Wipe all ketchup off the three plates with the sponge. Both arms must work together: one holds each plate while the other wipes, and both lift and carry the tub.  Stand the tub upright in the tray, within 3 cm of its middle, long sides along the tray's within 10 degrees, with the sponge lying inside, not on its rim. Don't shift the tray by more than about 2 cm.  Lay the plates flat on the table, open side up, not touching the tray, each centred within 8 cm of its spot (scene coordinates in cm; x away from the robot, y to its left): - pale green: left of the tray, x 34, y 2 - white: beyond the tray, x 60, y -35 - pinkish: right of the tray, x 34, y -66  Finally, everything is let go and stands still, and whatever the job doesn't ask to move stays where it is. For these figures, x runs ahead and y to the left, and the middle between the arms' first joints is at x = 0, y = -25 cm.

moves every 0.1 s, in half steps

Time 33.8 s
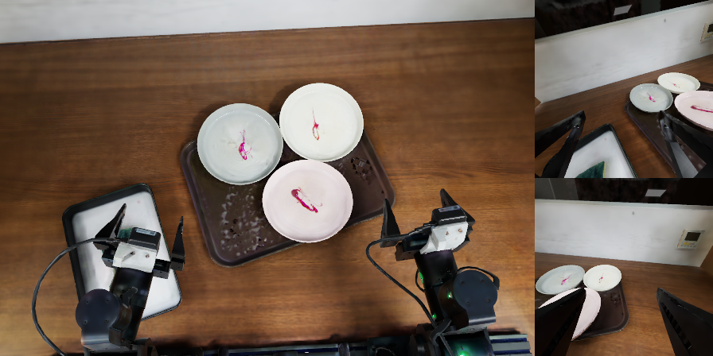C569 R561676310487505599599495513093 L452676303516509598596521482093

R498502501496500501500 L497502499497498499500
R499504503492500501500 L496504499495496498500
R495508504482500504495 L490508497490492497500
R492502507479500505495 L487506494487490494500
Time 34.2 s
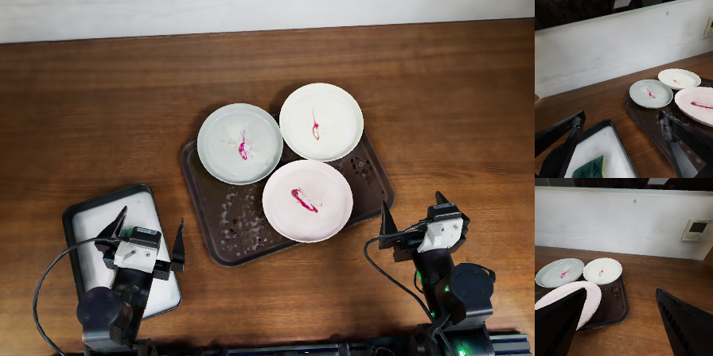C569 R560681310486515598599496514089 L452680302515515598597519483093

R488490508474500509491 L482504491482486491500
R489484510470502511493 L478492491482482491500
R488486513466504512491 L475488490481478490500
R488486515465504515494 L473490490481476490500
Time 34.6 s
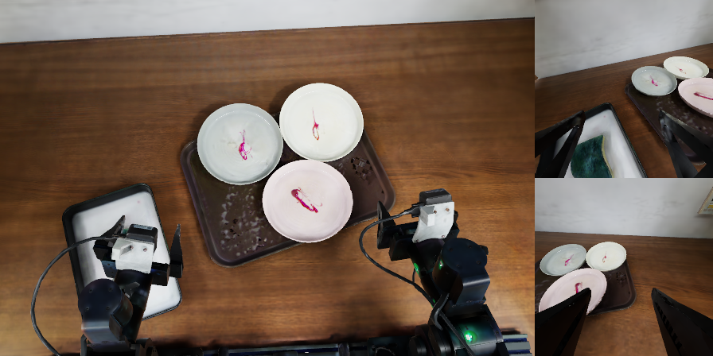C569 R558685311485538591599502515078 L449685300508530595598513488093

R487486517465504515492 L471490491481476490500
R485484518465504515494 L469492492480474490500
R481484519465502515491 L469492492480474490500
R479484520467502516494 L469492492480474490500
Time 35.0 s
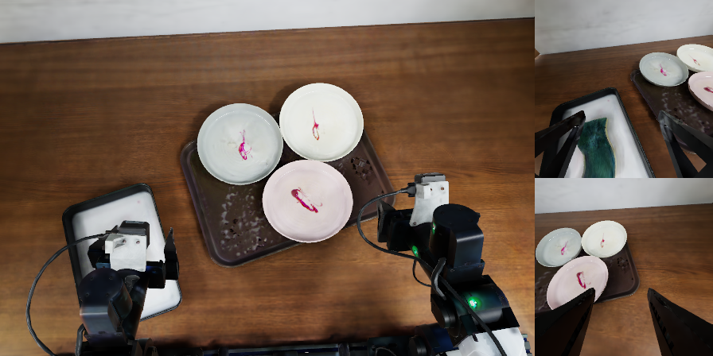C569 R557688312486561578599509511068 L445689298499545589600507497093

R476486521467500516492 L471492491480476490500
R476488521466500516494 L470494494480476490500
R475488524466500516491 L470494494480474490500
R475488524466502518494 L468494494480472490500
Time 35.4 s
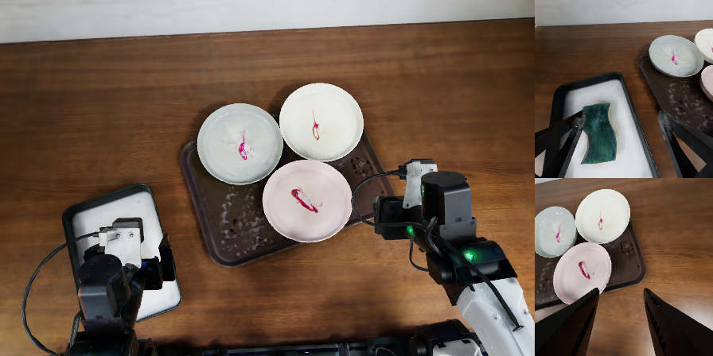C569 R554692313483579558598516507057 L442693296493560579600503506093

R475488526466502518491 L466494495480472490500
R478490527466502516494 L464494496480472490500
R478492527466502516491 L466496495480472490500
R476492528466502516494 L469496496480474492500
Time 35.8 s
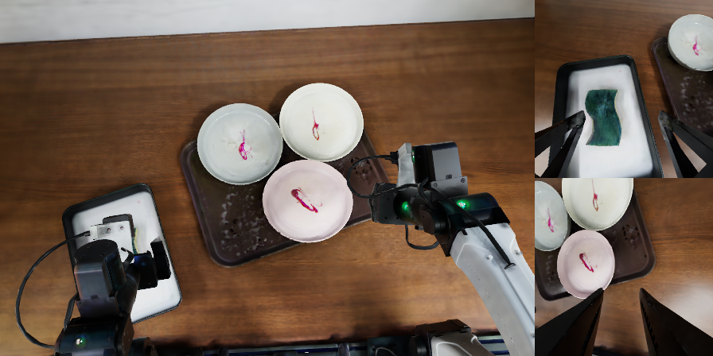C569 R552695314479591536598522501046 L438697294488574566598499518093

R477494530464502517491 L467494497480474492500
R477496530464502517494 L465496497480474492500
R477498530466502516491 L468496499480474492495
R475500530465504515494 L470498498481476494495
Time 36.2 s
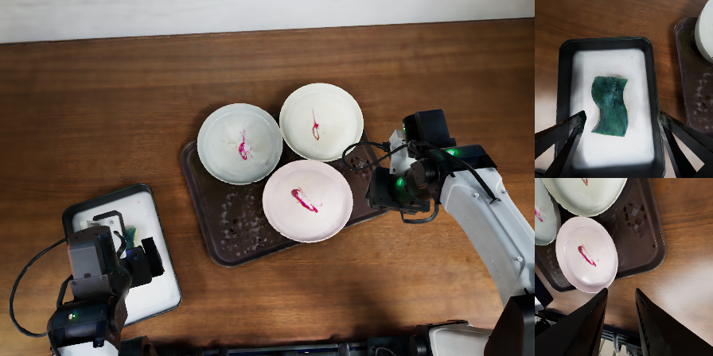C569 R549698315475596511596526494035 L434701291485584551596498530090

R474508528473504514493 L470500500483478495500
R475514526481504511495 L473502501486480496500
R479510520487504511500 L478496504493484498500
R481506517493502509500 L480494505498486501500
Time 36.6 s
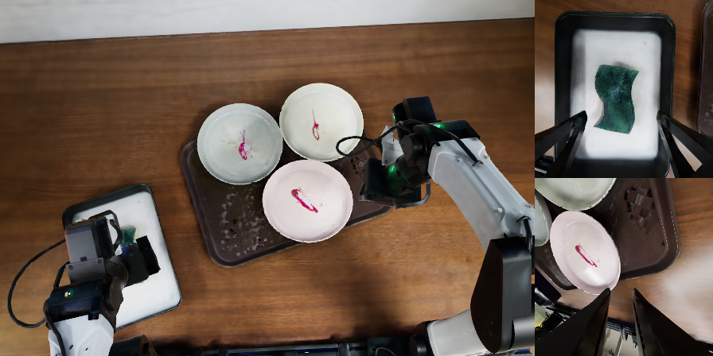C569 R547702317471596498595528489029 L432705290485590540593499537089

R483504517498502507500 L483492506501490502500
R484504516 L484492508501490502500
R486506515499502504500 L484494508501492502500
R486506515 L484492508503492503500
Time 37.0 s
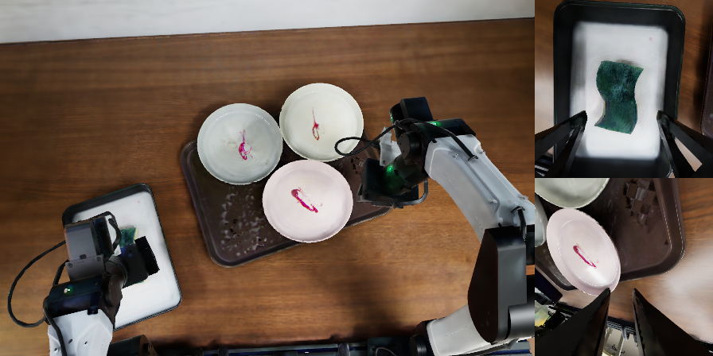C569 R546704317471595495595529488029 L432706289485592537592499539089

R484508514 L486494509503494503500
R482508515504500505500 L488498508503494503500
R483508512 L487498507503494503500
R487506507 L489498504503494503500
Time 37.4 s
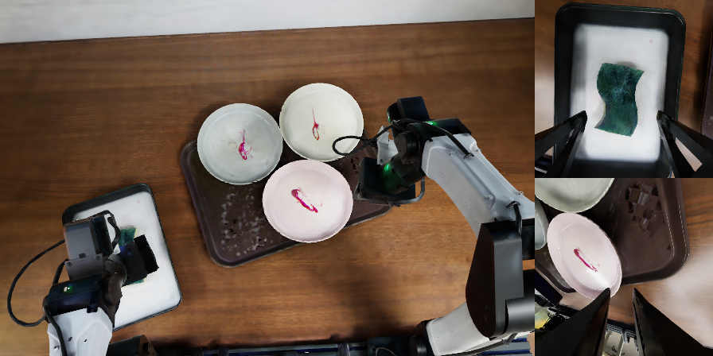C569 R545705318470595496595529488029 L431706290485591538592499540089

R488504502 L491498503503494503500
R488504502 L490498501503494503500
R489504504 L490500501
R491504503 L490498501
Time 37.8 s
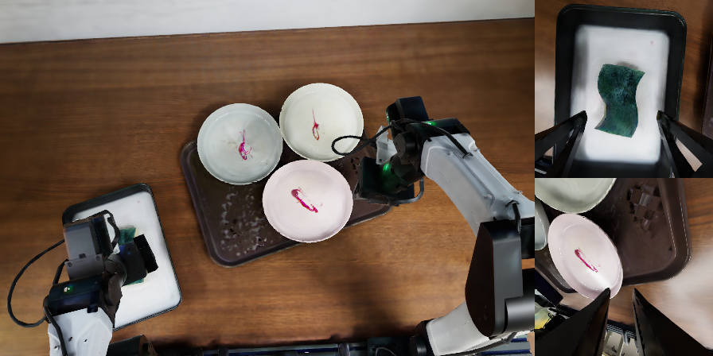C569 R545705319470595496595530488029 L431706290484591538591499540089

R492502501 L492498501
R494500500 L494498500
hold
hold
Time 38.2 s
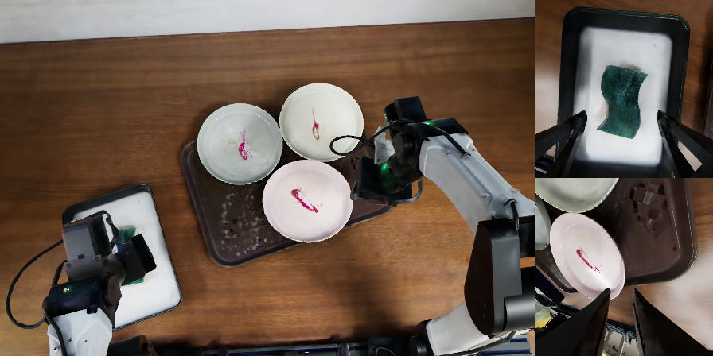C569 R544705319468595496594531488029 L430706290483591539591500542089

hold
hold
R498508501 L499508504
R496516501 L496514508
R491534499 L492534513497498499500
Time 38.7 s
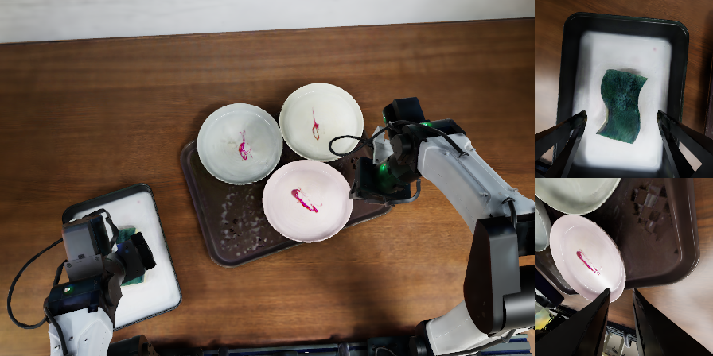C569 R543707319468595497594531488029 L429707292482589541590499543089

R486546496 L489550517496496499500
R485546495 L492556513493496498500
R487542492 L493554509493498498500
R494526494 L495538504493498498500
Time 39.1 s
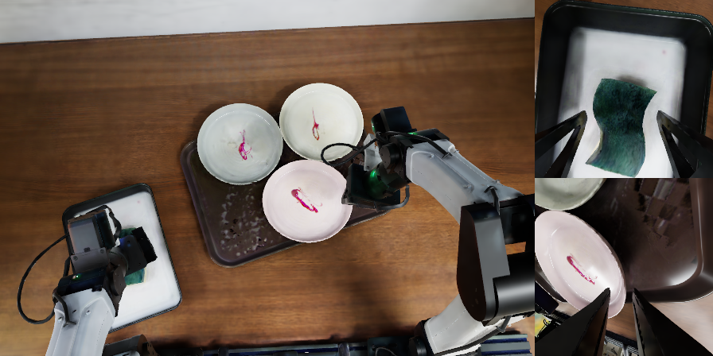C569 R541714319468595497594531489029 L427715295481590540590499544089

R496516495 L499524498494500500500
R499506498 L501512496
L501506497
L503506497
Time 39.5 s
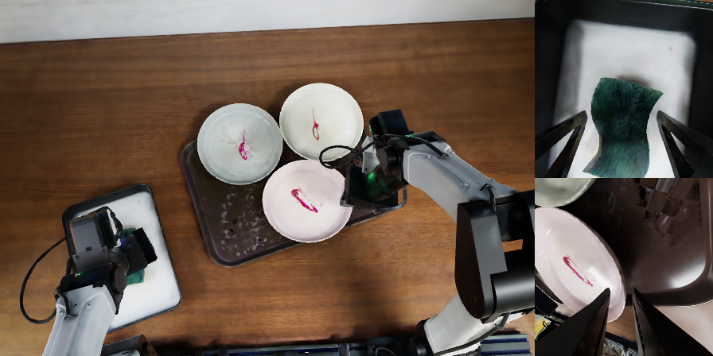C569 R540716319468595496594531488029 L427716295480590539589500545089

L502504499
L504504499
L502504499
R502500499500502500495 L503502501499502498495
R502502499500502500495 L503502501499502498495
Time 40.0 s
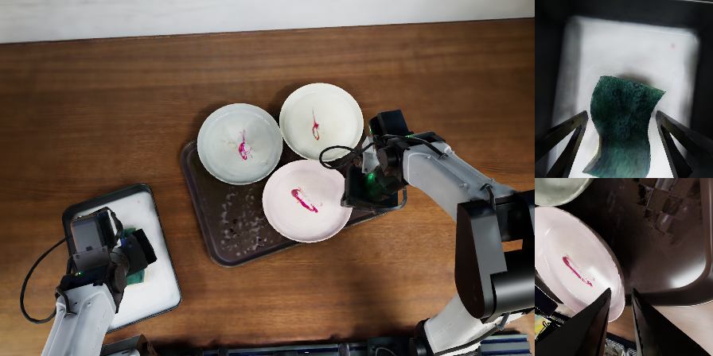C569 R540716318468595496594531488026 L427717295481591538589500545085

R502500499500502500490 L503500501500502500490
R501498502500500500490 L503498501500500500490
R501498502500500500490 L501498502502500499490
R501498502500500500491 L501498502502500499490
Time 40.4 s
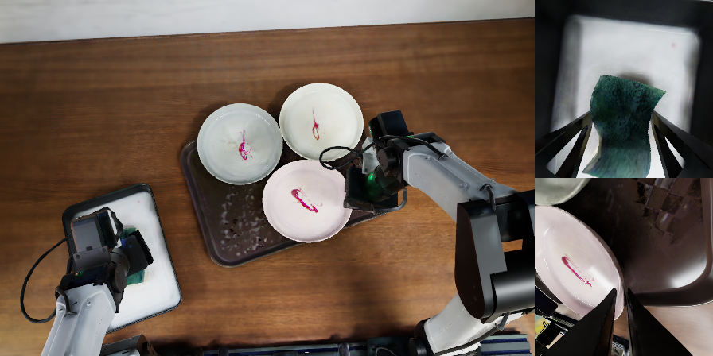C569 R540716318468595496594531487012 L427717295481591538589501545071

R501498502500500500493 L501498502500500500490
R501498502500500500495 L503498501500502500490
R501498502500500500495 L501498502500500500490
L501498502500500500490
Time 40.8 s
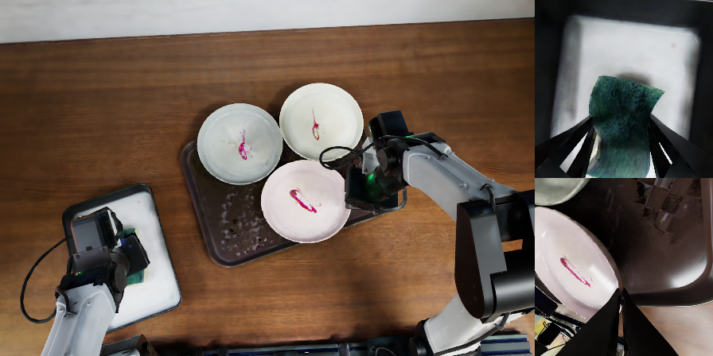C569 R540716318468595496594531487003 L427717295481591538589501545056

L501498502502500499490
L501498502500500500490
R501498502500500500505 L501498502500500500490
L501498502502500499495
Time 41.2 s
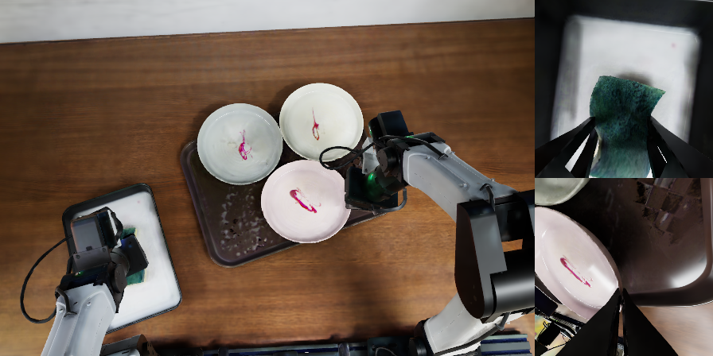C569 R540716318468595496594531487003 L427717295481591538589501545052

R501498504 L501498502502500499495
R500486506503500501500 L498486507502500499495
R499472509505500502500 L498474511504500501505
R498448507507500502500 L495436517509500501500
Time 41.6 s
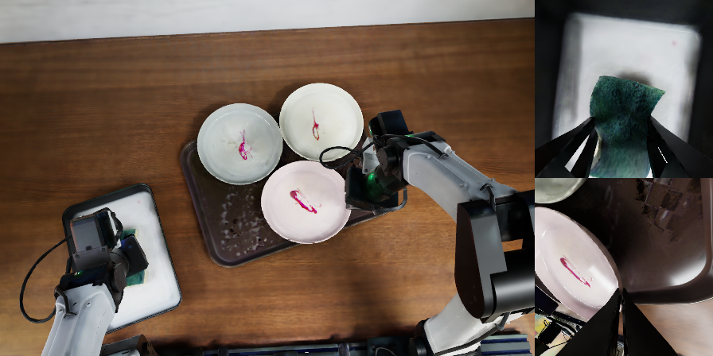C569 R540715318469595494594530486003 L427716294481591536589501545052

R499424504509500501500 L494402525513500502500
R500420506511500502500 L501386534516504503500
R501426510514500504500 L509390531514506504500
R503448508510500503500 L514420521509506501500
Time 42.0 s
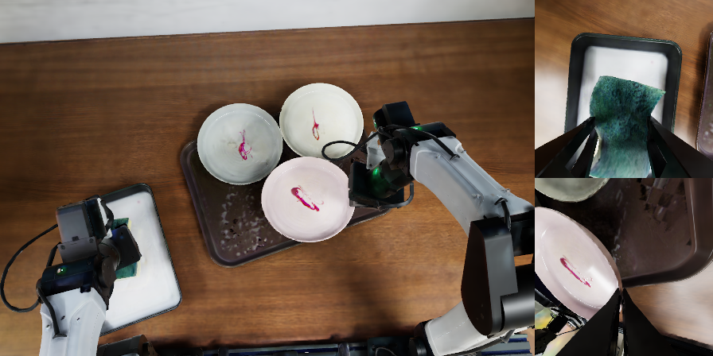C569 R541707316469595494594530486003 L428701296481590539590500543052

R502466506510500503500 L531438523506510500500
R503472509511498502500 L550450522504516501500
R503474509511498502500 L567456527504520501500
R505476509512498504500 L569460528505520502500
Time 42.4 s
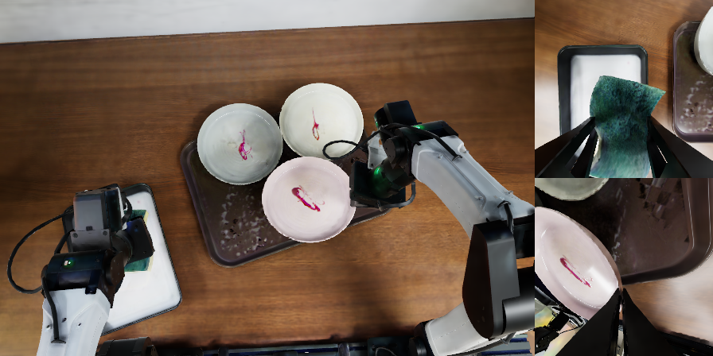C569 R541706316469595494594530486003 L438695299487590542595499531052

R506476511514498504500 L571466528505518502500
R505476509512498504500 L571470526503518503500
R504478505512498504500 L570472524503518503500
R504482505512498504500 L571470526503518503500
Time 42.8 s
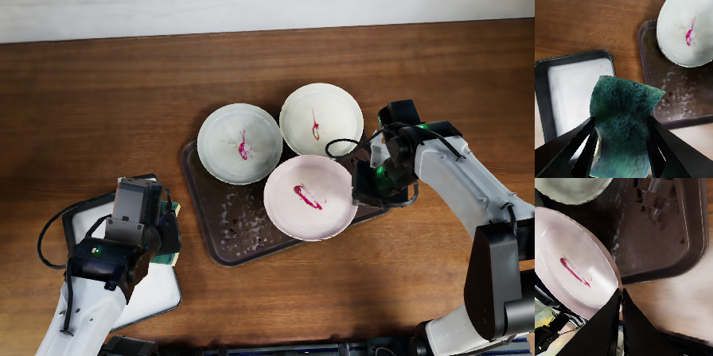C569 R542705317469595495594530486003 L452691302494590544599499516052

R505482502512498504500 L571470526501518502500
R505484502512496504500 L573472525501518502500
R504488501510496503500 L573472527503520501500
R504490499510496503500 L574472525503522503500
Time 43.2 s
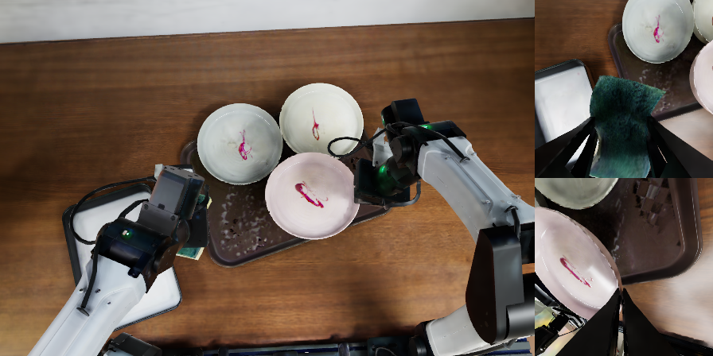C569 R543704317468595497594531487003 L465688305500590543600499501052

R504490499510498503500 L575472526503522503500
R506490498510498505500 L577472526503522503500
R506488498510498505500 L577472526501522502500
R506488498510496505500 L577472526501522502500
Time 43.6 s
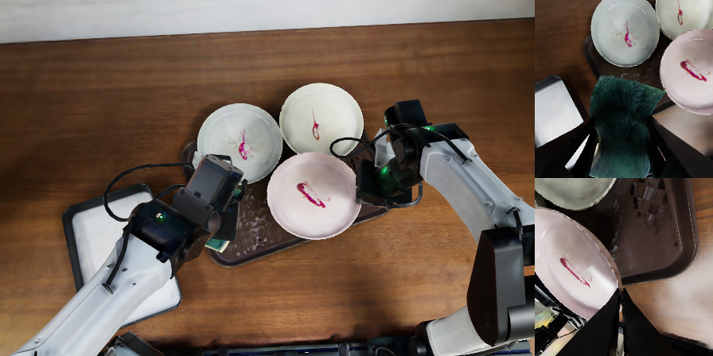C569 R543705317468595498594531486003 L477685308506590543599499488052

R504488499510496505500 L579476525501524502500
R502488499510496505500 L583480524501526502500
R501488497510496505500 L585484523501528502500
R501488497510496505500 L586488522501530502500
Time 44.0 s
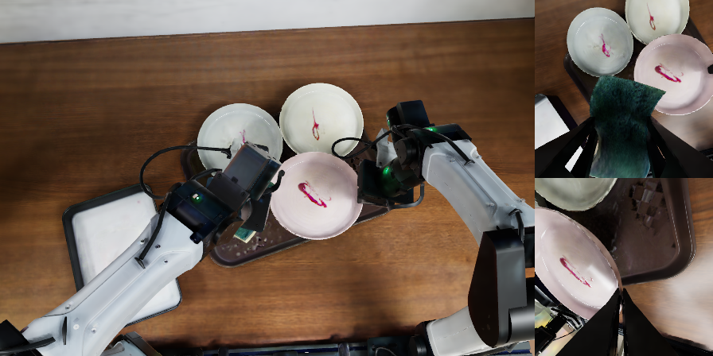C569 R544705317468595499594532487003 L492683312511590541597500474052

R503488497510498505500 L588490520501532502500
R504488499510498505500 L590492521500532500500
R502490499508498506500 L586496521500530500500
R502494499508498504500 L577498519500528500500
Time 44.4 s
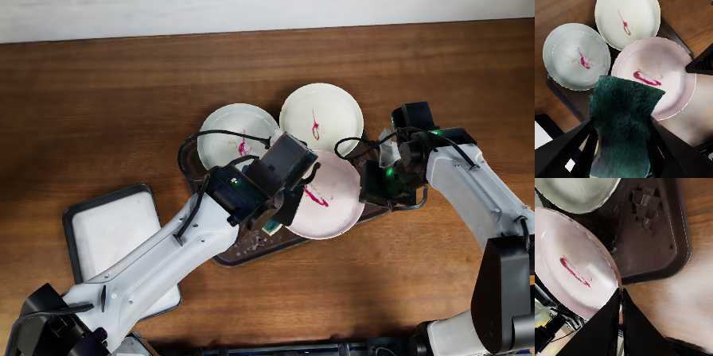C569 R545704318467594502594533488003 L505683315516591538592501460052

R501494497506498504500 L565498515502524499500
R501494497506498504500 L554502515502520499500
R501492497506498504500 L545504514501518497500
R499494498505498502500 L538506512501514497500
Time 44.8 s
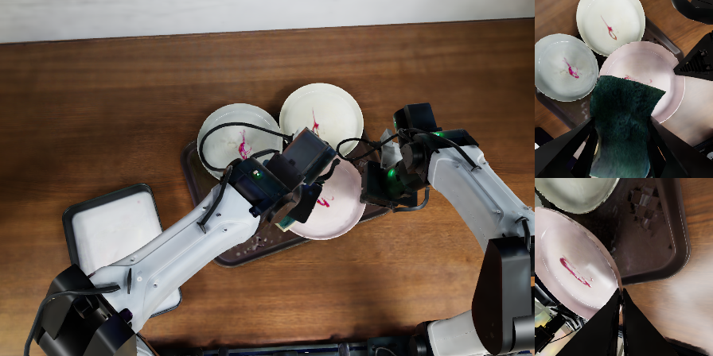C569 R545704317467594502594533489003 L512684316519591536588501453052

R499492498505498502500 L535504509501514497500
R499494498505498502500 L533502510501512497500
R500494500 L529498509503510497500
L527502510503508497500
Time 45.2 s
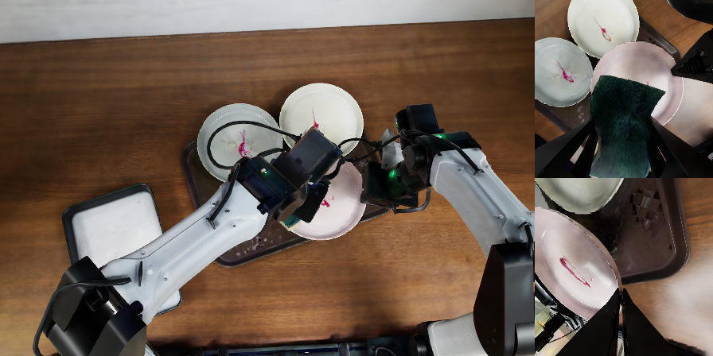C569 R545703317466594504593535490003 L515685317520591536586500450052

L526504508502508499500
L524510507500508500500
L522506507502508499500
L517498507503506497500
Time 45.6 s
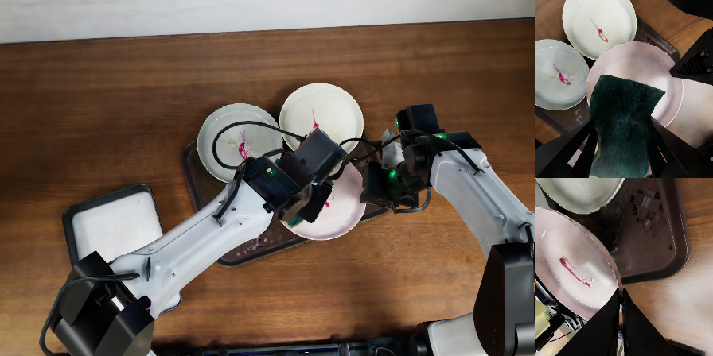C569 R545703317465594504593535490003 L516687317521591535586501448052

L515496505501506497500
L514498504
L514496504
L512496504
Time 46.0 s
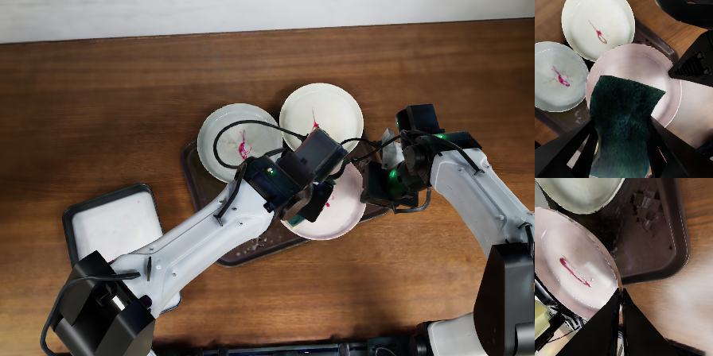C569 R545703317465594504593535490003 L517687318522591535585500447052

L510498503
L507498502
L505500502
hold
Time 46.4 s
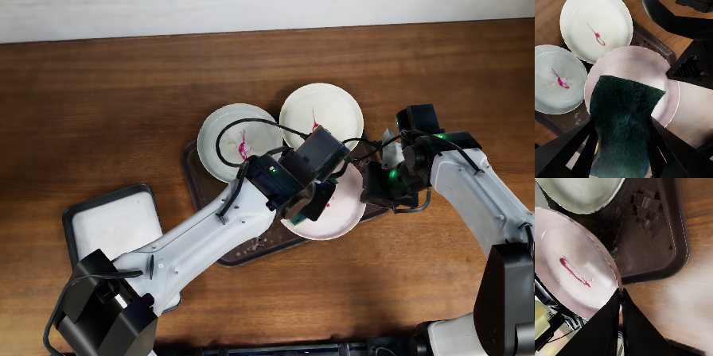C569 R545703317465594504593535490003 L518687318522591535584500446052

hold
hold
L512504509
R502500499 L521512516
L535528526
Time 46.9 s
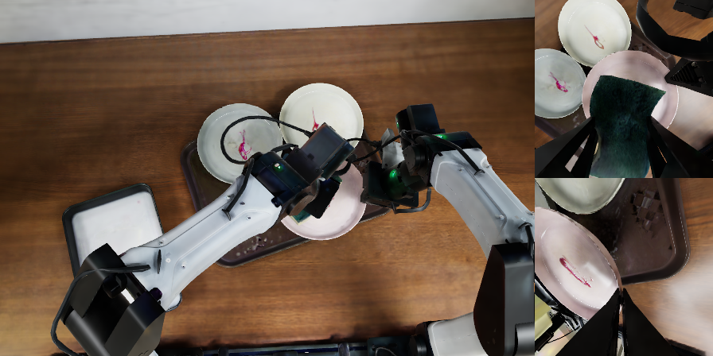C569 R545703317465594504593535490003 L520687320523591536584500446052

R502502499497502499500 L542542530
L536560523
L522570514497498499500
L505562502
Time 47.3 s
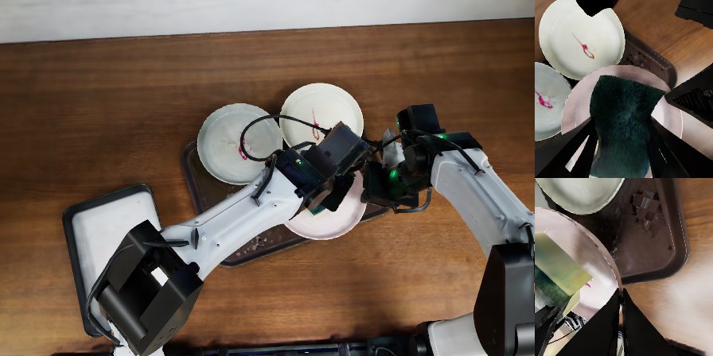C569 R546703317465594504593535490003 L528695325525589537583499445052

L490560491494496502500
L482550485493496505500
L482540485492496507500
L483530487493496505500
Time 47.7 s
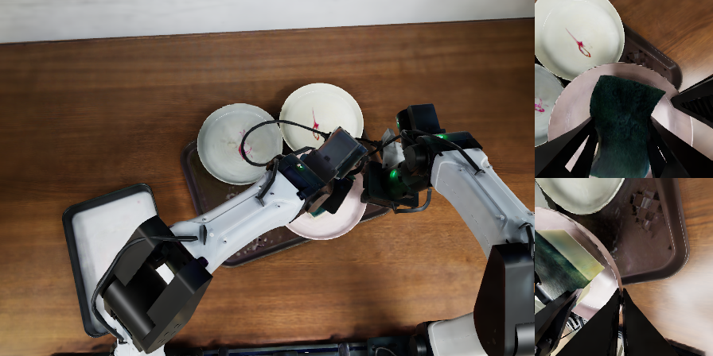C569 R546703317465594504593535490003 L528699325525589537583499445052

L485524488493496505500
L485524488493496505500
L485522488495496504500
L481522494495496504500
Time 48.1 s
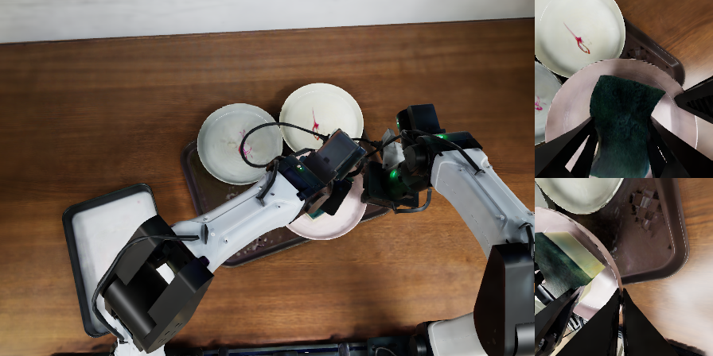C569 R546703317466594504593535490003 L527700325524590536584499445052

L480514503497494503500
L470508517497490503500
L459508527499488503500
L476508511499494503500
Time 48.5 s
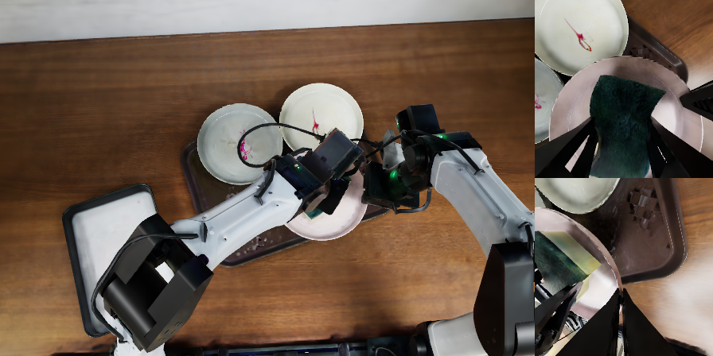C569 R546704317466594503593534489003 L526701326524590536585498447052

L499508490499502503500
R499496503 L520506472499508503500
R499496503 L530504464499512503500
R497496503 L507504485499504503500
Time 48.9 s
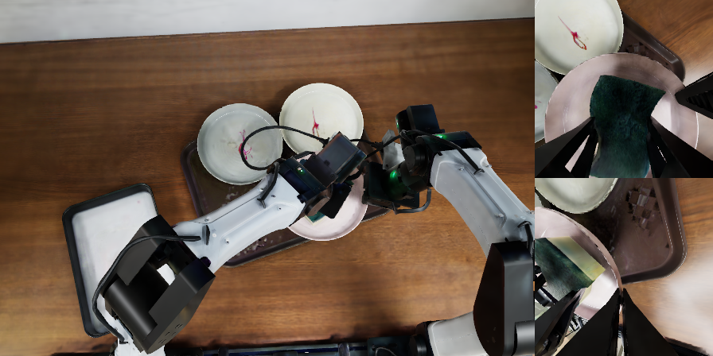C569 R546704317467594503594533489003 L528702323525591535583498445052

R497496503 L477504514499494503500
R497496503 L458504532499488503500
R499496503 L451504541499484503500
R499496503 L473504518501492504500
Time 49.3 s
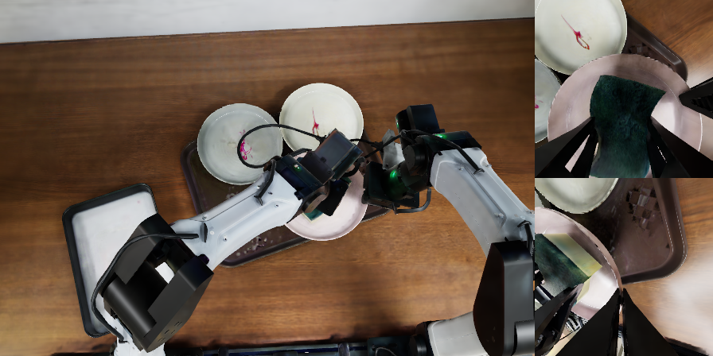C569 R546704317467594503594533489003 L526702325524591535585498447052

R499496503 L503504490501502504500
L519504474501508504500
L525504468501510504500
R499498503 L507502489501504502500
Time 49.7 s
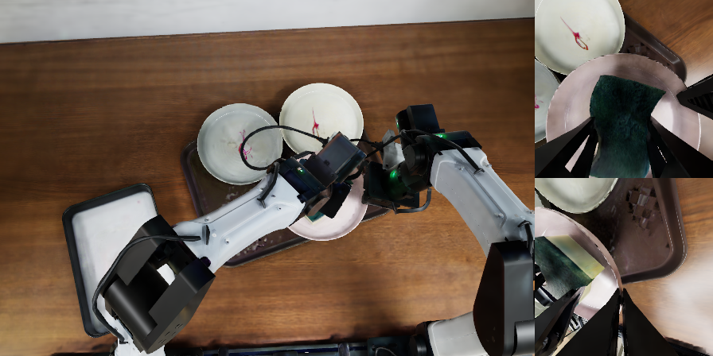C569 R546704317467594503594533489003 L528702323524590535584499445052

R499498503 L483500512500496500500
R499498503 L479470520501494497500
L485440522505494496500
L486436522507494495500
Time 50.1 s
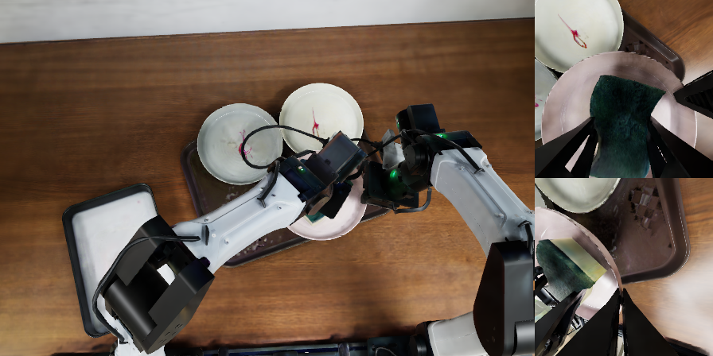C569 R545703317465594503593535489003 L527701323523591534584499445052

L481414511509496495500
R504502501 L477398502509496495500
R504502501 L480396505510496492500
R504504501 L486396509514498491500
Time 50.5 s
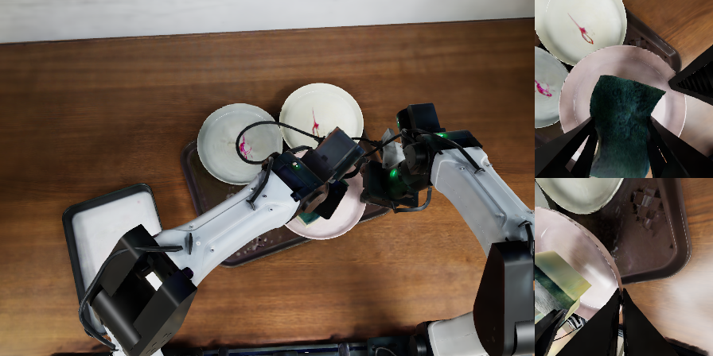C569 R545703317464593503593536489003 L524694320521592532584499446052

R504504501 L482408504512498492500
R504502499 L481418500511498494500
R506504498 L484424503511498494500
R504502499 L487428505511498494500
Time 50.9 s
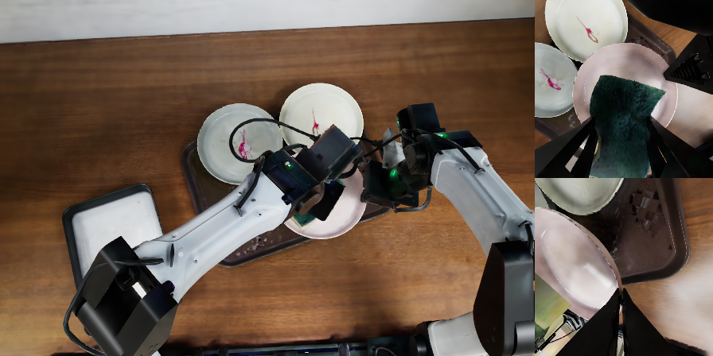C569 R546703318465594503593535489003 L521689318520593531584500445052

R503502497 L491436510513498493500
L493436511513498493500
L491436510513498493500
L490436508511498494500
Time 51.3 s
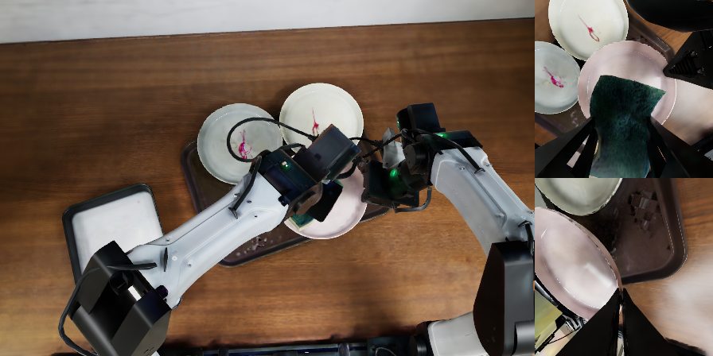C569 R546703318466594503593534489003 L520688317520593531584500445052

L489434506513498493500
L492434507513498493500
L493438509513498493500
L494444513513498493500
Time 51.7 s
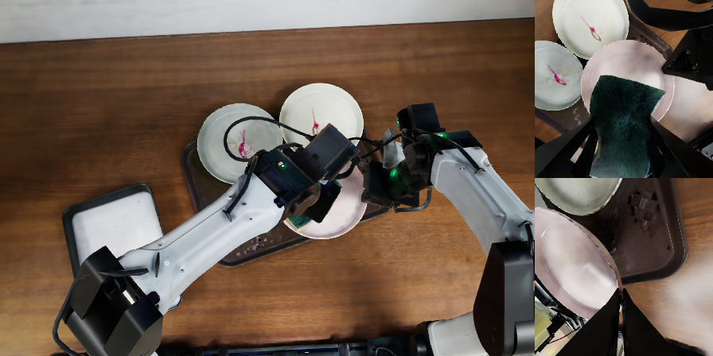C569 R546703318466594503593534489003 L519686316520593531584500445052

L496448514513498493500
L496448514513498493500
L496448514513498493500
L496448514513498493500
L496456512511500494500
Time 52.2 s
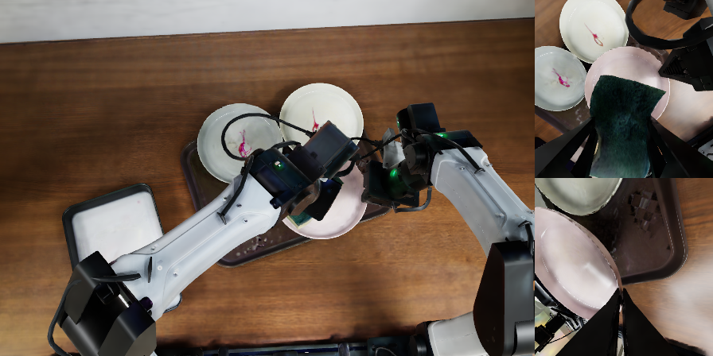C569 R546703318466594503593534489003 L519681317522591534584500446052

L494474508508500497500
L494494506
L495504504
L497506503
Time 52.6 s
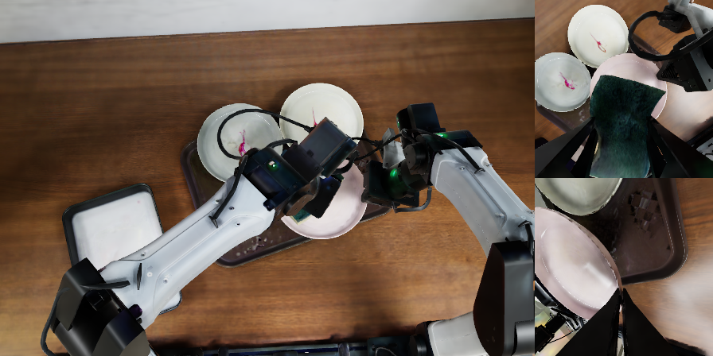C569 R546703318466594503593534489003 L519678317523590536584500446052

L499504503
L498504501
L500504500
L500504500
L500504500
L502504499
L502504499
L500504500
L500504500
L502504499
R508500499500504500500 L502504499
R517502500501510502500 L500504500
R540504499501522502500
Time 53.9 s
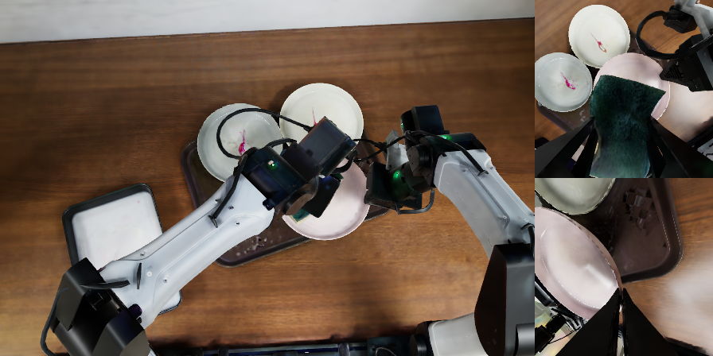C569 R548704317466594504593534486003 L519678318523590536584501446052

R556504502501534502500 L502504499
R568504501501544502500 L500504500
R575504501501548502500 L500504500
R578506500498552501500 L499504503
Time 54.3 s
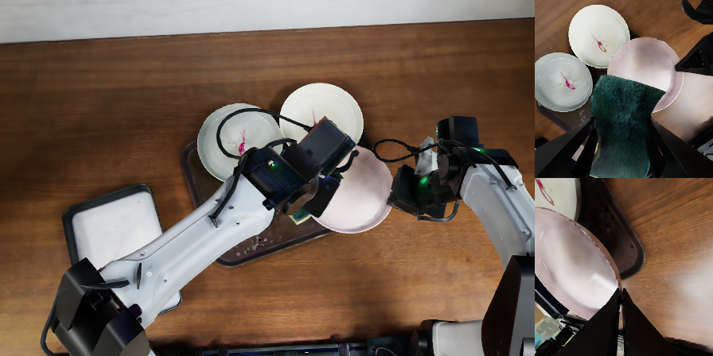C569 R558704316467594511589535470003 L519678318523590536584501446052

R579506502498552501500 L496504506
R581508501498554501500 L488504513
R583508500498554501500 L483504517
R582508498498554501500 L479506520
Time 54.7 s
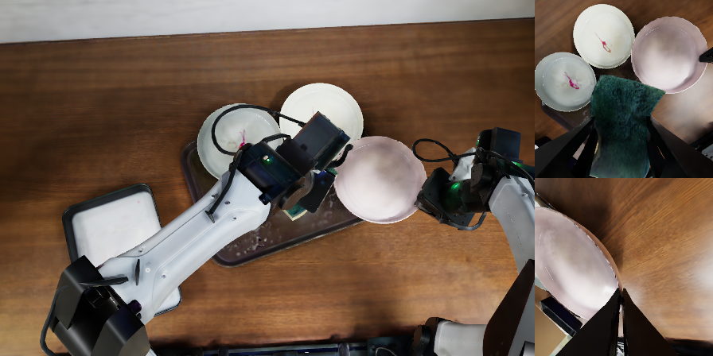C569 R574706316472594521575535444003 L516679320521590537585502447052

R585508500498554501500 L479506520
R584508498498554501500 L479508520
R585508500496554501500 L479508520
R584512498496554501500 L481510517
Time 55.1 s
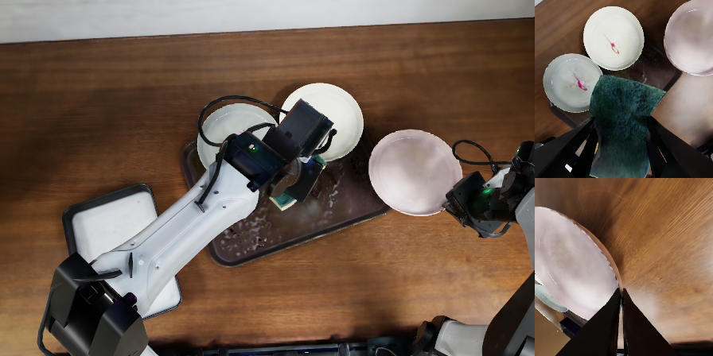C569 R587706315478593529557536426003 L511679325521590538585502448052

R586518497496554501500 L480512516
R584528498494554502500 L480514516
R581540495492552503500 L480516516496504499500
R566554494491546505500 L478518516496504499500
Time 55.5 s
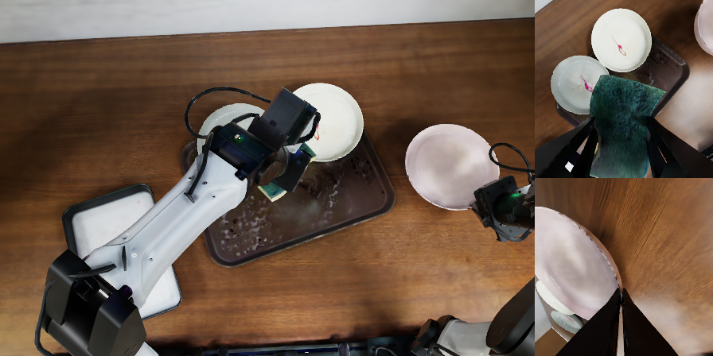C569 R601708316488593535536537415003 L507679328521590538585502448052

R552564492491540505500 L480516516496504499500
R530566489489528506500 L481514517497506499500
R516560490491518505500 L481510517499506498500
R506544494493512505500 L481510519499506496500
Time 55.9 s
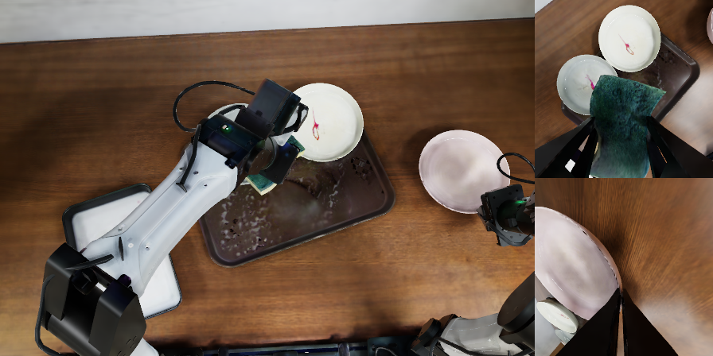C569 R606715315491593535526536411003 L503680332520591537586503448052

R504530494493508505500 L481510519499506496500
R503522497492506503500 L483512519497506497500
R504518499494506502500 L483510519497506497500
R504516499494506502500 L486508520499506496500
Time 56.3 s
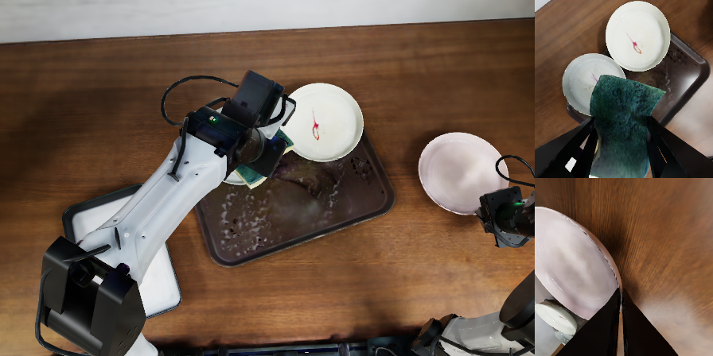C569 R606717315491593535525536410003 L497682336519591536585502448052

R504516499494506502500 L485502522501506496500
R504516499494506502500 L486498526502506495500
R504512499496504501500 L487498528502506495500
R505504502498504501514 L487498528502506495500
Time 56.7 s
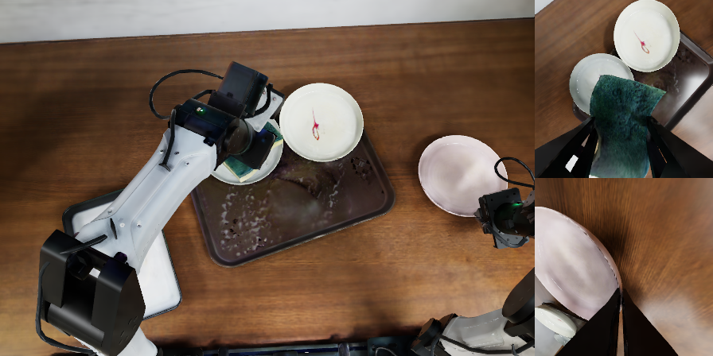C569 R606719314491594533522534409006 L493683339519591536585502448052

R506498504500502500514 L488498526501506496500
R509486507503500497515 L488498526501506496500
R513474512504500494507 L486500526501506496500
R513446512506500494500 L485502522501504496500
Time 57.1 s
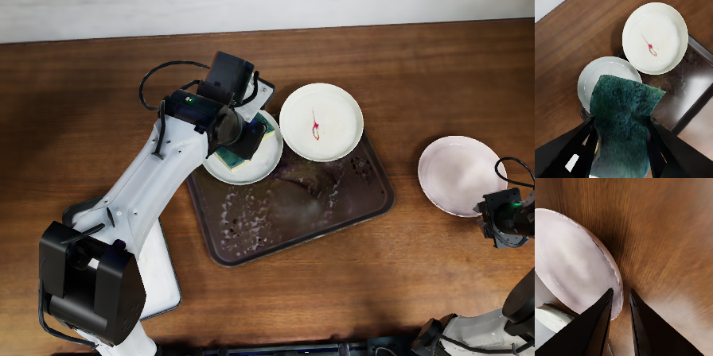C569 R606719315490594532522534408022 L489683344519591536585502448052

R513418512508498493500 L485502522501504496500
R497408516510494492500 L485500522501506496500
R484410521511490490500 L485500524501506496500
R456436524510484492500 L486500522501506496500
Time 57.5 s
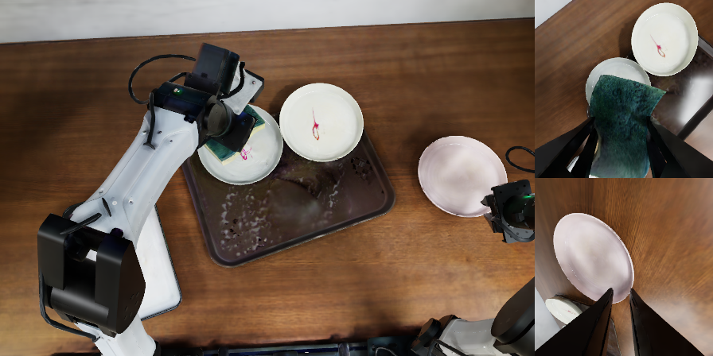C569 R606709315491594534523535409022 L485684347519591536585503448052

R432458528509478495500 L491500518501506496500
R421474528508476497500 L497500510499506496500
R417484523506476498500 L502500506499504496500
R413490518504478499500 L507500502499504496500
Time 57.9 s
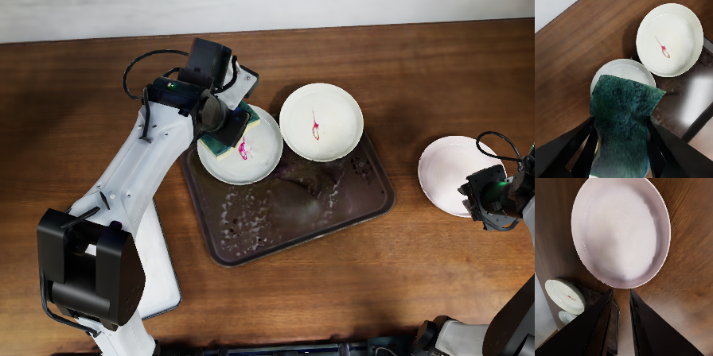C569 R592705321487592536537538415022 L483684350519591537585503448052

R412494516504478499500 L506500500499504496500
R414494516504480499500 L506498500499504496500
R416494515504480499500 L506498500499504496500
R416494515504480499500 L508498499500504494500
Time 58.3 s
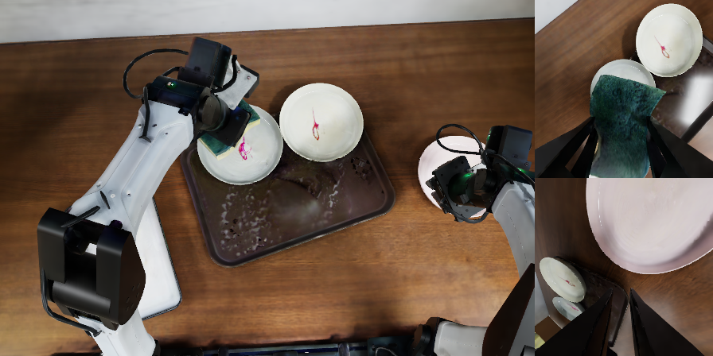C569 R578705325482592535548540422022 L483684350520591536585503447052

R419494516504480499500 L506500498
R418496514504480499505 L504502499
R419498516503480497505
R417498519503480497500
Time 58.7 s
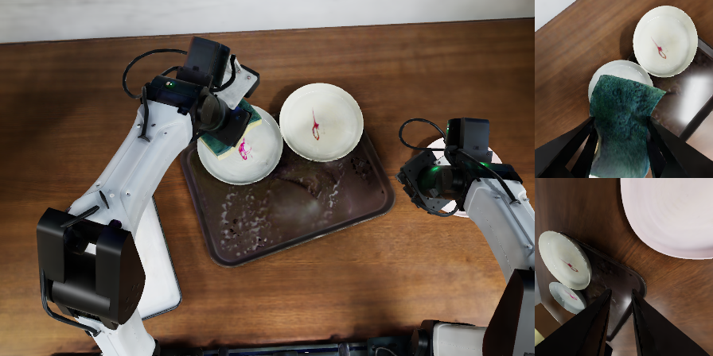C569 R565704327478591535557542429026 L483684350522591536584501446052

R418500520501480497500
R420496526504480499500
R421490534506480498500 L499504498
R421488534508478497500 L499504496
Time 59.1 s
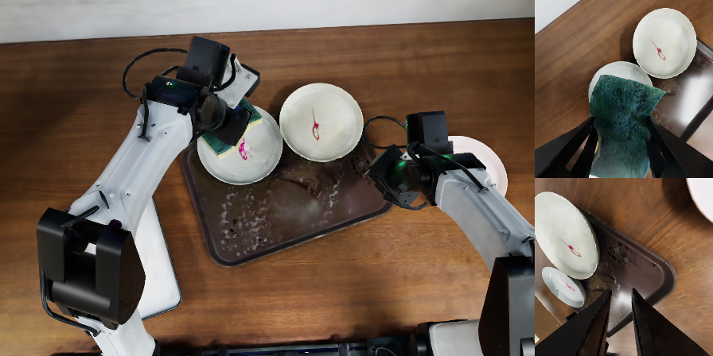C569 R549706330473591532567541438026 L484683350523590536584501446052

R418490533508478497500 L499504496
R418490531506478498500 L499504496
R416492532506478498500 L499502496
R416490534506478498500
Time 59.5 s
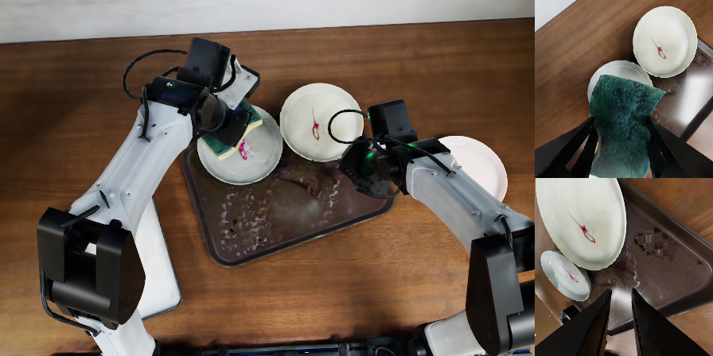C569 R536706334469591529574542448026 L484684350523591536584501446052

R416490532508478497500
R416490532508478499500
R415492530508476499500
R419494529506478498500
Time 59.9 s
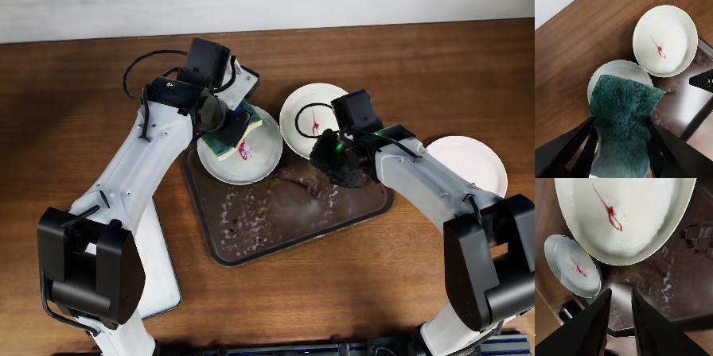C569 R522706338466590527580543458027 L483684350523591535584500446052

R428496525506480498500
R442496521506482498500
R457502515506484498500
R464506513506486498500
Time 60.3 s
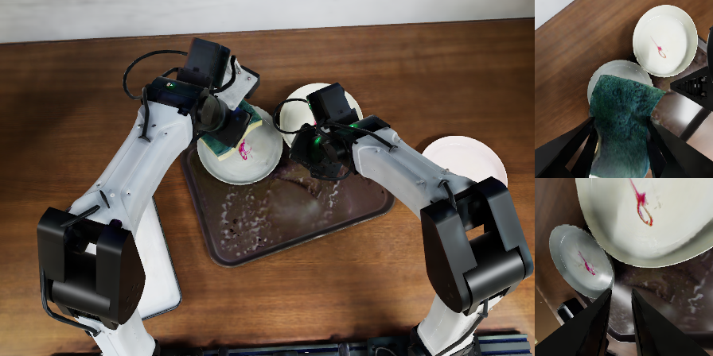C569 R514707341464590526582544464027 L483684350522591535584500446052

R468508511505488496500
R471504513506488498500
R473502514506488498500
R479498512506490498500
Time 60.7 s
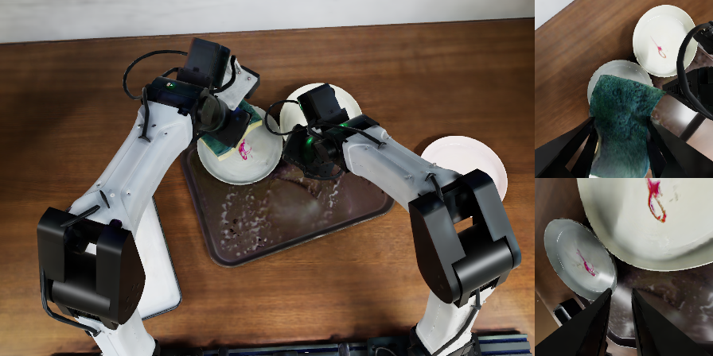C569 R511709342464590524584543466027 L483684350522591535584500446052

R481500511506490498500
R480502509506490498500
R481506511506490500500
R482504509506492498500
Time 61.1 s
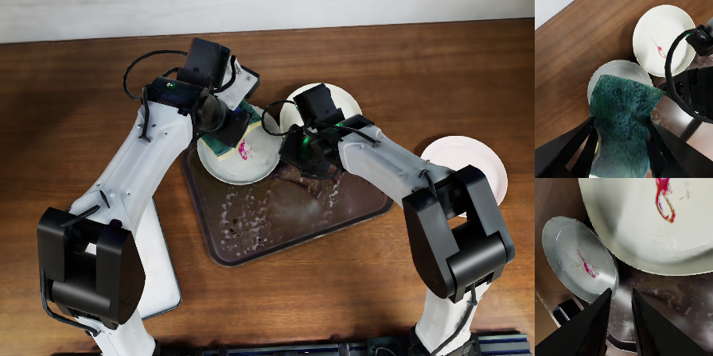C569 R509711343463590524584543467027 L483684350522591535584500446052

R485500505506492498500
R487496505506492498500
R489494506506494498500
R491494505504494499500
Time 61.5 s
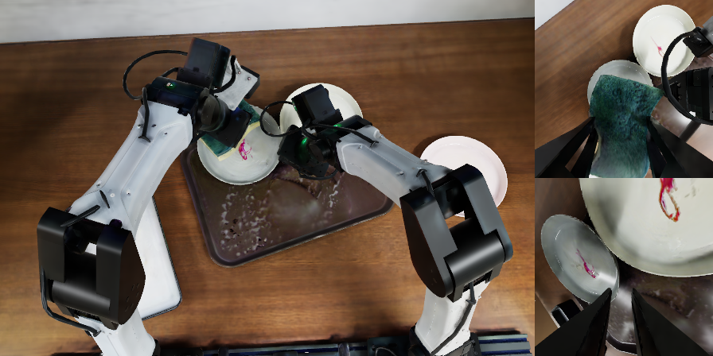C569 R508711342463590524584543468027 L483684350522591535584500446052

R491494505504494499500
R493494505504494499500
R496498501
hold
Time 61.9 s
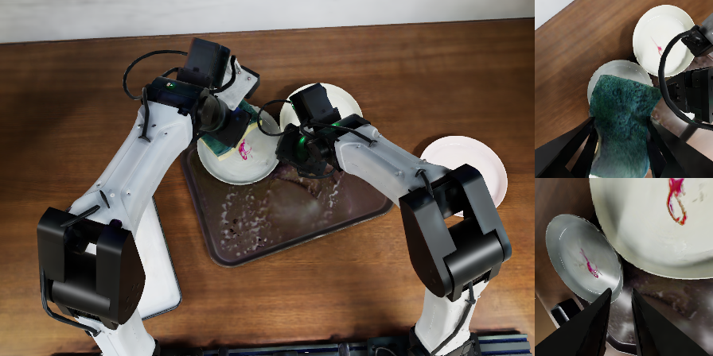C569 R507710343463589525585544471027 L483684350522591535584500446052

hold
hold
hold
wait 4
R495510504
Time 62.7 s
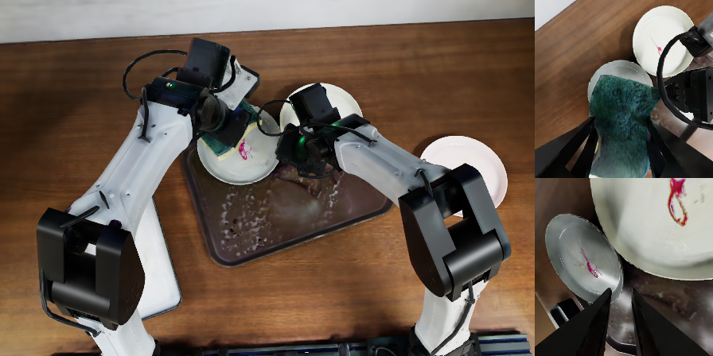C569 R507710343463589525585544471027 L483684350523591536584501446052

R490520508
R485534512
R480544516
R484532514
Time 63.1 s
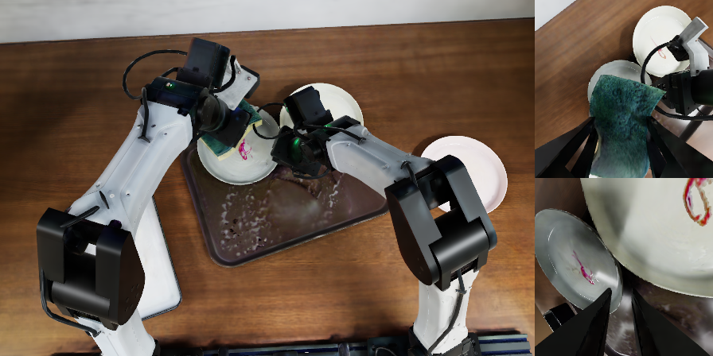C569 R505717345463590524586543472027 L483684350523591536584501446052

R491520510
R494504508
R495496510
R496496508
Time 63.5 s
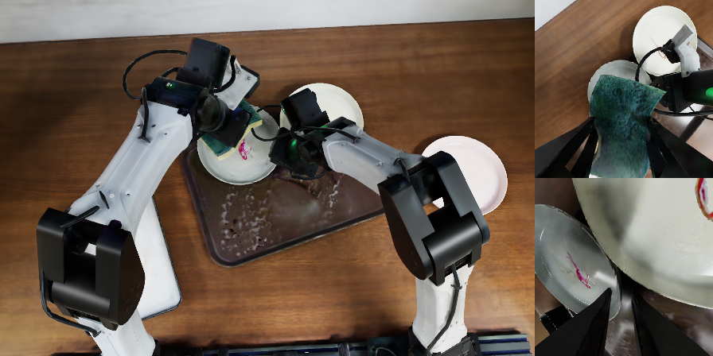C569 R504718345464590524586542472027 L483684350523591536584501446052

R498498505
R498500505
R498500505
R499500503501502502495
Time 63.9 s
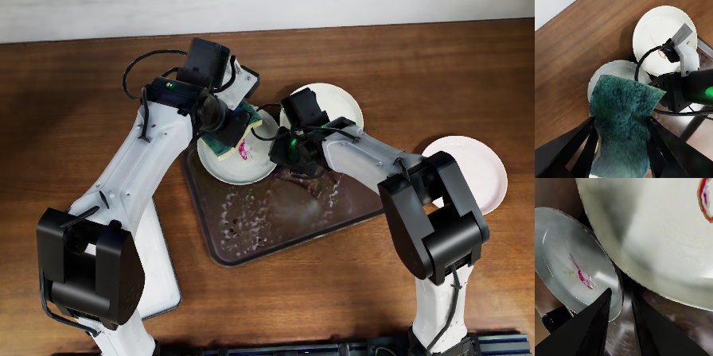C569 R504718346463590525586543472026 L483684350523591536584501446052

R500500500500502500495
R500500500500502500490
R500502500500502500490
R499500498500500500490
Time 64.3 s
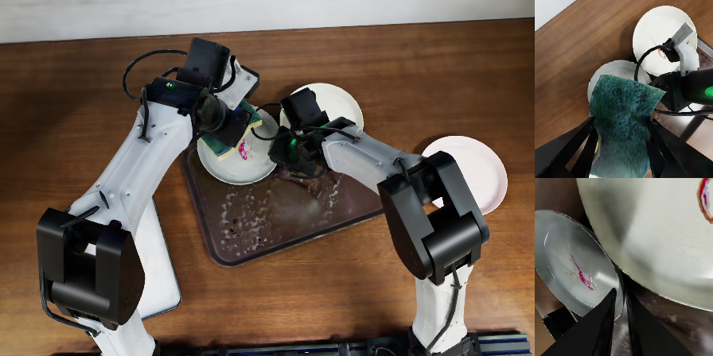C569 R504718346463589525585543471013 L483684350523591536584501446052

R501502497500500500492
R501502497500500500494
R501502497500500500495
R501502497
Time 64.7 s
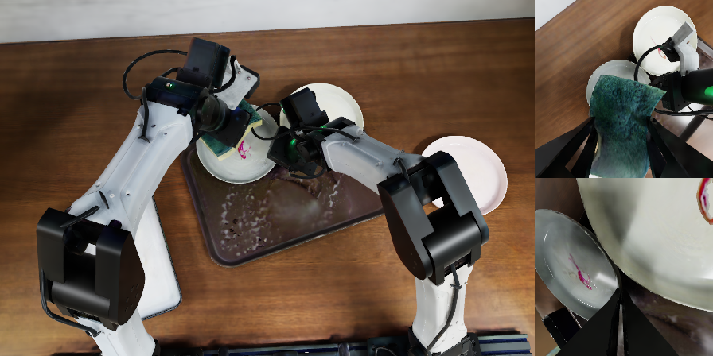C569 R504718346463589526585543471004 L483684350523591536584501446052

R501502497
R501502496
R497488499500500500505
R496476501503500501500
R499446503501498502500
R501416504500496500500
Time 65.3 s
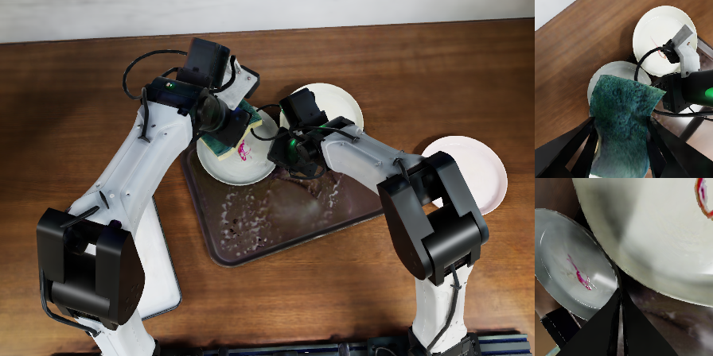C569 R505718344465591522586540470003 L483684350523591536584501446052

R514396514498490501500
R525382527500484500500
R525394536504480505500
R524416538509480507500
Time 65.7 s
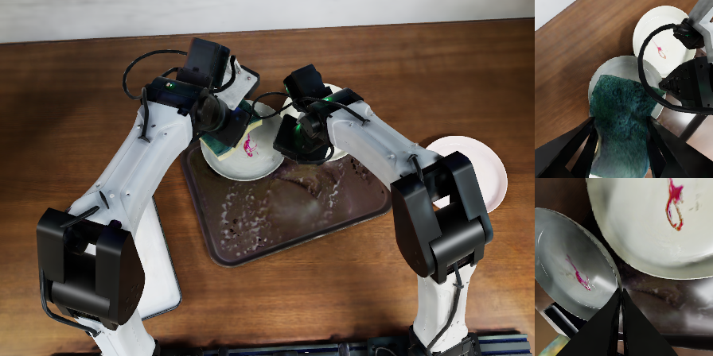C569 R509708345468594513589534471003 L483684350523591536584501446052

R520440527506480506500
R514456516504480505500
R510462518502482506500
R510472516501486504500
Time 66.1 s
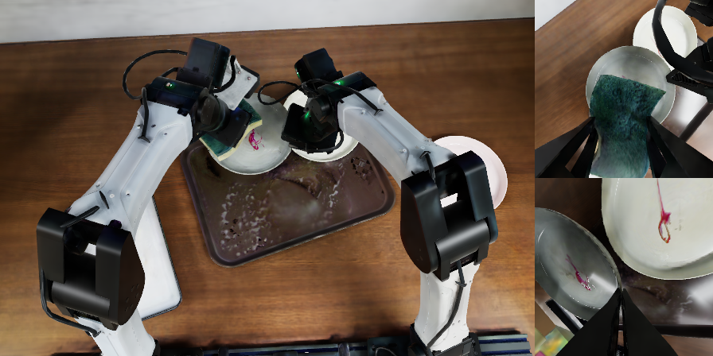C569 R511703347468594511591534477003 L483684350523591536584501446052

R512480515499488504500
R513484512499488503500
R513484512499488503500
R508484512501490504500
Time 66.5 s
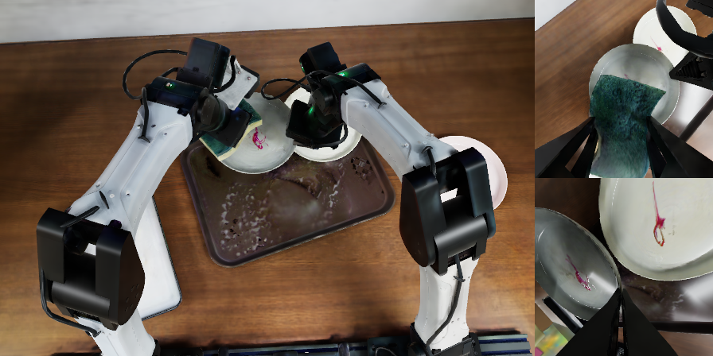C569 R514702348468595508592533480003 L483684350523591536584501446052

R504484511502492506500
R501484508502494506500
R501484508500496506500
R501486508500496506500
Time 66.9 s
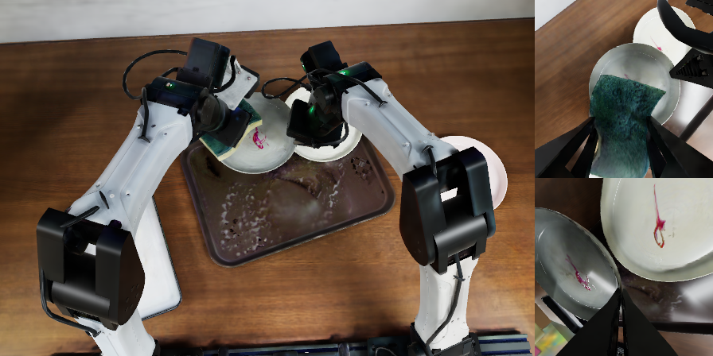C569 R514702348468594508593533481003 L483684350523591536584501446052

R501486508500496506500
R500488506
R501492502
R498496501
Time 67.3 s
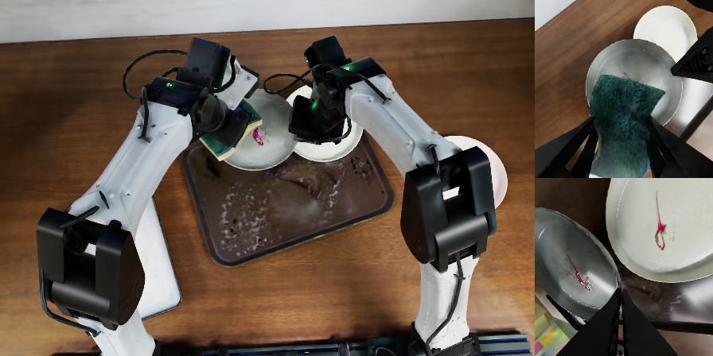C569 R514700349466594508592535483003 L483684350523591536584501446052

hold
hold
hold
hold
R503500501499502498500 L509504507
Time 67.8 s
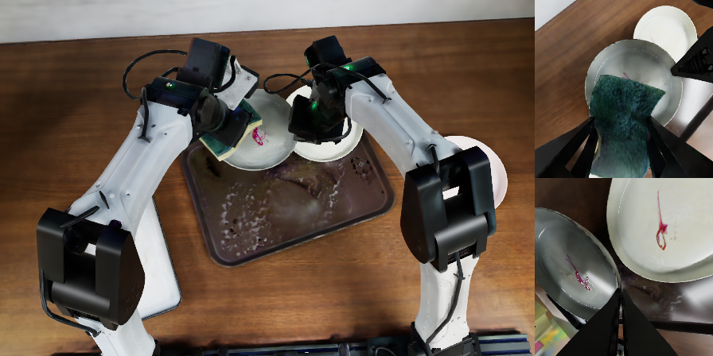C569 R514700349465593507592536483003 L483684350523591536584501446052

R502500499499502496500 L519508512498504501500
R503500501498502494500 L541516526498508501500
R504500501497500491500 L561526540497512499500
R504502501499500490500 L569552539496514499500
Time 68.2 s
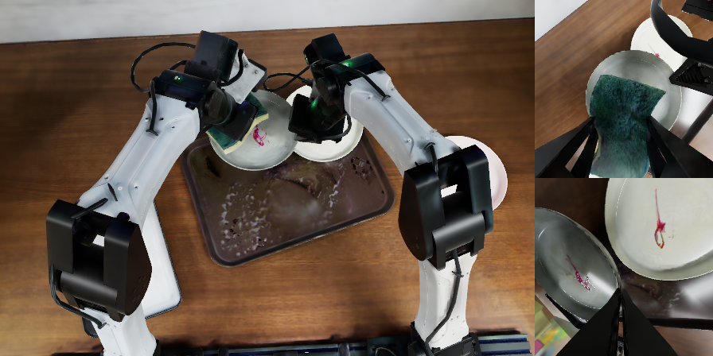C569 R514700349467594505592534482003 L486683353523590537583501444052

R503502501501500491500 L563572533494514500500
R503502501502500495500 L545578524496510499500
L533578520499508498500
L522562509497506499500
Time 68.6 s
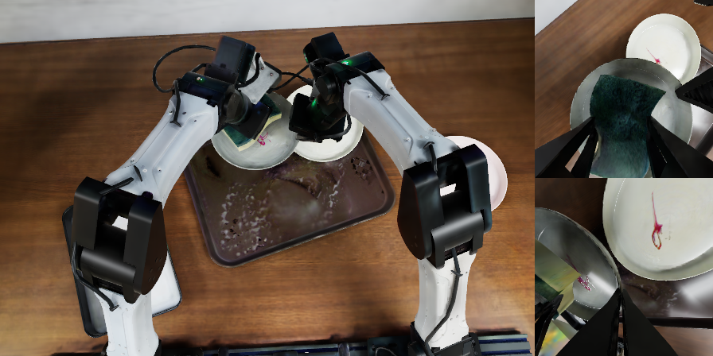C569 R515700349468595505593532482003 L493692358525590537581502441052

L514564493492506501500
L514556491490506501500
L516546490492506501500
L514540493492506501500
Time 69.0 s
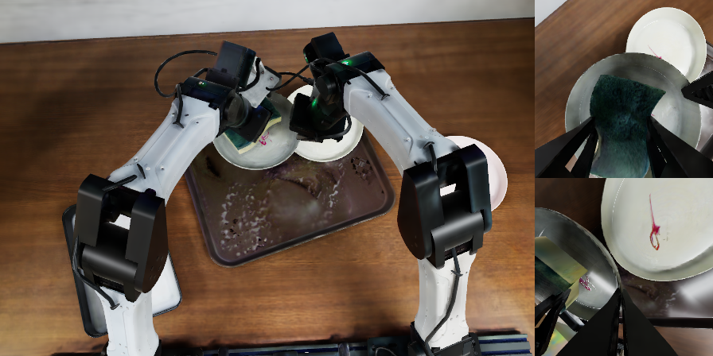C569 R515700350470595506593531482003 L493695358525590537581502441052

L514538493492506501500
L514536493492506501500
L514536493492506501500
L504530499493502498500
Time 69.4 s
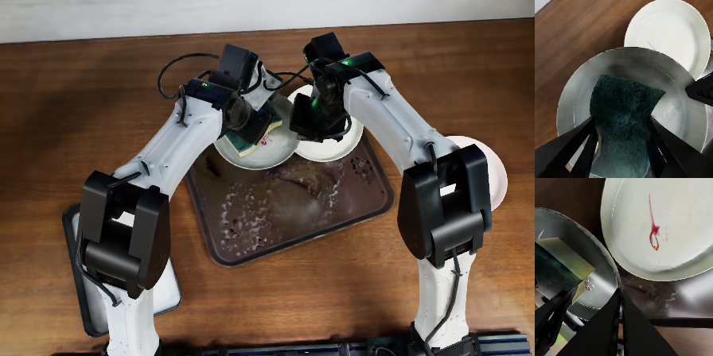C569 R515700350470595506594530482003 L493698358525591535580501440052

L491518505496498499500
R497500497 L491510503
R497500497 L494510502
R497500497 L514508493497504499500
R497500497 L535508485497508499500
R497500497 L524508489497506499500
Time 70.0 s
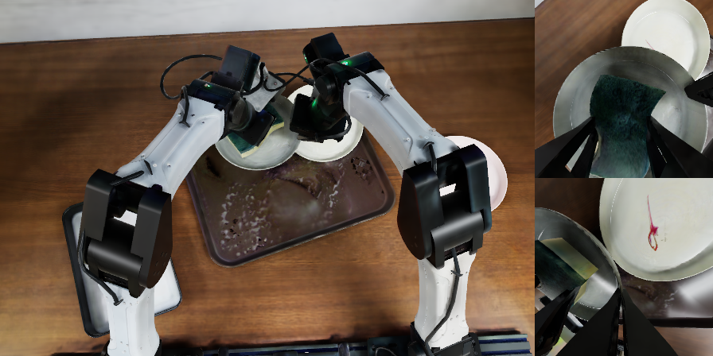C569 R516700350471595506594530482003 L494699357525591534580501440052

R497498497 L511508494
R496496499 L481508507497496499500
R495498498 L463508515497490499500
R497498499 L481508507497494499500
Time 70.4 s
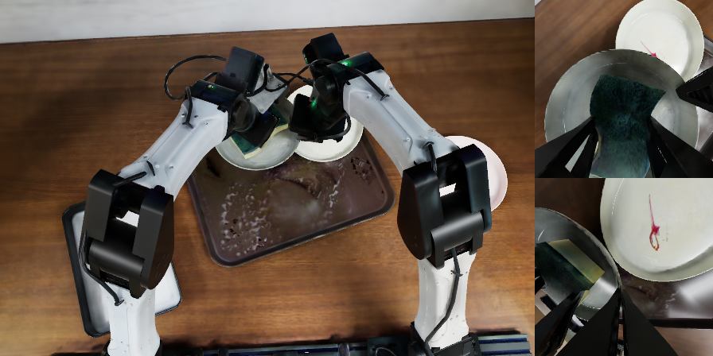C569 R515700350470595506593531482003 L496698356526590533579500438052

L500508500498500501500
L511510494
L516510492498504501500
L498506501498498501500
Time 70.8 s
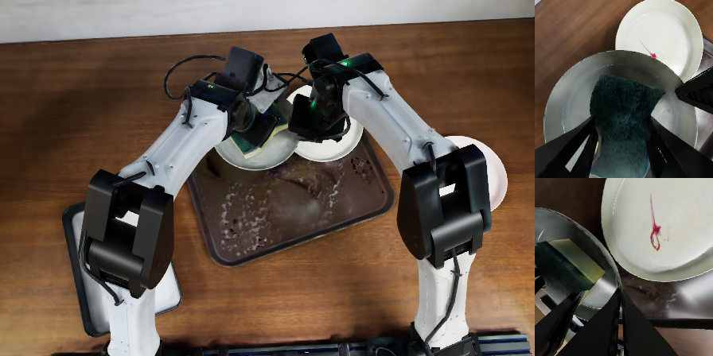C569 R515701350470595506593531482003 L496698356527590533578500438052

L478502510500494500500
L474472516502492499500
L474442518506494498500
L475440519506494498500
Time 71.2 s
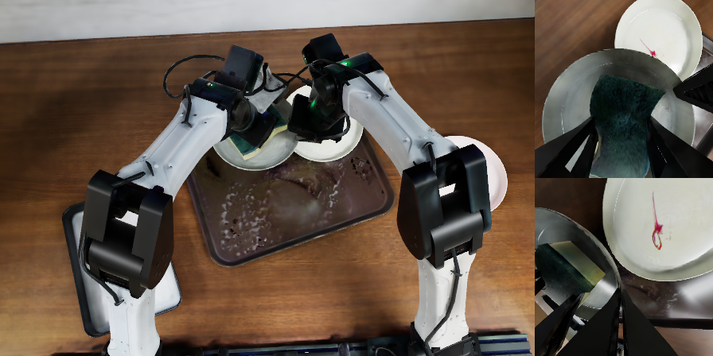C569 R514700349469595506593532482003 L495697356526591532579499438052

R504498501 L473420514509494497500
R504498501 L472408506510496499500
R504498501 L473402501510498499500
R504498501 L472392506516498497500
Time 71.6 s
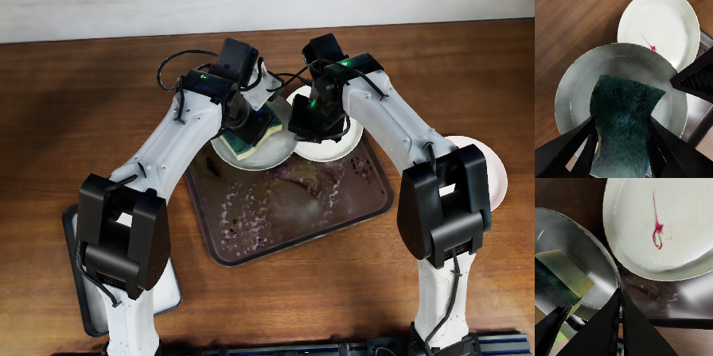C569 R514700349469595505593532482003 L493693354524593528579498439052

R504498501 L472396506515498495500
R505498502 L473408503513498495500
R503498503 L476418504513498495500
L478426504513498495500
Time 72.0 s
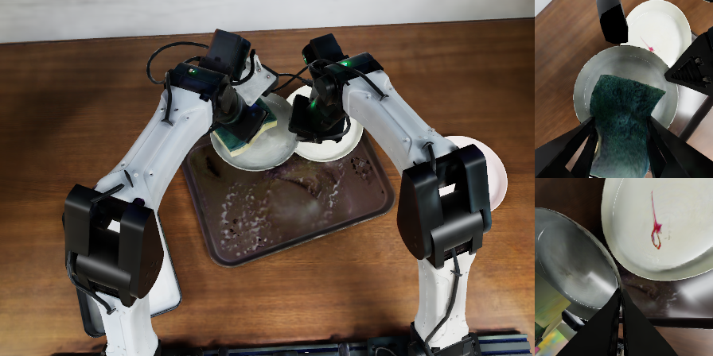C569 R515701349469595505593531482003 L490687352524593529579499438052

L480428505513498495500
L480428505513498495500
L480428505511496496500
L480428505511496496500
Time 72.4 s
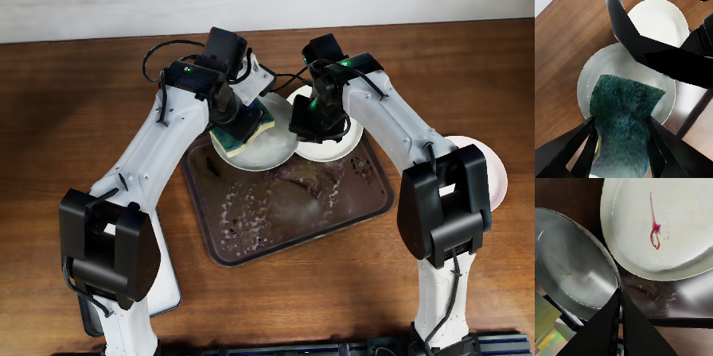C569 R515701349470595506593531482003 L489685351524593528578499438052

L481430507513496495500
L484434508515498495500
L486438509513498495500
L486444509513496495500
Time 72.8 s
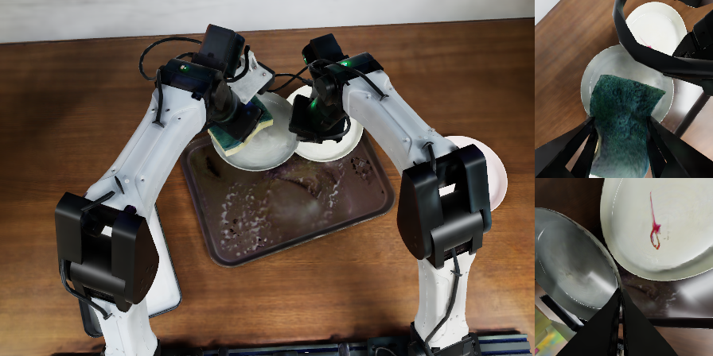C569 R515701349470595506593531482003 L489683351524593528578499438052

L486446509511496496500
L486446509511496496500
L490452508511496496500
L496468506509498497500
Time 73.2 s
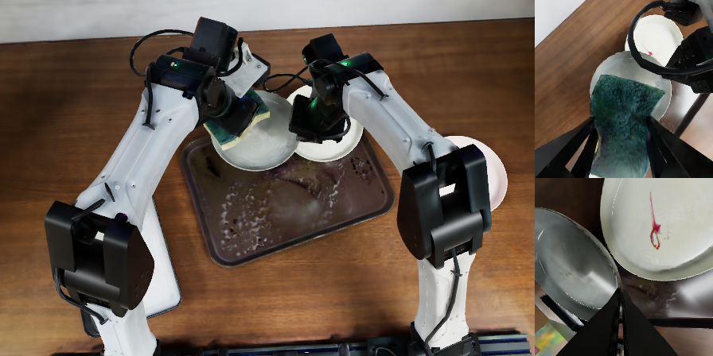C569 R515701349470595506593531482003 L487677352525591533579501439052

L499488503
hold
L501506502
L501506502
L501506502
L501506502
L501506502
L500506500
L500506500
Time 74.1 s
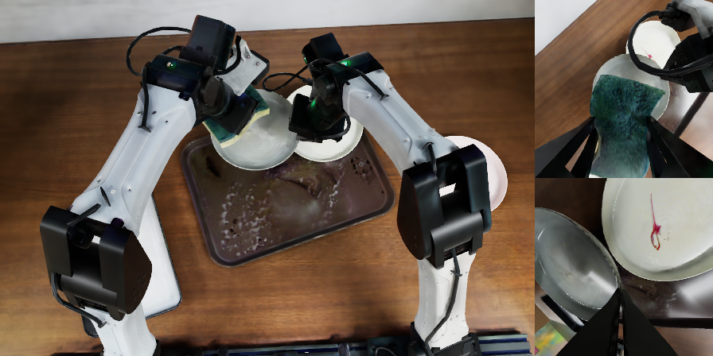C569 R515700350470595506593531482003 L487676352525590535579501439052

L500506500
L500506500
R509500501500502500500 L500506500
R517502505500504500500 L500506500
R536502513500508500500 L500506500
R558502520499514498500 L500506500
R577502526497518499500 L500506500
R584502528500518500500 L500506500
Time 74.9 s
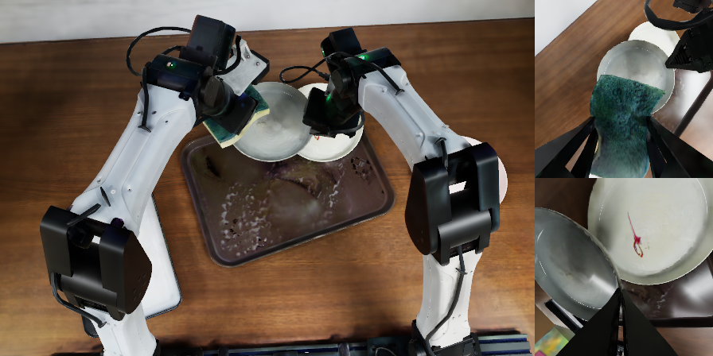C569 R524700353470595508592531475003 L487676352525590535579501439052

R584502528500518500500 L503508501
R581502526500516500500 L503508501
R581502524500514500500 L508510504498502501500
R580502527500514500500 L511512507
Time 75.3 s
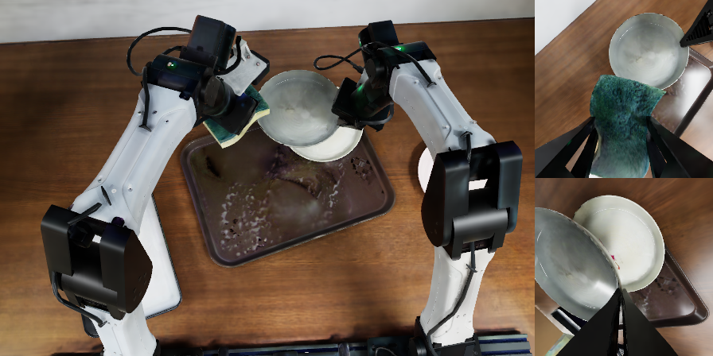C569 R538700358472595511588530463003 L487676352525591534579501439052

R578502530500514500500 L516512509498504501500
R579506531500514500500 L519506512
R578516530498514501500 L523502511502506499500
R580526527496514499500 L523504511502506499500
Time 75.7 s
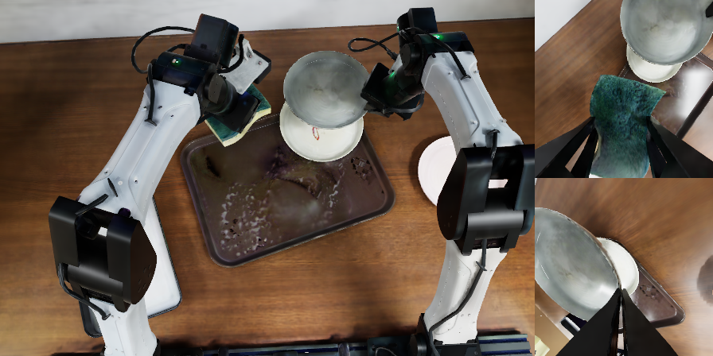C569 R551696364473595518583532455003 L488678354525591533579501439052

R579534525494514500500 L527504510500508500500
R579536525492514501500 L529506511502508499500
R580534527494514500500 L532506508500510500500
R580532527494514500500 L534506505500510500500
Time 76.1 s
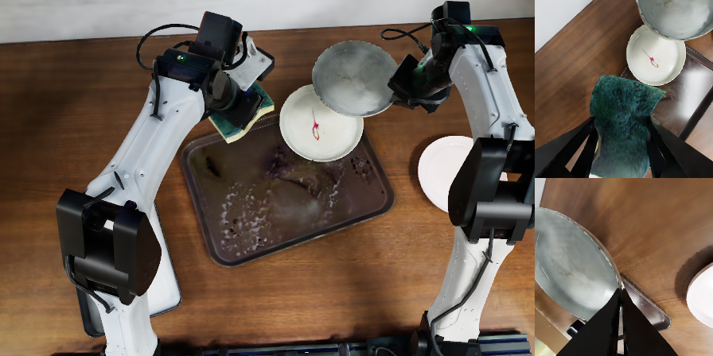C569 R565697369476595520578531446003 L489680356526591533578500438052

R580534527494514500500 L534506505500510500500
R580536527494514502500 L533506503500510500500
R577546526494514502500 L533506503500510500500
R574556523494512502500 L533506503500510500500
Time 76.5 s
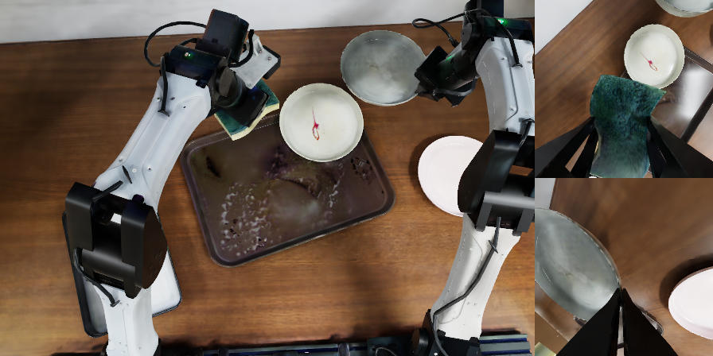C569 R579698375478595523572532439003 L492681358527591533577500436052

R562572520492512503500 L533508503501512502500
R555584519492510503500 L533508503501512502500
R545594514492508503500 L533508503501510502500
R537598514494506502500 L533508503500510500500
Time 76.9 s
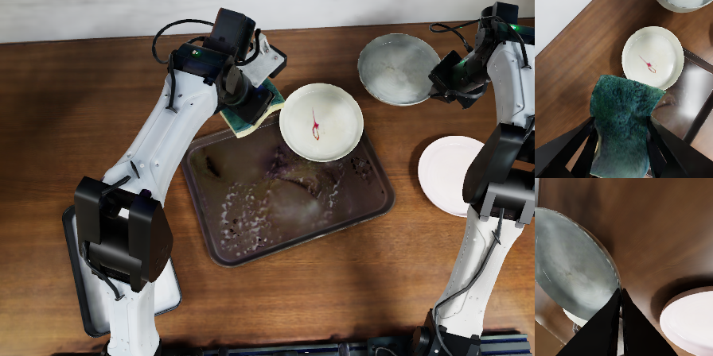C569 R588707378479595524568531434003 L494682360528591532576500434052

R524590508494504502500 L533508503500510500500
R513584502494502502500 L533508503500510500500
R506570494492502503500 L533508503501510502500
R501562485491500503500 L533508503499510503500
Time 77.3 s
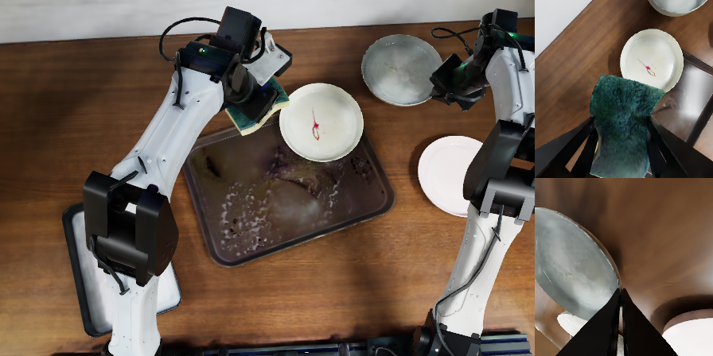C569 R590712381480594526567532434003 L497683362528590532574500433052

R500560483489500504500 L533508503499510503500
R500556483489500504500 L532510501498510501500
R500554483489500504500 L532512499498510501500
R500554483489500504500 L532512499498512501500
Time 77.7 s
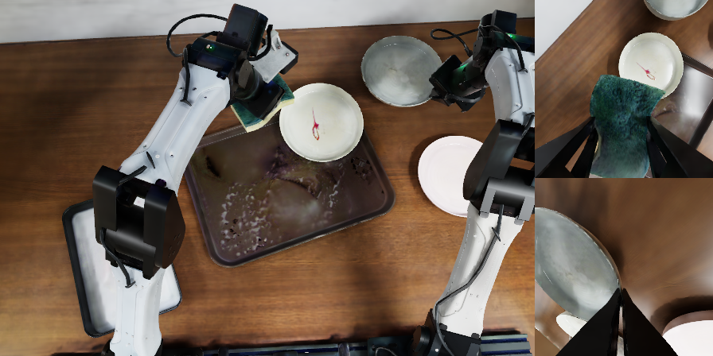C569 R590713381480595526567532434003 L499685364529590532573500432052

R500554483489500504500 L532510499499512503500
R501546485491500503500 L534510499499512503500
R500526489494500502514 L534510499499510503500
R500502500500500500511 L534512499498510501500
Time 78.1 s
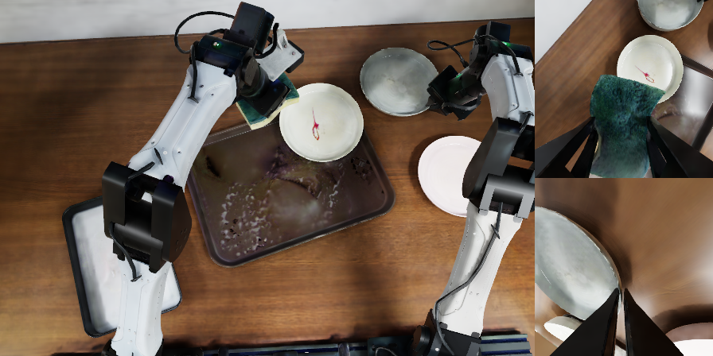C569 R590719378479595521566530432011 L502686366530590531571501430052

R500480506506500498515 L531512498498510501500
R501466510508500497509 L528510496498510501500
R502442506508500497505 L525508493499508503500
R501416502510500499500 L525506491499508503500
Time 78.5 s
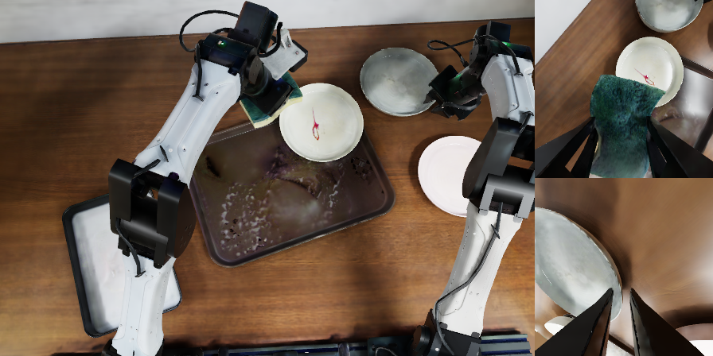C569 R590719378478595520566530431022 L503687367531590531570501429052

R487400492512500498500 L522504490498508501500
R477386489518500498500 L519504489499506503500
R456396473518500498500 L517504488497506503500
R441422466517500500500 L517504488497506503500
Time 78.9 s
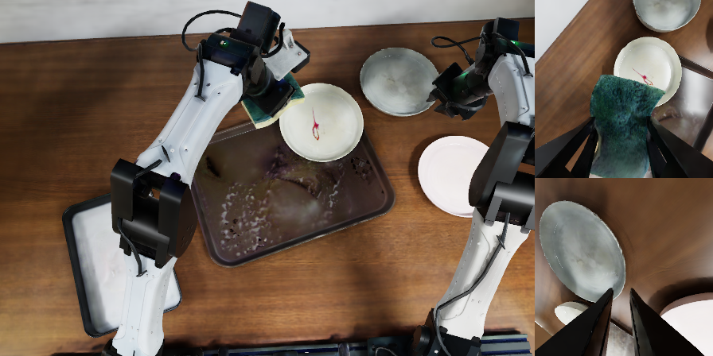C569 R588710374479594525566533433022 L505687366531590530569500428052

R425450455511500502500 L514504493
R415464452510500503500 L508504497
R417464451510502503500
R421458451511504502500
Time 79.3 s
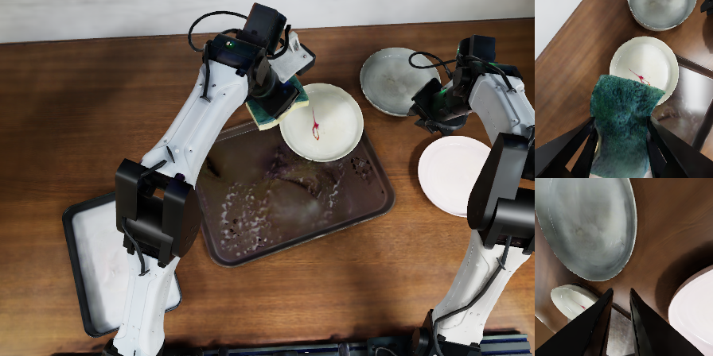C569 R576711365477593527567536435022 L506688365531591529568500426052

R424454453511504502500
R426456452511504502500
R426462452511504502505
R428466451510506503505
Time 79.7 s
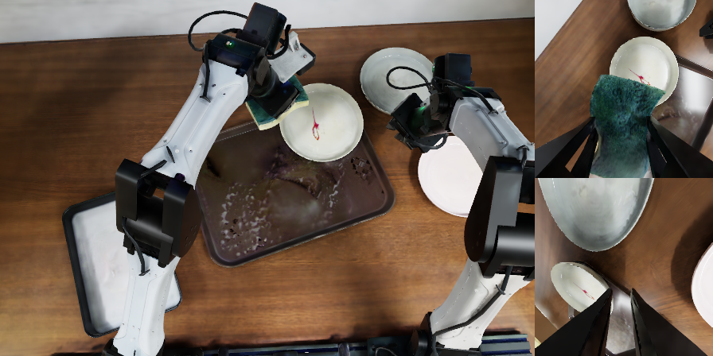C569 R563709357475592530566539436026 L506687365531591529567500426052

R428468451510506503500
R433470456510506503500
R455470469509506501500
R464478477508506499500
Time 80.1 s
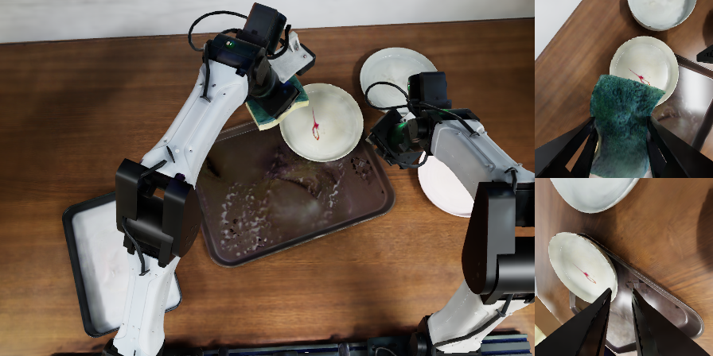C569 R553708349472590532565543437027 L506687365531591529568500426052

R469484483508506499500
R468486482508506497500
R474482488508506497500
R482482496508506497500
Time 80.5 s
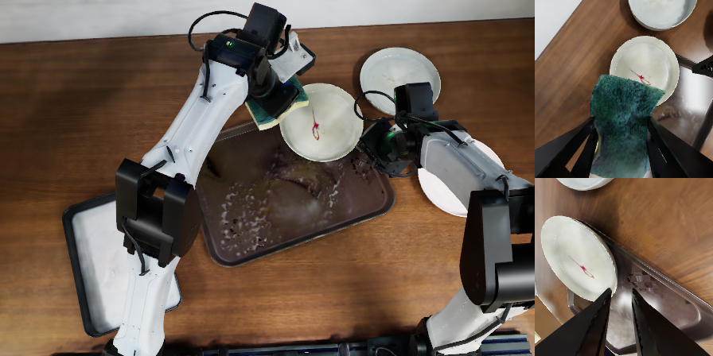C569 R548710346471590533565543437027 L506688365530591529568501426052

R486484503508506497500
R487488505508504497500
R487490505508504497500
R489492504506502498500
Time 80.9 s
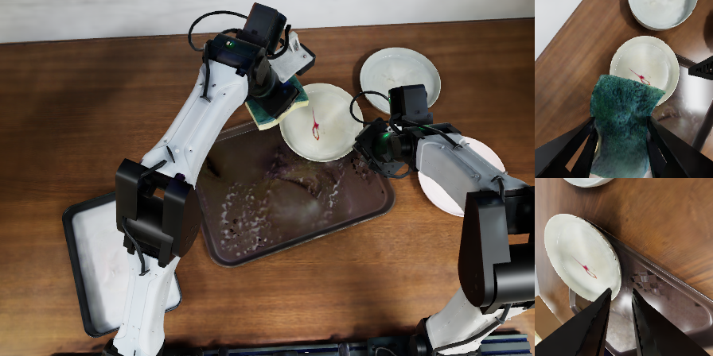C569 R546711347471589535564545438027 L506688365530591529568501426052

R489494506
R491496510
R492496507
R494496506
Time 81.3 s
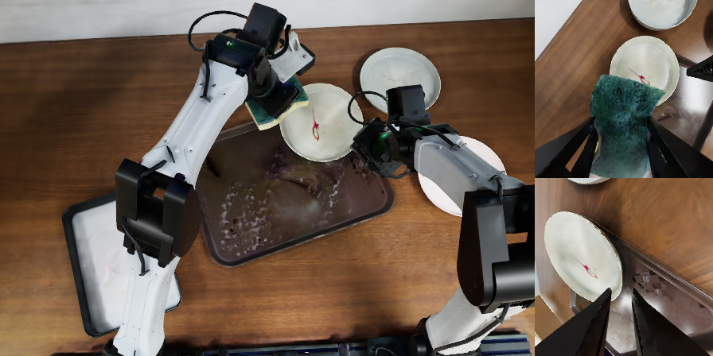C569 R546711347471589535564546438027 L506688365530591529568501426052

R496494508503504497500
R496494508503502497500
R496494506
R498494505
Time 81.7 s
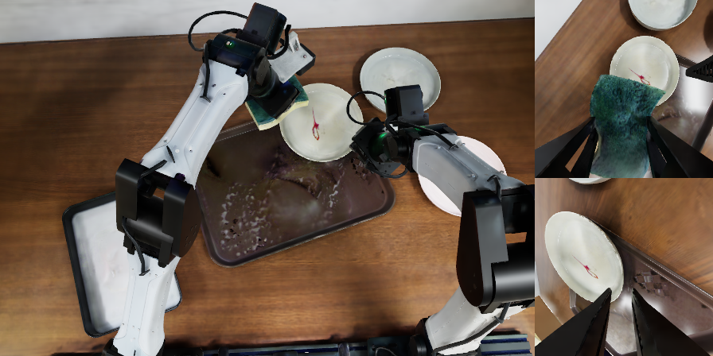C569 R545711348472589536564545438027 L506688365530591529568501426052

R499494504
R500494506
R500494506
R498494505
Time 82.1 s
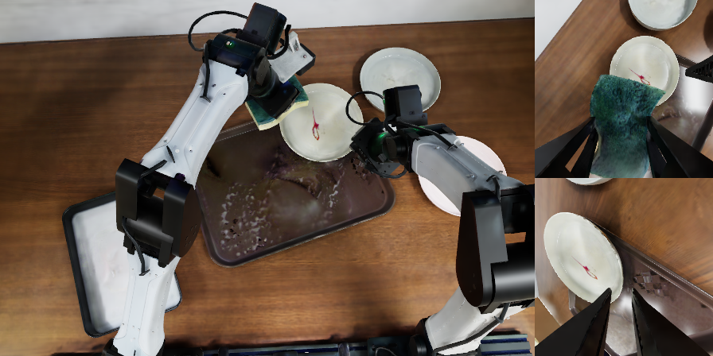C569 R545711348473589536564545437027 L506688365530591529568501426052

R498492505
R498492505
R499494504
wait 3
R498508505
R494518508
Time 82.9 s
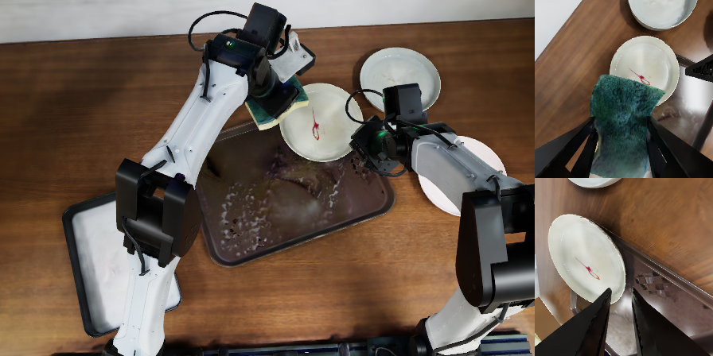C569 R545711349473589537564546438027 L506688365530591529568501426052

R488536515
R486554515
R488548508
R494534502
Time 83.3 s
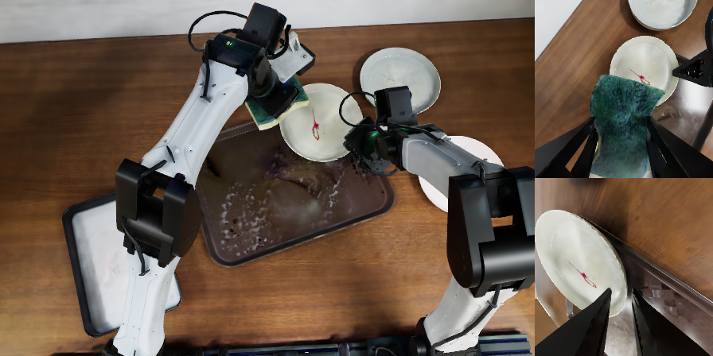C569 R543717351472589537564546438027 L506688365530591529568501426052

R499516503
R501510502
R500510500
R499510498
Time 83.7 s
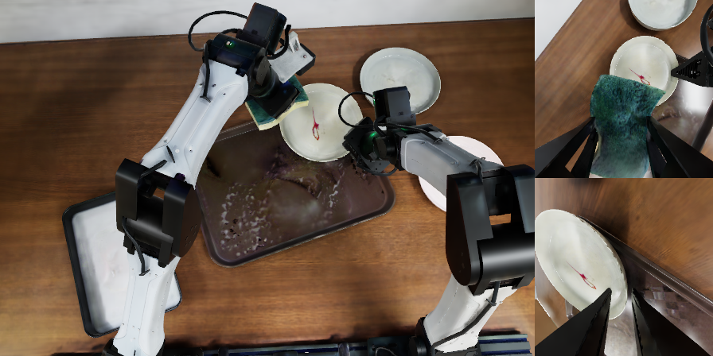C569 R543717352472589537564546438027 L506688365530591529568501426052

R500508500
R501508497
R502504499499502498495
R500502500499502498495
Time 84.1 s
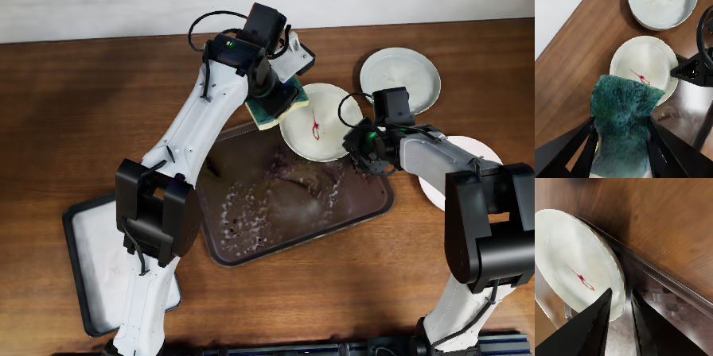C569 R543718352473589537564545438024 L506688365530591529568501426052

R499502498500500500490
R499502498500500500490
R499500498500500500490
R501502497498500501492
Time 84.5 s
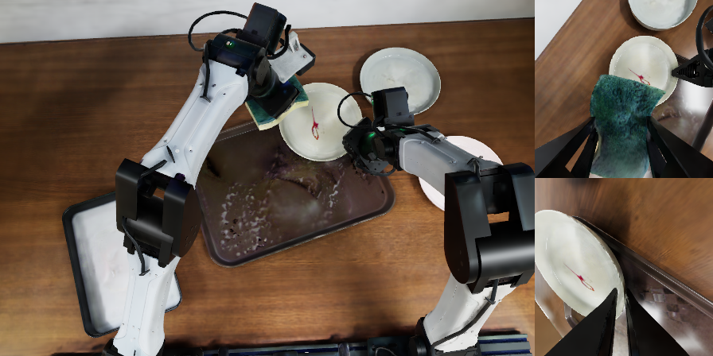C569 R543718352473589537564545438011 L506688365530591529568501426052

R501502497500500500494
R501502497500500500495
R501502497500500500495
hold
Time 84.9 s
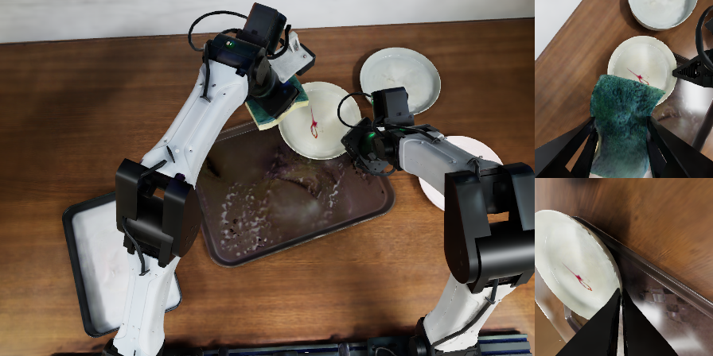C569 R543718352473589537564545438003 L506688365530591529568501426052

hold
R498486501500500500505
R499472504503500501500
R496444506503496501500
R493412509502492499500
R483402519502482499500
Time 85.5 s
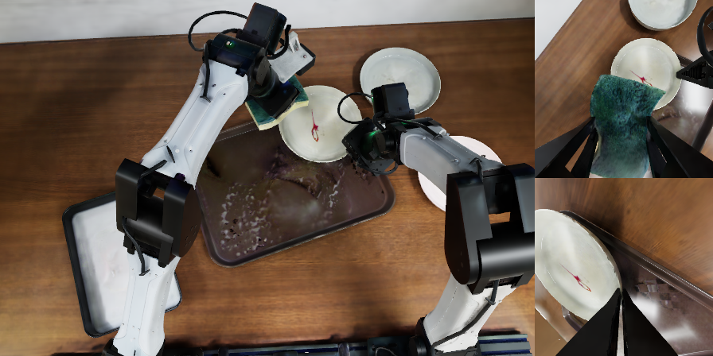C569 R543716350475592530565539435003 L506688365530591529568501426052

R475402530506470498500
R465420538508458499500
R461448533506454498500
R464476523502458499500
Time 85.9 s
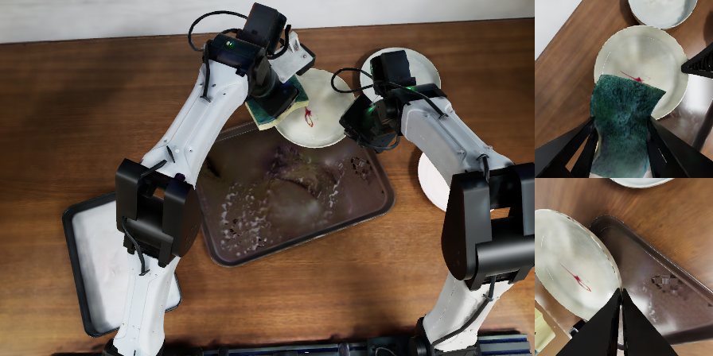C569 R540705355472592526575538445003 L506688365530591529568501426052

R468492511497462499500
R472488510498466501500
R472482516501468502500
R472480516501470502500
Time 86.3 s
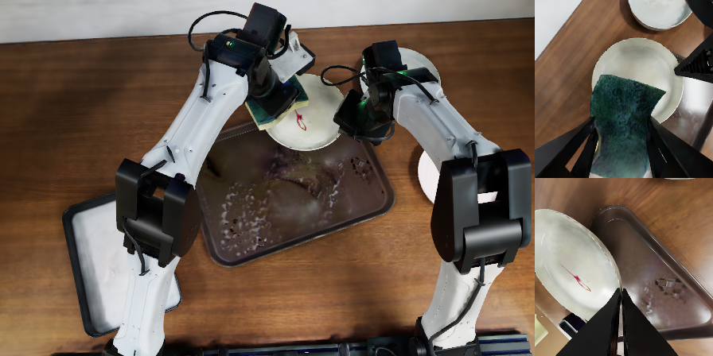C569 R537705356471594518582534455003 L506688365530591529568501426052

R477484512503476501500
R478486510501476504500
R479486507499478503500
R481486507501482504500
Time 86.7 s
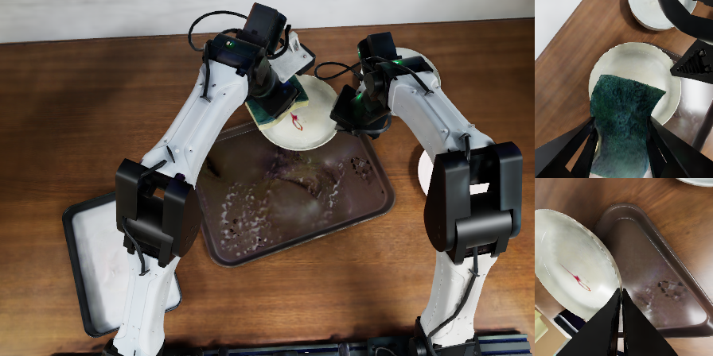C569 R535705357470594514586533461003 L506688365530591529568501426052

R483488506503486503500
R486488503502490506500
R488488502502492506500
R487488500501492504500
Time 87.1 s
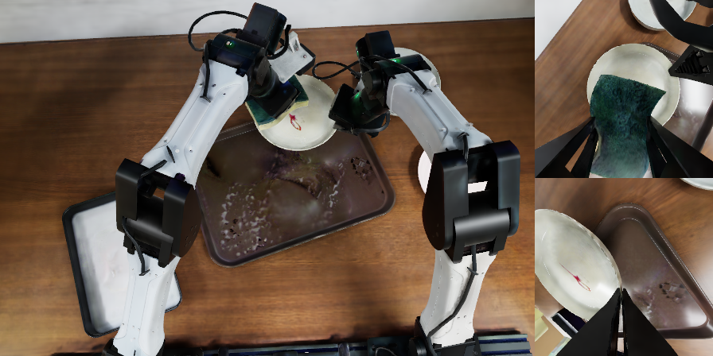C569 R535704358470594514587533464003 L506688365530591529568501426052

R489490500501492504500
R490490501501494504500
R494494500
R496498499
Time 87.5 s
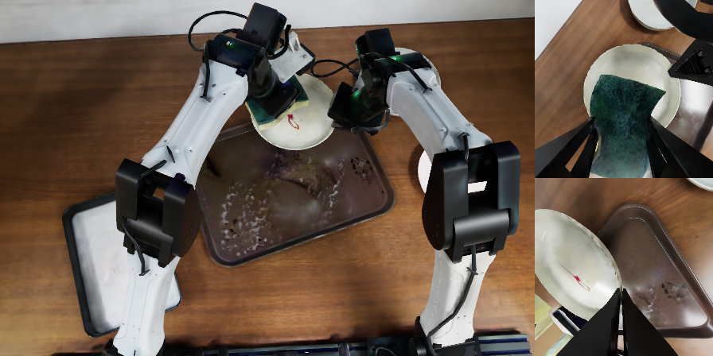C569 R534703358468594514587535466003 L506688365530591529568501426052

hold
hold
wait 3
L510506503
R503500501 L520510508
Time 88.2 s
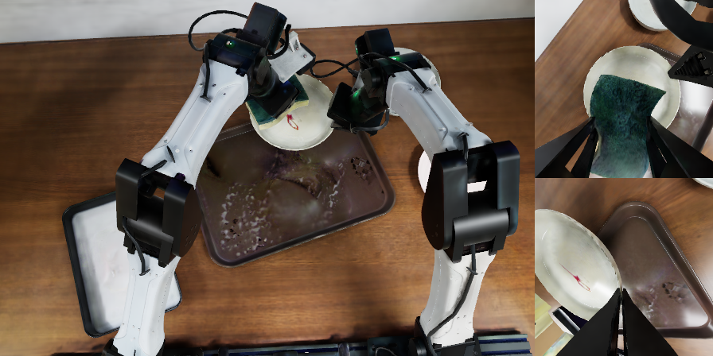C569 R533703358468594514588535467003 L506687366531591529568501426052

R502500499501502496500 L539528514497500499500
R504500499 L556544514
L552564509
R506498500500502494500 L539574503
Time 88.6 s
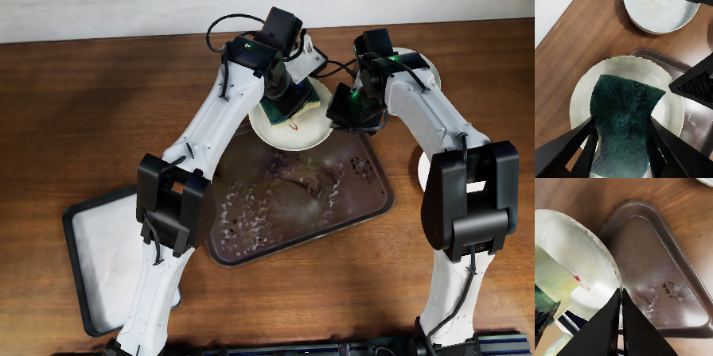C569 R533703358468594513588535467003 L513694369532591528567500426052

R506500500 L522562503
R505498502 L506560494
R505500502 L500552489492498503500
R503500503 L500536487494500502500
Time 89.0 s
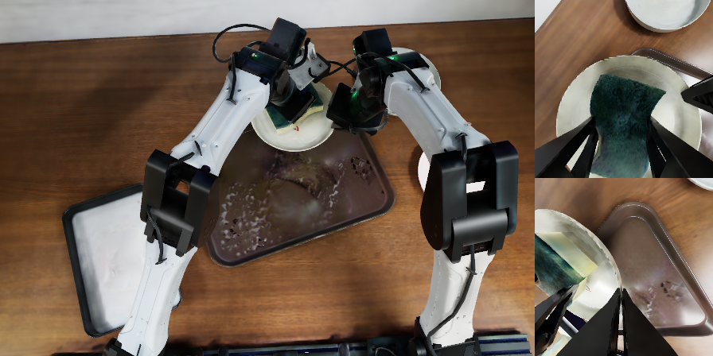C569 R533703358470594514589533467003 L515700370532590529567500426052

L503524490
L503520490
L503516490
L503514490
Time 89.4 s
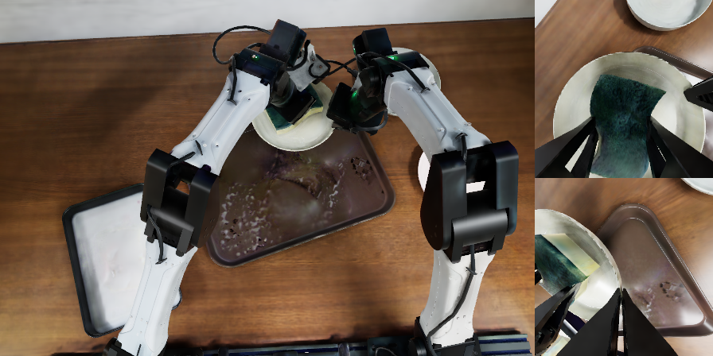C569 R534703358471595514589532467003 L515701370532590529567500426052

L495514493496498501500
L490512495
R498496501 L476508504498494501500
R500494500 L464506513498492501500
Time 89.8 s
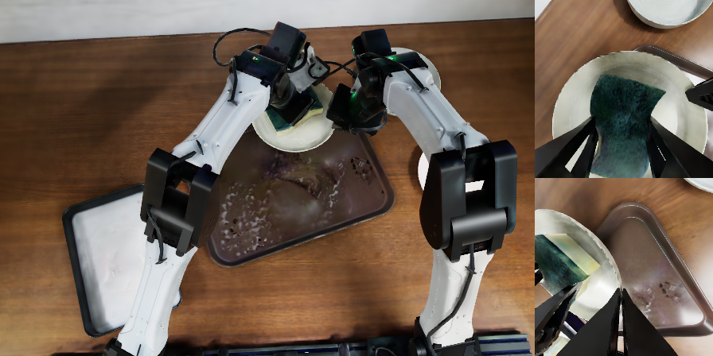C569 R534704358472595513589531467003 L515703370532590529568500426052

R498494501 L484504502498496501500
R498494501 L501502491498500501500
R498494501 L517502483499504503500
R498494501 L530502477499506503500
R498494501 L509502488498502501500
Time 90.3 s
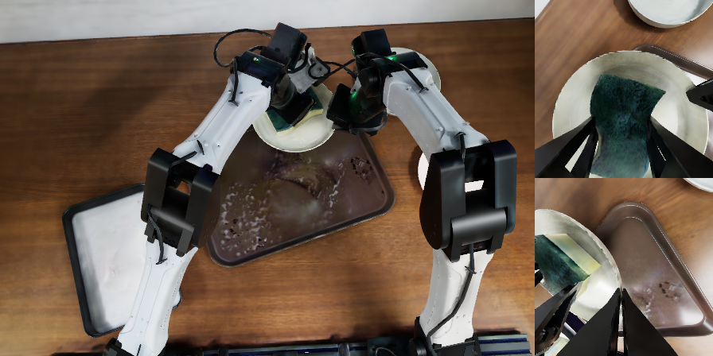C569 R534704358472595513589531466003 L515703370531591529567500426052

R498494501 L487502498498498501500
R496494501 L469502509497494499500
R496494501 L459502515497492499500
R496494501 L482500502497496499500
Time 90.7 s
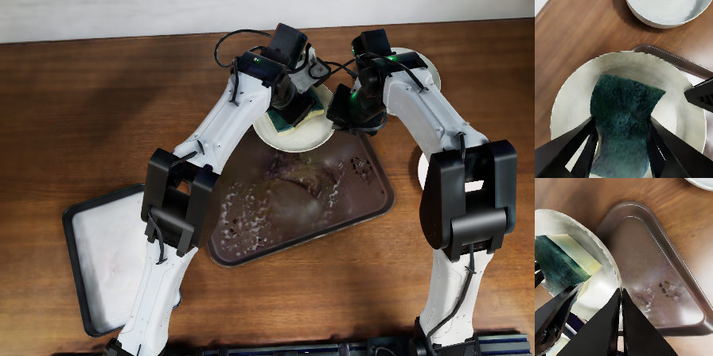C569 R534704357472595513589531466003 L515703370532590528567499426052

R498494501 L503500490498500501500
R498494501 L517500483499504503500
R498494501 L525500481499506503500
R498494501 L507496491499502503500
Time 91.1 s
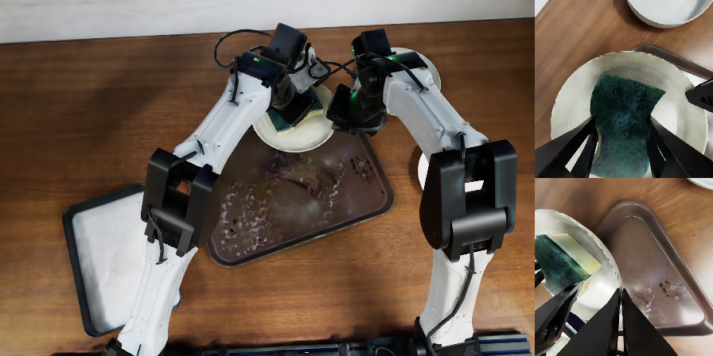C569 R534704357471595513589531466003 L515703370532591529568500426052

R498494501 L490494501500498500500
R498494501 L487462505501498497500
R498494501 L486434507505498496500
R501496502 L490432508507498495500
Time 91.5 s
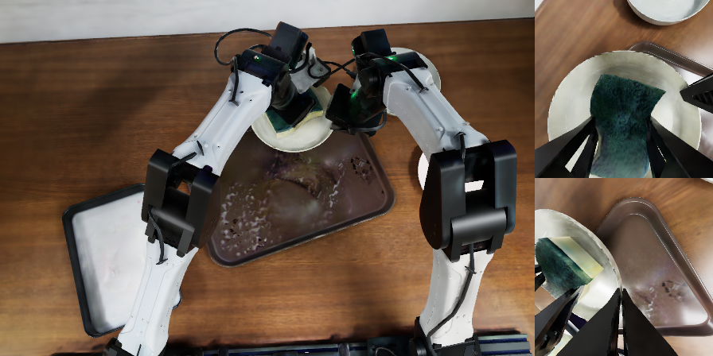C569 R533704357469594512588533466003 L515702368531591527567499426052

R505498502 L486414509509498495500
R509498501 L477402502509498495500
R509500501 L477394506511500494500
R509500501 L472396504511500494500
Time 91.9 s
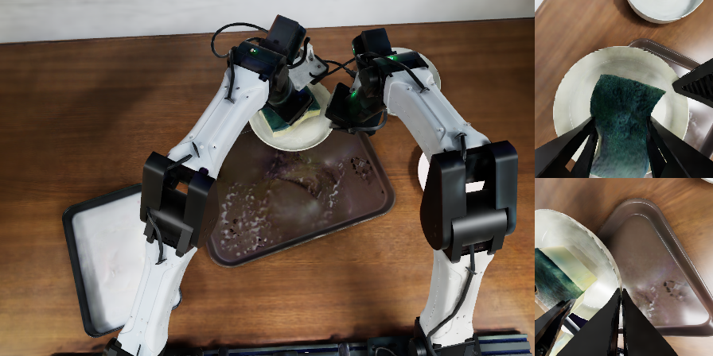C569 R532703357468594513588534467003 L513698366529593524568498427052

R509504501 L474394505514500493500
R506504500 L477402502514502493500
R504504501 L480408498513502493500
L482416498511502494500
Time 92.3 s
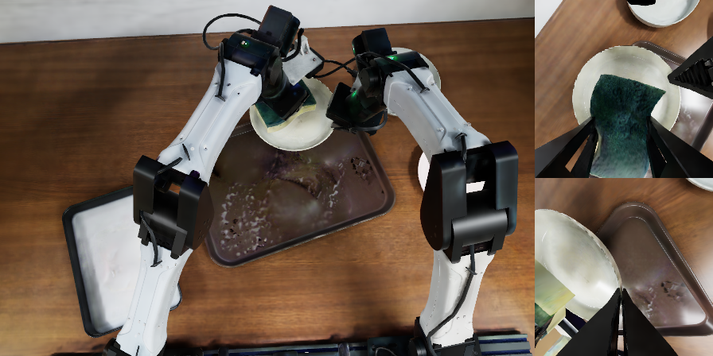C569 R533703358470595514588533466003 L510691366528593525568499427052

L484422502511502494500
L484422503513502493500
L484420503513502493500
L483420500513502493500
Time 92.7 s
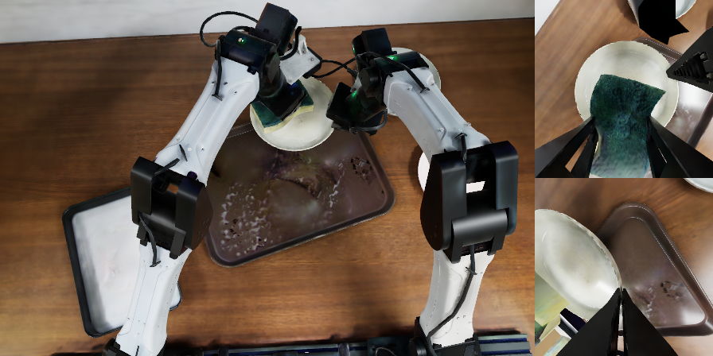C569 R533703358471595514588532466003 L509690364528593523568498426052

L486420503514502493500
L489424504514500491500
L489432504512500492500
L489440504510500492500
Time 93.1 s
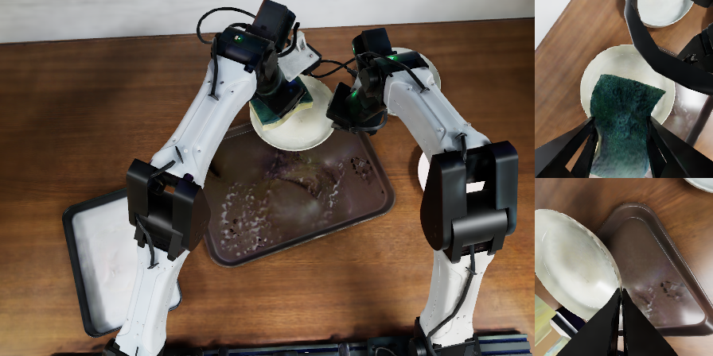C569 R533703358471595514588532466003 L508687365528593525567499426052

L491444503510500492500
L491444503511500494500
L492448503509500495500
L496464501505502496500
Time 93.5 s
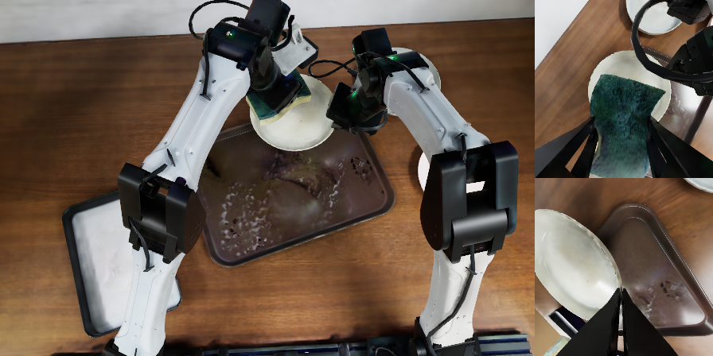C569 R533703358471595514589532467003 L507681365530591528568500426052

L501486502
hold
L501506502
L501506502
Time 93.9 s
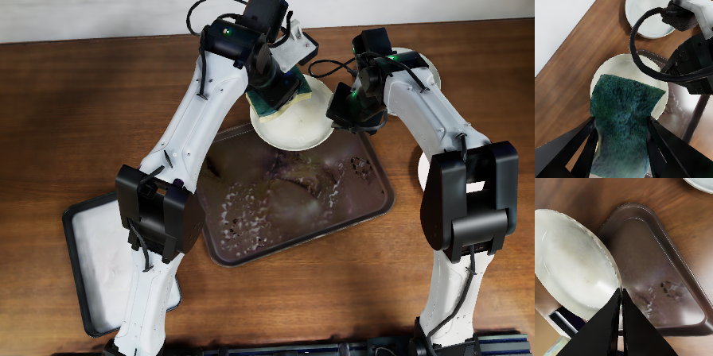C569 R533703358471595514589532467003 L507679365531590529567500426052

L501506502
L501508502
L500512500
L501512502
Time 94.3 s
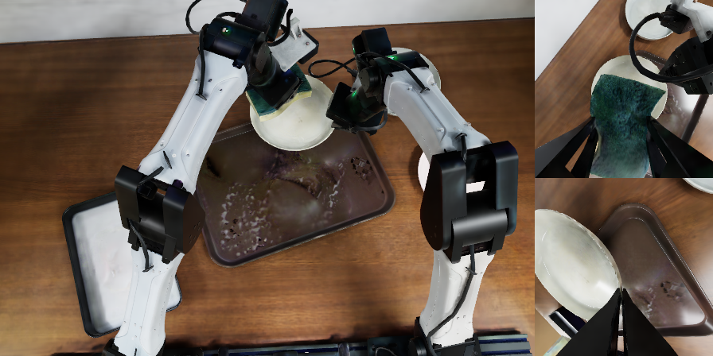C569 R533703358471595514589532467003 L507678365532590529567501426052

L500514500
L500514500
R496502506499506503500 L491516493498496501500
R493504515499512503500 L482518485498492501500
R486508533499528503500 L459520463496482501500
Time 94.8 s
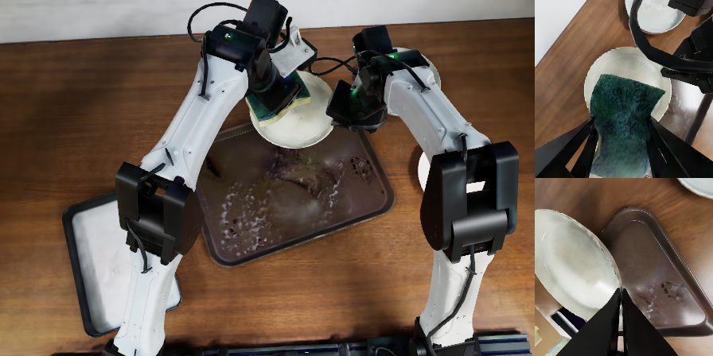C569 R533702359470594516588534465003 L506685364531591527568499426052

R480516545496542501500 L445494452502472499500
R476528551494552502500 L432476446506466500500
R474534552492558501500 L427474443508464499500
R476534553492562501500 L424488442504462501500
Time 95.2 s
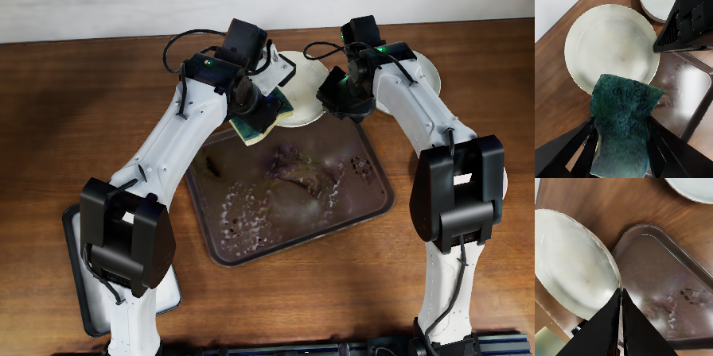C569 R529702368473594522578535448003 L497685355528591532577499436052

R478530557494564500500 L424504440501460502500
R480530558494564500500 L424508442501460502500
R482530557493564498500 L424508442503460503500
R483538555493564498500 L424504442503460503500
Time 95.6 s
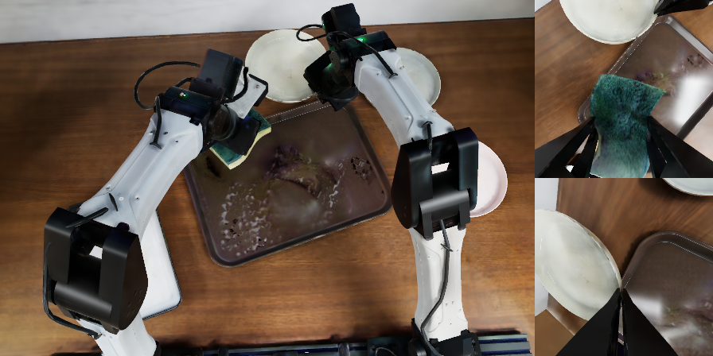C569 R524703378478593529560536429003 L486688346522591535587498450052

R485546552493564498500 L424504442503460503500
R486564545493560498500 L422508443503460503500
R491578539493556498500 L422510443503460503500
R498588524492542496500 L422512443503460503500
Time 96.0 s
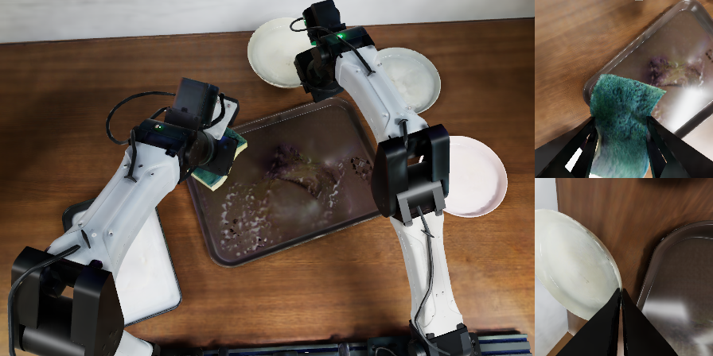C569 R520709386485593533540536416003 L475690336515591538594498466052

R504588511492532494500 L424512442505462502500
R506566504494520496500 L424514442503462503500
R504544505499514496500 L424516440503462503500
R501528504501510496500 L424516442503460503500
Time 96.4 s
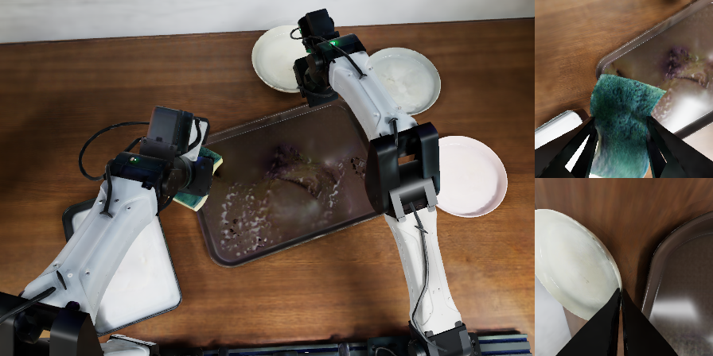C569 R521715388487594532533535412003 L464692327509591540598498483052

R504530499498508494500 L426518439503460503500
R505530496496506495500 L426518439503462503500
R503530497496506495500 L426520439503462503500
R502530495496506495500 L424520440501462504500
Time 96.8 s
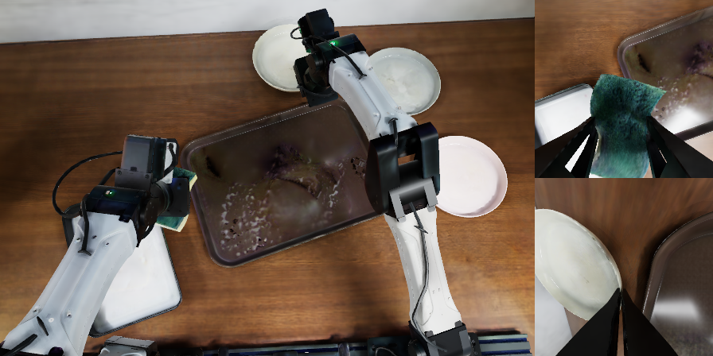C569 R521715388488594532532535412003 L455694319503591542600498498052

R502528495498506494500 L426520439501462504500
R501522497499504496514 L425522438502462506500
R504516494 L426524435501464504500
R505502496497500499510 L429528436499464504500
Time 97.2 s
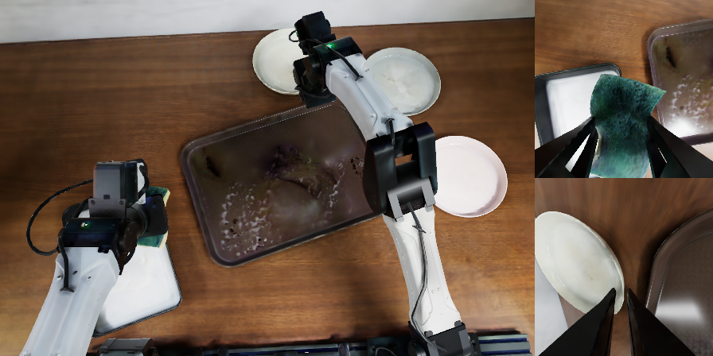C569 R520717388490594533531535412016 L442697309494590543598497519052

R502492499500500500500 L430532435499466504500
R502462499503500501500 L438548439498470505500
R502434499504500501500 L442558444498472505500
R489414487508492499500 L452570453498478505500
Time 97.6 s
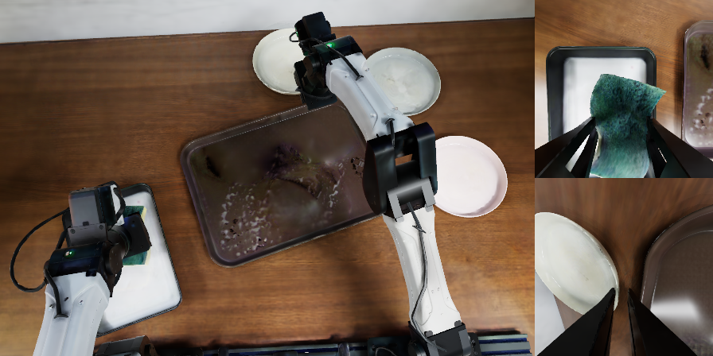C569 R521716386491595531531532411017 L432703301487590542594497535052

R473394484515486499500 L459576455498480505500
R453400464516474497500 L472576463495488504500
R440408449515466495500 L482576468492492503500
R436426444516460492505 L493560475492496503500
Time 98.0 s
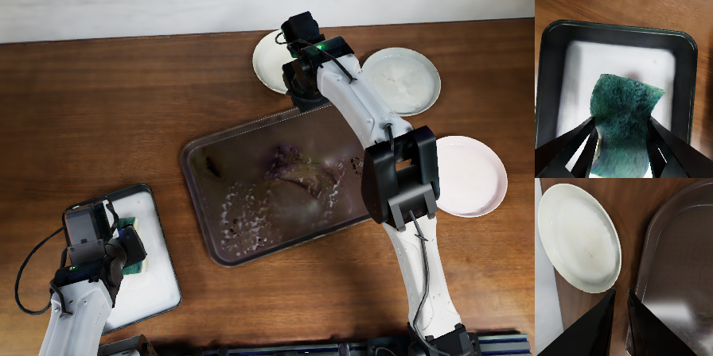C569 R514709380490594533541534415018 L427713298483589541591498542052

R437440442516458490505 L500544475492498503500
R443448442515458488500 L500526481494500502500
R444444443515458488500 L498518484
R443440446516456490500 L498516484
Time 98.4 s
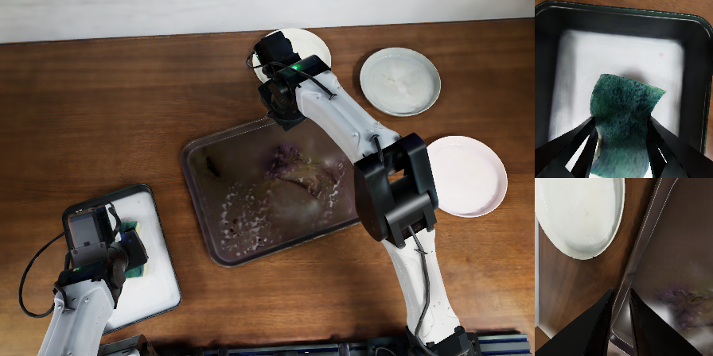C569 R503709370489594533559533426021 L427715298483590541591498542052

R441438447518456491500 L498516484
R440438445518456491505 L498516484
R442440444518458490505 L500512487
R440442445516458490500 L497506492
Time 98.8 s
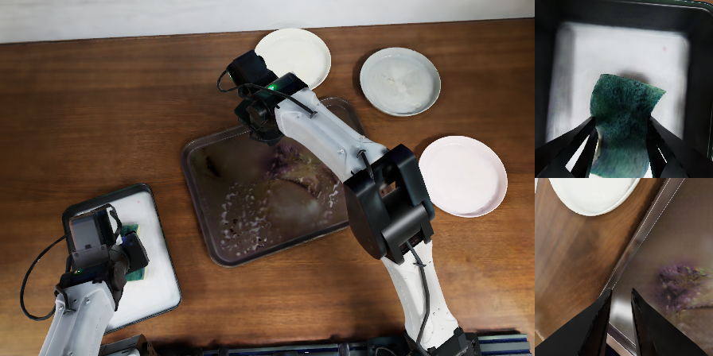C569 R492707360487593534575532442025 L428717296484590540591498541052

R441442447516458490500 L498504494
R443444446516458492500 L496498499501498502534
R444444443516458492500 L495492504503498503534
R444444443516458492505 L496470508506498504517
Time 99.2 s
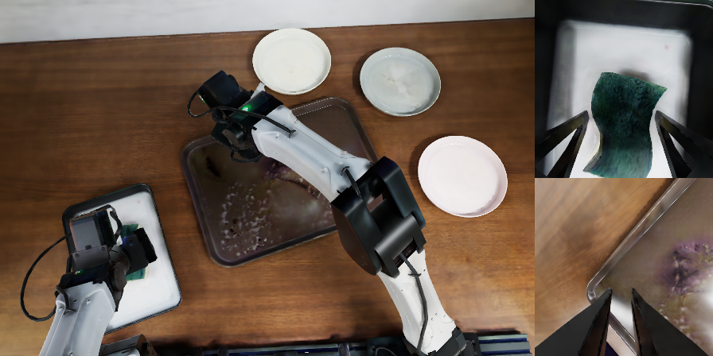C569 R482706350485593534587529460027 L427717296483590539591499542084

R442442444516458492505 L496448512508498504500
R448444448516460492500 L498422507508500504500
R454444453514462493500 L496398514511500502500
R463444462513468495500 L497398516513500502500
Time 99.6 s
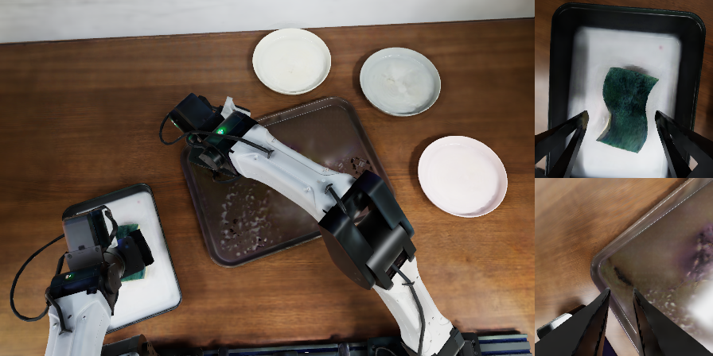C569 R472705340484592535594525478030 L428708293482591538591500542085

R459440462513468495500 L487414498508502499495
R449438457515464495500 L479432476500504494495
R436434451516460497505 L475448460494508489490
R432440446515458495505 L476456457493516486490
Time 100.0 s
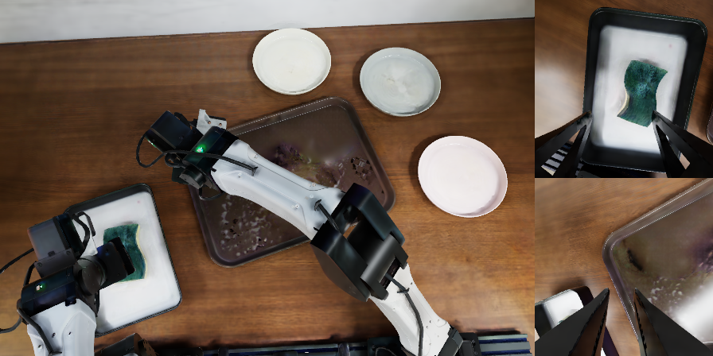C569 R464702331482592535598521496033 L423701285484594530589500546074

R434450447514458493500 L477464453493520486490
R437460448514458491500 L475466454493524486490
R438474450511458490500 L475468454493526486490
R441486447510458486500 L473470452493526486490
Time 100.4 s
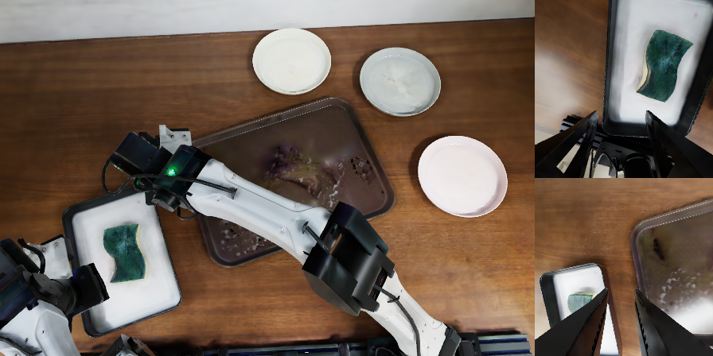C569 R453697322478591536597517517034 L418699272496598519589495545059

R443494454509462488505 L471474455493526487490
R449498465509466490505 L471476459494526489490
R466496482508474493500 L479480478498524494490
R479508501504484494500 L485490493504520499491
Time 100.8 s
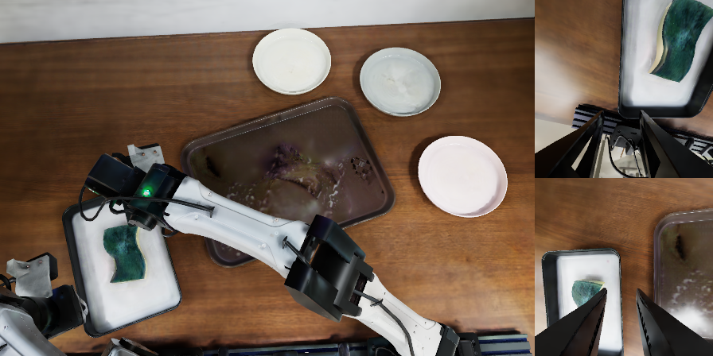C569 R446699315477591535594512531038 L414699264504599513592491539044

R487514511503490497500 L490500501504514501495
R490518514504492499500 L493506505504508499500
R492516513504494499500 L496510506504506499500
R493512515502494499500 L499512503
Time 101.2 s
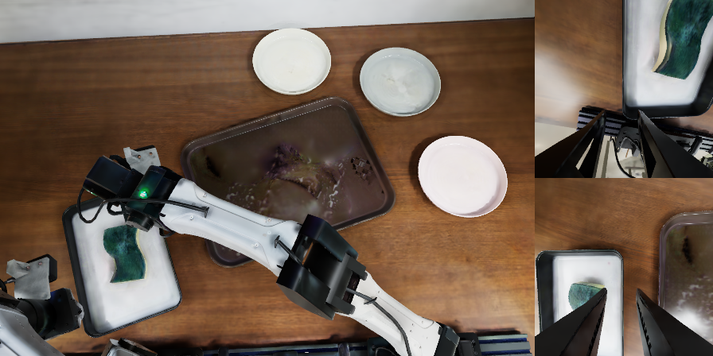C569 R444702316477591535594510533038 L413700264504599513593492535041

R498510511 L503508503
R494506513 L504508505
R492500513 L505512507
R489500517503496503500 L505516507
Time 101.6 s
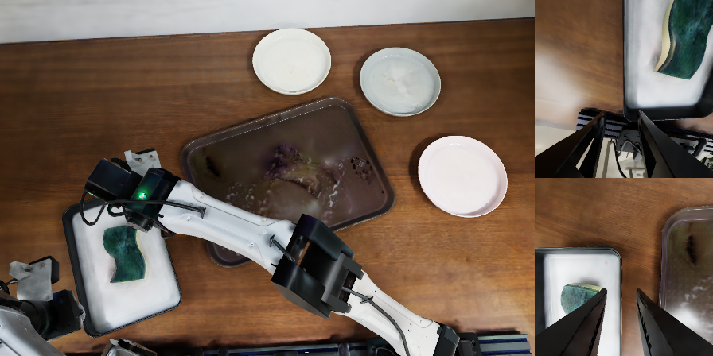C569 R444705316479591534594509534038 L413702264504599513594492534041

R489502517503496503500 L505516509
R490498514 L505508509
R494492513 L506502506
R494486513503496503500 L505500507
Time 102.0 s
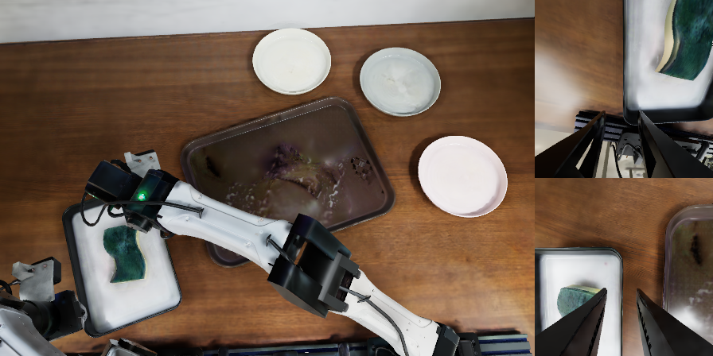C569 R443707316479592534594509534038 L413704264504599513594492534041

R494486513503496503500 L505500507
R496486512 L505500507
R496486512 L505500509
R497488510 L505498507
R499490509 L505498507
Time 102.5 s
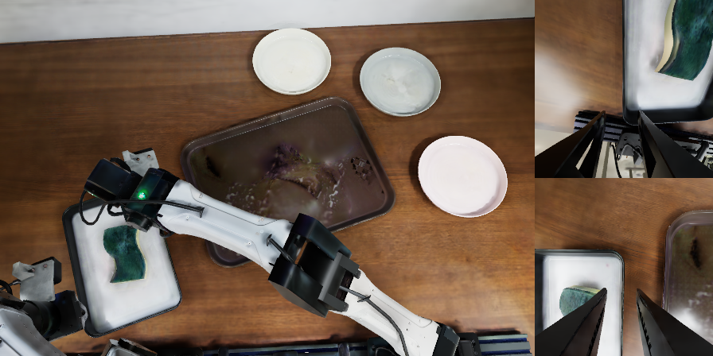C569 R443706317478591535593509536038 L413704264504599513593491534041

R498494507 L502498506
R499496503 L502500506
L501500504
hold
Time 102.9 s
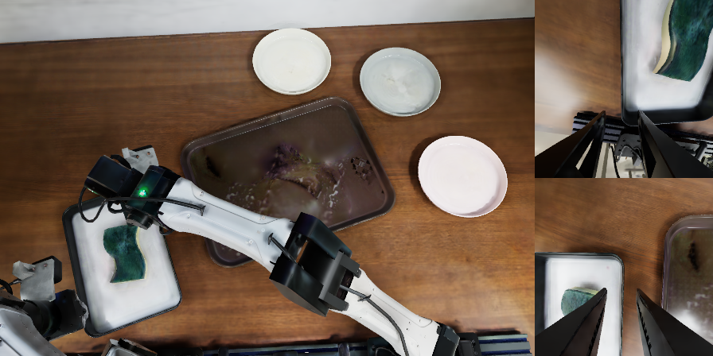C569 R443706318477591536593509536038 L414704264505599514593490534041

hold
hold
R497512503 L501512502
R493524509 L500524506
R489544517 L505544507
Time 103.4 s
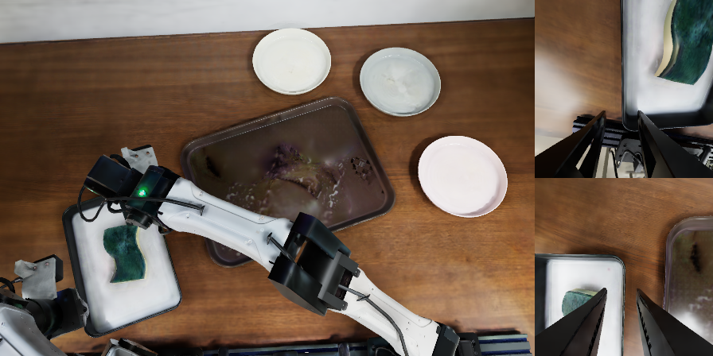C569 R441707319476590536593510536038 L413706265504599515594491534041

R488560521 L506556506
R493552515 L509546501
R494536508 L508528499
R494512502 L504512499
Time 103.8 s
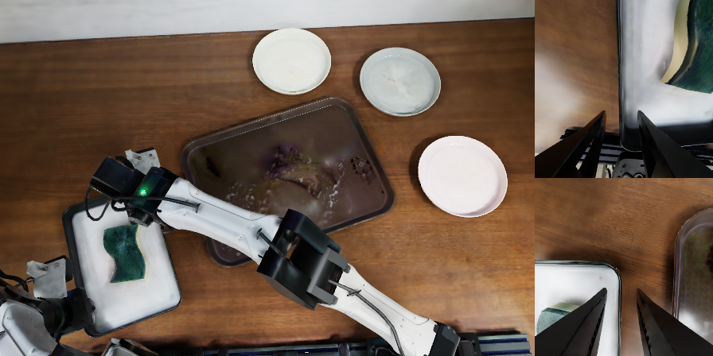C569 R441715321478591536593508535038 L414713266505599515594490534041

R492498501 L501504497
R494498500 L501502497
hold
R499504498498500501495 L501502497497500499495
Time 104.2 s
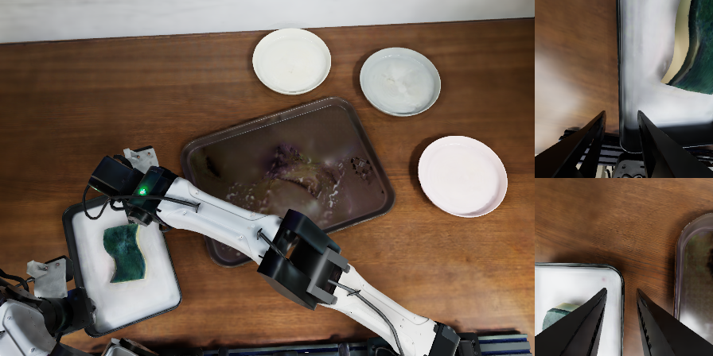C569 R440714322477590536593509536037 L414713266505599515593490534039

R499506498498500501495 L499502498497500499495
R499506498498500501490 L499502498499500498490
R502506499498500501490 L499500498500500500490
R502506499499500498490 L497498499500500500490
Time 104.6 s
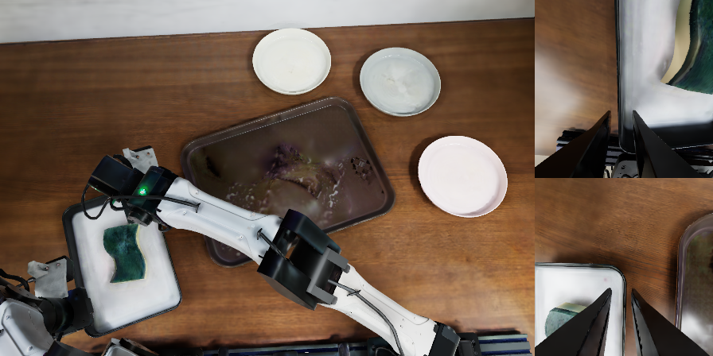C569 R439714322476590536593511536025 L414714266506599514593489534026

R504508499499500498490 L497498499500500500490
R504506499499500498490 L497498499500500500490
R504504499499500498490 L497498499500500500490
R504504499499500498492 L498498501500500500492
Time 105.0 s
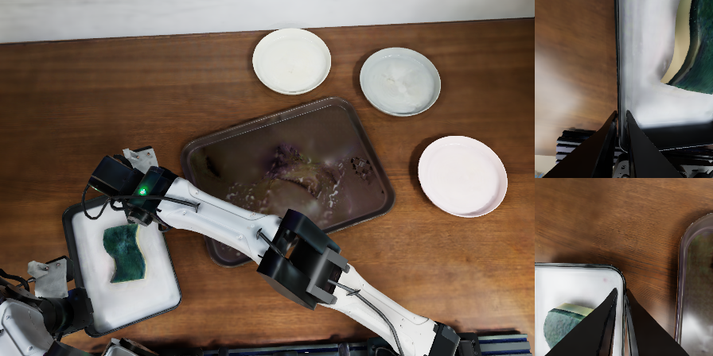C569 R439714322476590536593511536011 L414714266506599514593489534013

R504504499499500498494 L498498501500502500494
R503504497499500498495 L498498501501500502495
R502504495499500498495 L498498501501500502495
R502504495
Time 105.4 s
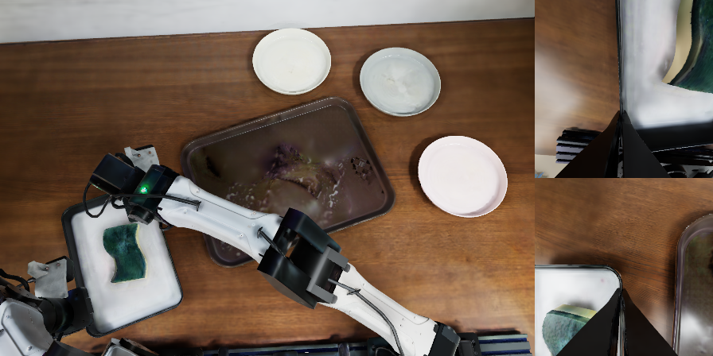C569 R440714323476590536593511535003 L414714266506599514593489535004

R503504497
R503504497
R502494499500500500505 L497494503501502502505
R500486500501500502500 L493490505501502504500
R498466501501500504500 L489476506502502506500
R496446501 L484460508505502509500
R498430501 L487440507505502507500
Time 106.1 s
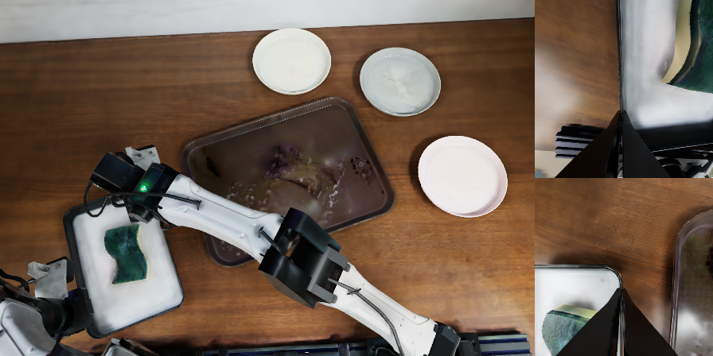C569 R441713322478592534593510535003 L416712265508599512593488535004

R492416507506500504500 L486428509505502507500
R488428508506500506500 L481436511505502509500
R488446508506500506500 L482454510505502509500
R491462505506500504500 L488468508505502507500
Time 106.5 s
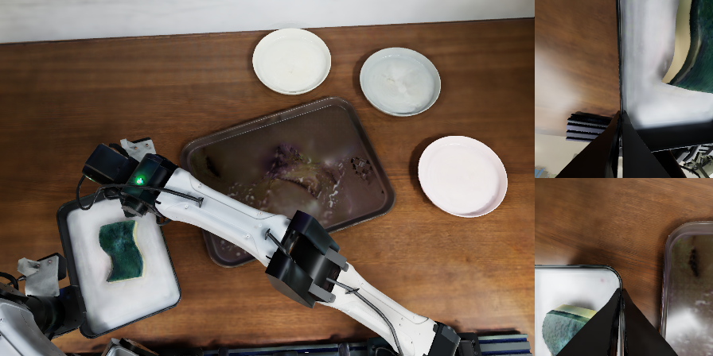C569 R441706322478592533593510535003 L415704265508599512593488535004

R493470505505500502500 L489472506504502505500
R492472507506500504500 L486476509505502507500
R490476508506500504500 L484480510505502509500
R492478507506500504500 L486482509505502509500
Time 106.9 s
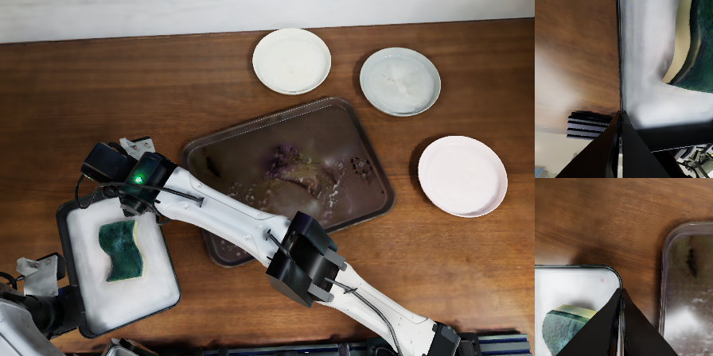C569 R441705322479592533593509535003 L416703265509599512593487535004

R492478507506500504500 L486482509505502509500
R492478507506500504500 L486482509505502509500
R493480505506500504500 L488484508505502507500
R495488504 L491492505
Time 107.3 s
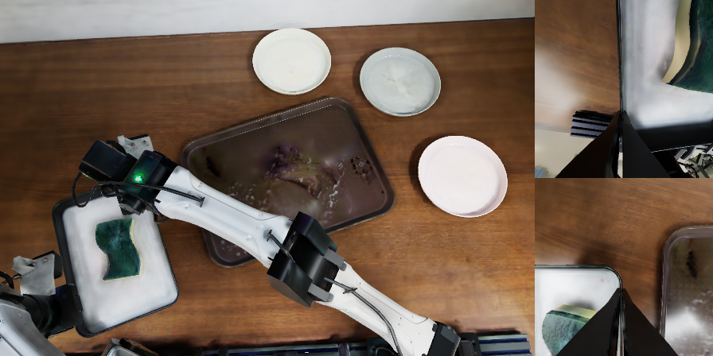C569 R441703322477591534593511535003 L415702266507599513593489535004

R499494503 L495496504
R499492503 L495496504
R499494503 L495496504
R501494502 L497498503
R501494502
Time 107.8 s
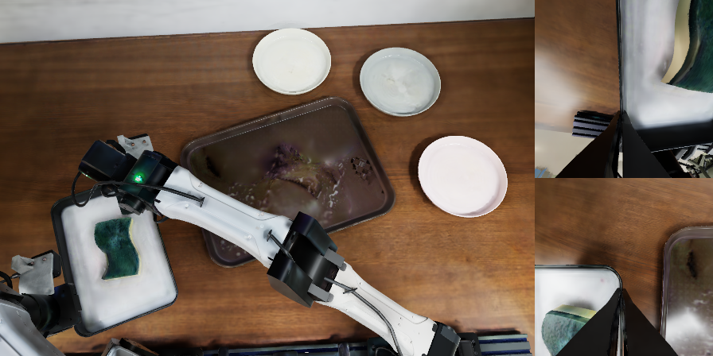C569 R440703322476591534593511535003 L414701266506599513593489534004

R503496501
R503496501
R503496501
R502496499
R502496499
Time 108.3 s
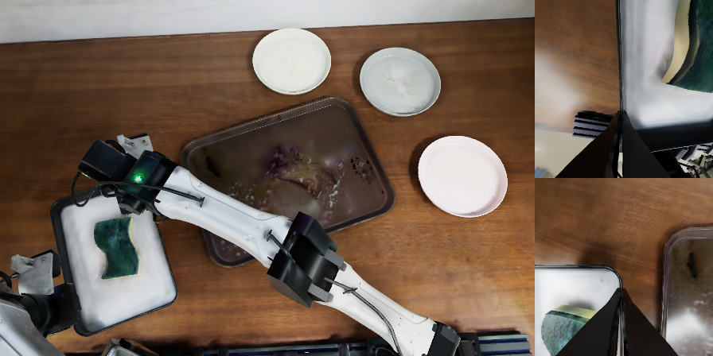C569 R440703322476591535593511535003 L414701266506599514593490534003

R502496499
R502496499
R502496499
R502496499
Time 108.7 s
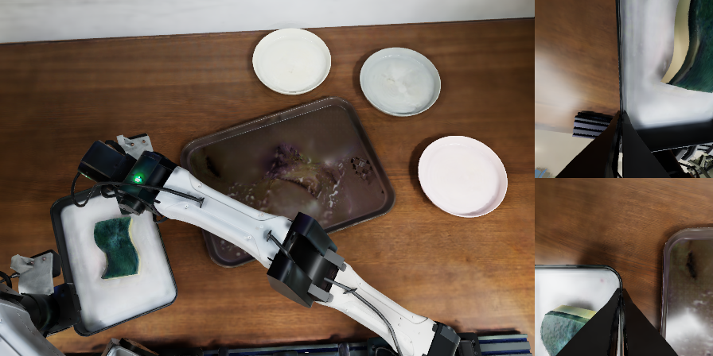C569 R440703322477591535593511535003 L414701266506599514593490534003

hold
R509498501500502500500 L503500503500502500500
R518498502500504500500 L506500506500506500500
R545498507500516500500 L514500523500514500500
R570498513499524498500 L522500539498524501500
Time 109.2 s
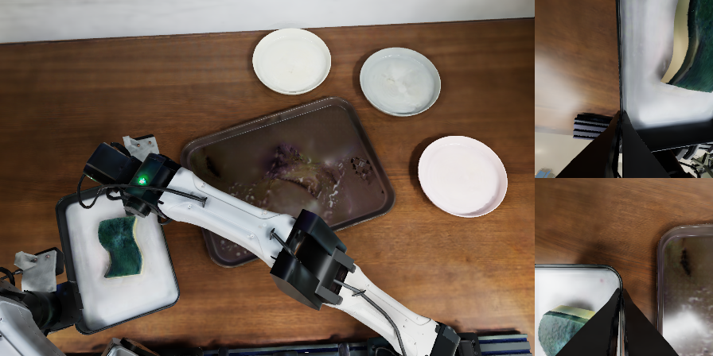C569 R444703323479590537595509531004 L415701268507599514595490529003

R569496514498524501500 L523500541500522500500
R570494513497528503500 L522500545500524500500
R574496512497530503500 L522500550498528501500
R582498511495534504500 L526500555498530501500
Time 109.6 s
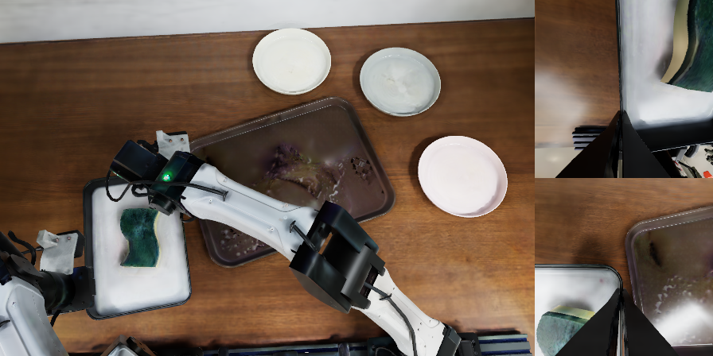C569 R457703325486590541598508515004 L420701276509599513598489513003

R582498509496534506500 L528500556498530501500
R583498507496534506500 L529502558498532501500
R583500507496536506500 L532502561498532501500
R582500505496536506500 L535502562496532501500
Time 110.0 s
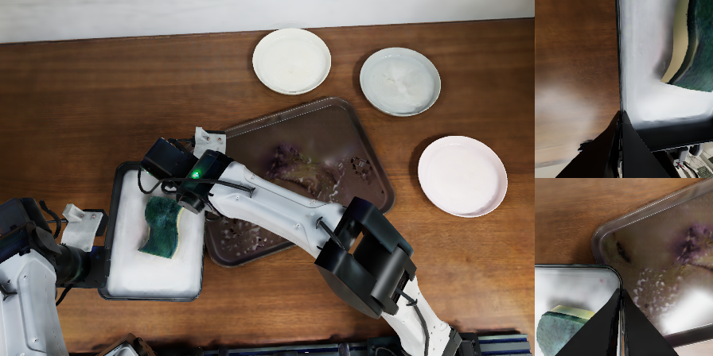C569 R472702326494590543600508496004 L426701285512599511599489494003

R582500505496536506500 L537502563496532501500
R582500503496536506500 L538502565496532501500
R581500501496538506500 L540504566496532501500
R581502501496538506500 L543504568497534503500
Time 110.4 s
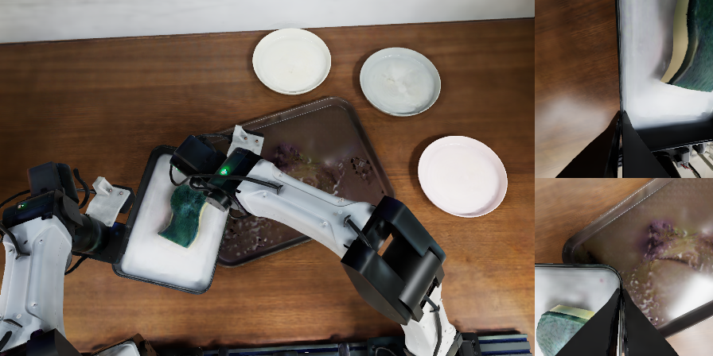C569 R487702327503590544597508476004 L433700296514599509596489473003

R578502500496538508500 L546504569499534503500
R577502496496538508500 L546504571497534503500
R575502495496540508500 L548506570497534503500
R573504495496538506500 L548508570497534503500
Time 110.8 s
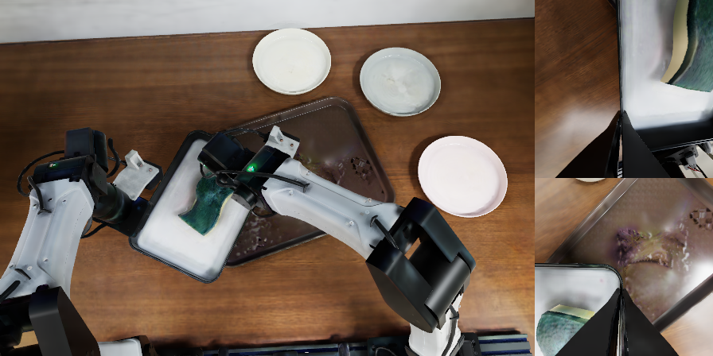C569 R500702328511589543590509457004 L441700308515599506588489455003

R568504493496538506500 L549508566497534503500
R564504490496538508500 L552510564497534503500
R564504488494538508500 L554510564497534503500
R563504486494538508500 L557510560495534504500
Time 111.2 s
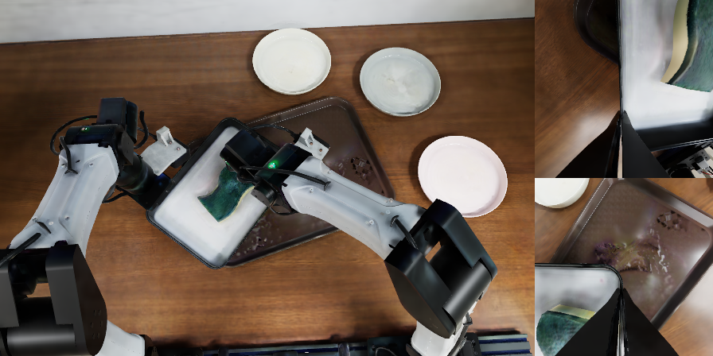C569 R512701328520589542580510441004 L450700321516599505578490438003

R559506486493538509500 L556510557495532504500
R554506485493538509500 L556512557495532504500
R552506484493538509500 L558512556495532504500
R550508485493538509500 L558514556495532504500
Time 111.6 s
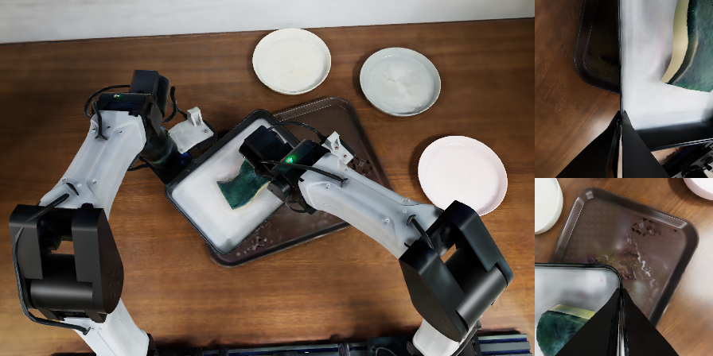C569 R521701327527589538567511427004 L460699331517599502565490424003

R548510485494536508500 L560516555495532504500
R548512485495536510500 L562518555495532504500
R545512484493536511500 L563520552495530504500
R543516485493538509500 L564524549495530504500
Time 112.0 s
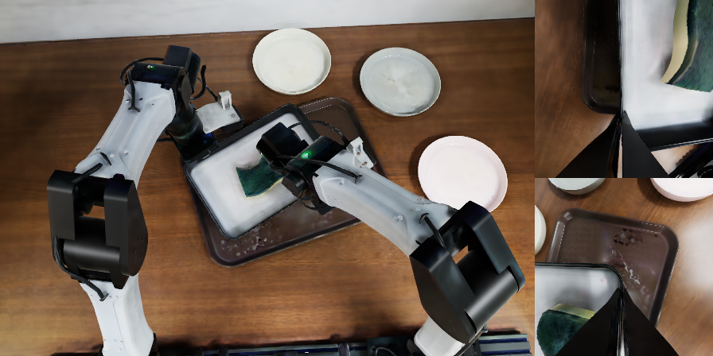C569 R530701326533588534554512417004 L470700342516599499550490414003

R541520485493538509500 L564528549496530506500
R537524485493536511500 L561532546496530506500
R531538485493532511500 L551546537496524506500
R522546484493528511500 L542556528496520506500
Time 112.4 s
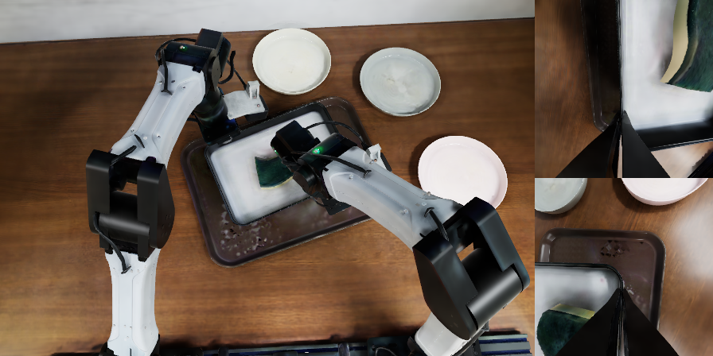C569 R536703326537588529542512410004 L479702350516599497538491408003

R510556486493520511500 L525564517494514506500
R502562489491516512500 L512570509494508508500
R496558489489510510500 L500564500494504508500
R494552489488508508500 L499556496494502508500
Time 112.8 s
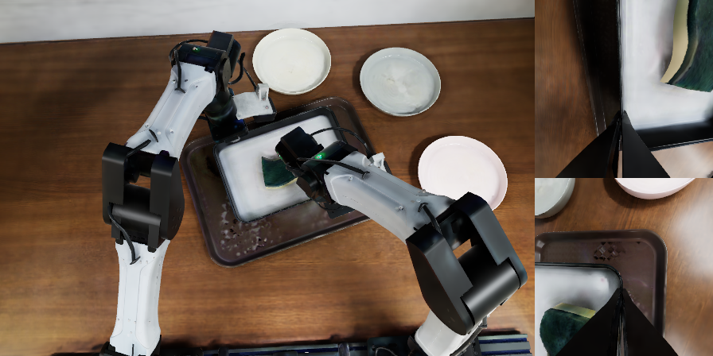C569 R539709326539588529536515408003 L483708353517598496532491406003

R493542486486506509500 L497548491493500509500
R495538485486506509500 L495544487493500509500
R494536483486506509500 L495542485491498510500
R494534483486506509500 L495540485491498510500
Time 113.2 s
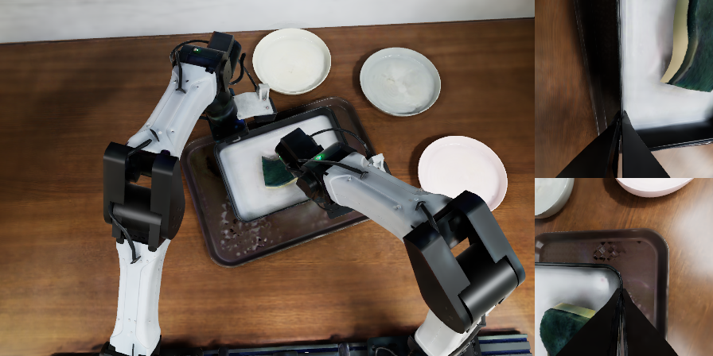C569 R539710326539587529535515408003 L483708354517598497531491405003

R495532485484506510500 L495540485491498510500
R495532485486506509500 L495540485493498509500
R493528486486504509500 L495536485493498509500
R492518488490504508500 L497522491494498508500
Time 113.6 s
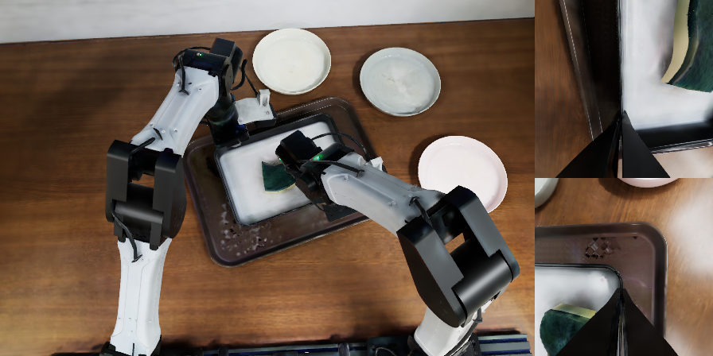C569 R539713324538589524534511407003 L483712352516599494531489406003

R492506496496502508515 L497508497498500505516
R490498501500502506515 L498500501501500504516
R491486505504502505529 L499486503502498499529
R491474510508502504520 L498474505503498497520
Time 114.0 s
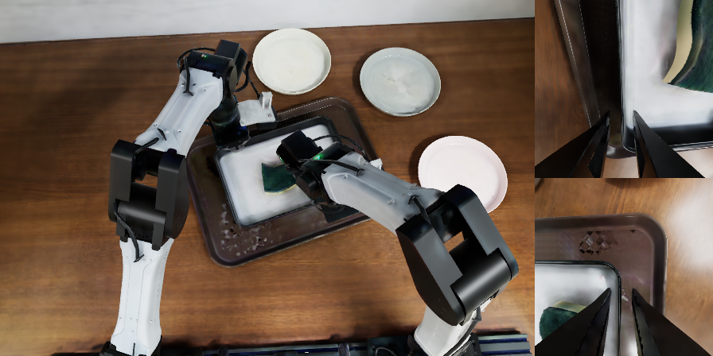C569 R537714323535591522534509406032 L483713352512599495531491405033

R486450514510502505510 L493450505505494496509
R481426513512502504500 L489424506507492495500
R480408522515504507500 L476408498513484493500
R478400527521506512500 L464394494518476491500
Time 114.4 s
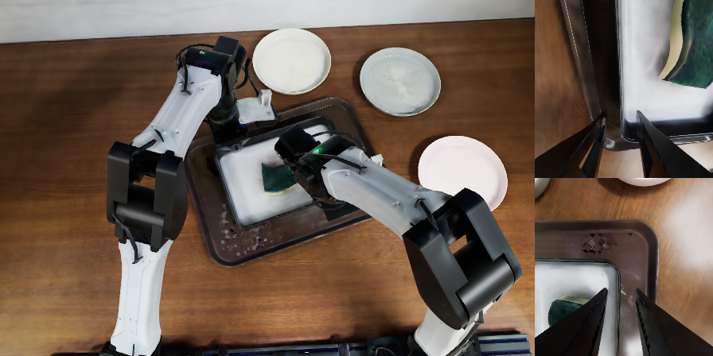C569 R537708323536591520534507406037 L482708351512599496531492405037

R494416536522508514500 L446402473518464491500
R506434542520510514500 L426422465518452491500
R519452548515512514500 L415446452516446492500
R529460553515512514500 L416458447514444493500
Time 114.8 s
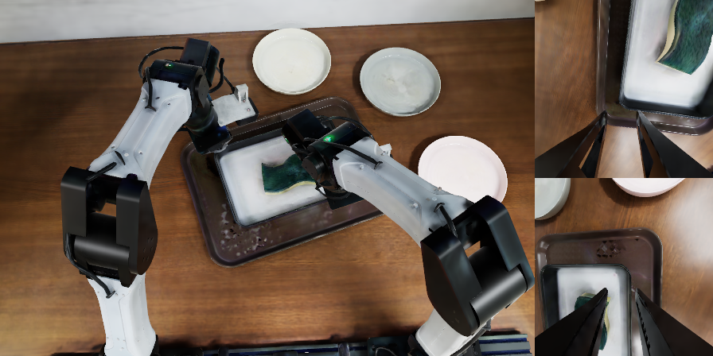C569 R539703327532592522529512405037 L473699346514598511548502412037

R529462558515510514500 L417460445514444493500
R527464558518508515500 L419460446514442491500
R526462561518508515495 L417460446514442491500
R527464558518508515495 L419462446516442490500
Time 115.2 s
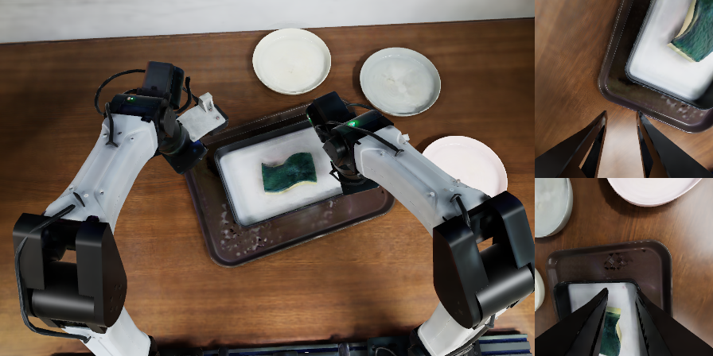C569 R544702333527594522523516404034 L462695338512597523568508427037

R528466560517508513500 L419464446516442492500
R527470558515508514500 L421464443516442490500
R528474560515508514500 L419466444516444490500
R527482558515508512500 L419468444516444490500
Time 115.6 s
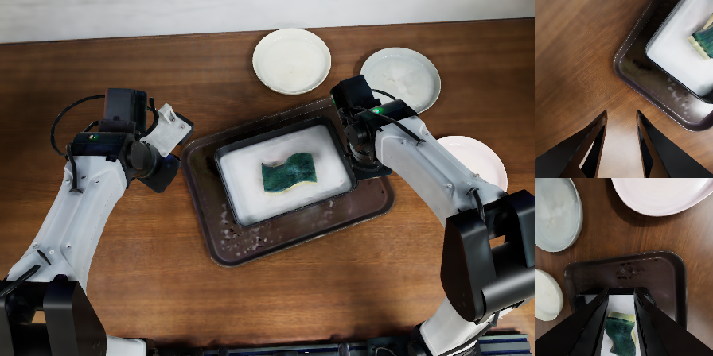C569 R550701340522594526517522404033 L450690330507594534585513448037

R527490558512508511500 L421472443516444492500
R528496556510508511500 L423474444516444492500
R529498558510508511500 L422474443518444491500
R531496557510508511500 L422474443518444491500
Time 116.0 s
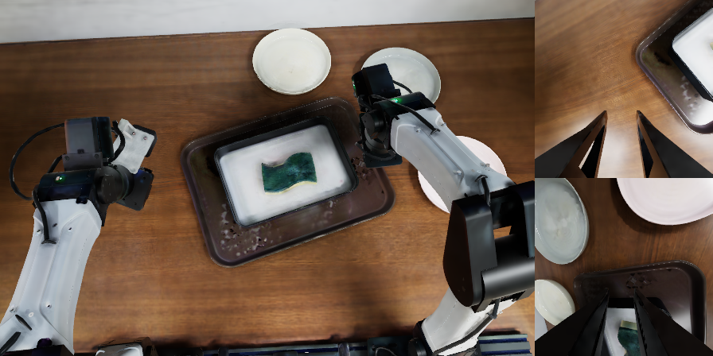C569 R555703347517595527511525404033 L438686322499590544595515473037

R529496558512508511500 L424476442518446491500
R529496558512508511500 L424476442518446490500
R529496558512508511500 L424478442518446490500
R531494559510510511500 L426480441518448491500
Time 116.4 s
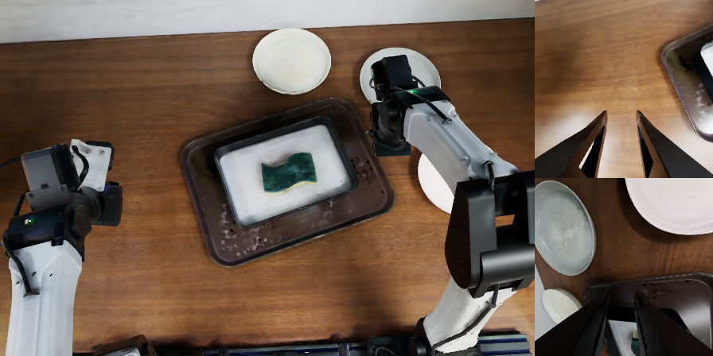C569 R560705353513595529505528404033 L426683314488585551599514500037

R531494559510510511500 L429480442518448491500
R531494559512510511500 L430482440518450491500
R531496559512508511500 L431482442520450491500
R533496558512508511500 L432482441519450489500
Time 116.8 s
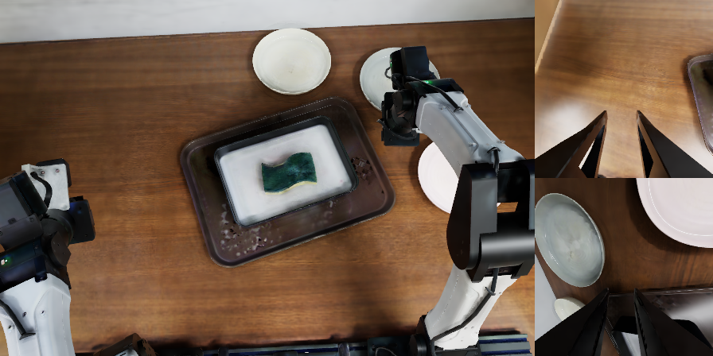C569 R565707360509595530498531405033 L413679305474580554596513527037

R530496555512508509500 L440484445518454490500
R526496548509508507500 L452488453518460490500
R520496544509506507500 L463492460516468490500
R513490536510504505500 L480496473513478489500
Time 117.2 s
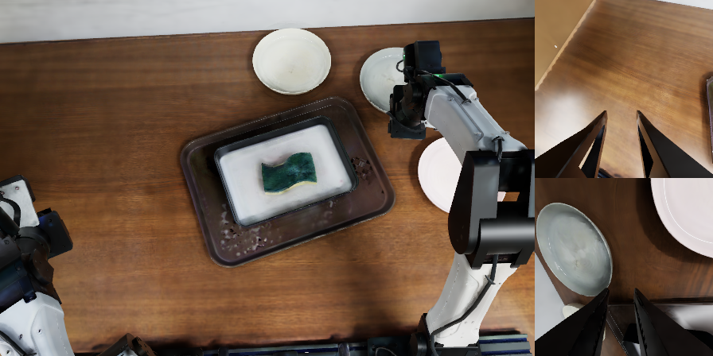C569 R569709365505595531494532405033 L404676298464577553588509546037

R511492532510504503500 L484496478511482490500
R511490530509504501500 L486496479512484492500
R511494530509504501500 L484496480512484492500
R513492529509504501500 L487496481512484492500
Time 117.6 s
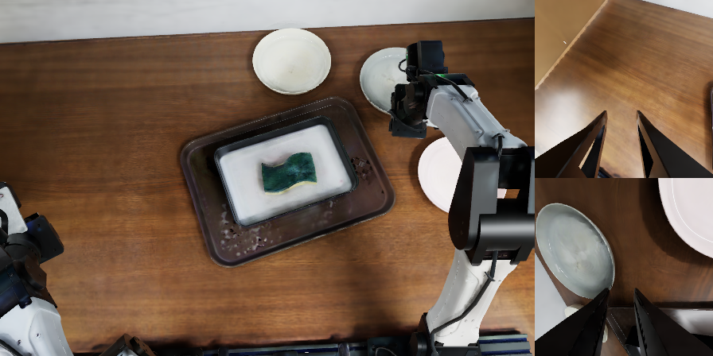C569 R569711366504595532493532406033 L401675295461576552585507553037

R513492529509504501500 L490498482510486492500
R512490528506504500500 L495498485510488492500
R511490526506504500500 L495498485510490492500
R509492526508504499500 L493498486510488492500
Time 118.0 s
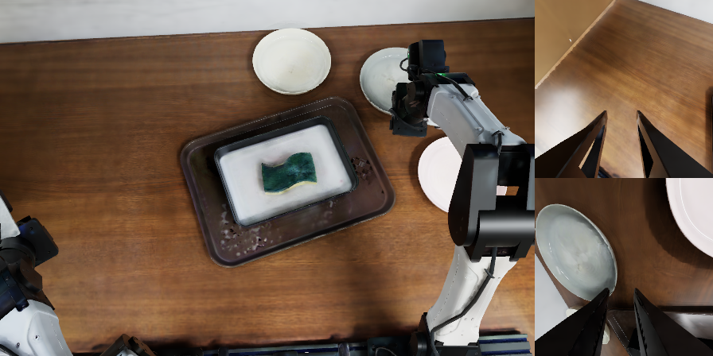C569 R570711368503594533492533406033 L399675294460575552582505556037

R510492522506504500500 L493498486508488493500
R510492522506504500500 L498500488508492493500
R509490520506504498500 L501500491509494495500
R507486521508504497500 L502500493507496495500
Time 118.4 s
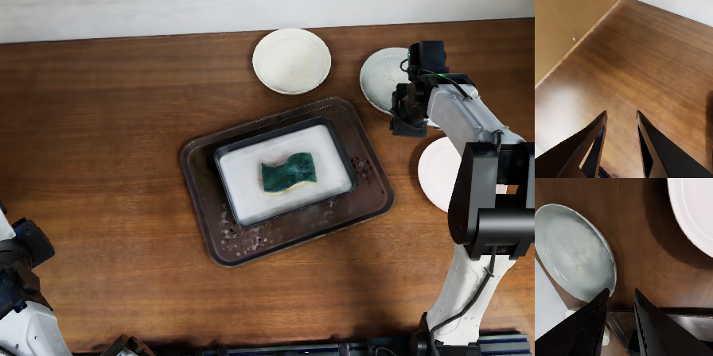C569 R570712368503595532492532406033 L397675293458575552581504559037

R507484521508504497500 L504500492506496494500
R507484521508504497500 L504502492506496494500
R509486518506504498500 L504502494504496494500
R508494510 L505502496
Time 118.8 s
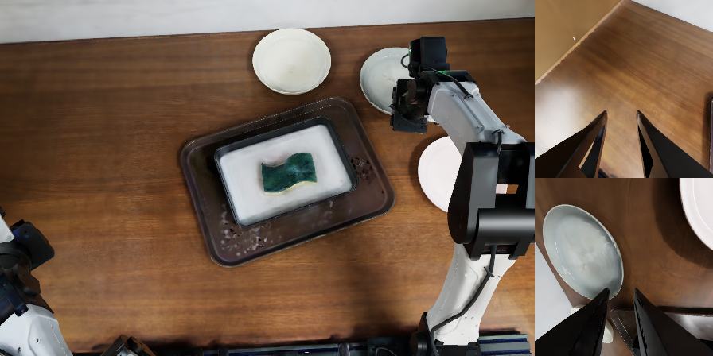C569 R570710370503594535492535407033 L397674293458574553580502560037

R508498504 L504502499
R506502500 L501502497
L501502497
hold
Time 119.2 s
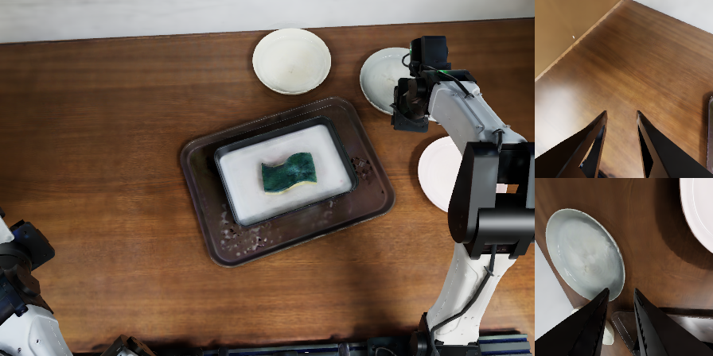C569 R571710370504594535492535407033 L398675292459574553580500561037

hold
hold
R504510505
R508520510
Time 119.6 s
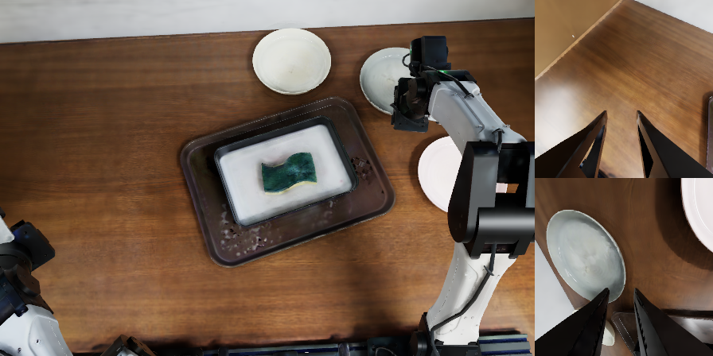C569 R571711371505593535491536407033 L398675292459574553580500561037

R511538513
R510548516
R504538511
R500524506
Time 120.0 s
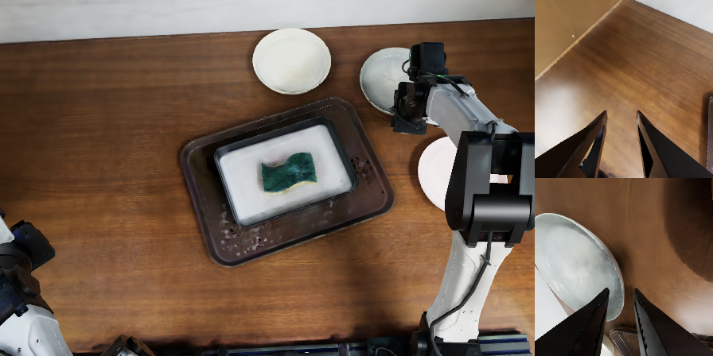C569 R573719373505594534490535407033 L398675292459574553580500561037

R498506505
R498498505
R497498503
R497498503
R497498503
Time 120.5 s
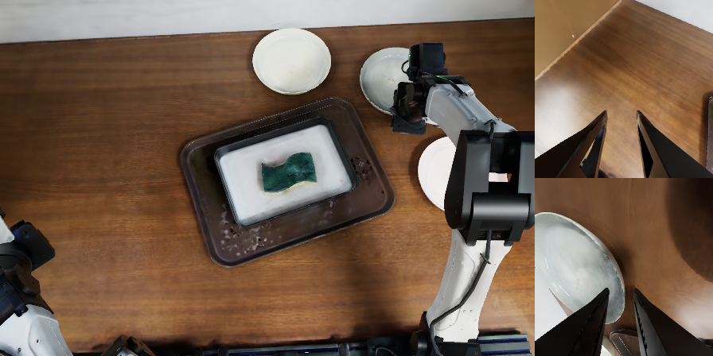C569 R573719374505594535490535407033 L398675292459574553580500561037

hold
R497500499500496500495
R497500499500496500495
R497500499500496500490
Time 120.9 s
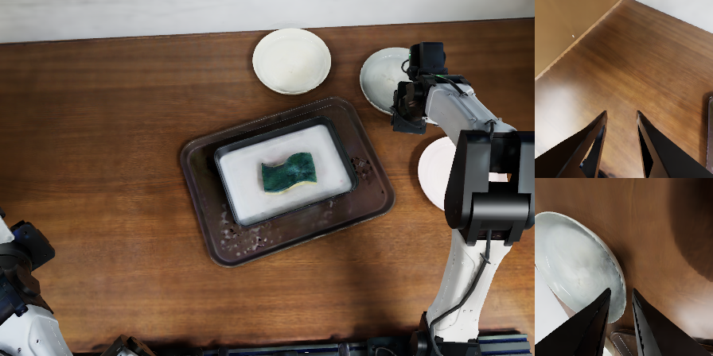C569 R573719374505593535490535407026 L398675292459574553580500561037

R497500499500498500490
R497500499500498500490
R497500499500500500490
R497500499500500500491
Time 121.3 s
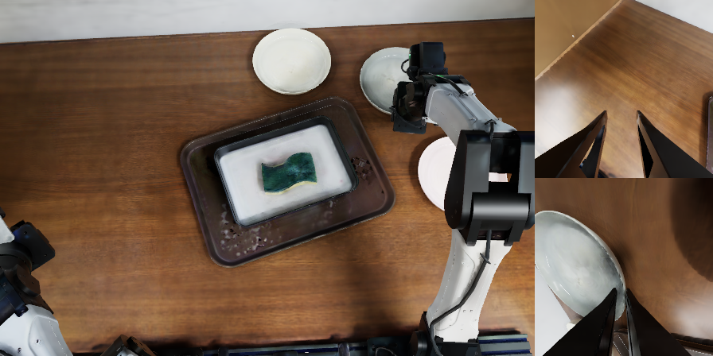C569 R573719374505593535491536407011 L398675292459574553580500561038

R497500499500500500493
R497500499500500500495
R497500499500500500495
hold
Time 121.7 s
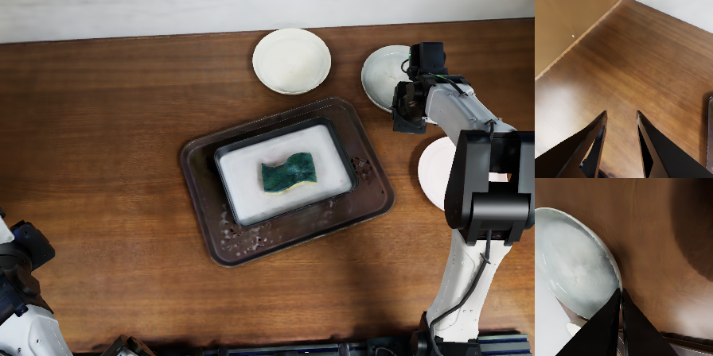C569 R573719374505593535491536407003 L398675292459574553580500561038

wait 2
R499500498500500500505
R501488502
R499476504503500501500
R500448506
R500422506
R500412506
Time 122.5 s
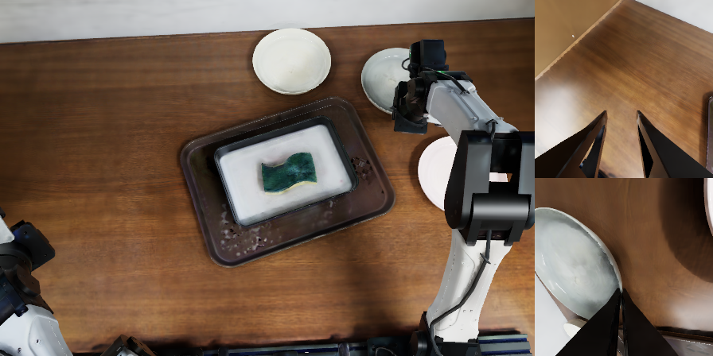C569 R573717372505595531491531405003 L398675292459574553580500561038

R500406511509500501500
R500416513511500500500
R500426517513500500500
R501438515513500500500
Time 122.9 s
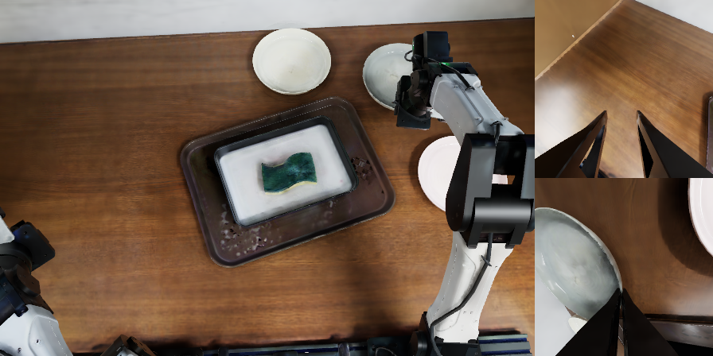C569 R573713372504595530491531405003 L398675292459574553580500561038

R500444513511500500500
R500444513513500500500
R500446513513500500500
R500450513511500500500
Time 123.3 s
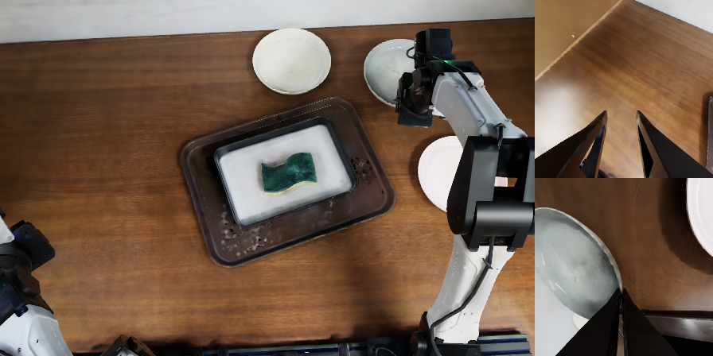C569 R573709373504594533491533406003 L398675292459574553580500561038

R501468508506500500500
R499488504
R501504497
R501508496
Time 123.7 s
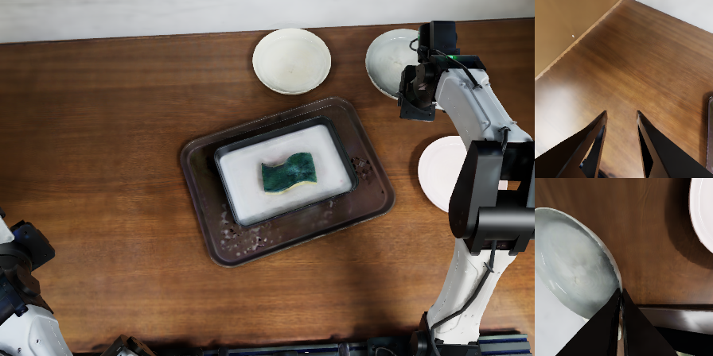C569 R573705374504593536491536407003 L398675292459574553580500561038

R499508498
R499508498
R499508498
R499508498
R499508498
R499506498
R499506498
R501506497
R492504494500498500500
R481502490500494500500
R461496480500488500500
R441490470500480500500
R420476467502474499500
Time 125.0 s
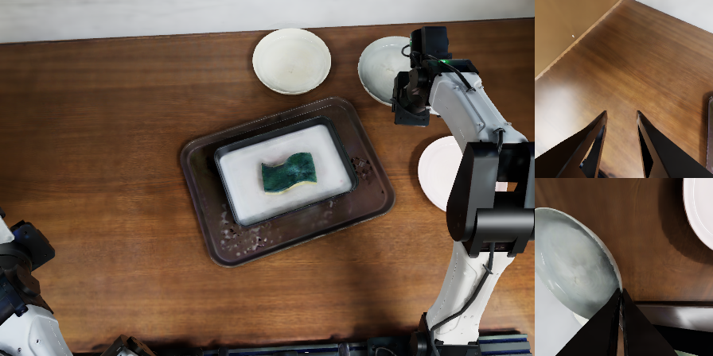C569 R568707371503594533496533406003 L398675292459574553580500561038

R412464467504472501500
R415464464504472501500
R418470459502472499500
R421478456500472500500
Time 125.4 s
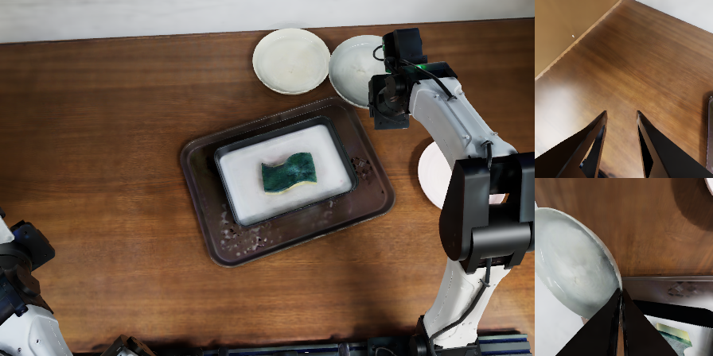C569 R554701366497594535509535407003 L398675292459574553580500561038

R420484454499472498500
R419490452499472498500
R418494453499472498500
R419494452500472500500
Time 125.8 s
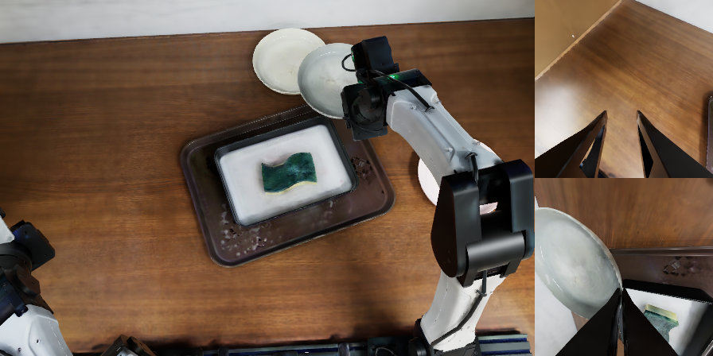C569 R541700360493594534523535409003 L398675292459574553580500561038

R420496454500472500500
R420494454500472500500
R418494455502472499500
R420494454502470499500
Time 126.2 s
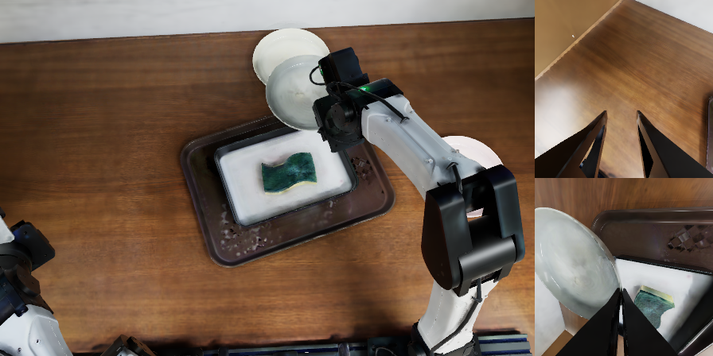C569 R529700355489594532535534413003 L398675292459574553580500561038

R420494454502472499500
R421494456503472501500
R421494456501472502500
R421494458501472502500
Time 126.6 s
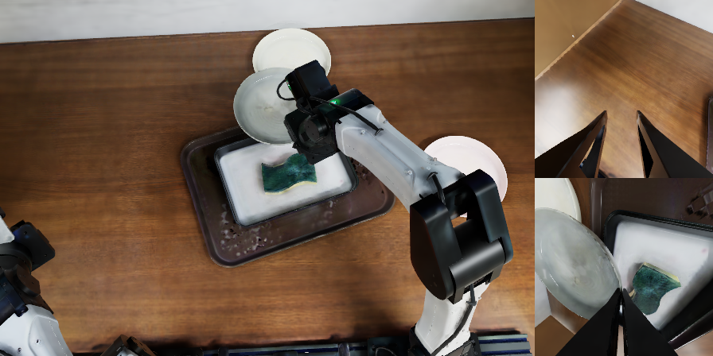C569 R515700348484594530548534419003 L398675292459574553580500561038

R421494458501472502500
R418494461502472499500
R416494462502472499500
R414496467503472501500
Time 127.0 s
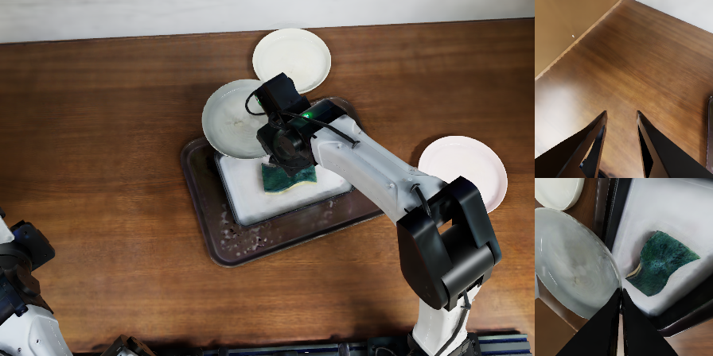C569 R501698341478593528560536429003 L398675292459574553580500561038

R416506466500472500500
R417514464497472497500
R416518462497472497500
R415516462497470497500
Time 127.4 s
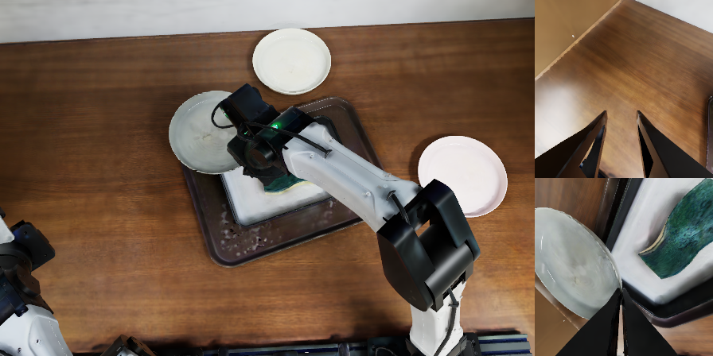C569 R487698335474593525570536438003 L398675292459574553580500561038

R417514464497470499500
R417514464497470499500
R416516462497472499500
R416522462499472498500
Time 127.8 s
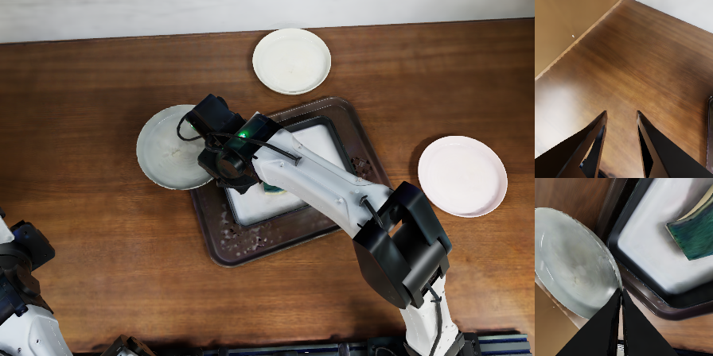C569 R474697329471593521578536449003 L398675292459574553580500561038

R416528462499472496500
R420538460497472497500
R421546462497472497500
R425554463497472497500
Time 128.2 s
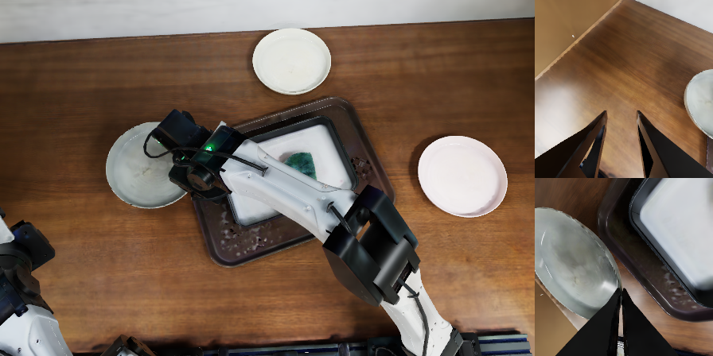C569 R461701324469593517585536461003 L398675292459574553580500561038

R425556463499472496500
R432562463499474496500
R435566466497476499500
R450572473497482499500
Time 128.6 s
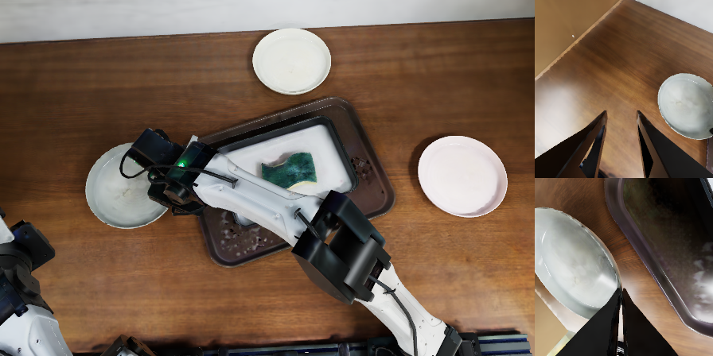C569 R452708319468594513589535470003 L398675292459574553580500561038

R464574483497486499500
R477560489499492498500
R485546493500494500500
R487530494
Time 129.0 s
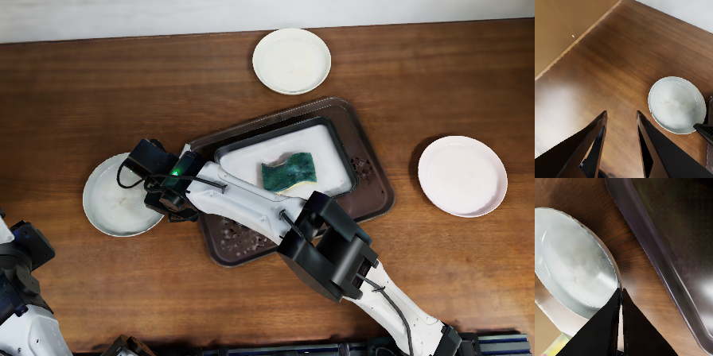C569 R448715318467594512590535474003 L398675292459574553580500561038

R493526492
R499528490497496497500
R499528490497496497500
R500528489
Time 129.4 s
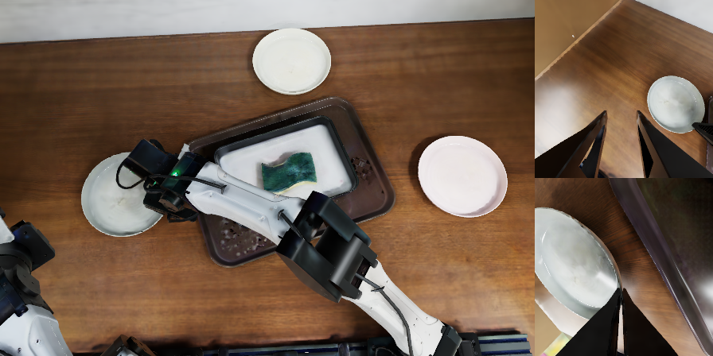C569 R448716318466593512590536475003 L398675292459574553580500561038

R501522491
R502514493
R503506497
R500496500500500500520
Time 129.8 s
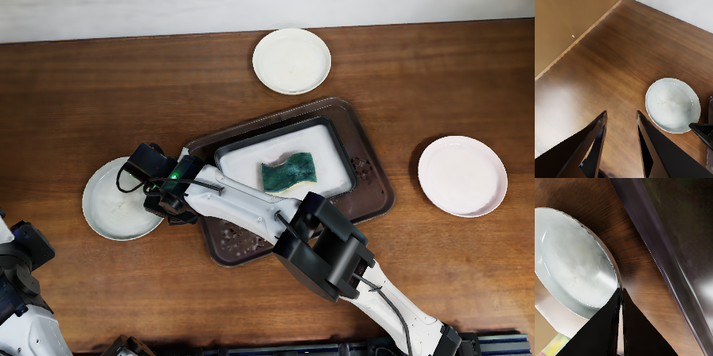C569 R447718317467594511591535476003 L398675292459574553580500561038

R499488503501500502520
R498464505503500503512
R496442506504500505500
R503402503505502507500
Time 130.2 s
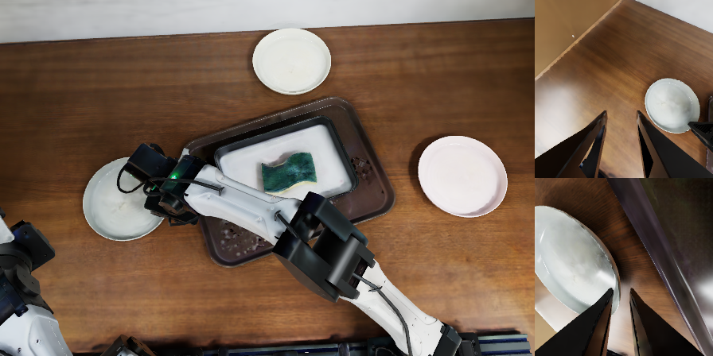C569 R448718316469595509591533476022 L398675292459574553580500561038

R506360504506502511500
R516326498509502514513
R504340505512502517513
R515338501512502517507
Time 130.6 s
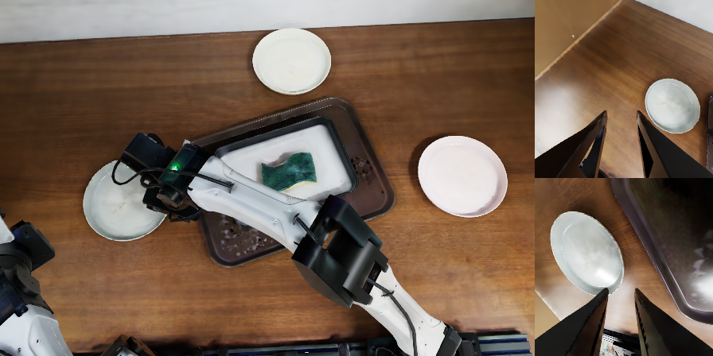C569 R451703315468594509591533476035 L398675292459574553580500561038

R522372496508502512505
R527392493505502509500
R516414498506502511500
R511434500505502509500
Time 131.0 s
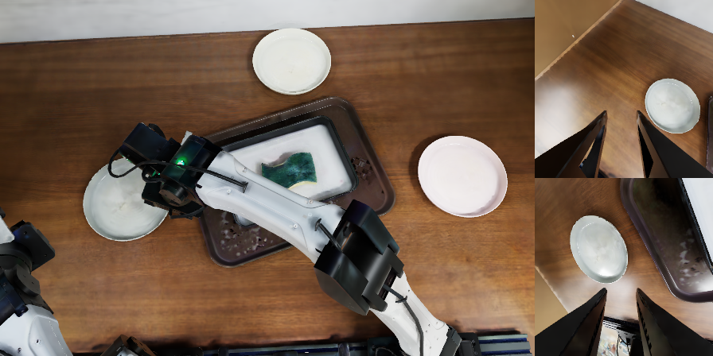C569 R453693313466594511590535476039 L398675292459574553580500561038

R510450503505502507500
R510456503504502505500
R511456502504502505500
R510456503504502505500
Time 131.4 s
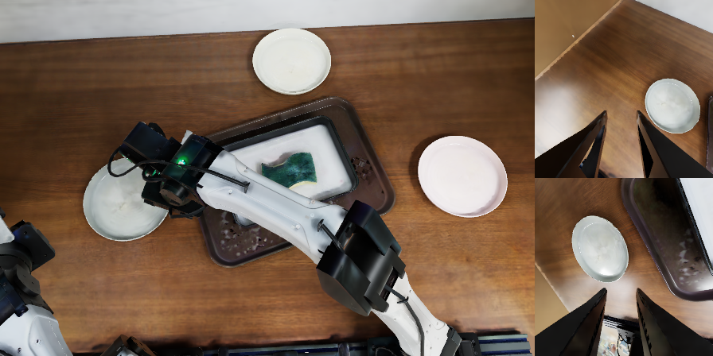C569 R454692313466593511590536476039 L398675292459574553580500561038

R508460504504502505500
R506472504
R503488503
hold
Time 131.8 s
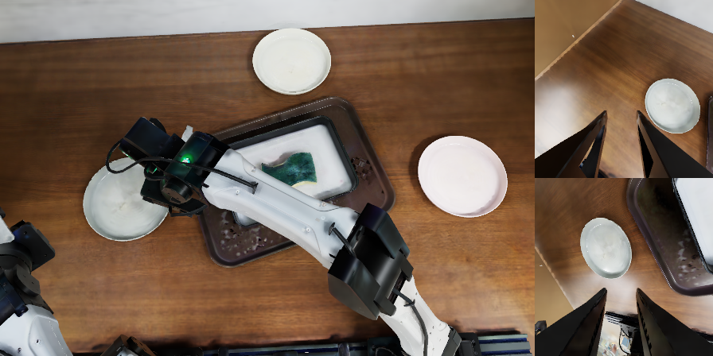C569 R454687313464592512589538477039 L398675292459574553580500561038

hold
hold
hold
hold
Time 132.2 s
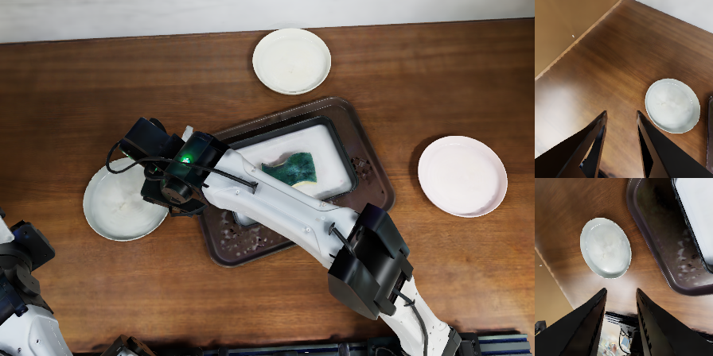C569 R454687313464592512589538477039 L398675292459574553580500561038

hold
hold
hold
hold
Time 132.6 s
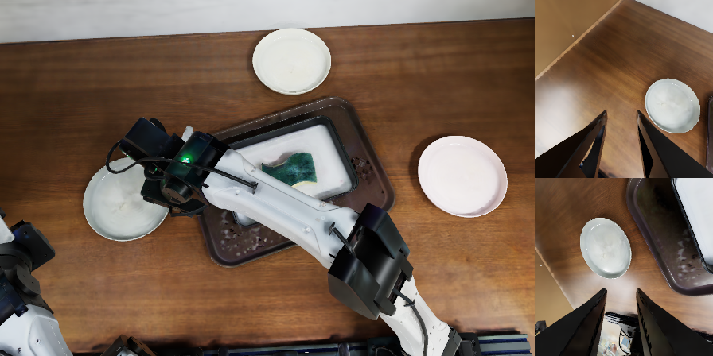C569 R454687313464592512589538477039 L398675292459574553580500561038

hold
hold
hold
hold
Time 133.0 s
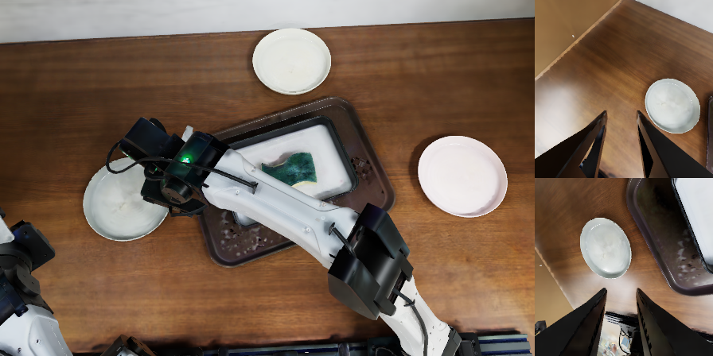C569 R454687313464592512589538477039 L398675292459574553580500561038

done
